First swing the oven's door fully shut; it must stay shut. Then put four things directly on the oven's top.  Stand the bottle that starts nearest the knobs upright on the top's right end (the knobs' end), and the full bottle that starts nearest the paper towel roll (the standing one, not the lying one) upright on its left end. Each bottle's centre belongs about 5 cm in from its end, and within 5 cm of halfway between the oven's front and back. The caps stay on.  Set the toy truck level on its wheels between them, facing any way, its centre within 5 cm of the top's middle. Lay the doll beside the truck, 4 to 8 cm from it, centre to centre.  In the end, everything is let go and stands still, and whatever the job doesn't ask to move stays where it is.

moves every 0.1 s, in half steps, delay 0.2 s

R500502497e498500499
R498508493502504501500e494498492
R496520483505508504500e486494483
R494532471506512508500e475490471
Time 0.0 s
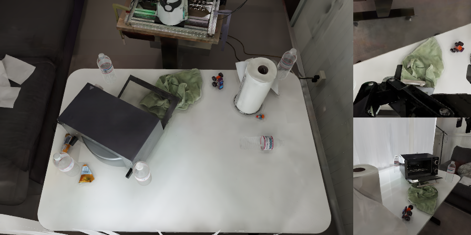C564 R479694467529595513592476470088e491624573

R493548457511516512500e466486454
R492562445512520516500e458484439
R491576437514524520500e457482425
R494588428516528524500e458484411
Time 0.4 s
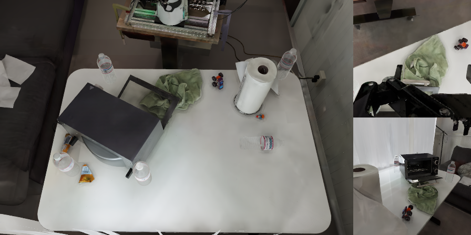C564 R479699463526595515591481462088e488623568

R496598422516530530500e465486398
R500608418515532534500e474488387
R505616415511532539500e484492378
R510620413509532542500e499498370
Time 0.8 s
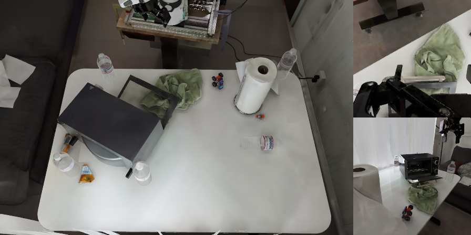C564 R479713453516597520586496448088e483621556

R514624411505532546500e515504367
R519624411499532550500e533510364
R523624409494530553500e550516366
R528622410488526553500e568524371
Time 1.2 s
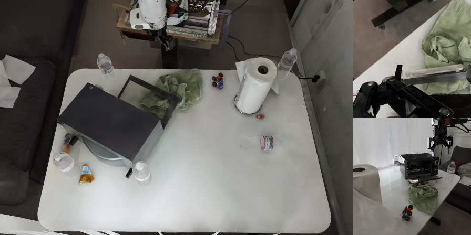C564 R482733443499598522575515435088e483621539

R532618411481524552500e581530380
R538612414475520550500e595538391
R544602413468516549500e611542406
R548592412462512549500e626548422
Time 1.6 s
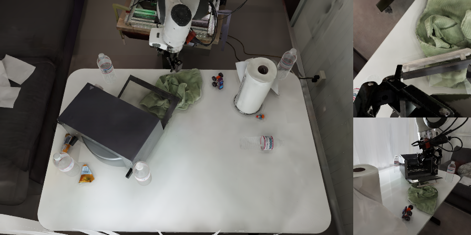C564 R488751432478596517561527426088e493624523

R552580416458508545500e632552437
R552568418457504540500e631556453
R551556423455500533500e628558468
R553544427457498529500e621558483
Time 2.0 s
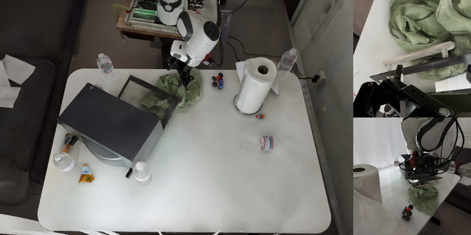C564 R498765423458591501551525418088e509630513

R555534434456494523500e613556495
R557526438459492520500e605554504
R554518447463492515500e594550510
R550512451467492511500e580546514
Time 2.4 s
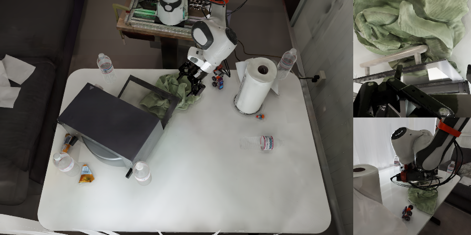C564 R507772416448583482550513415088e524637511

R542506457472492508500e566538515
R532500464476492506500e552532513
R521496470483494504500e535522509
R510494477489496504500e520514504
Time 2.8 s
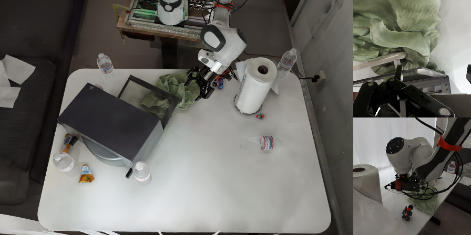C564 R515775411445578469553504415088e534642513

R503492481493496502500
R500492484494496500500
R499492486
R501492487
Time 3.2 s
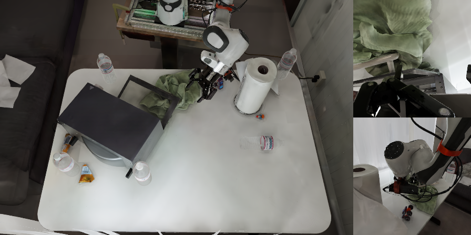C564 R516775410445576466554501416088e537644514

R501494493
R501498496
R503500497
hold
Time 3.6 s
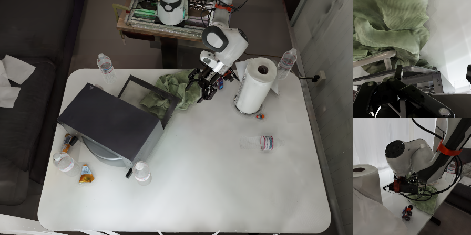C564 R516774409445576464554500416088e538644514

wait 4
R491524486
R478548473500502500500
R475554471
R465566467
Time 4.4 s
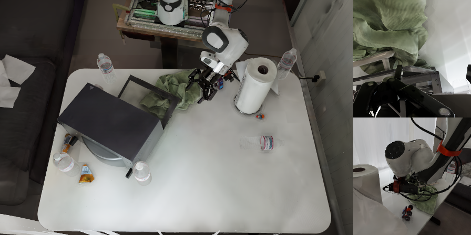C564 R515775408445575463555499417088e539646513

R459572465
R461562469
R465550473
R473534476
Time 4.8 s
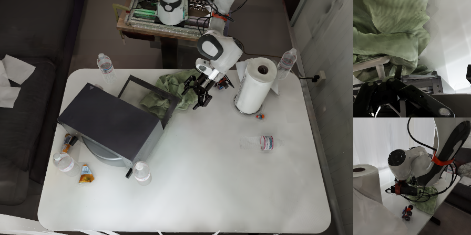C564 R509783403444574463555500417088e541652508

R480522480
R487508481
R490498481
R488484477
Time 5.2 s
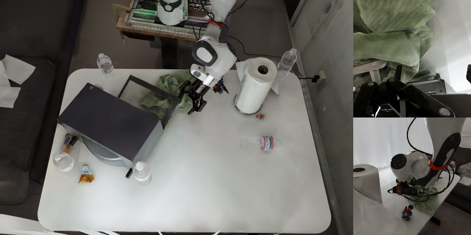C564 R505786400444574463555500416088e542656504

R485470471
R481448464
R476428461
R470412452507502498500
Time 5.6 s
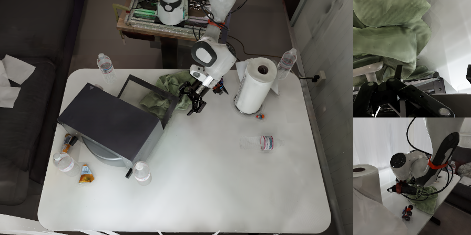C564 R504784398444574462554498416088e540655503

R464406447507502498500
R459408440507502498500
R456414438508502497500
R454428437508504497500
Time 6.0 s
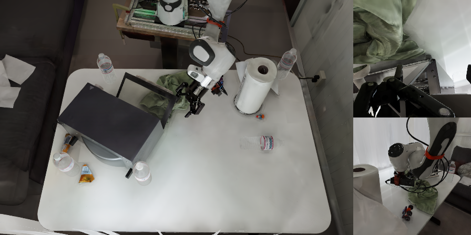C564 R500773389444573461555498417088e535651502

R454440437508504497500
R461456442508504497500
R467466447510502498500
R474478454510502498500
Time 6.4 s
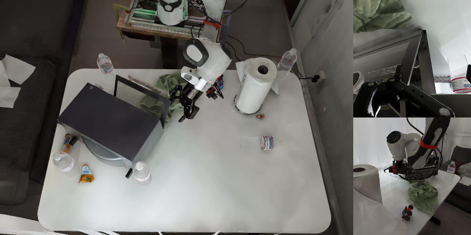C564 R493762377444573461555497416088e529649498

R477484456510502498500
R481492464508504497500
R484498470508504497500
R495502485508504497500
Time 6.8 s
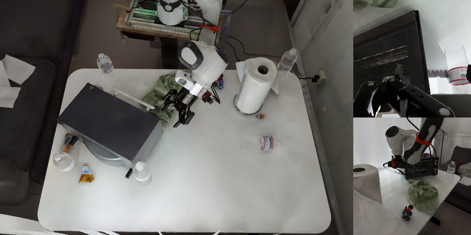C564 R489759370444574461555498417088e526650495

R504502498508502499500
R524490515508502499500
R540480530508502499500
R561454545508502499500
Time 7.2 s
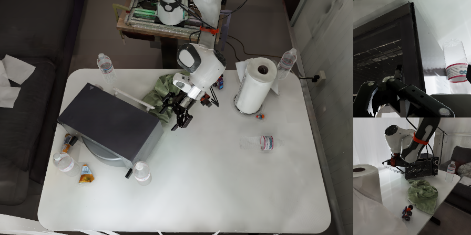C564 R488758367445574462555498416088e525651493

R575432560507504498500
R558438556507504495500
R530458550507506495500
R503480542507506495500
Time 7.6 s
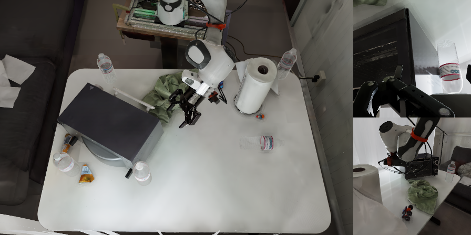C564 R499751370444573461556499417088e526649497

R488494535508506497500
R487500531507504498500
R492500527507504498500
R496496523505502497500
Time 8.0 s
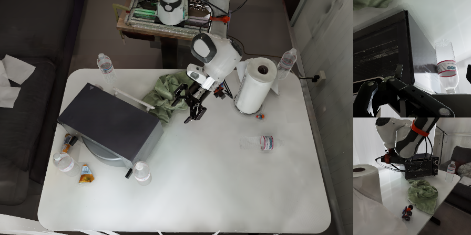C564 R499749372444574462555499416088e526646500

R501494517
R506496511
R506498505
R504500501
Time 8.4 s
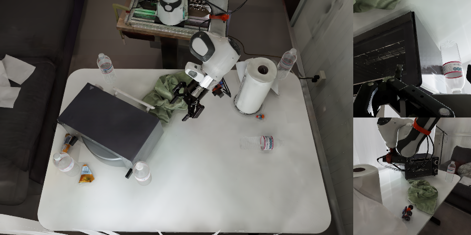C564 R499749375444575465553499415088e525644501

hold
R498504496
R498502496
R498502496
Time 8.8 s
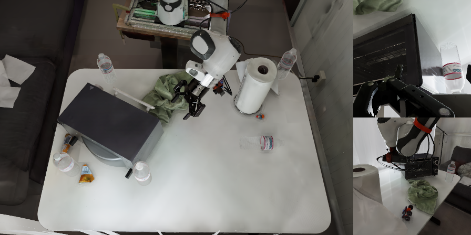C564 R499748375445576465554500416088e524643501

R498502496
R498502496
R498502496
R498502496
R498502496
R514506512506492490500
R529508531516484479500
R545512549522478469500
R555508561525474459500
R562502569525470459500
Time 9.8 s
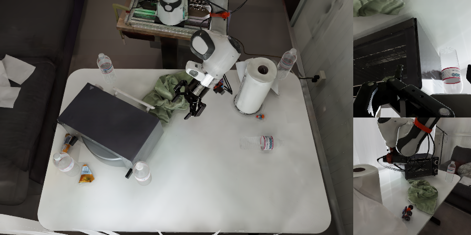C564 R502751378449580467559504419088e521641502

R563502574524466460500
R566504576523460464500
R569508579520458467500
R566512579519456472500
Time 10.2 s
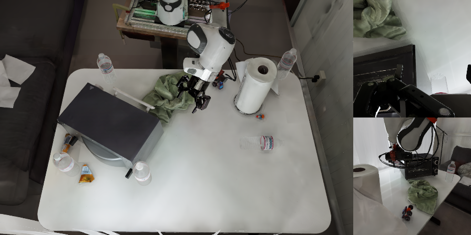C564 R509752385466590472570504428088e514636504

R565514578518454476500
R563514576517454480500
R562516575516452482500
R560514574514452483500
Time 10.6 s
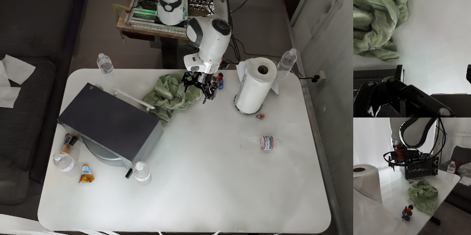C564 R520755397483596479586504450088e508632509

R557514571513452485500
R554514569513454488500
R553514567513454488500
R553512567514454491500
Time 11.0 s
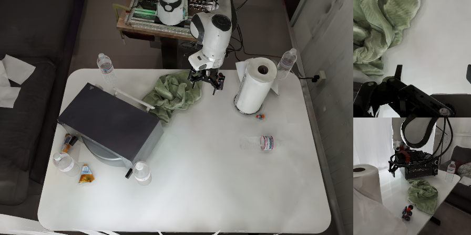C564 R530758408493599485597503474088e506630511

R550512567515454492500
R547510568515454495500
R545510571517454496500
R543508569518454497500
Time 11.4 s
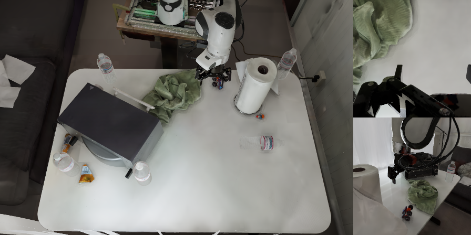C564 R539761417498600491600502501088e506629513

R543506569517454499500
R540506567517454499500
R540506567516454500500
R536514563516458500500
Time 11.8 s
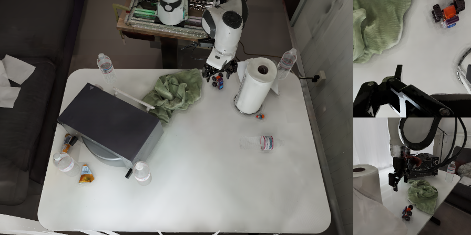C564 R546763426498600499596502527088e507629514

R531520556513464501500
R526522546510472501500
R516520533508482499500
R510524522507490501500
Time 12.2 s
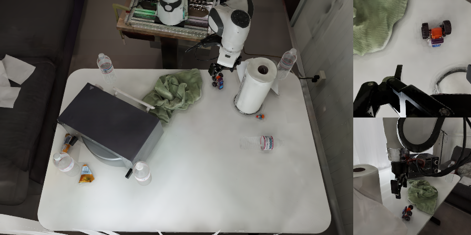C564 R552765434496600504588501548088e508629514

R507528514506494500500
R505530510
R505530510503498500500
R508528507
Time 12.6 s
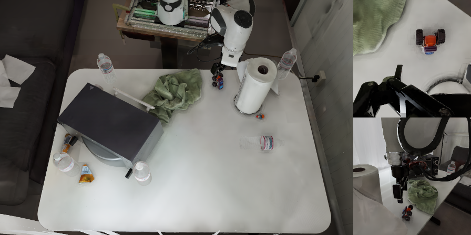C564 R553768437495600506585501553088e509629514

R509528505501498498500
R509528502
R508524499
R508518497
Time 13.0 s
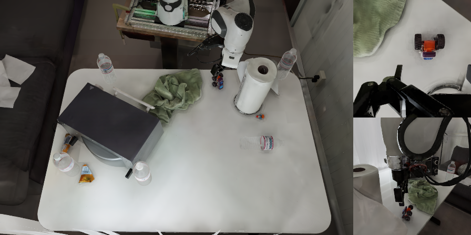C564 R553770439494599508583501555088e510630513

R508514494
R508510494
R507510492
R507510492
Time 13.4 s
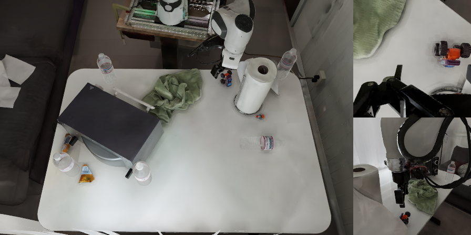C564 R553771439493599508583501556088e511630512

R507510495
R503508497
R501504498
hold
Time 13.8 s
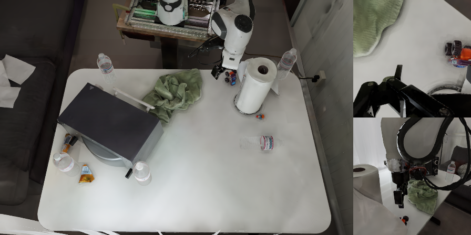C564 R554772439495600507584500555088e511631512

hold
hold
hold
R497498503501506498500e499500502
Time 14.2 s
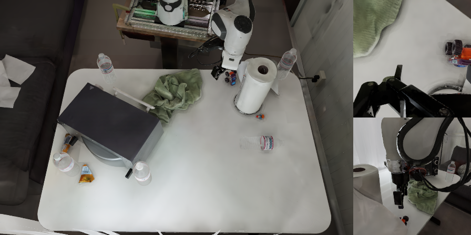C564 R554773438495600507584500554088e511631512

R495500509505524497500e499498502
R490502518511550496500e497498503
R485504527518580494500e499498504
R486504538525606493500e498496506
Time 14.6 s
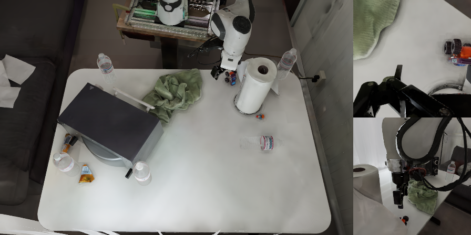C564 R554773439498600509589497546088e511631512

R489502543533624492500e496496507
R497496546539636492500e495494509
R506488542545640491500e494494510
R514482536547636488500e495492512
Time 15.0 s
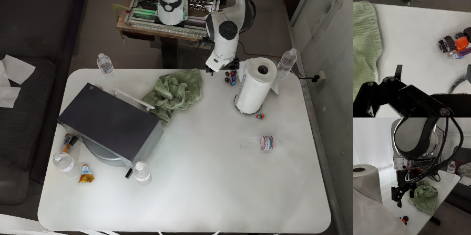C564 R552774442514597519599488488088e511631512

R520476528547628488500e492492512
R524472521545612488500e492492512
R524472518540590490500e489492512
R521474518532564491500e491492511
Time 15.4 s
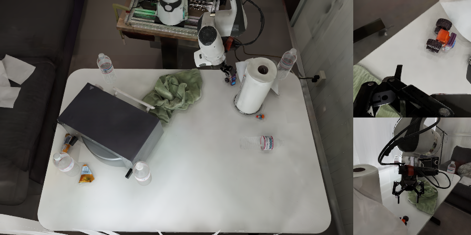C564 R554773444535591522568491427088e512631513

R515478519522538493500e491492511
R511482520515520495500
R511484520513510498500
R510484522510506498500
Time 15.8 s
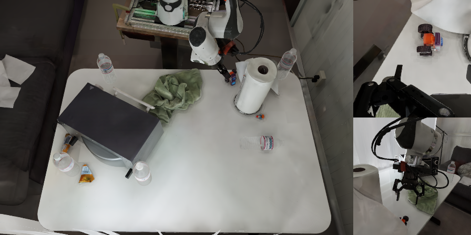C564 R555772444543588520547497412088e512630513

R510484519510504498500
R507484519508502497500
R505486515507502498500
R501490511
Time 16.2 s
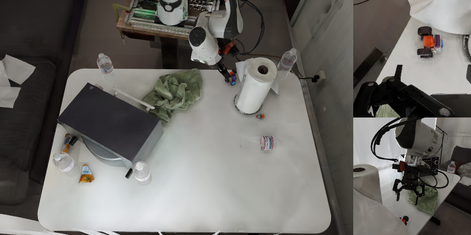C564 R556771445544587521546499411088e512630513

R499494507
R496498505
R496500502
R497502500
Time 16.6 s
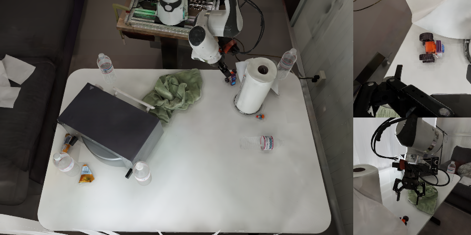C564 R557770446545586522545500410088e511630514

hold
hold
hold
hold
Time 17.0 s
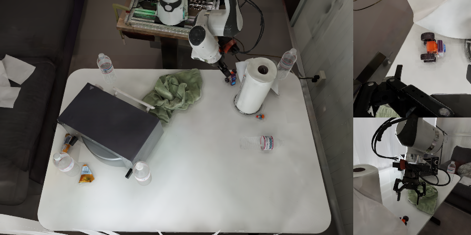C564 R556770447545587523545500411088e510629514

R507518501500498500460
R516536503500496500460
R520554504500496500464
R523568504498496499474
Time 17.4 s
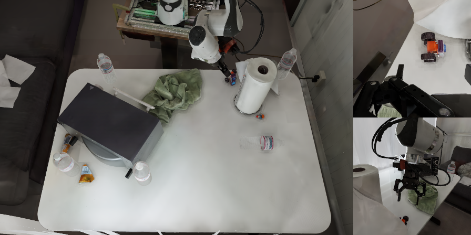C564 R556770447544587523546501411075e511630514

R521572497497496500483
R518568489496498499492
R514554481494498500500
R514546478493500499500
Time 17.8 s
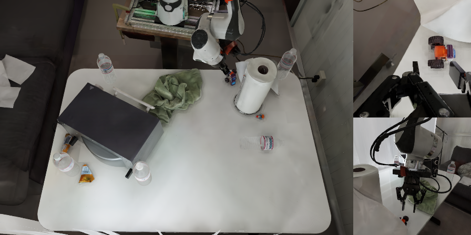C564 R559777451544586526547503412048e514632512

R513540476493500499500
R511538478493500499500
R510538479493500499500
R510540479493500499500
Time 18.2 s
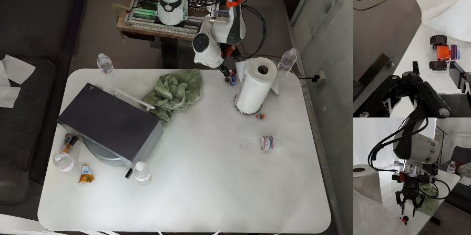C564 R560781451543586527548503412048e517634509

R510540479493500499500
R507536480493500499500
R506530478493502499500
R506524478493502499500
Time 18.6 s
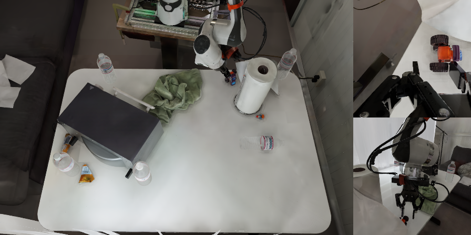C564 R561783451543586527548503412048e519636508

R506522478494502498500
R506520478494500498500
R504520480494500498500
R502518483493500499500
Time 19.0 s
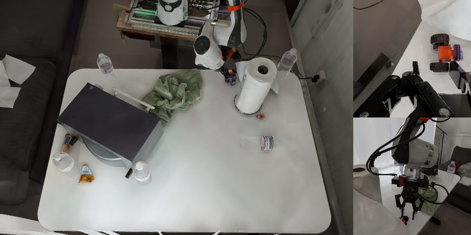C564 R561784451543586526547503412048e520636508

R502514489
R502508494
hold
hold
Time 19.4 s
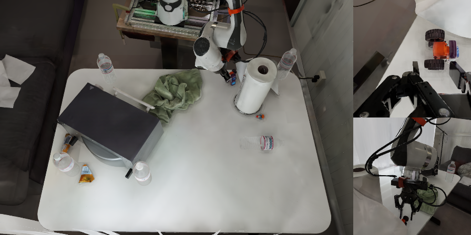C564 R561787449544587524547500412048e521638506

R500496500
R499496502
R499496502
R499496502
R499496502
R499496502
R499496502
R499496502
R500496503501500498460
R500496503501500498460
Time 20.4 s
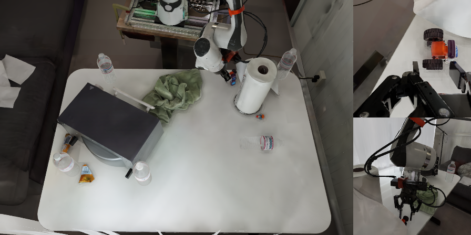C564 R561787448544587523548500412048e521638506

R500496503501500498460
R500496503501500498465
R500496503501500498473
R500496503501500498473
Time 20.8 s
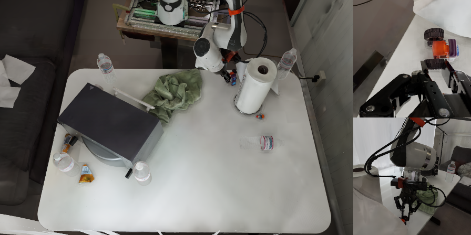C564 R561787448544587523547500412027e521638506

R500496503501500498473
R500496506
R500498506
R500498506
R500498506
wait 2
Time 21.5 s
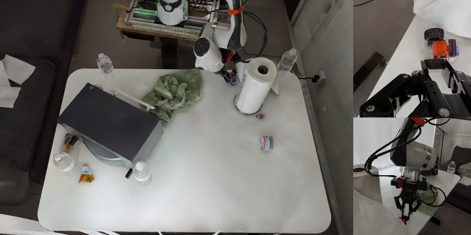C564 R561786448544587524547500412027e521638506

hold
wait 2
R492482501500510500490
R483462501500518500490
R469462502499534502490
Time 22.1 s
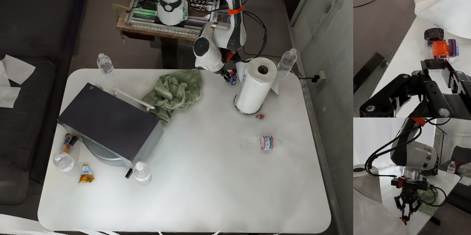C564 R561786449545586524547500412027e520637507

R458468503500546503490
R451486508499552504490
R447502509500554506490
R448512508500556506490
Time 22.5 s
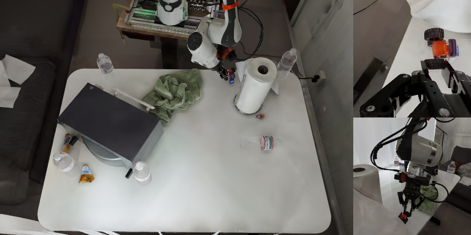C564 R557781449550585516530500405027e516634510

R449514504499556507490
R455514500499556507490
R462510498499554507490
R479506497499554507490
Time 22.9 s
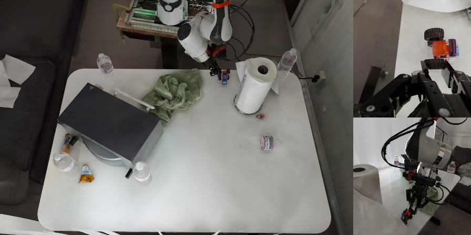C564 R550783450552585502502501400027e513631512

R490502494499552507490
R502496491499552507490
R508492491499552507490
R509484489502554507490
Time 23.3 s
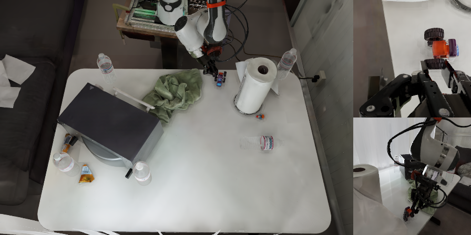C564 R548784449551585488475501403027e513631514

R508480491502554507490
R504478490502556507490
R501480487500556506490
R501494487500542506490
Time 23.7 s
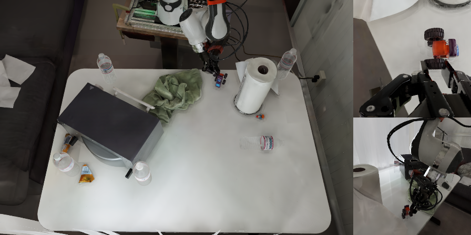C564 R549782448545585475450501413027e514630516

R499508489502528507490
R495518488501516508490
R492524488501512508490
R491530486499510510490
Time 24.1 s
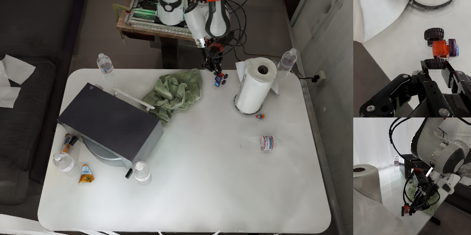C564 R550781448542585468435503424027e515629517

R493534486499508510490
R496534486499506510490
R498528487499504510490
R498524487501502508490
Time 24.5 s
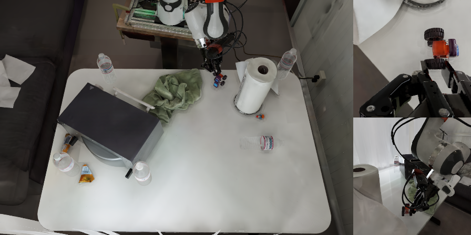C564 R549783448540585466432503427027e516630517

R498518487501500508490
R498514487501500508490
R499514489499500507490
R498514490501500508490
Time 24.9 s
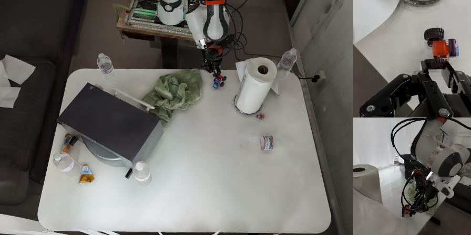C564 R549784448539585466431502428027e518631516

R497514492501500508490
R497510495500500506490
R497506497
hold
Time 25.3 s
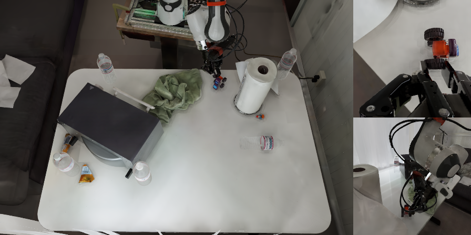C564 R549786446537586466432500427027e520632515

hold
R499496502
R502496501
R502496501
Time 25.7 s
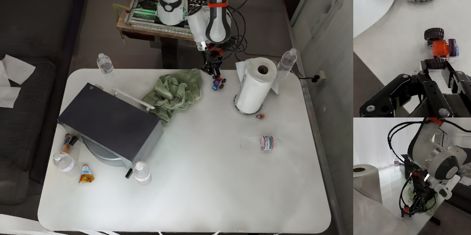C564 R549786446536587466432499427027e521633515

R502496501
R502496501
R502496501
R502496501
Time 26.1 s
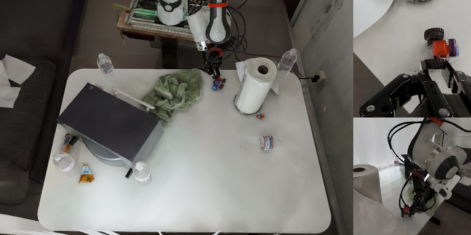C564 R549786446536587466431500428027e521633515

R502496501
R502496501500500500526
R502496501500500500526
R502496501500500500526
R500496503500500500518
R500498503500500500509
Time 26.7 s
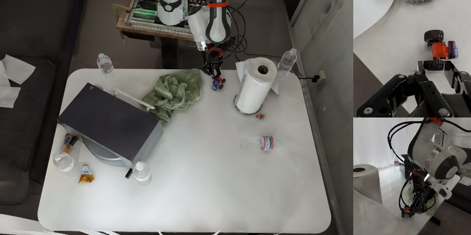C564 R549786446536587465431500428044e521633515

R499500504
R499502504
R499502504
R499502504
R499502504
R499502504
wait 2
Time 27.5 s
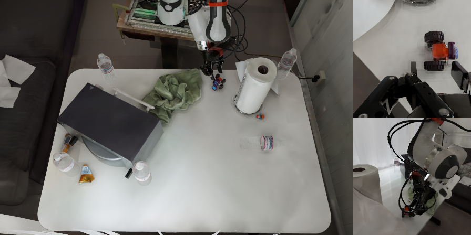C564 R549786446536587465431500428053e520633515

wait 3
R496476505500496500500
R491452511500494500500
R491436519500480500500
R493426526501468498500
R496440529501458498500
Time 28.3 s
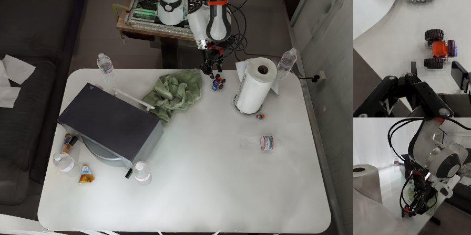C564 R548783447536587467433499425053e517631517

R496458529501454498500
R501482530503452497500
R505500531504450495500
R508514528505448497500
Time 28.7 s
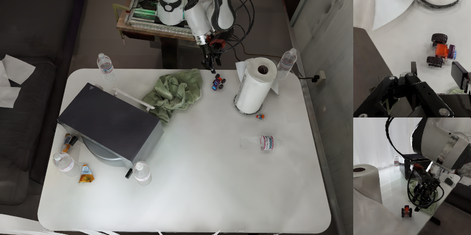C564 R548775450541588475452497412053e510626522

R509518523507448498500
R505518515506446500500
R503518508506448500500
R497518500506448500500
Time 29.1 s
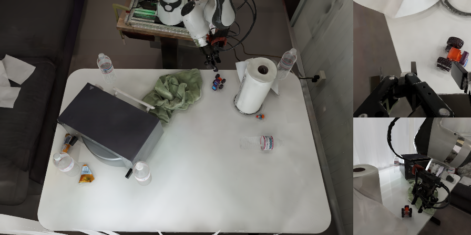C564 R550776454546588487478498403053e507626522

R495520490506448502500
R493516475505446504500
R489516464505446504500
R484512452503446505500
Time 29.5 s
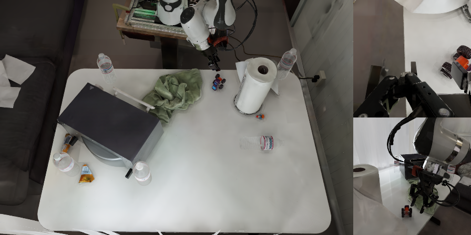C564 R550776454547588500503498400053e506626520

R478508443505444507500
R476502439505444507500
R474498438505444507500
R476494439505444507500
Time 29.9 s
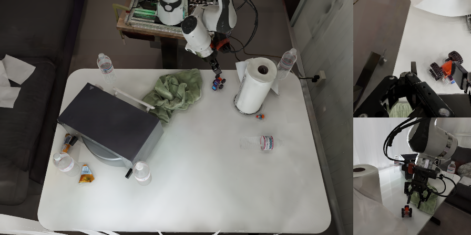C564 R549773447544589511530497405053e507628517

R476490442505444507500
R478488446506444508500
R478486449506444508500
R482506463506458508500
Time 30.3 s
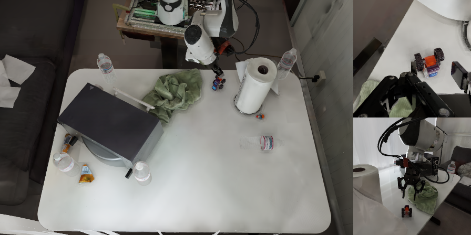C564 R548768439538590520554496416053e509630513

R483524477506470508500
R482540490508480507500
R483546498509484508500
R484544500509486508500
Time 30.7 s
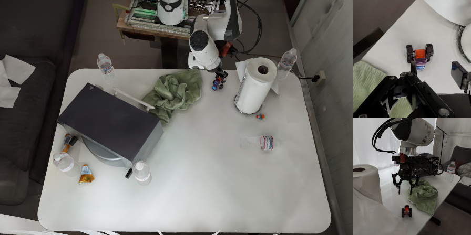C564 R548767435534591525567495426053e511632510

R489542498508488507500
R489536498509488505500
R489530498509492505500
R487524499507494504500
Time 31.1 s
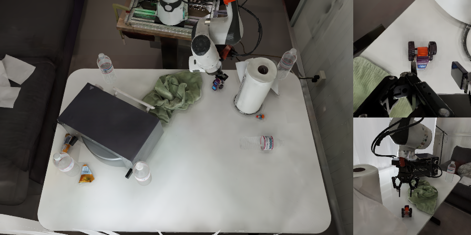C564 R548770435532591527570496429053e513634508

R487520499507494504500
R487516499507494504500
R487516499507496504500
R487516499507496504500
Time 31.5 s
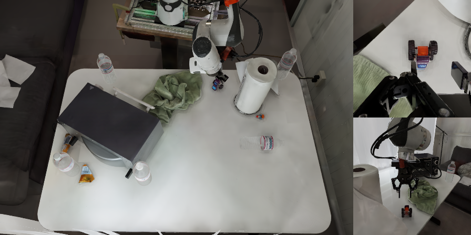C564 R548771434531591527571497430053e514635506

R490514499506498502500
R494508500
hold
hold
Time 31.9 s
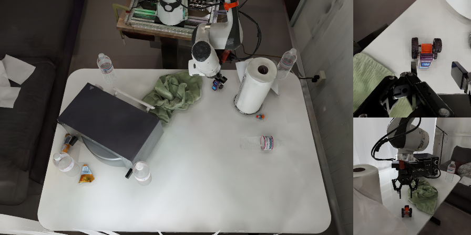C564 R546774434530590531572500431053e514636505

R502494501
R502494501
R500496503
R500496503
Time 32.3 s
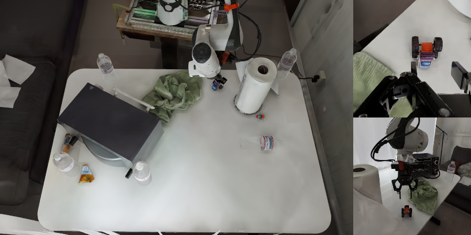C564 R546774434529590531572500431053e515637504

R500496503
R500496503
R500496503
R500496503
R499514510500504500500
R498532514500508500500
R501552517500508500500
R507562514497508500500
R508568507494506500500
R506566502494504500500
R503554497494504500500
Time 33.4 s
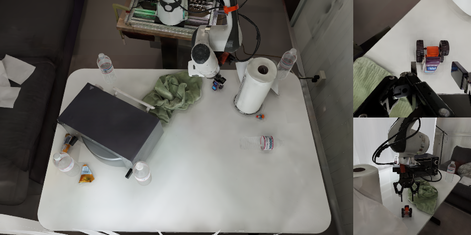C564 R547779438530590532571502429053e516638503

R501546493496504499500
R501540490496504499500
R502538489494502498500
R502538489493502499500
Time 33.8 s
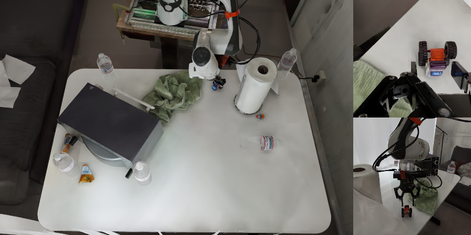C564 R547784439530590532570502429053e518640501

R505538488493502499500
R504540490494502500500
R504534490
R501528487494502500500
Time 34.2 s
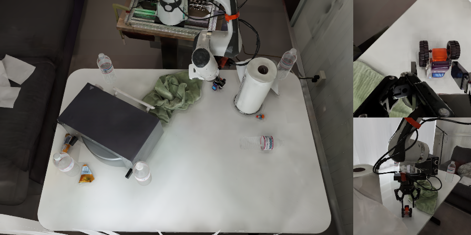C564 R548786440530590532570502429053e519641500

R502524486493502499500
R502520483493502499500
R502520486494502498500
R502520486496502499500
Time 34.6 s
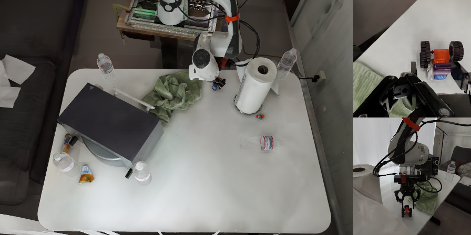C564 R548788440530590532570502429053e519642500

R499518489
R499514492
R501508493
R502502494
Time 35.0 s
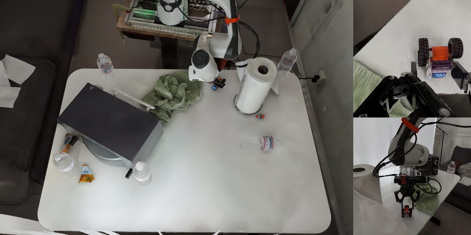C564 R548790439530590530570501428053e520643499

R503498497
R501496498
R500496500
R500496503
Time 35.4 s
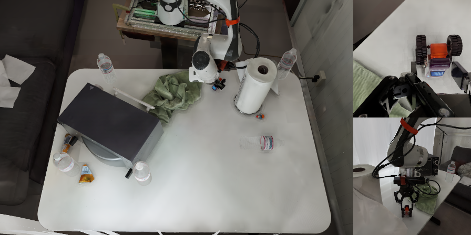C564 R548790438530591530570500428053e520643498

R499498504
R499498504
R499498504
R499498504
R499498504
R499498504500502500460
R499498504500502500460
R499498504500502500460
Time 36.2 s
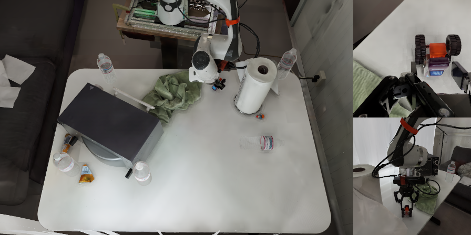C564 R548790438530591530570500428049e520643498

R499498504500500500461
R500496503500500500470
R500496503500500500475
R500496503500500500475
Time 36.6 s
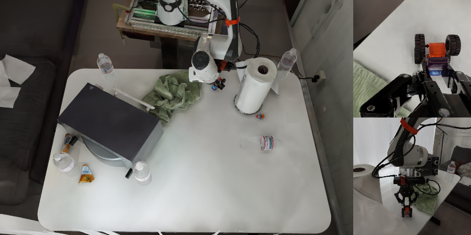C564 R548790438530591530569500428025e520643498

R500496503500500500475
R500496503
hold
hold
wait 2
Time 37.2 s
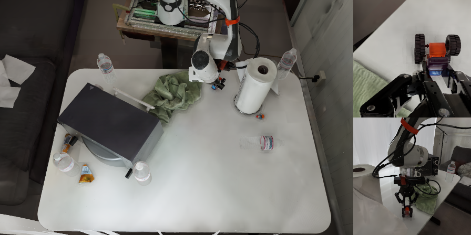C564 R548790438530590530569500428025e520643499

hold
hold
hold
hold
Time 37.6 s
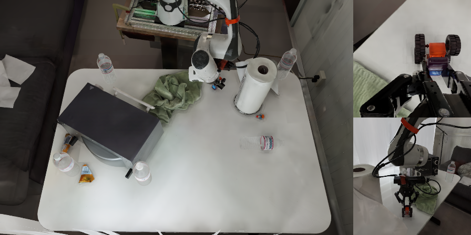C564 R548790438531590530569500428025e519642499

R495478496
R491452492497500503490
R478426483496500505490
R464404477495500509490
R451390471494500510490
R444382467494500510490
R431380461491500513490
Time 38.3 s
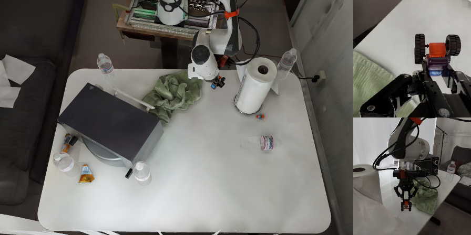C564 R544779433528593525570499428025e516637503

R422380456490498515490
R409388450486496519490
R403396444482494524490
R397406439479490527490
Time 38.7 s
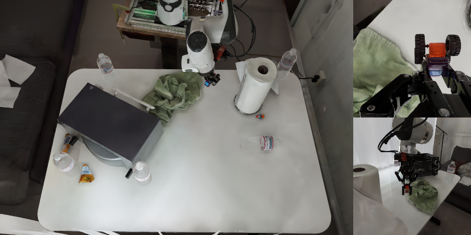C564 R533762425521596518570498429025e508631510

R395412435477488530490
R404428437475488529490
R412440439475488526490
R421450442475488523490
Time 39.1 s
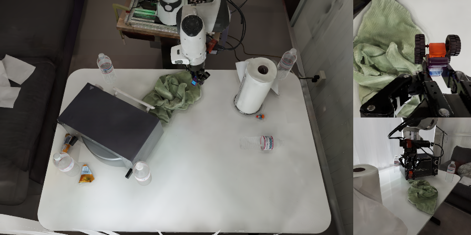C564 R517748416508599507575499433025e501627516

R445466457481492518490
R443470459481492518490
R437468456479490518490
R427464453474488520490
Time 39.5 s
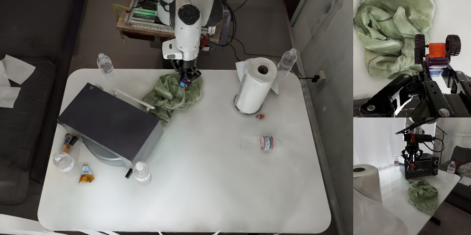C564 R506742409498600497578500437025e497625519

R444472464481490515490
R441470464480490514490
R438468459478490516490
R426464451474488517490
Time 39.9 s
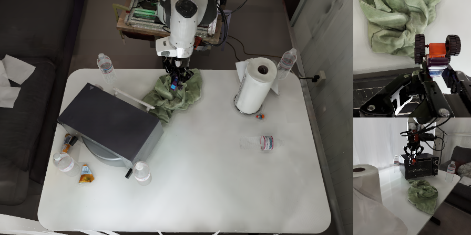C564 R497738404491599487581500442025e495624520

R441472462480490514490
R438472462480490514490
R430470458478490516490
R419466450474488517490
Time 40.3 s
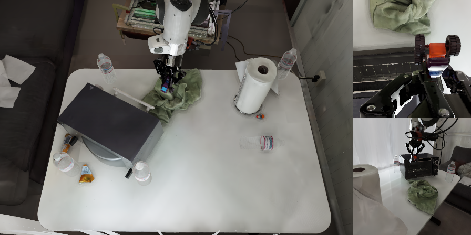C564 R488734398485596475584500446025e492624522

R433472461480492514490
R431474461480492514490
R429474457478490513490
R417472449476488516490
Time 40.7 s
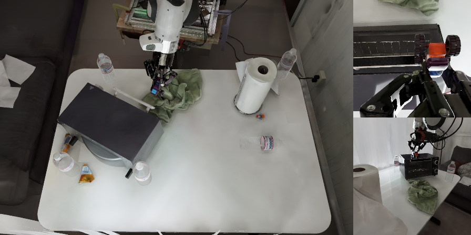C564 R478730392480591465586500450025e490623522

R430478458481490513490
R425482456481490515490
R420484449481488518490
R410486442479488521490
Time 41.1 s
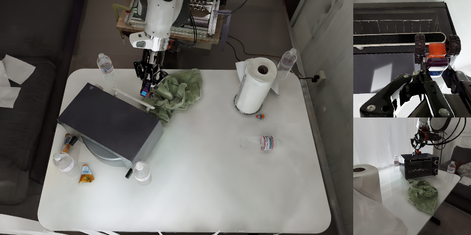C564 R469726388479586454588496453025e489624521

R423492451484490518490
R420496449484490518490
R418498445484492518490
R408498438481492518490
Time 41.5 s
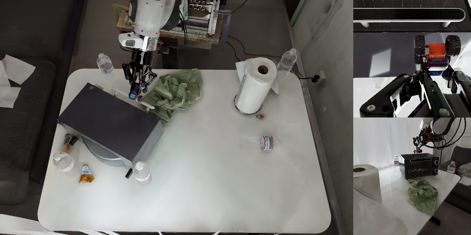C564 R459725383477581446590496456025e489625519

R425500446486494517490
R421508442487494518490
R419514438486492517490
R418516436486492517490
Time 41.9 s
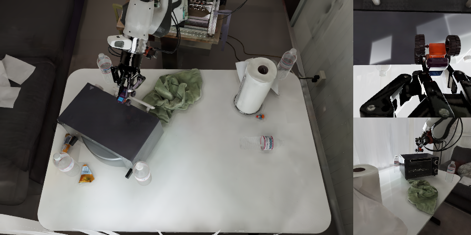C564 R447724379474574438591496458025e489627513

R418530439487494515490
R427540444491496513490
R441542449492496512490
R454538452494496510490
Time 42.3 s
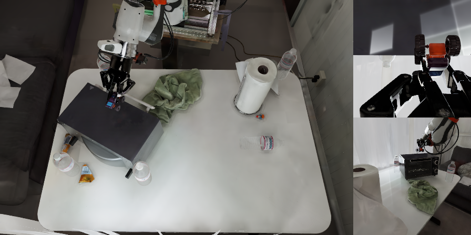C564 R437727374473569432592497460025e486631506

R467536458495496509490
R476534463496496507490
R481532467498496509490
R482530471499496507490
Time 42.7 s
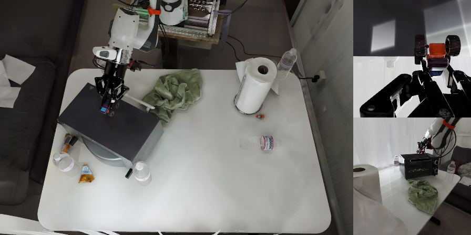C564 R433731371472566430592497461025e483635500

R481530473499496507490
R481528473499496507490
R480528474499496507490
R481524476499498507490
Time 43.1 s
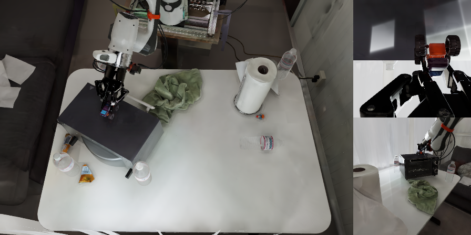C564 R432734370472566430592498461025e483636498

R484520476499498507490
R486514477499498507490
R486510477499498507490
R486510480499498507490
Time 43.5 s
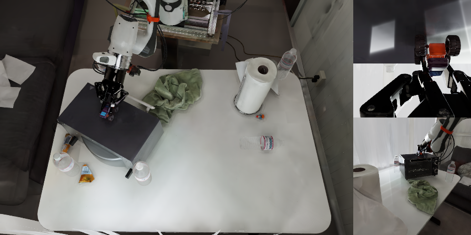C564 R432736370472566430592498461025e483638496

R486510480499498507490
R487510481500498506490
R491508486
R494504492
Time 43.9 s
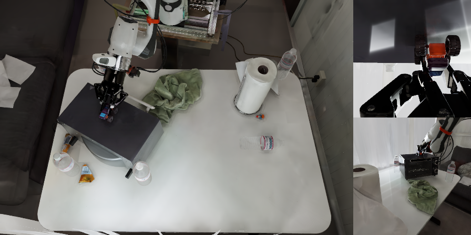C564 R431737368471565430592499462025e483639495

R496500499
R497500503
R499500504
R500500506
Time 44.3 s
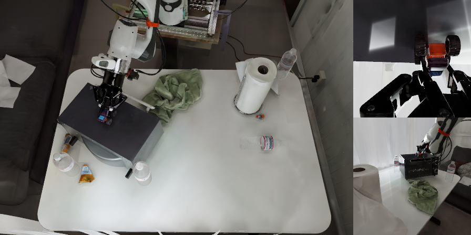C564 R430738366471564429593500462025e483640493

R502500504
R505500504
R505500504
R505500504
R505500504
R505500504
R505500504500500500528
R505500504500500500528
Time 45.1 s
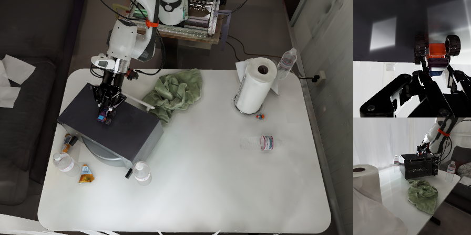C564 R430738367471564429593500462025e483640493

R505500504500500500528
R505500504500500500519
R505498504500500500510
R503498503
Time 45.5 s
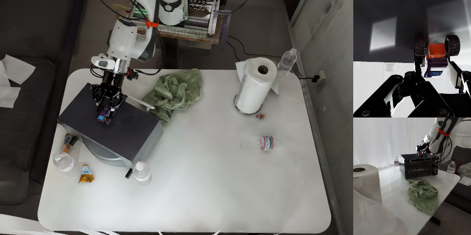C564 R430738367471565429593501462052e483640493

R502496501
R499496502
R497496503
R497496503
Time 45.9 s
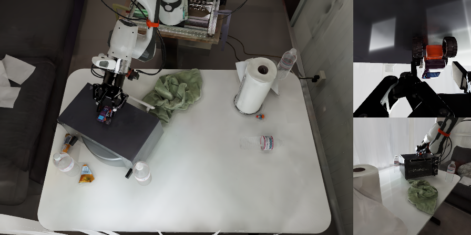C564 R430738367471565429593500462053e483640493

hold
hold
hold
R503480508
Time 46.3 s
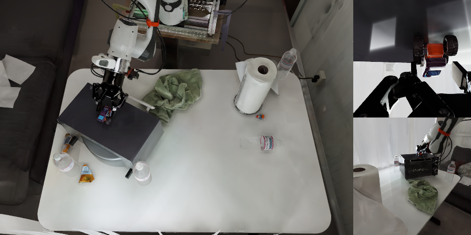C564 R430737367471564429593500462053e483640493

R507456517
R512430526501502498500
R515414534505504497500
R517400539511510494500
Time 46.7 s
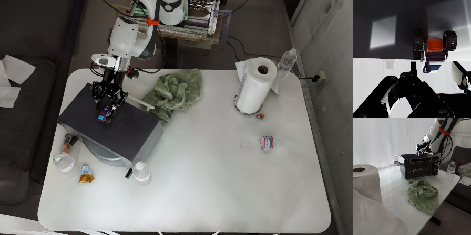C564 R430733368470563428593500462053e484637497

R518388540516516490500
R522388538522524487500
R526392534526530483500
R526414528527536478500
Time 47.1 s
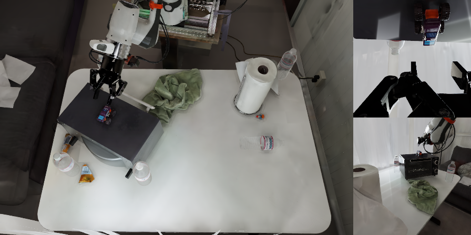C564 R432717372467567434590501456053e487630507

R518428521526540480500
R508442518524542481500
R501450514524544484500
R501454511523544483500
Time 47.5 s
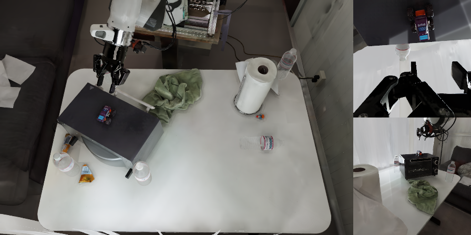C564 R437707378468580450581496442053e489625517

R503456508521546482500
R506456505520546480500
R507458504519546482500
R502468494514536491500
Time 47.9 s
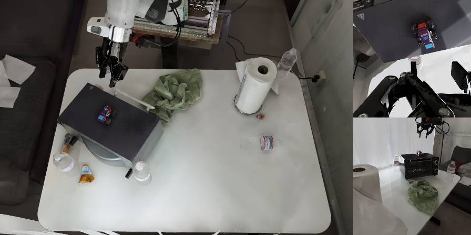C564 R439703382471589466568495427053e490625517

R493476486508524499500
R486486483506516505500
R483490486505512507500
R483490486502512507500
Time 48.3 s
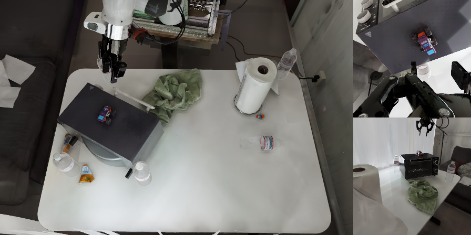C564 R441700383474593474560494420053e492626515

R485490487502510507500
R488488487502508507500
R491490489500506506500
R494492492
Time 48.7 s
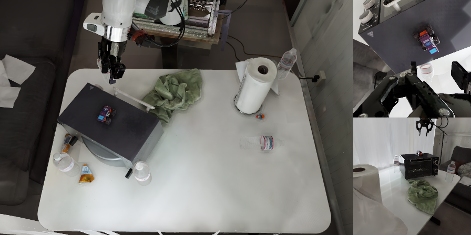C564 R440700382472593476557496418053e493627513

R497494497
R499496502
R499498504
R499498504
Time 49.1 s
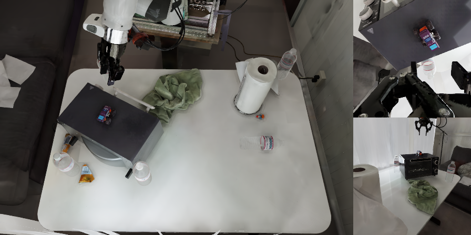C564 R439699381470592476555497417053e494628511

R500498506
R502498504
R503500503
R505500504
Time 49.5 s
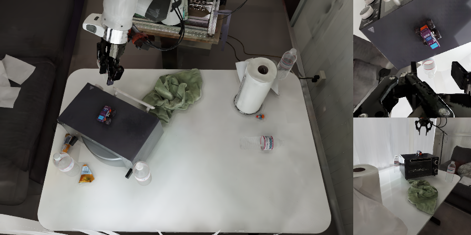C564 R439699381469592477555497417053e494628511

R505500504
R505500504
R505500504
R505502504
R505504504
R503504503
R503502503
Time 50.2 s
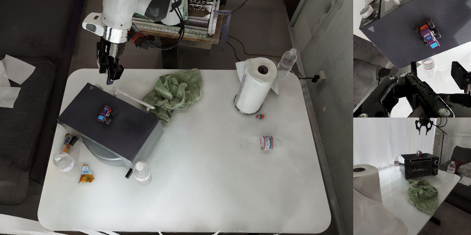C564 R439698381470592476555497417053e494628511

R507504498e503502497
R523510488500502497500e506506490
R545522476501506496500e514512478
R573538462501512493500e522520463
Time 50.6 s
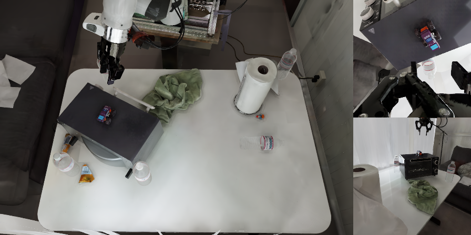C564 R440699381470592476556497417053e494628511

R596558451502520491500e530532447
R613582440505526488500e539544428
R631608431507532485500e543560411
R648638430510536482500e545574396
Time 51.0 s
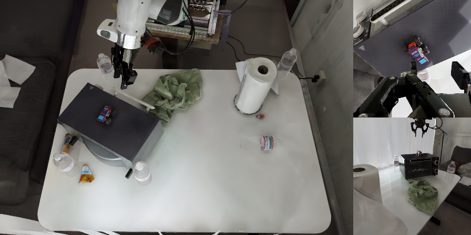C564 R455705378474594478550494414053e496630508

R663664435514542478500e542586388
R676686447518546473500e536598383
R687700459522550466500e526608382
R695706477527556463500e515616383
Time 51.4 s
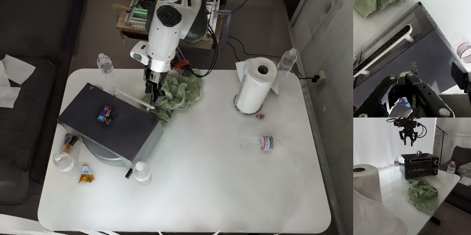C564 R483725372482597487533494406053e501637498

R699704493531560458500e503624386
R702692509537564455500e493628393
R701672519542566452500e483632401
R696646525546568450500e475634410
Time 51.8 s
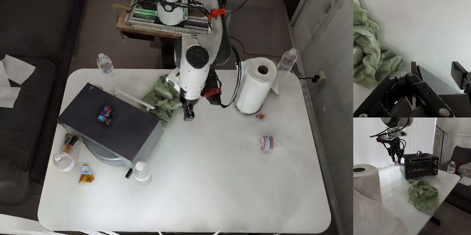C564 R516753374499600504506504400053e503650486

R687616525550570448500e469632417
R674584522553570448500e465630427
R657554515555566449500e462624437
R637528508553562451500e461618447
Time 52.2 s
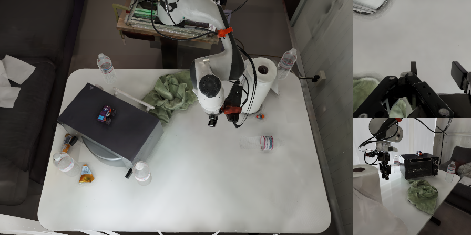C564 R548770382525594522478528406053e501663476

R613510498552558455500e462610456
R591496489548552460500e463600463
R570490484543544463500e468590470
R548492481535536469500e474578475
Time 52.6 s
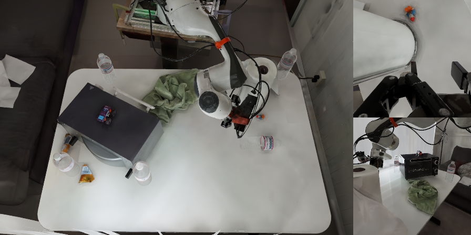C564 R568769386549581533463553424053e497673470

R529500482527526475500e482564481
R513510485519518482500e489552485
R505516486515512486500
R501520487511510488500
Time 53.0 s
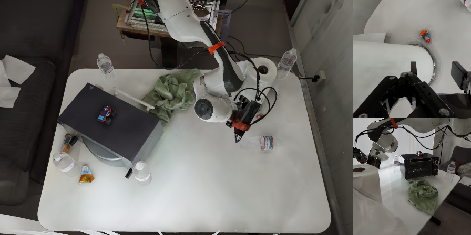C564 R574766385561572535460565435053e494679468

R498520487509508489500
R496520489508508491500
R496520489508508491500
R495520490507508492500
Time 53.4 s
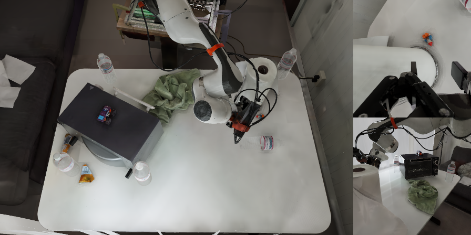C564 R575766385562570535460567437053e493681468

R495518493504504495500
R495510496
hold
R502494501
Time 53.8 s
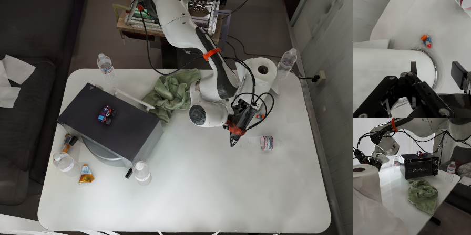C564 R574769384566567535461570441053e493684467

R502494501
R503496503
R502498504
R502498504
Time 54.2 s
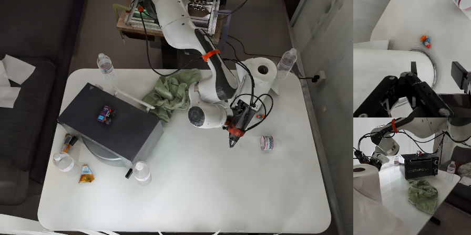C564 R574768383566566535461570441053e493685467

R497500503
R496500502
R493500502
R493500502
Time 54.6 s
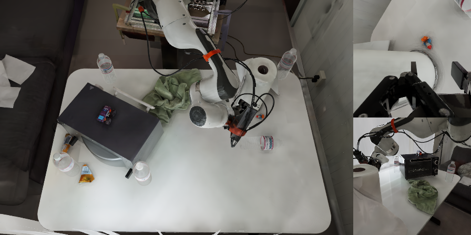C564 R575768383566566535461570440053e493685467

R495502503
R496502505
R498502506
R499502504
hold
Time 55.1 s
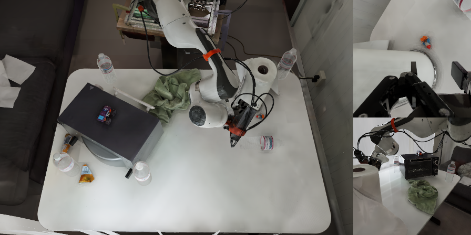C564 R574768383566567535461570440053e493684467

hold
hold
hold
hold
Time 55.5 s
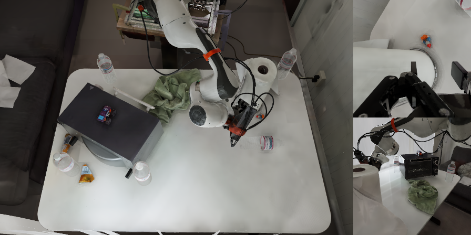C564 R574768384565567535461570440053e493684467

hold
R520516504503502500460
R538530512506502500460
R561546516510504498460
R578560517511506499461
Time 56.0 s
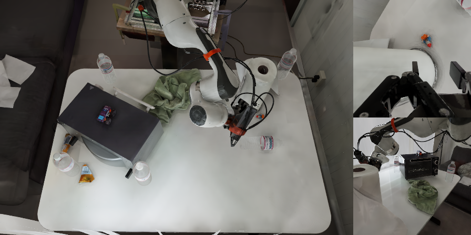C564 R575769385565567536461570440040e494684467

R569556507510506498470
R572558502510508498479
R575556499510508498489
R559544490508510497500
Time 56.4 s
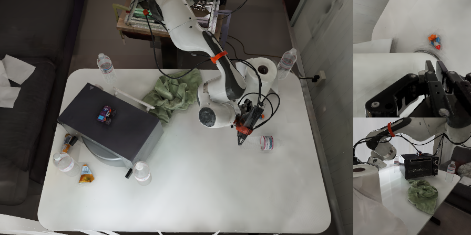C564 R584776391564565541462573443002e498688467

R562544493508508497500
R564546497508506497500
R565546504507504495500
R568546514507502495500
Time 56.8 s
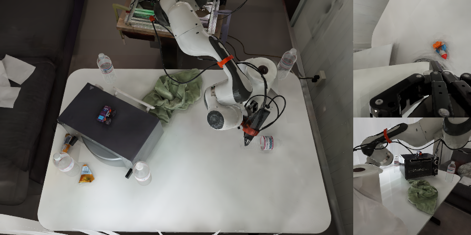C564 R592781393564564543462574445000e503694467

R550534506507502495500
R544528504507504495500
R538524502507504495500
R530520502508504497500
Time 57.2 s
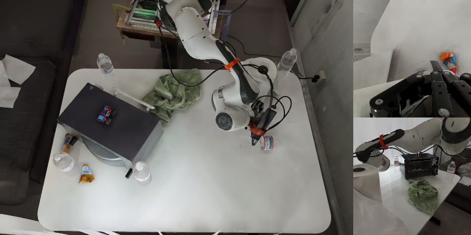C564 R600787397563563545464575445000e508700467

R530518502508506497500
R529518504505506497500
R527516502505506497500
R523512498505506497500
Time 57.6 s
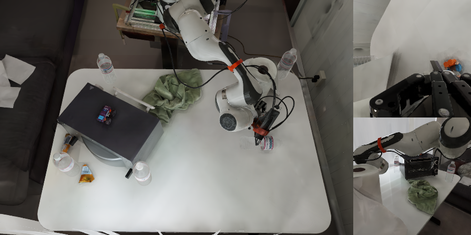C564 R603789399563563546465576445000e510703468

R518516494505508497500
R515520489505508497500
R513520488505508497500
R512524486505508497500e515544507
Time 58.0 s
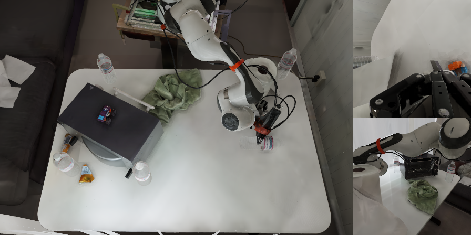C564 R604790400563563547465576445000e511704468

R511526491505508497500e516544509
R509522492504508498500e515538507
R507518492504506498500
R508512491
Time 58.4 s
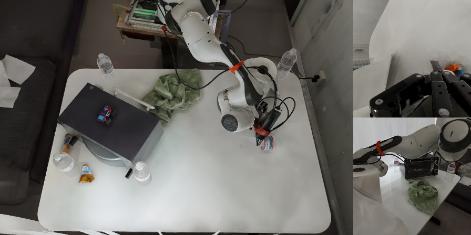C564 R605792400564562546464577446000e512706469

R508510491
R508510491
R507510492
R505510491
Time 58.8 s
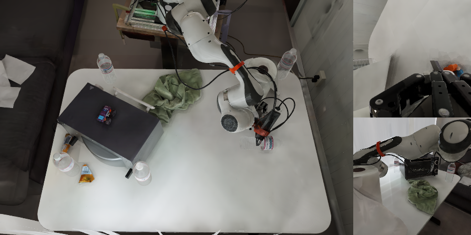C564 R605792400564562546464577447000e513707469

R502506489
R498504487
R496500489
R497492492
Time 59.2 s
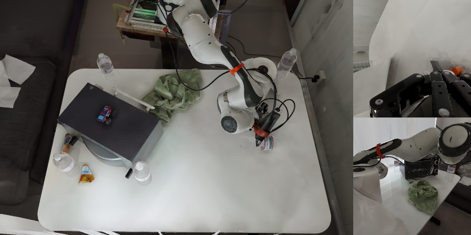C564 R606794400565560546464578448000e514710469

R498488496
R500490500
R500494503
R499496504
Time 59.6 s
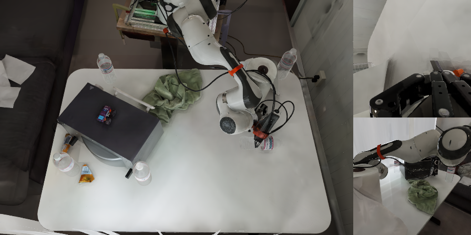C564 R606794398566560545464578448000e514711470

R499496504
R497496503
R497496503
R497498503
R497498503
R497500503
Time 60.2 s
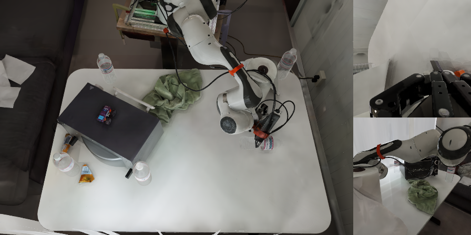C564 R606794398566561545464578448000e514711470

R497500503
R497500503
hold
hold
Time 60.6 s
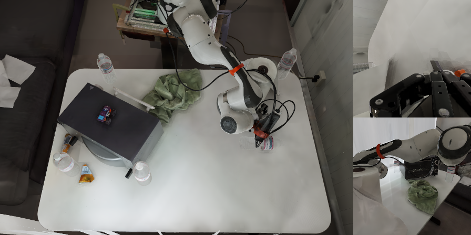C564 R606794399565561545464577448000e514711470

hold
hold
hold
hold
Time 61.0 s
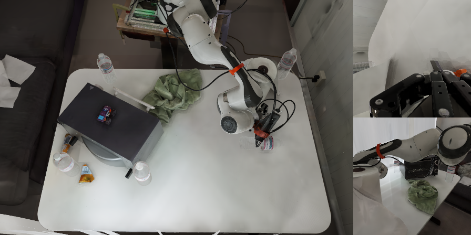C564 R606794399565561546464577448000e514710469

hold
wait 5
R494502495499504502500
R488502492498508506500
R481502489499512510500
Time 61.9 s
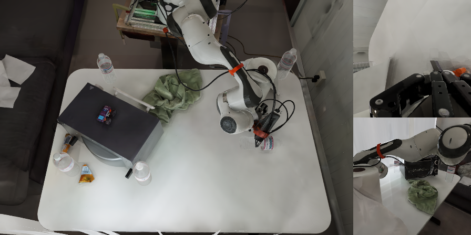C564 R606793399565561546464578448000e513709469

R476500487501514511500
R474500488501514514500
R471502488501514514500
R471504488500514516500
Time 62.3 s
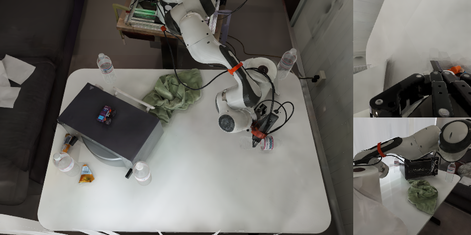C564 R603794397565563542458576451000e511705468

R471506488500516516500
R478504492499512510500
R480504493499510510500
R481502491499512510500
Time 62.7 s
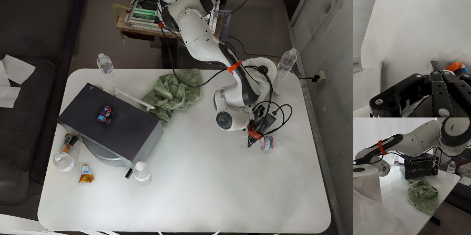C564 R600794395564567538451573453000e509700468

R482502490499512510500
R482502490501512508500
R482500490501512508500e512468505
R484500488501512508500e513470506
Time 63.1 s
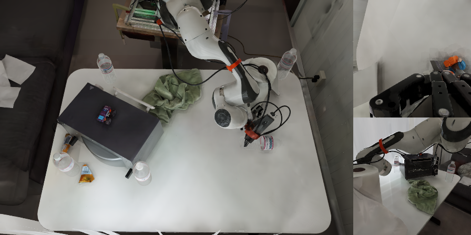C564 R597794394562570535446571455000e507696467

R491500489499510507500
R501498493497506503500
R510498495
R510500495
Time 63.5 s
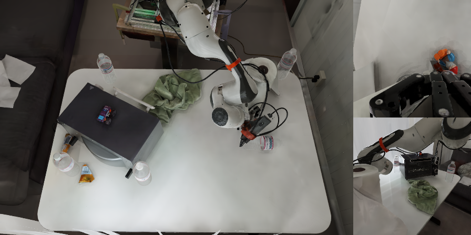C564 R594795393562571534442570458000e507693468

R510500495
R511500494
R510500495
R508498497
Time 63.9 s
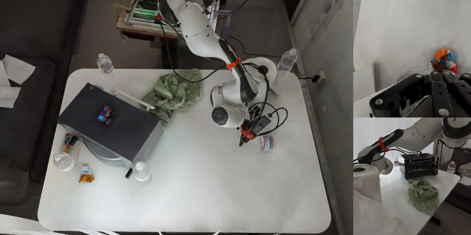C564 R594795393562571533442570459000e508692468

R504500498
hold
hold
hold
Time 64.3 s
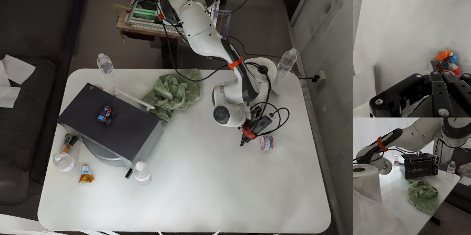C564 R595794393562572532441569458000e509692468

hold
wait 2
R499486502504506498500
R500472503507512498500
R504470498511522496500
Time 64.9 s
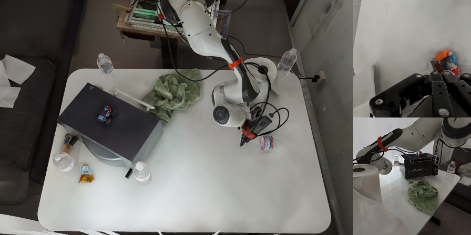C564 R595794393562572532441569459000e509691468

R508472494517530496500
R511478491520538496500
R515482489524540494500e499476504
R516490490524542494500e502478504
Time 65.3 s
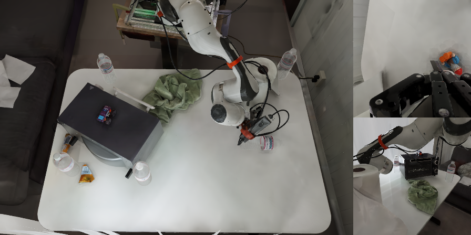C564 R597791391567569527438572470000e508689468

R515496492524542494500
R514500493521536497500
R513500498520532499500
R510504501514522499500e516486506
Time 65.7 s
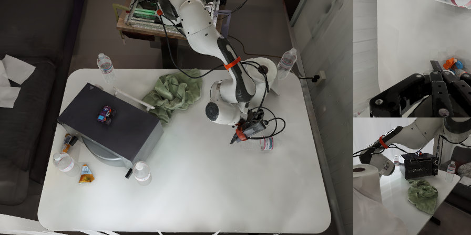C564 R599791388576563519438578490000e508687468

R509506502510514501500e519492506
R505510504506506502500
R506510505
R506510505
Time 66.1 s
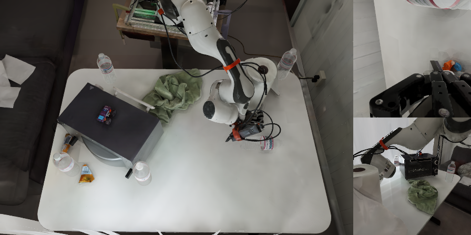C564 R599792388578561515438579501000e509687469

R503512505
R493514505500500503500e519498506
R486514504499502504500e518490507
R472514508498502506500
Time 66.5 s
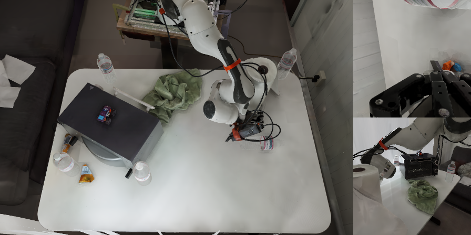C564 R599793387578561514438579502000e510686469

R463514513498500506500
R451514513496502507500
R446516514496502507500
R442516515495504509500
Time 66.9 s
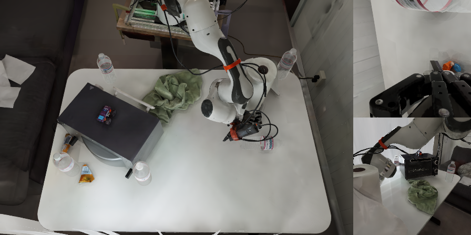C564 R597792386578562512438578502000e510684470

R439516516495504509500e492460509
R437516517495506509500e491458511
R436516519494506510500
R438516520494506510500
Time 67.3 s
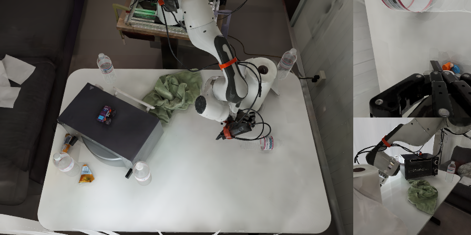C564 R588793386576564507436577502000e508679471

R438516520494504510500
R453516520496502507500
R457516519496502507500
R463516518498502506500
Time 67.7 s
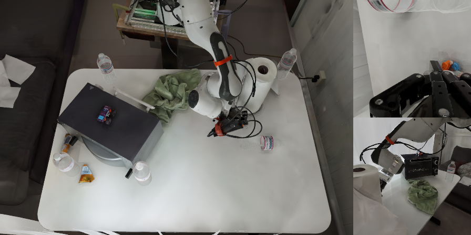C564 R579793386574567501433574502000e506673472

R467516516498502506500
R474518517
R478518516499500504500
R480518514499500504500
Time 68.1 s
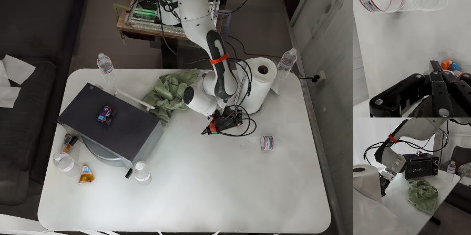C564 R574793386573569499431573502000e505670473

R481518513
R478518513498500506500
R478518513
R484518512
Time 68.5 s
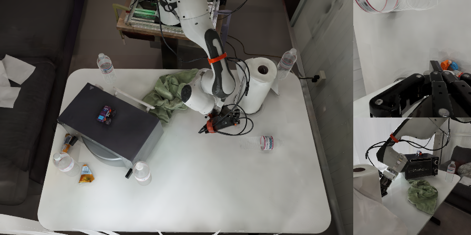C564 R571793386572570497431572502000e504669473

R489518512
R495518512
R498518511
R499518513
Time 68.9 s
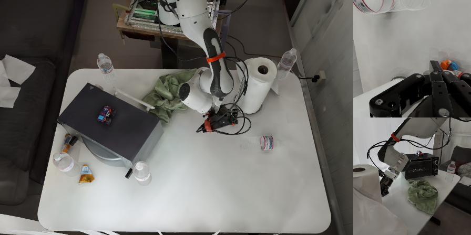C564 R569793387571570496430571502000e503668474

R501516511
R501516511
R499516510
R499516510
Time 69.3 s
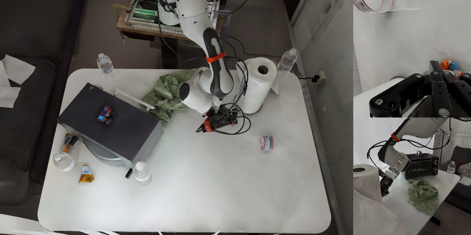C564 R569793387571570496430571501000e503667474

R499516510
R499516510
R499516510
R499516510
R499516510
R498492511498494506500
R498468511495488509500
R494460513488474516500
R494454510483464520500
R496456507479460521500
R501462508477456520500
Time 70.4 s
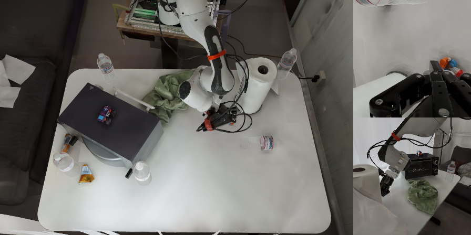C564 R567792388566575499425566492000e504665475

R501470508476454519500
R501474508476454519500
R496474505474454517500
R493472502473454516500
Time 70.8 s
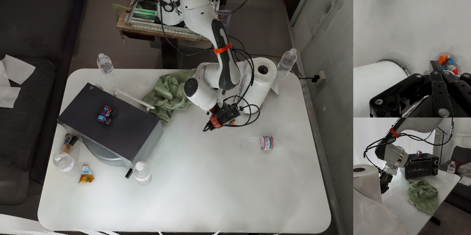C564 R565789389558581502424556468000e506662477

R490466496470454513500
R488462492470454511500
R486456488469454508500
R485450487469454508500
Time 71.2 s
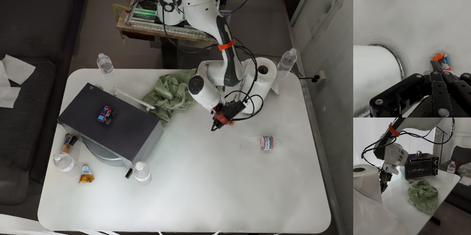C564 R563788389552585503430544443000e507660478

R488452487471454506500
R491454489470454503500
R494458492472452499500
R495462493473452498500
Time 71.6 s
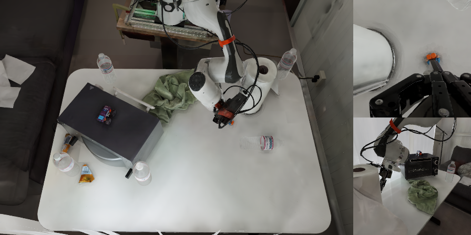C564 R560784387548587500445531423000e506658480

R500466494473452495500
R503468497474452493500
R507470498474452490500
R508472499474452490500
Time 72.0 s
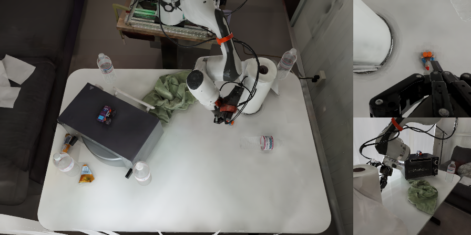C564 R558782387550587500465520408000e503657480

R510478498475452489500
R513482498475452486500
R515490498482462487500
R518498494488472489500
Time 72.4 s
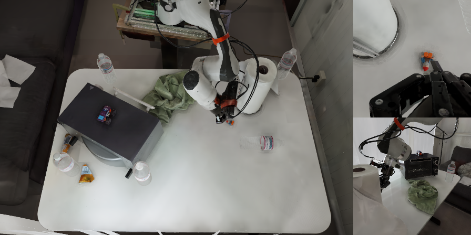C564 R558781387554584501489507401000e500657479

R521504494494480492500
R524508494497484492500
R525506490497486492500
R524506484497488492500
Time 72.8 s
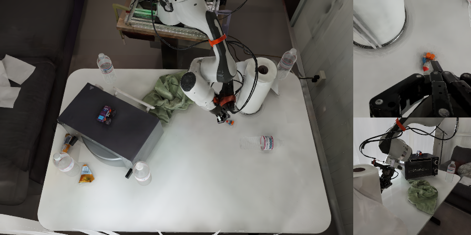C564 R558783388556583502501502400000e498658478

R520500480498492493500
R520494477500494494500
R517490478500496494500
R517486478
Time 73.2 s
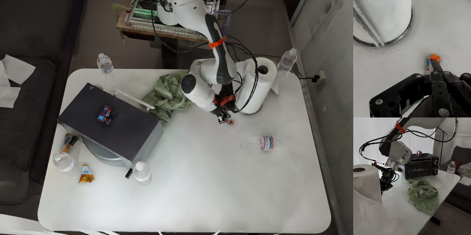C564 R559785389557582504506500400000e498659477

R516486479
R516486479
R513488482
R508492488
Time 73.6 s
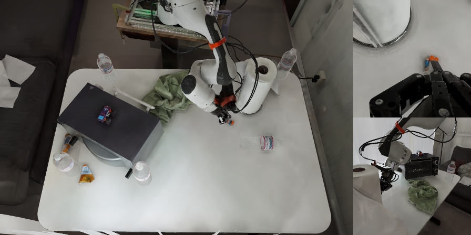C564 R560784388558582503506499400000e497660477

R504496495
hold
hold
hold
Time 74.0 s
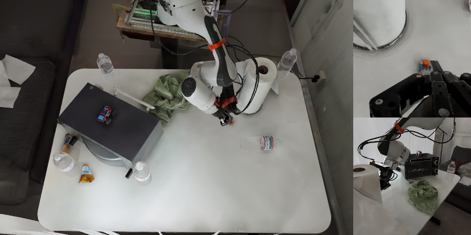C564 R561784386559581504508499400000e497661476

hold
hold
hold
hold
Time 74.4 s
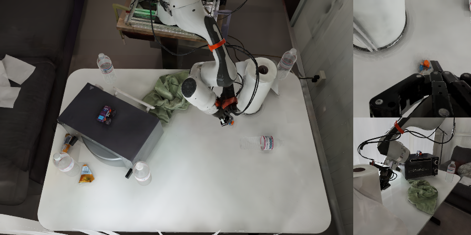C564 R562784386559581504507500400000e497662476

R506518505500502500540
R511534509500504500540
R515546510500504500540
R513540506499506502534
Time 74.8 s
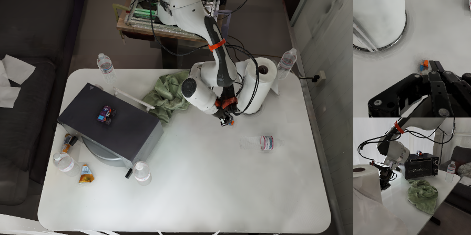C564 R562784387559581505507501400013e497662475

R511538499496506502525
R512532495496506502516
R514528493494504500507
R514526491494504500500
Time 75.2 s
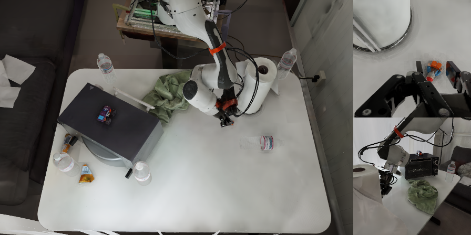C564 R563790389559581506507503400047e497665474

R513524488494504500500
R515524486494504500500
R515526486494504500500
R513524485494504500500
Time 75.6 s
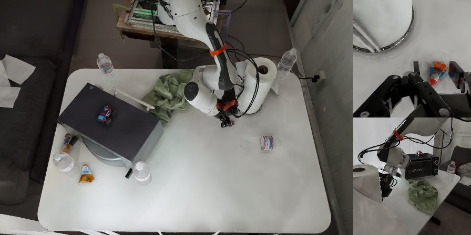C564 R564793390559581506506503400047e498667473

R510518485493504502500
R507512485493504502500
R507508485493504502500
R506506487494504500500
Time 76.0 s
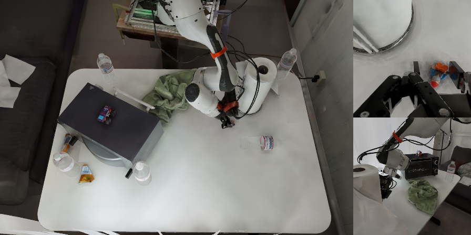C564 R565795390559581506506503400047e498668473

R503506487494504500500
R504506490
R502506494
R501504496
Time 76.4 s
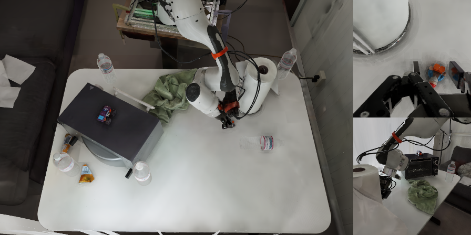C564 R566795388559581504505502400047e499668473

hold
hold
hold
hold
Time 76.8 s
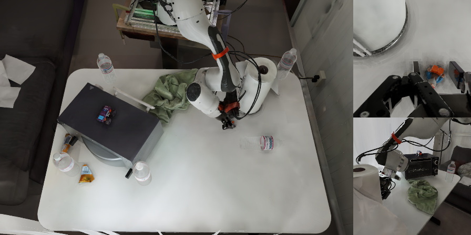C564 R566796388559581503504501400047e499669473

hold
hold
hold
R500500503500500500460
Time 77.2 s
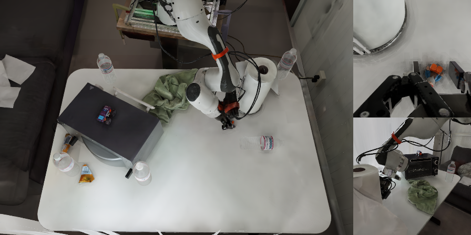C564 R566796388559581503504500400047e499669473

R500500503500500500460
R499500502500500500460
R499500502500500500467
R499500502500500500476
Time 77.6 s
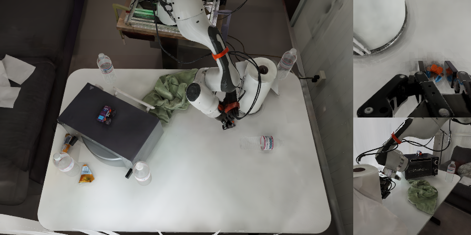C564 R566796388559581503505500400024e499669473

R499500504500500500483
R499500504500500500483
R499500504500500500483
R499500504
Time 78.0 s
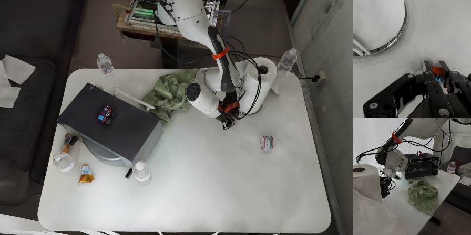C564 R566795388559581503504500400017e500669473

hold
R499500504
R497500503
R497500503
R497500503
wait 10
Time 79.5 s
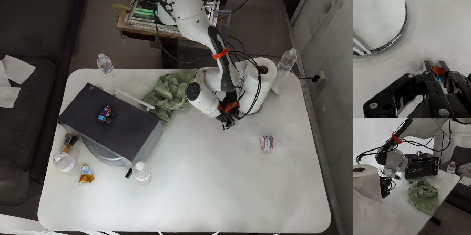C564 R566795388559581503504500400017e499668473

R490478496
R481456494
R461434484500504500490
R443416477500506500490
R421406471503510500490
R406402471504512498490
R407412472506512500490
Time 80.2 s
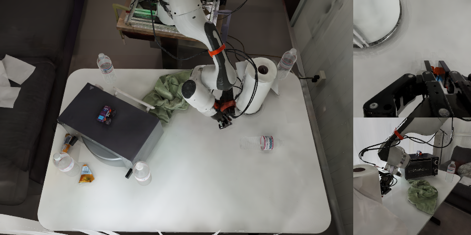C564 R558788384558581499501498400017e496664475

R415420476507512498490
R425428480507512498490
R452446488507508498490
R441438483507512498490
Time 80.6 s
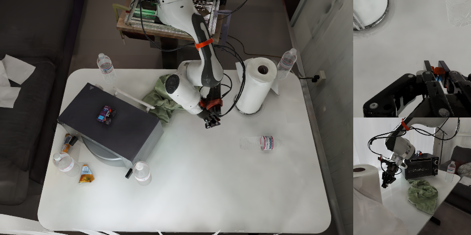C564 R543778379558581495495497400017e490658478

R426426475507514498490
R406406468507520498490
R395390465505522497490
R394378466505526497490
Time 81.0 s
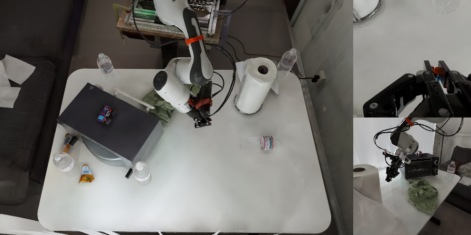C564 R531771375558581491488498401017e486654481

R400374469505526497490
R406374471505528497490
R409374471505530497490
R403384471505532497490
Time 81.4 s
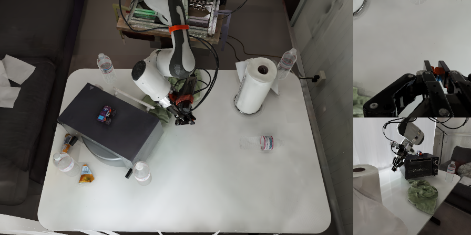C564 R513756370556581484475497403017e482648486

R397392472505532494490
R403412474505528494490
R410430475505526494490
R419442474505522494490
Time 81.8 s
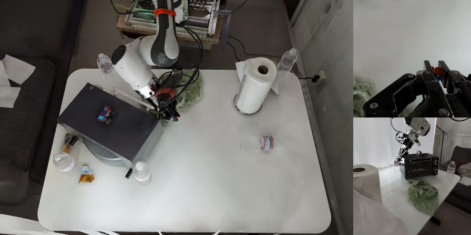C564 R495742366552582475460497408016e479643491

R450456478505516494490
R452462476504514495490
R446464474504516495490
R431462472502518494490
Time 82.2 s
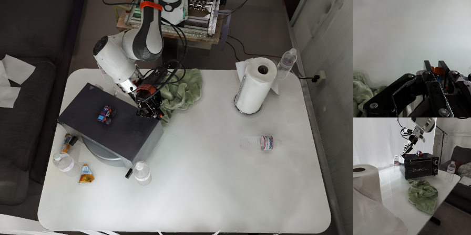C564 R483738365549582470451498413016e476642493

R446466474502514494490
R441470473502514494490
R436476470504516493490
R427478465504516493490
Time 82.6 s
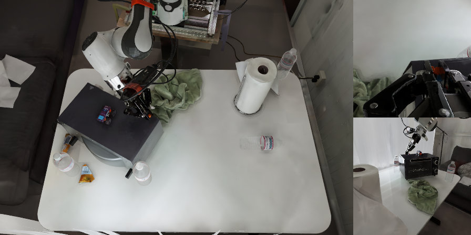C564 R472735363547582466444497417016e474642493

R444482467504512493490
R441490464502512494490
R437496463502514494490
R435498462502516494490
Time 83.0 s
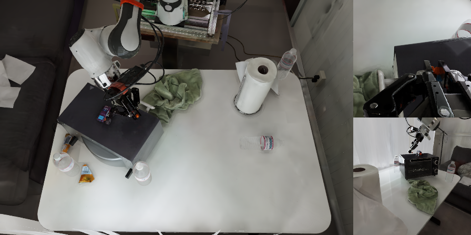C564 R460734362544582463438498421016e471643492

R436506460502514494490
R445512463502512494490e468542472
R456514462502510494490e471542472
R468510464501508496490
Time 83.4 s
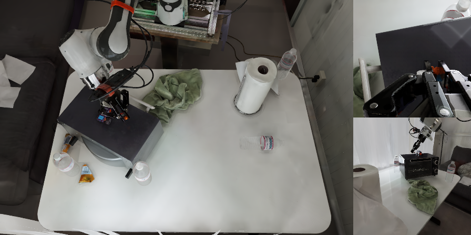C564 R449737361542582460433498426016e468646491

R479512466501506496490
R491510468501506498490
R496510468
R498508469
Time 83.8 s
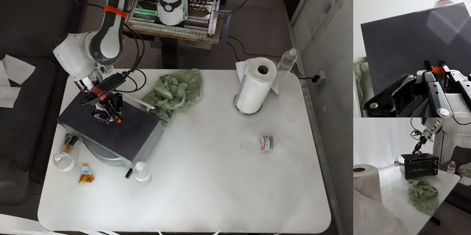C564 R445741360542581459431500428016e465649489

R496506468
R495506469
R494506468
R495504469
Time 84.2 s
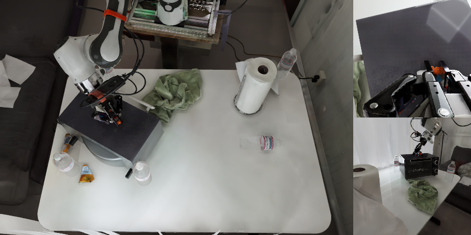C564 R444743360541582460430500428016e465650488

R498498469
R499494470
R499494470
R501494472
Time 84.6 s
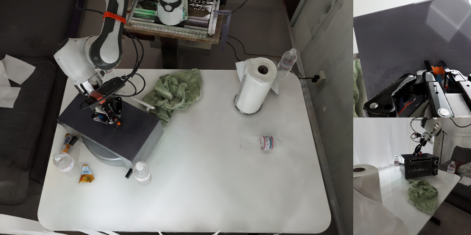C564 R444745359541582460430500429016e465651487

R500494473
R499494480
R499496489
R498496496
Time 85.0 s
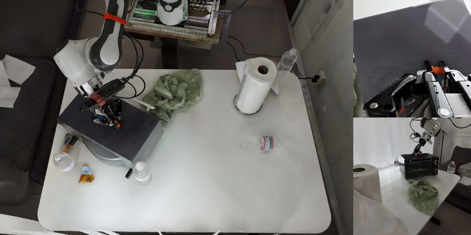C564 R444744356541581458429500429016e464653486

R499496502
R500496506
R502496507
R502496507
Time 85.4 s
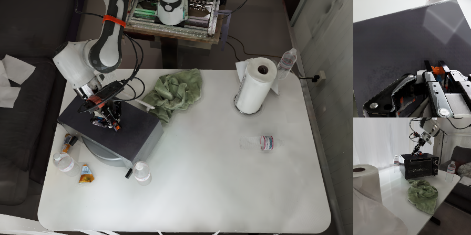C564 R443744355541581458429499430016e464654485

R503496508
R503496508
R503496505
R503496505
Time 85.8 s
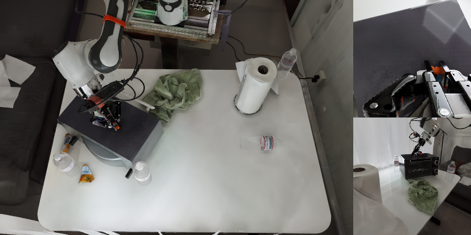C564 R443744355541581458429499429016e464654485

R502496504
R502496504
R502496504
R502498504
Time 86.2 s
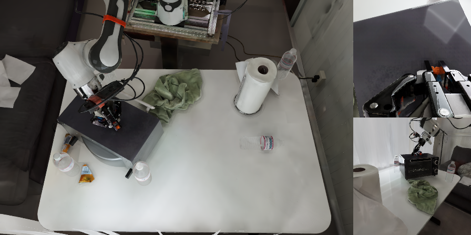C564 R443744355541581459429500429016e464654485

R502500504
R500502503
R499502504
R499502504
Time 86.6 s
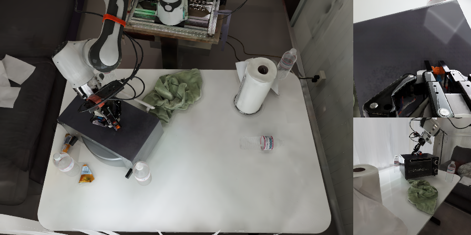C564 R443744355541581459429500429016e464654486

R502502504512502511514
R503502503523502523511
R504498498520502520511
R508494488511500515500
R502496486505500507500
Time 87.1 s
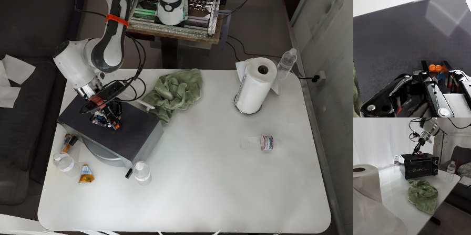C564 R443744358536587465429501430027e465653485

R494500489
R491502489
R494502489
R499502486
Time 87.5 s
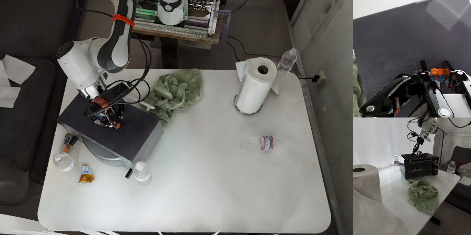C564 R444744357534588467429501430027e467653485

R502506486
R502508489
R501508493
R498504496
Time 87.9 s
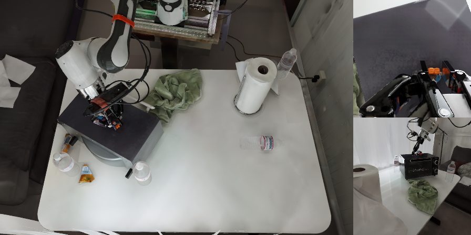C564 R444743356533589467429500430027e467654484

hold
R497496500
R500496500
R502496501
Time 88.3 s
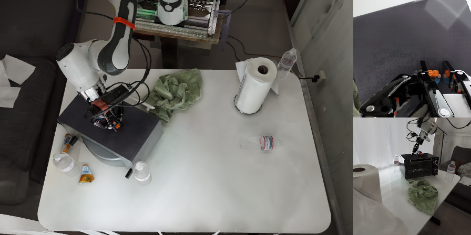C564 R443744356533589467429500430027e467655483

R503498503
R503498503
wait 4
R498474506500500500529
R495448509500500500529
R493416515503500503526
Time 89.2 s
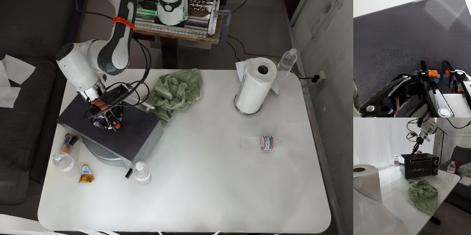C564 R444744355533589467429500430030e467654484

R489396522505500504517
R481416550512498513508
R477446575518496521500
R479478579520496523500
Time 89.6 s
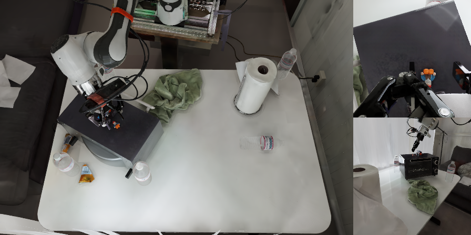C564 R442732357532589469429501429057e468651486

R481498589520494523500
R480508599520494523500
R476510609520492523500
R483504589517494517500
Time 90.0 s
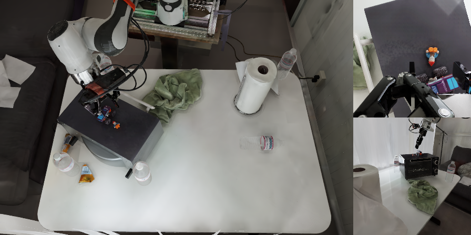C564 R438729367523595478431500428057e470646490

R484502592515494516500
R481500598514492517500
R478502608517492520500
R486500589512492516500
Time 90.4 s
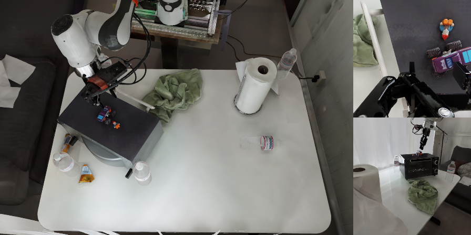C564 R434730379516598487433501426057e472641495

R488500590512492516500
R487500594511492518500
R480502605514490520500
R487502585510492516500
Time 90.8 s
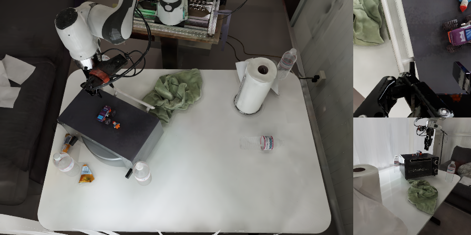C564 R430730391508600495435501424057e474636500

R487500585508492515500
R486500589508490518500
R481502598509490521500
R490500576504492517500
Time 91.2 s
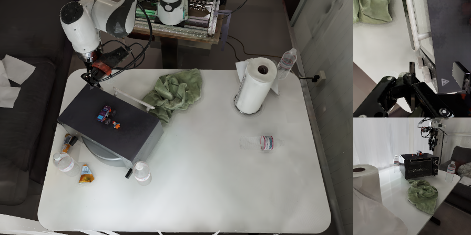C564 R427731403501600503438503422057e475632506

R491500577504490517500
R490500581504488517500
R485500590504488520500
R491500572502488515500
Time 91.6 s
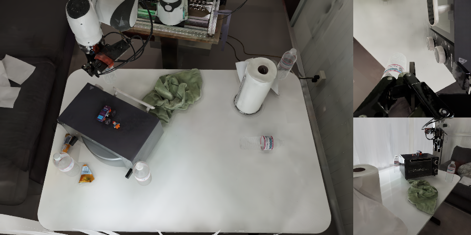C564 R424731416494599509440504420057e477628513

R494498574501488514500
R497498580501486514500
R497498582500486516500
R499502581498486514500
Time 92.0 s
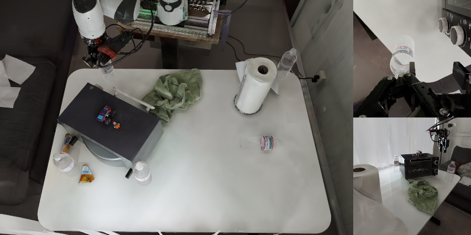C564 R421731427487598514442504418057e478625520

R502506574498486511500
R504508562496486510500
R503508548495488509500
R502512534495490506500
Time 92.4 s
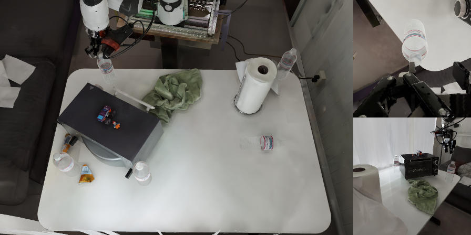C564 R419732439481597517446504416057e479623528

R499516523495490506500
R498518514493492505500
R495518509493492505500
R495518509493492505500
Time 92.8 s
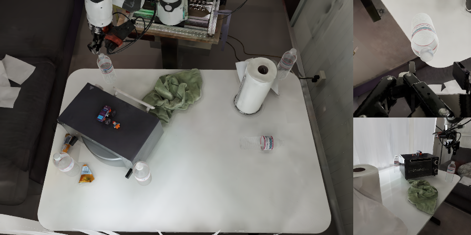C564 R419734444479596517447503415057e479622532

R493516508493492505500
R493514508495492503500
R495510506495492503500
R496506502495492503500
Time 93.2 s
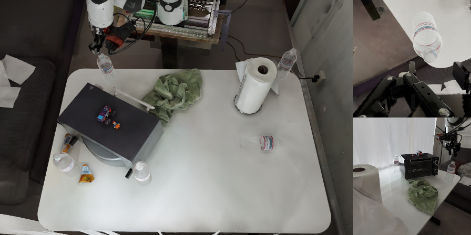C564 R419736446478596517448503415057e479622533

R497502497493492505500
R498500496493494505500
R498500496493494502500
R498500496493494502500
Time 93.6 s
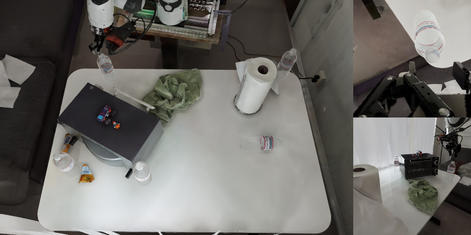C564 R419737447478596517448503415057e479622533

R498498499495494503500
R500498500496496502500
hold
hold
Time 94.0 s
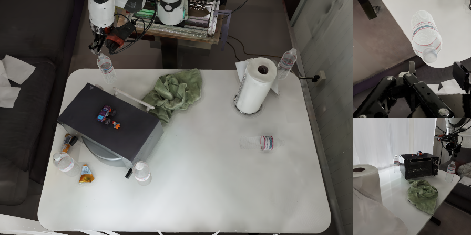C564 R418737446476596514450500414057e479621534

hold
hold
hold
hold
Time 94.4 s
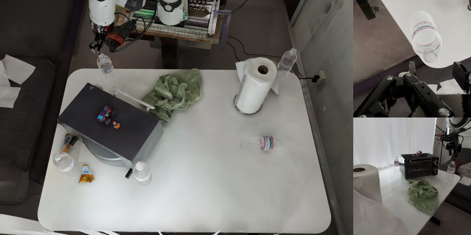C564 R419737446476596513450500414057e479621535

R492524501
R487540502
R483552504
R485544502
R484542500
R486536498
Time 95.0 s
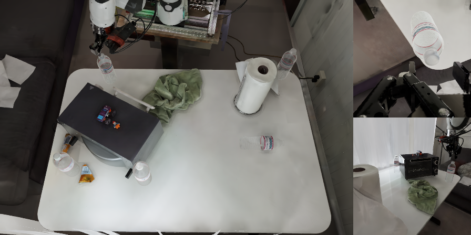C564 R418742447476596513450499413057e479621533

R486532498
R487530499
R486528501
R486526501
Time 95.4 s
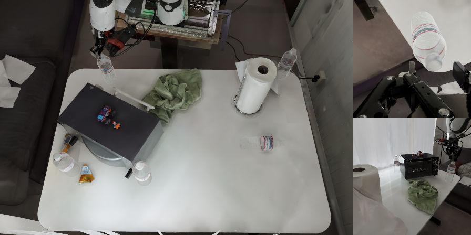C564 R417746447476596513450499413057e478622531

R486526501
R487526499
R490520499
R490514499
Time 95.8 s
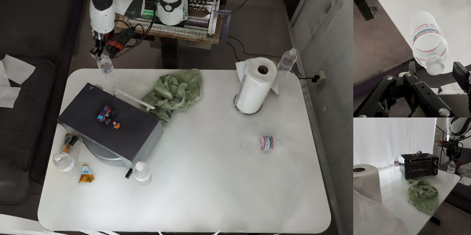C564 R416748448476596513450499413057e478622529

R491510498
R491508498
R491506498
R491506498
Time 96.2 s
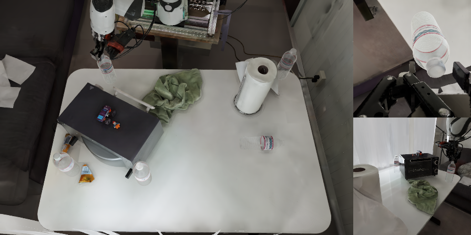C564 R416750448476596513450500413057e477623528

R491506498
R494504498
R497502495
R498500493
R500498494
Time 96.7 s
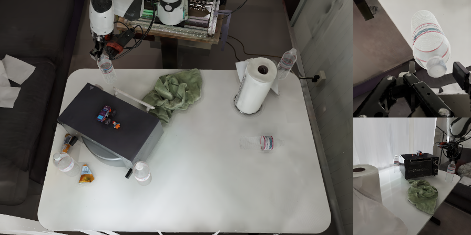C564 R415751448476596514450500414057e477623528

R501498496
hold
hold
hold
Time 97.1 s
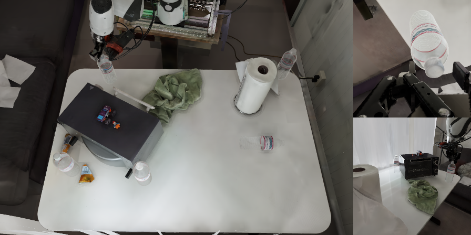C564 R415750448476596513450500413057e477623527

hold
hold
R500498503501500498460
R500498503501500498460
R502498501501500498460
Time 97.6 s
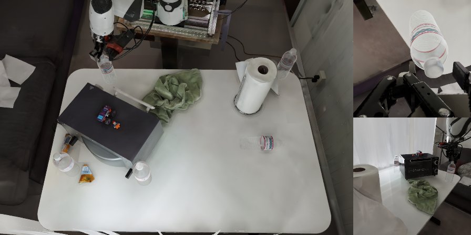C564 R415750447476596513450500413053e477623527

R502498501501500498460
R502500501501500498466
R503500503501500498473
R505500504501500498473
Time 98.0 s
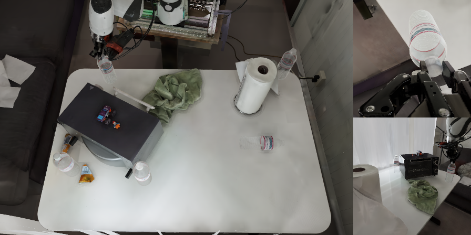C564 R414750447476596513451500413027e477623527

R505500504501500498473
R505500504
R505502504
R503500503
R503500503
R503500503
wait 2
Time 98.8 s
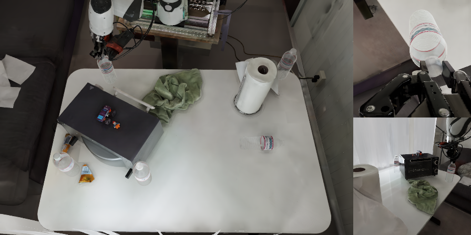C564 R414750448476596514451500413027e477623527

hold
R501476498
R500450494500498500490
R496420486499492502490
R488390474496488502490
R482360460493484502490
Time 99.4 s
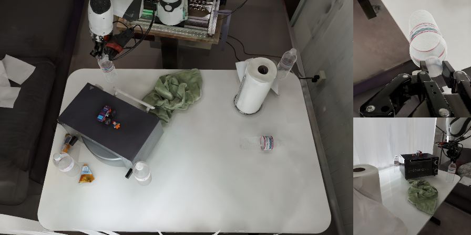C564 R415749449477596516451503413027e477623528

R478344455492480503490
R474332448492476503490
R472330444493474505490
R473330437495470503490
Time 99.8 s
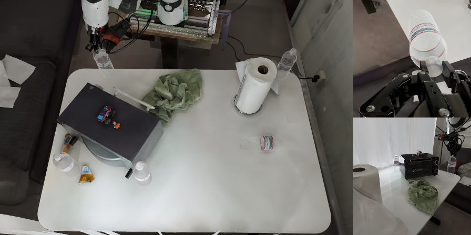C564 R413731444477596514460503409027e479622532

R473332431495466503490
R476340418495460503490
R477346408493456505490
R482368399495452506490
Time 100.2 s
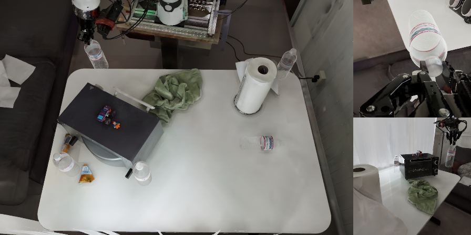C564 R411709436476597509476503403027e480621535

R481388391495450506490
R478416385498450506490
R474436384498450506490
R471456411499466507490
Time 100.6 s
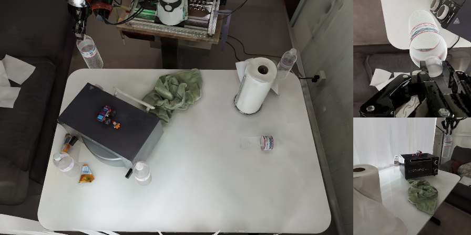C564 R412693423475597500503501400027e479622531

R470464410498466509490
R469464407496460507490
R470464394495454506490
R467464386493450508490
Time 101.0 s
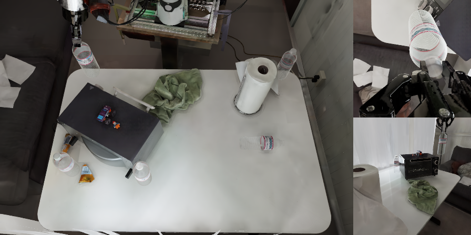C564 R411691412476597496524502403027e478624523

R461472381492450506490
R458480378491450508490
R455482405491466508490
R454494415489472509490
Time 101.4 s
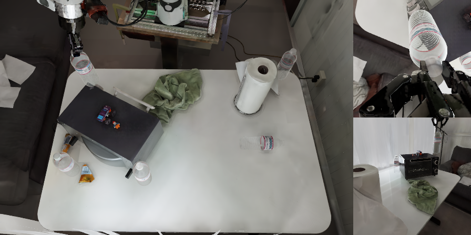C564 R412690399480598491549501413027e477627515

R457500425489476509490
R460500428489476509490
R462496437489482509490
R462496449489488509490
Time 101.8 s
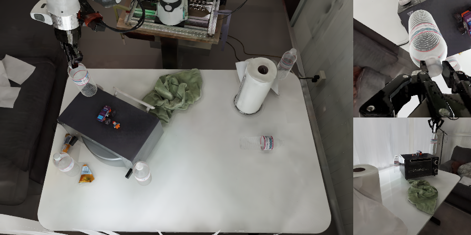C564 R410694391482598488562502421027e475631508

R465494459488494508490
R466492465488496508490
R468490470488498508490
R470490471488498508490
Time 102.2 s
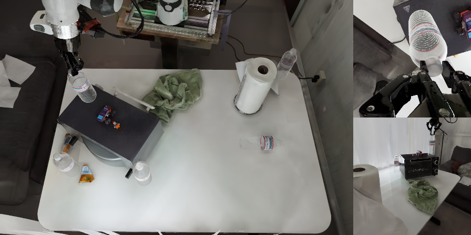C564 R409698387483598487566502425027e474633504

R471492472488500508490
R470498474488500508490
R470500474489500506490
R470500477489500506490
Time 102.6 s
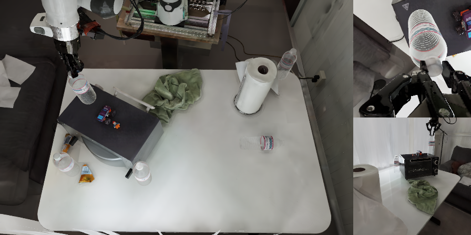C564 R409699386483597486567502426027e473634504

R470500477489502506490
R472500478489502506490
R472500478489502506490
R472500478489502506490
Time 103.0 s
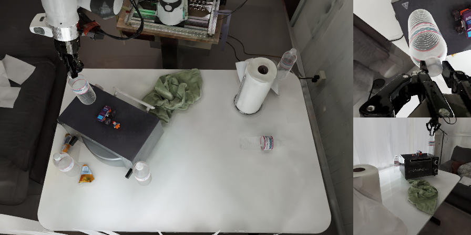C564 R409699386483597486568501427027e473634504

R476500482492502506490
R482500487493502505490
R490498494
R494498498
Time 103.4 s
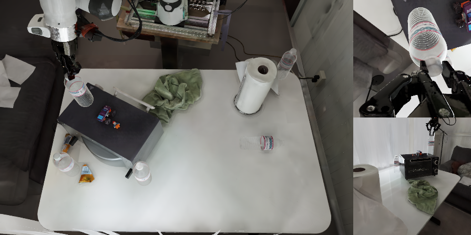C564 R406699383481596482568500426027e473634503

hold
hold
hold
hold
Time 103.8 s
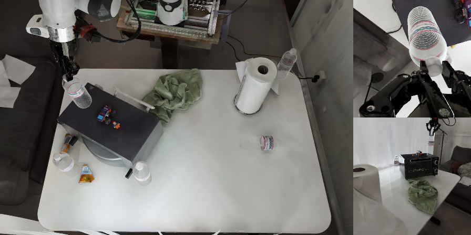C564 R406699383480596481567499426027e472634503

hold
hold
hold
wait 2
R500498503502500501529
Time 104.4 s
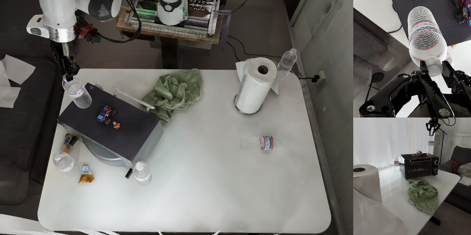C564 R405699383480596481567499426027e472634503

R500498503503500500529
R502498504503500500529
R503500503501500498521
R503500503501500498512
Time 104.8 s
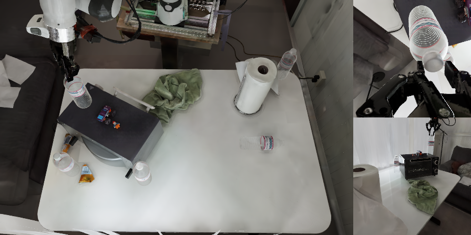C564 R405699383479596481567500426044e472634503

R503500503
R503500503
R503500503
R503500503
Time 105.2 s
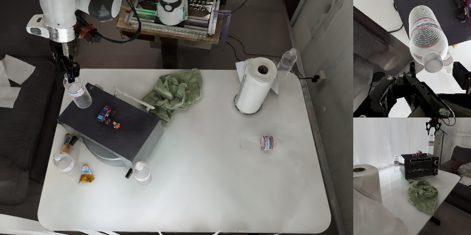C564 R405699383479596481567500426056e472634503

R503500503
R503500503
R504498501
hold
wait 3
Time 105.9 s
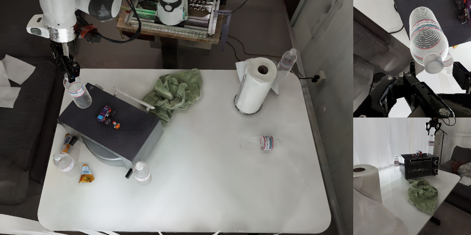C564 R405699383479596482567501426056e472634503

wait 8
R516484506500490500500
R534468513500482500500
R557464520500466500500
R577466527500454500500
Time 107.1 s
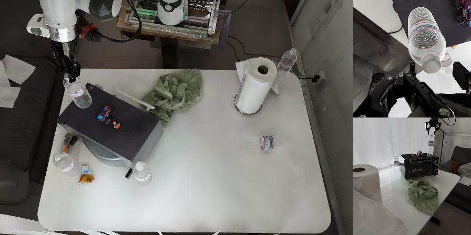C564 R407697383480596481569500427056e473633504

R587482534500448500500
R590494536500444500500
R589506535498442499500
R587510531497442500500
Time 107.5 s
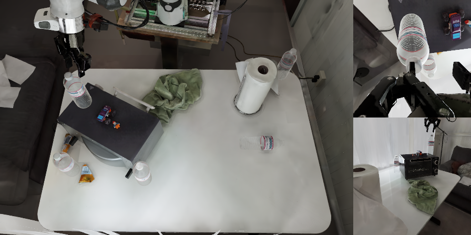C564 R418692385485596478583501445056e476630510

R583514527496442502500
R582514524495442503500
R582516524493442502500
R581516523493442502500
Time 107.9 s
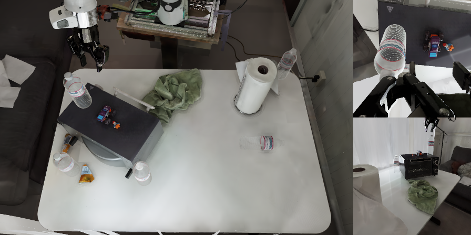C564 R431693388493597476595500470056e478626516

R580516524493442502500
R578516523495442503500
R578518523493442505500
R579518521492444503500
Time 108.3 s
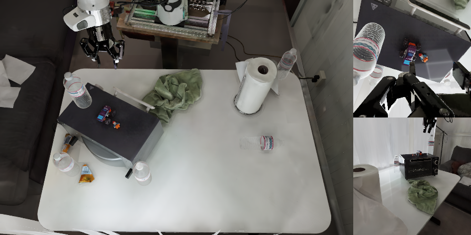C564 R443695391502597476600498499056e480624521

R579518521492444503500
R579518521493444502500
R581518523492444503500
R581518526493444502500
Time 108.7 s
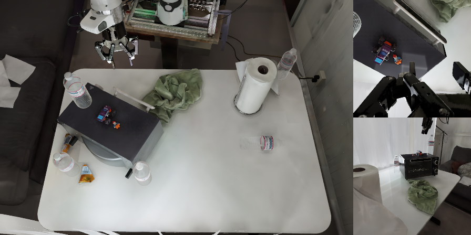C564 R456698394509597476596497527056e482623525

R584518528493444502500
R586518530495444503500
R587518534495444503500
R590518536496442502500
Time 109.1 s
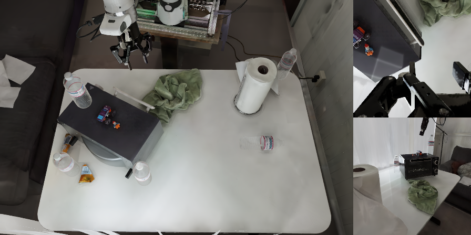C564 R469700396516596478585498552056e484622527

R562512530496458502500
R560512531496460502500
R565514532496458502500
R554512529496466502500
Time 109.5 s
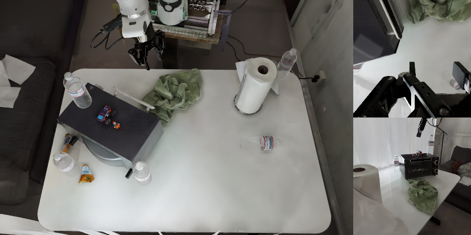C564 R480702399520596482572498570056e485622529

R563514531497464503500
R570514535497460503500
R562512530497464500500
R567512532497462500500
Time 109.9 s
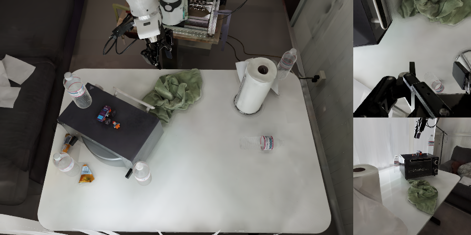C564 R491704403523596486556498583056e487621531

R570514535497460500500
R563514534496464502500
R570514535496464502500
R575514539496462502500
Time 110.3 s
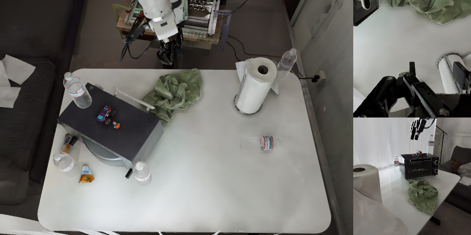C564 R502706406526596491539498592056e488621531

R572514539497464500500
R575514539497464500500
R576514540496464502500
R578516541496462502500
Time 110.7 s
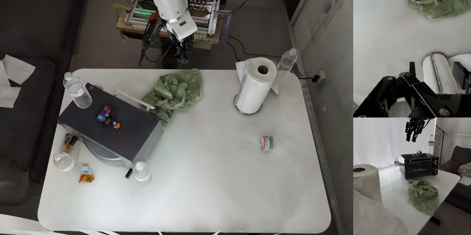C564 R514708411527596496522498597056e489621532

R582516542494462500500
R584514544496464499500
R582514542496464499500
R556510533497474500500
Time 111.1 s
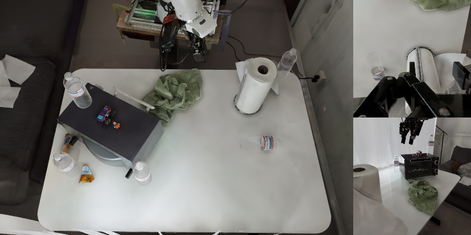C564 R528710416528596501504498600056e491621532

R557510531496474502500
R560510531497472500500
R573512535497468500500
R559512527497474500500
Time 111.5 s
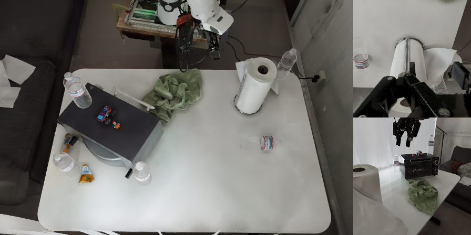C564 R539710421528596504490498600056e493621533

R563514525497474500500
R566516525497472500500
R576518526497470500500
R561516518497476500500
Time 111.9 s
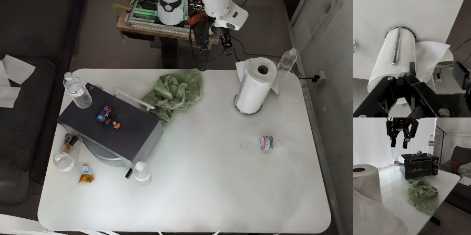C564 R550711427527596507477499597056e494621533

R566514515497476500500
R570512514497474500500
R580510514497470500500
R566510507497476500500
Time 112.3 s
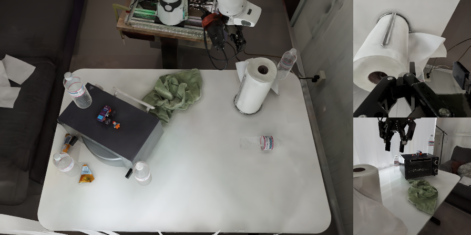C564 R560713432526596511465499594056e496621532

R567510508497476500500
R570510508497474500500
R579510513497472500500
R563508507497476503500
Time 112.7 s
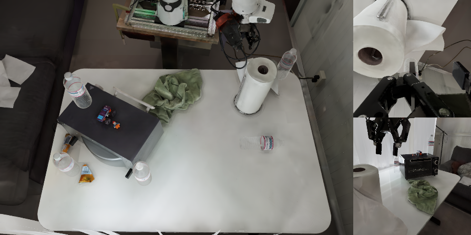C564 R571713436525596514455499589056e498622530

R566508507497476503500
R570508508497474503500
R579508510496472502500
R564508505496478502500
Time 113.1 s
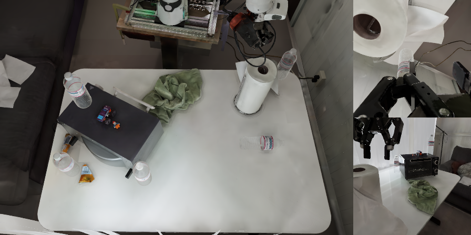C564 R583714440524596517445499584056e500623526

R567510505496478502500
R571510506497476503500
R583508508497474503500
R567508502497478503500
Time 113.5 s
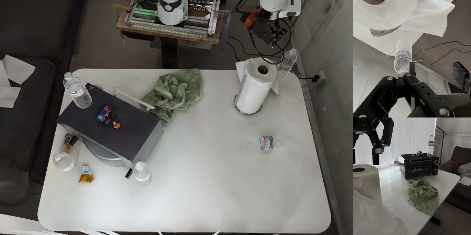C564 R593714445522596519437499578056e504625523

R571510504496478502500
R574512503496478502500
R586514508496476502500
R571512504497480500500
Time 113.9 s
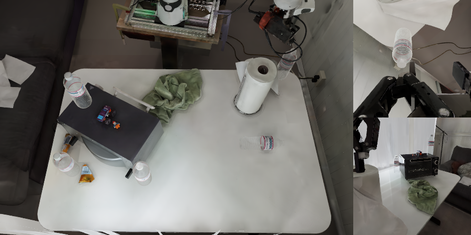C564 R604715448520596521429499570056e507627518

R574516503497480500500
R575518505499480502500
R580520506497478500500
R581526507497480500500
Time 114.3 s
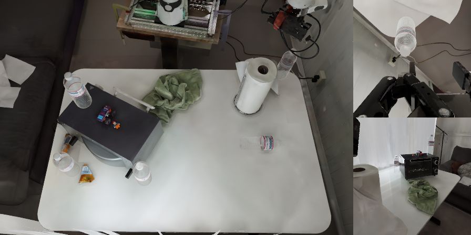C564 R615716452518596523422499562056e512631513

R574530503497482500500
R564530500497484500500
R549524495497488500500
R538524490497490500500
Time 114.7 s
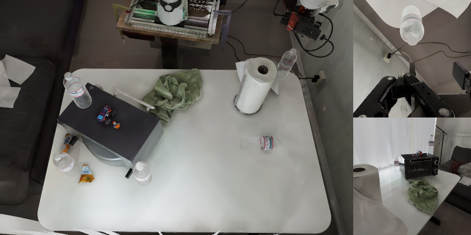C564 R625720456515596525416499555056e517635509

R528522490497494500500
R523522488497494500500
R519520490497496500500
R518520489494496500500
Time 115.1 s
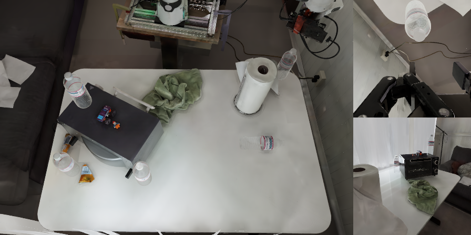C564 R629723457514596526415499552056e521638506

R518518489494496500500
R519518490496496499500
R518514489494496498500
R515512486494498498500
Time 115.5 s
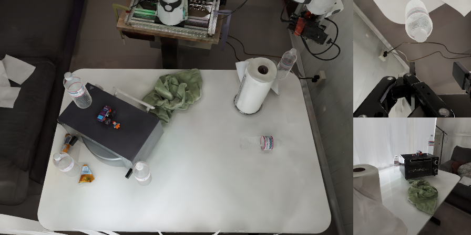C564 R630726458513596526414498551056e522639505

R513508485494498498500
R514506483494498498500
R514504483494498498500
R514504483494498498500
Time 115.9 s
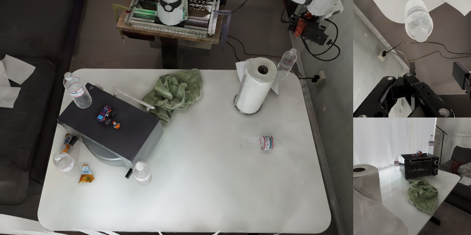C564 R630727458513595527414497550056e522640504

R512504486494498498500
R509504489
R505502494
R503500497
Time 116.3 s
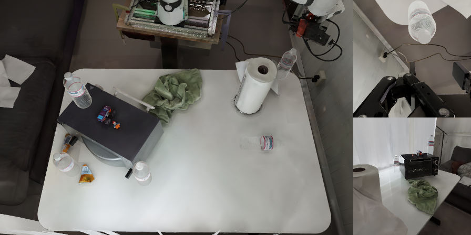C564 R632727457513596525413499549056e523641504

hold
hold
hold
hold
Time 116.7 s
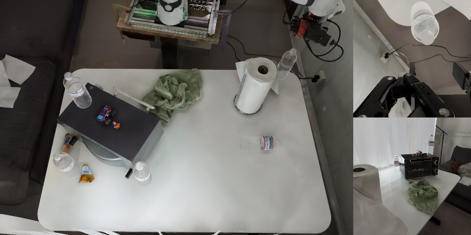C564 R632727456514596524413500549056e523641503

R496524499
R494550495
R494576498
R492588501
R492582503
R492568503
R490546502
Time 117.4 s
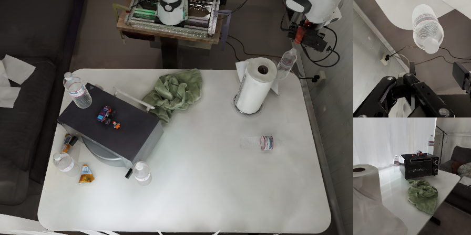C564 R633738456514596524413500550056e524643501

R490536502
R487530502
R487528502
R487526502
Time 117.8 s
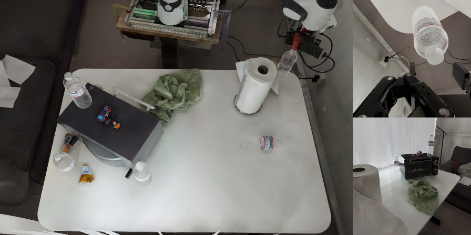C564 R633744456514596524413500550056e525646499

R487526502
R489526501
R489526501
R489522501
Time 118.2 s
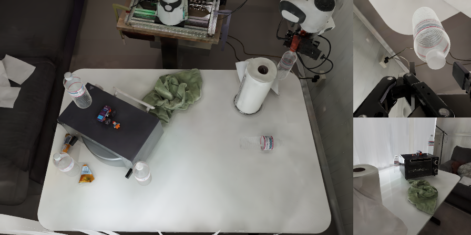C564 R633747456514596524413500550056e526646499

R489516501
R487512499
R487508499
R487506499
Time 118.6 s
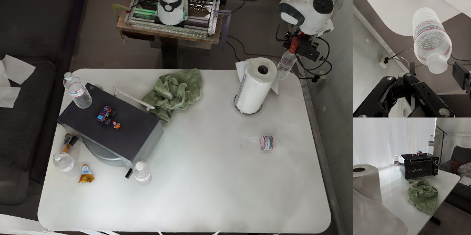C564 R633749456514596525413500550056e526647498

R489506501
R490502502
R493498502
R495496503
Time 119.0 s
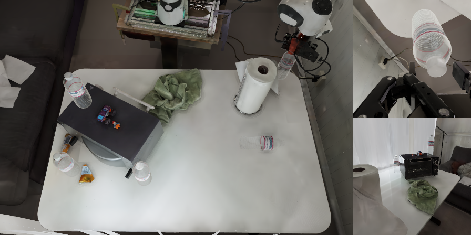C564 R633751456514596524413500550056e526647498

R496494502
R496494502
R499494502
hold
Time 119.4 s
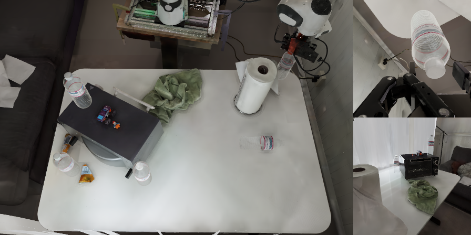C564 R632751456513596524413500549056e526647498

hold
hold
hold
hold
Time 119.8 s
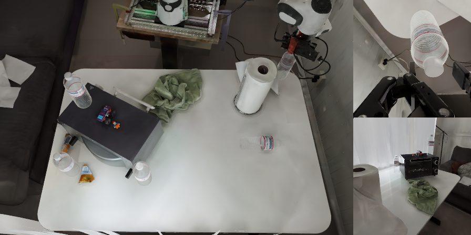C564 R632750456513596524413500549056e525646499

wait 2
R502500501501502498460
R502500501501502498460
R502500501501502498460
R502500501500500500460
R502500501500500500466
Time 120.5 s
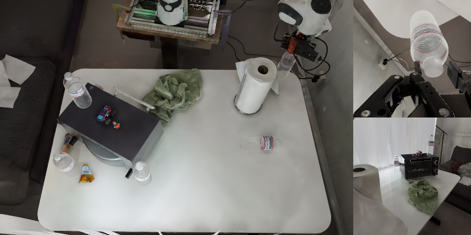C564 R632750456514596524413500550034e525646499

R500502500500500500473
R500502500500500500474
R500502500500500500474
hold
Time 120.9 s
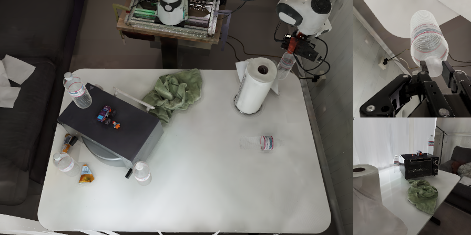C564 R632750456514596524413500550027e525645499

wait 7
R495476503500504500490
R489452504500508500490
R476422506500516500490
R465392507500522500490
R448362508500530500490
R434346514499536502490
R419336523500540503490
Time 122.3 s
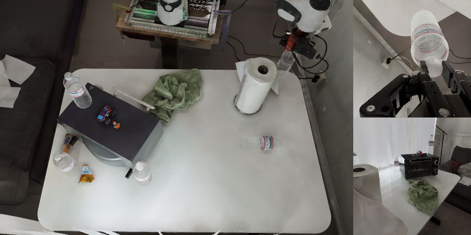C564 R630743456517596523418501557027e522641503

R434374524499530504490
R428374528499532504490
R424372529502538504490
R416360530502544504490
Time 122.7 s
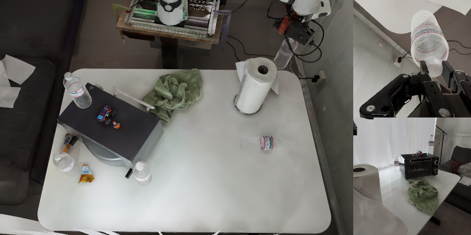C564 R621725457521596519429501570027e513631513

R404352519502550504490
R396352513500554503490
R390368502500554503490
R386382494500556503490
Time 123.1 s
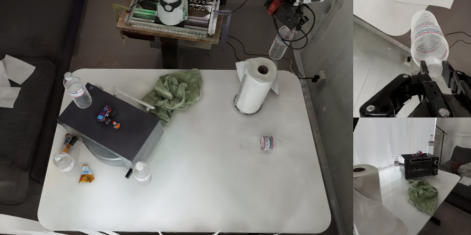C564 R611707458524596515447500585027e506624526

R391406485500552503490
R399422481500548503490
R418436484500540503490
R424444481502538501490
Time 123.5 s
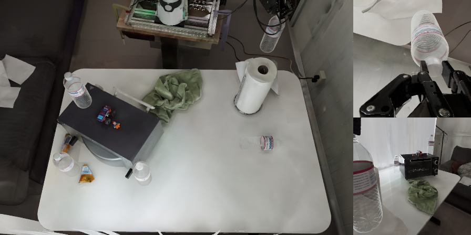C564 R595694454527596508471500596027e499621539

R425448477502538501490
R430450476502536501490
R427452471502538501490
R424452468502538501490
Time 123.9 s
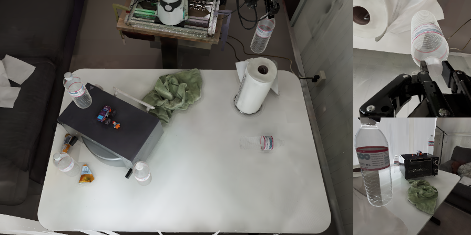C564 R583690449528596502490500599026e496620546

R428456470502536501490
R425458464502536501490
R424462463502538501490
R425464461500536503490
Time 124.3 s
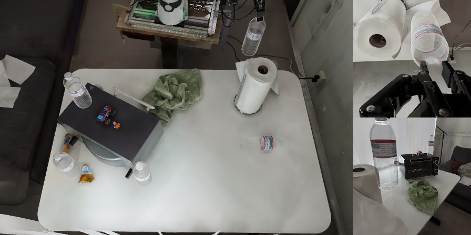C564 R572688442528596498508500600026e495620549

R423468457500536503490
R423470451499536504490
R423472449499538504490
R421474445498538506490
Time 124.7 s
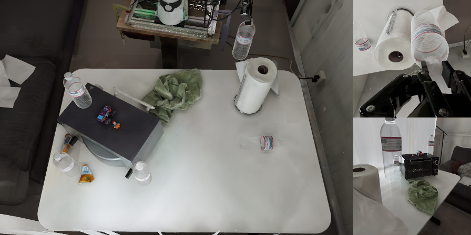C564 R561686435529596494526498597026e494620550

R422474440496538505490
R423476436496538505490
R447476451496526505490
R448480447496526505490
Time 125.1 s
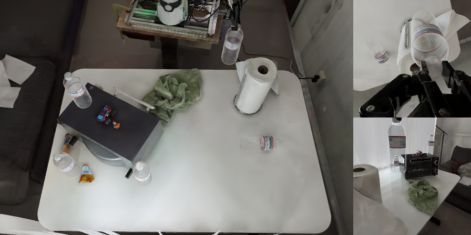C564 R549686428527596490544497590026e493620549

R445482441496530505490
R436482431496534505490
R449482443496526505490
R448480438496526505490
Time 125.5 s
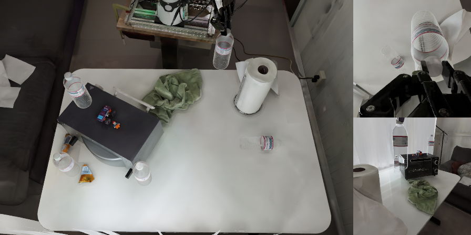C564 R540687422525596486556497583026e493620548

R444478433498528506490
R435476425498534506490
R450474435496526505490
R448474431497526503490
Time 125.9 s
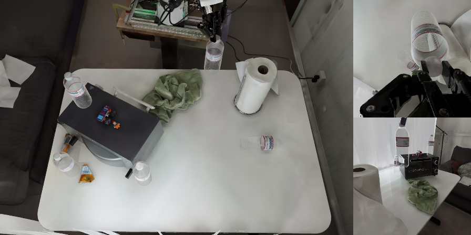C564 R531688416522596483567498574026e493620545

R444474427497528503490
R435472419499534504490
R450472433498526506490
R448474428498526506490
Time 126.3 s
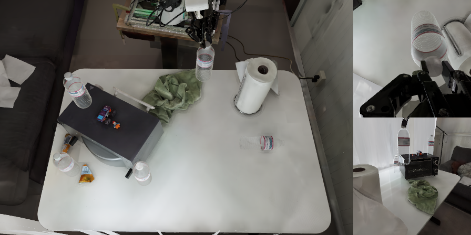C564 R522689409520596480577498564026e492620541

R445474426497528503490
R433474418497534503490
R448472431497526503490
R445474429498526506490
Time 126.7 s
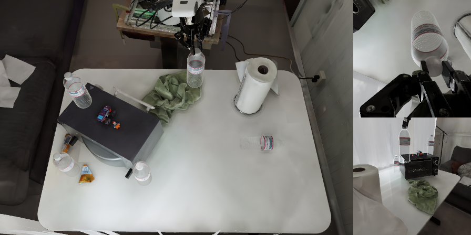C564 R513689402516596478585498553026e491620536

R444474425498528506490
R435472417496534505490
R426472412497536503490
R420474409497538503490
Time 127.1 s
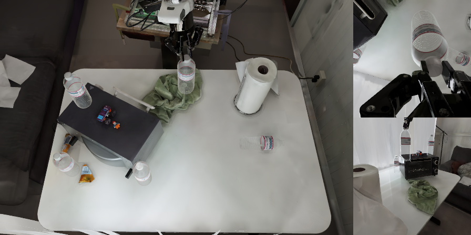C564 R505689395513596476591498541026e490621530

R420474406497538503490
R421474408499538504490
R423474406499538504490
R426474409499538504490
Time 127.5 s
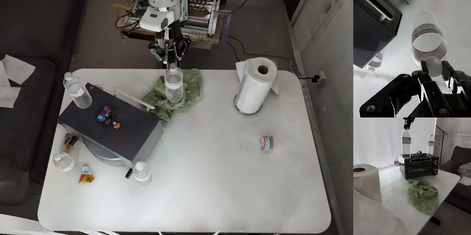C564 R493690385508596474597498523026e488623523

R424474410500538503490
R423474412500538503490
R422474416502538504490
R422480416502538504490
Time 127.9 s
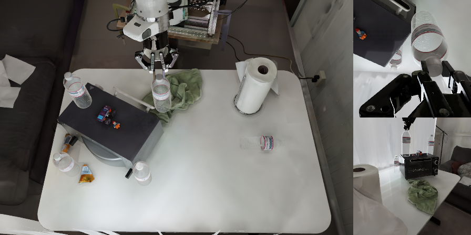C564 R482690374503596472600498505026e485627513

R421484418503538503490
R427488423503536503490
R433498428503532503490
R443504437502528504490
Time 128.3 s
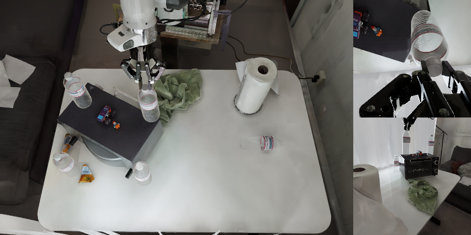C564 R472691365498596472599498487026e483632504

R452504445502524504490
R460500457502520504490
R471498469502516504490
R477498477502512504490
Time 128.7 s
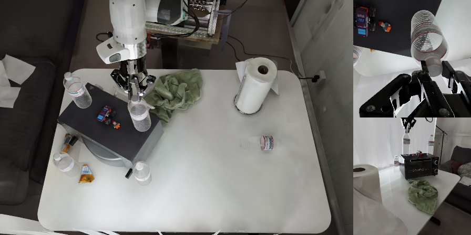C564 R465695358495596473597498476026e481638496

R482496484503510505490
R485494487502508504490
R485494487500506506490
R485494487500506506490
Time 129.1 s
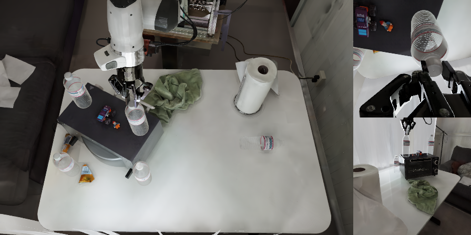C564 R463699356495596474596498472026e481640493

R485496487500506506490
R485498487500506506490
R485498487500506506490
R485498487500506506490
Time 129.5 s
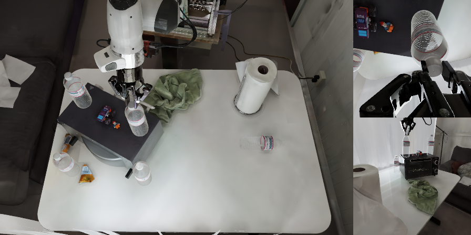C564 R463699356495596474596498472026e481641493

R485498487500504506490
R486498485500504506490
R486498485500504506490
R489498488
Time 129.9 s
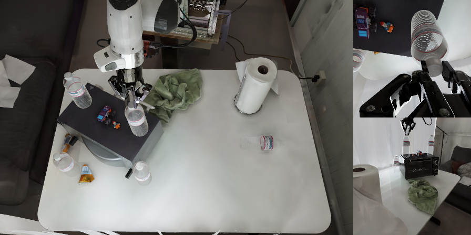C564 R463699356494596474596498471026e480641492

R494498492
hold
R502496501
R505496504
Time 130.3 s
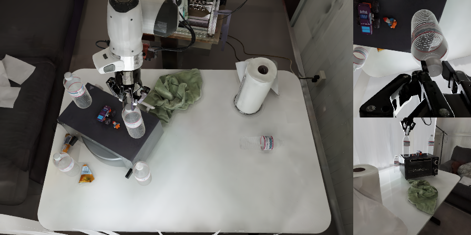C564 R461699353491596473595500469026e480642491

R503496505
R503496505
R502496504
R502496504
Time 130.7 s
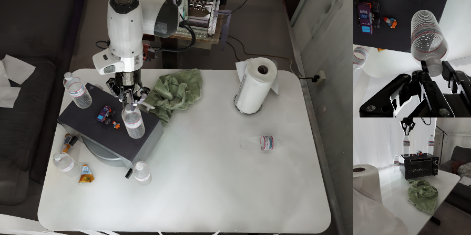C564 R461699353491596474595500469026e480643490

R502496504
R502496504
R502496504
R500496503500500500540
R500496503500500500540
R500496503500500500540
R500504506501500498540
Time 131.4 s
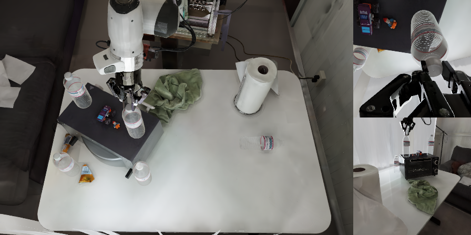C564 R461698353491596474595500470035e480643491

R500512506503500500540
R500514506503500500534
R500514503501500498526
R500512503500500500517
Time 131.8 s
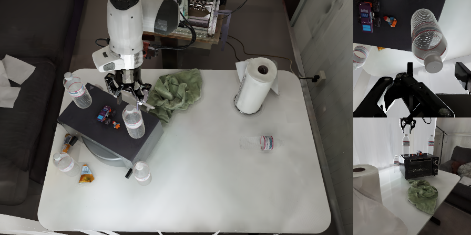C564 R461697354491596474595500469071e480643491

R500510500500500500508
R501504498
hold
R501498496
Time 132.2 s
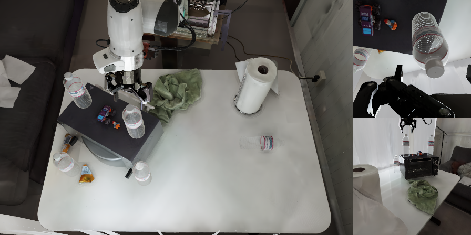C564 R461699355492596475595500469088e480643491

R498498496
R498498496
hold
hold
R500478506
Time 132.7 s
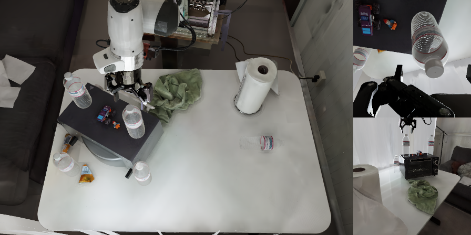C564 R461699354492596474595500469088e480643491

R502458513
R508432536
R513414561
R513428567
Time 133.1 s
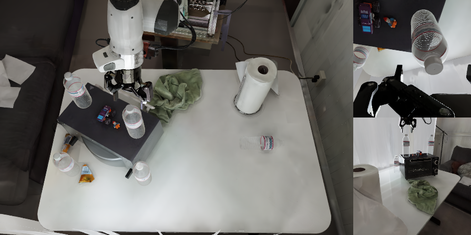C564 R461695354491596472595500469088e481641493

R512452566
R511478555507500498500
R509494545507500498500
R507500538507500498500
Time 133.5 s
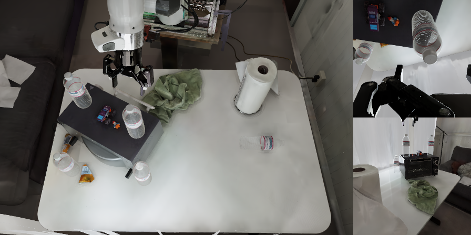C564 R463685361491595471595500470088e481636498

R507498535505500497500
R506494532
R506494527
R506496521
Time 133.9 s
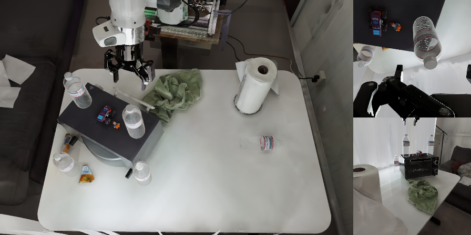C564 R463685364491596473595501470088e482634501

R505498515
R505500512
R504500511
R503498508
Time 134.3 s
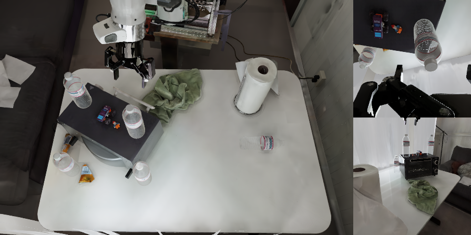C564 R463684365491596473595501470088e482633503

R503498508
R505498507
R505500507
R503500505
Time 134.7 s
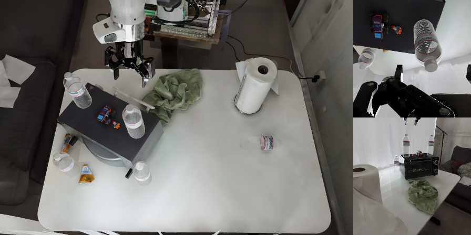C564 R463684366491596473595500469088e482633503

hold
hold
hold
hold
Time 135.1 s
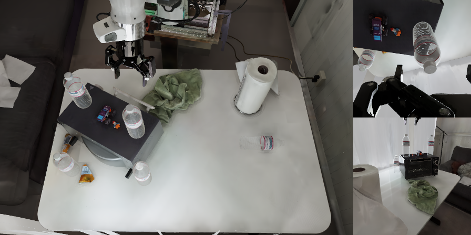C564 R464684367492596474595500469088e482633503

hold
hold
hold
hold
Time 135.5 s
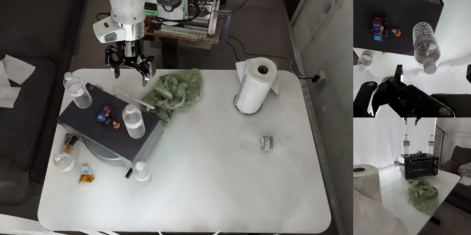C564 R464684367492596474595500469088e482633503

hold
hold
hold
hold
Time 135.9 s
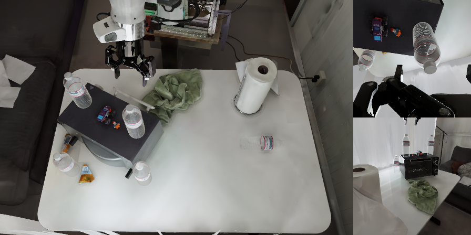C564 R464684367492596474595500469088e482633503

hold
hold
hold
hold
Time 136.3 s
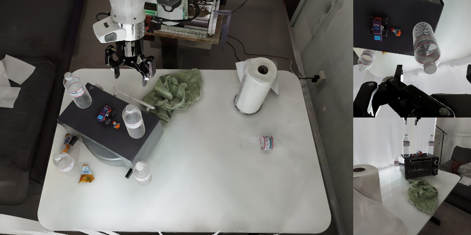C564 R464684367492596474595500470088e482633503

done
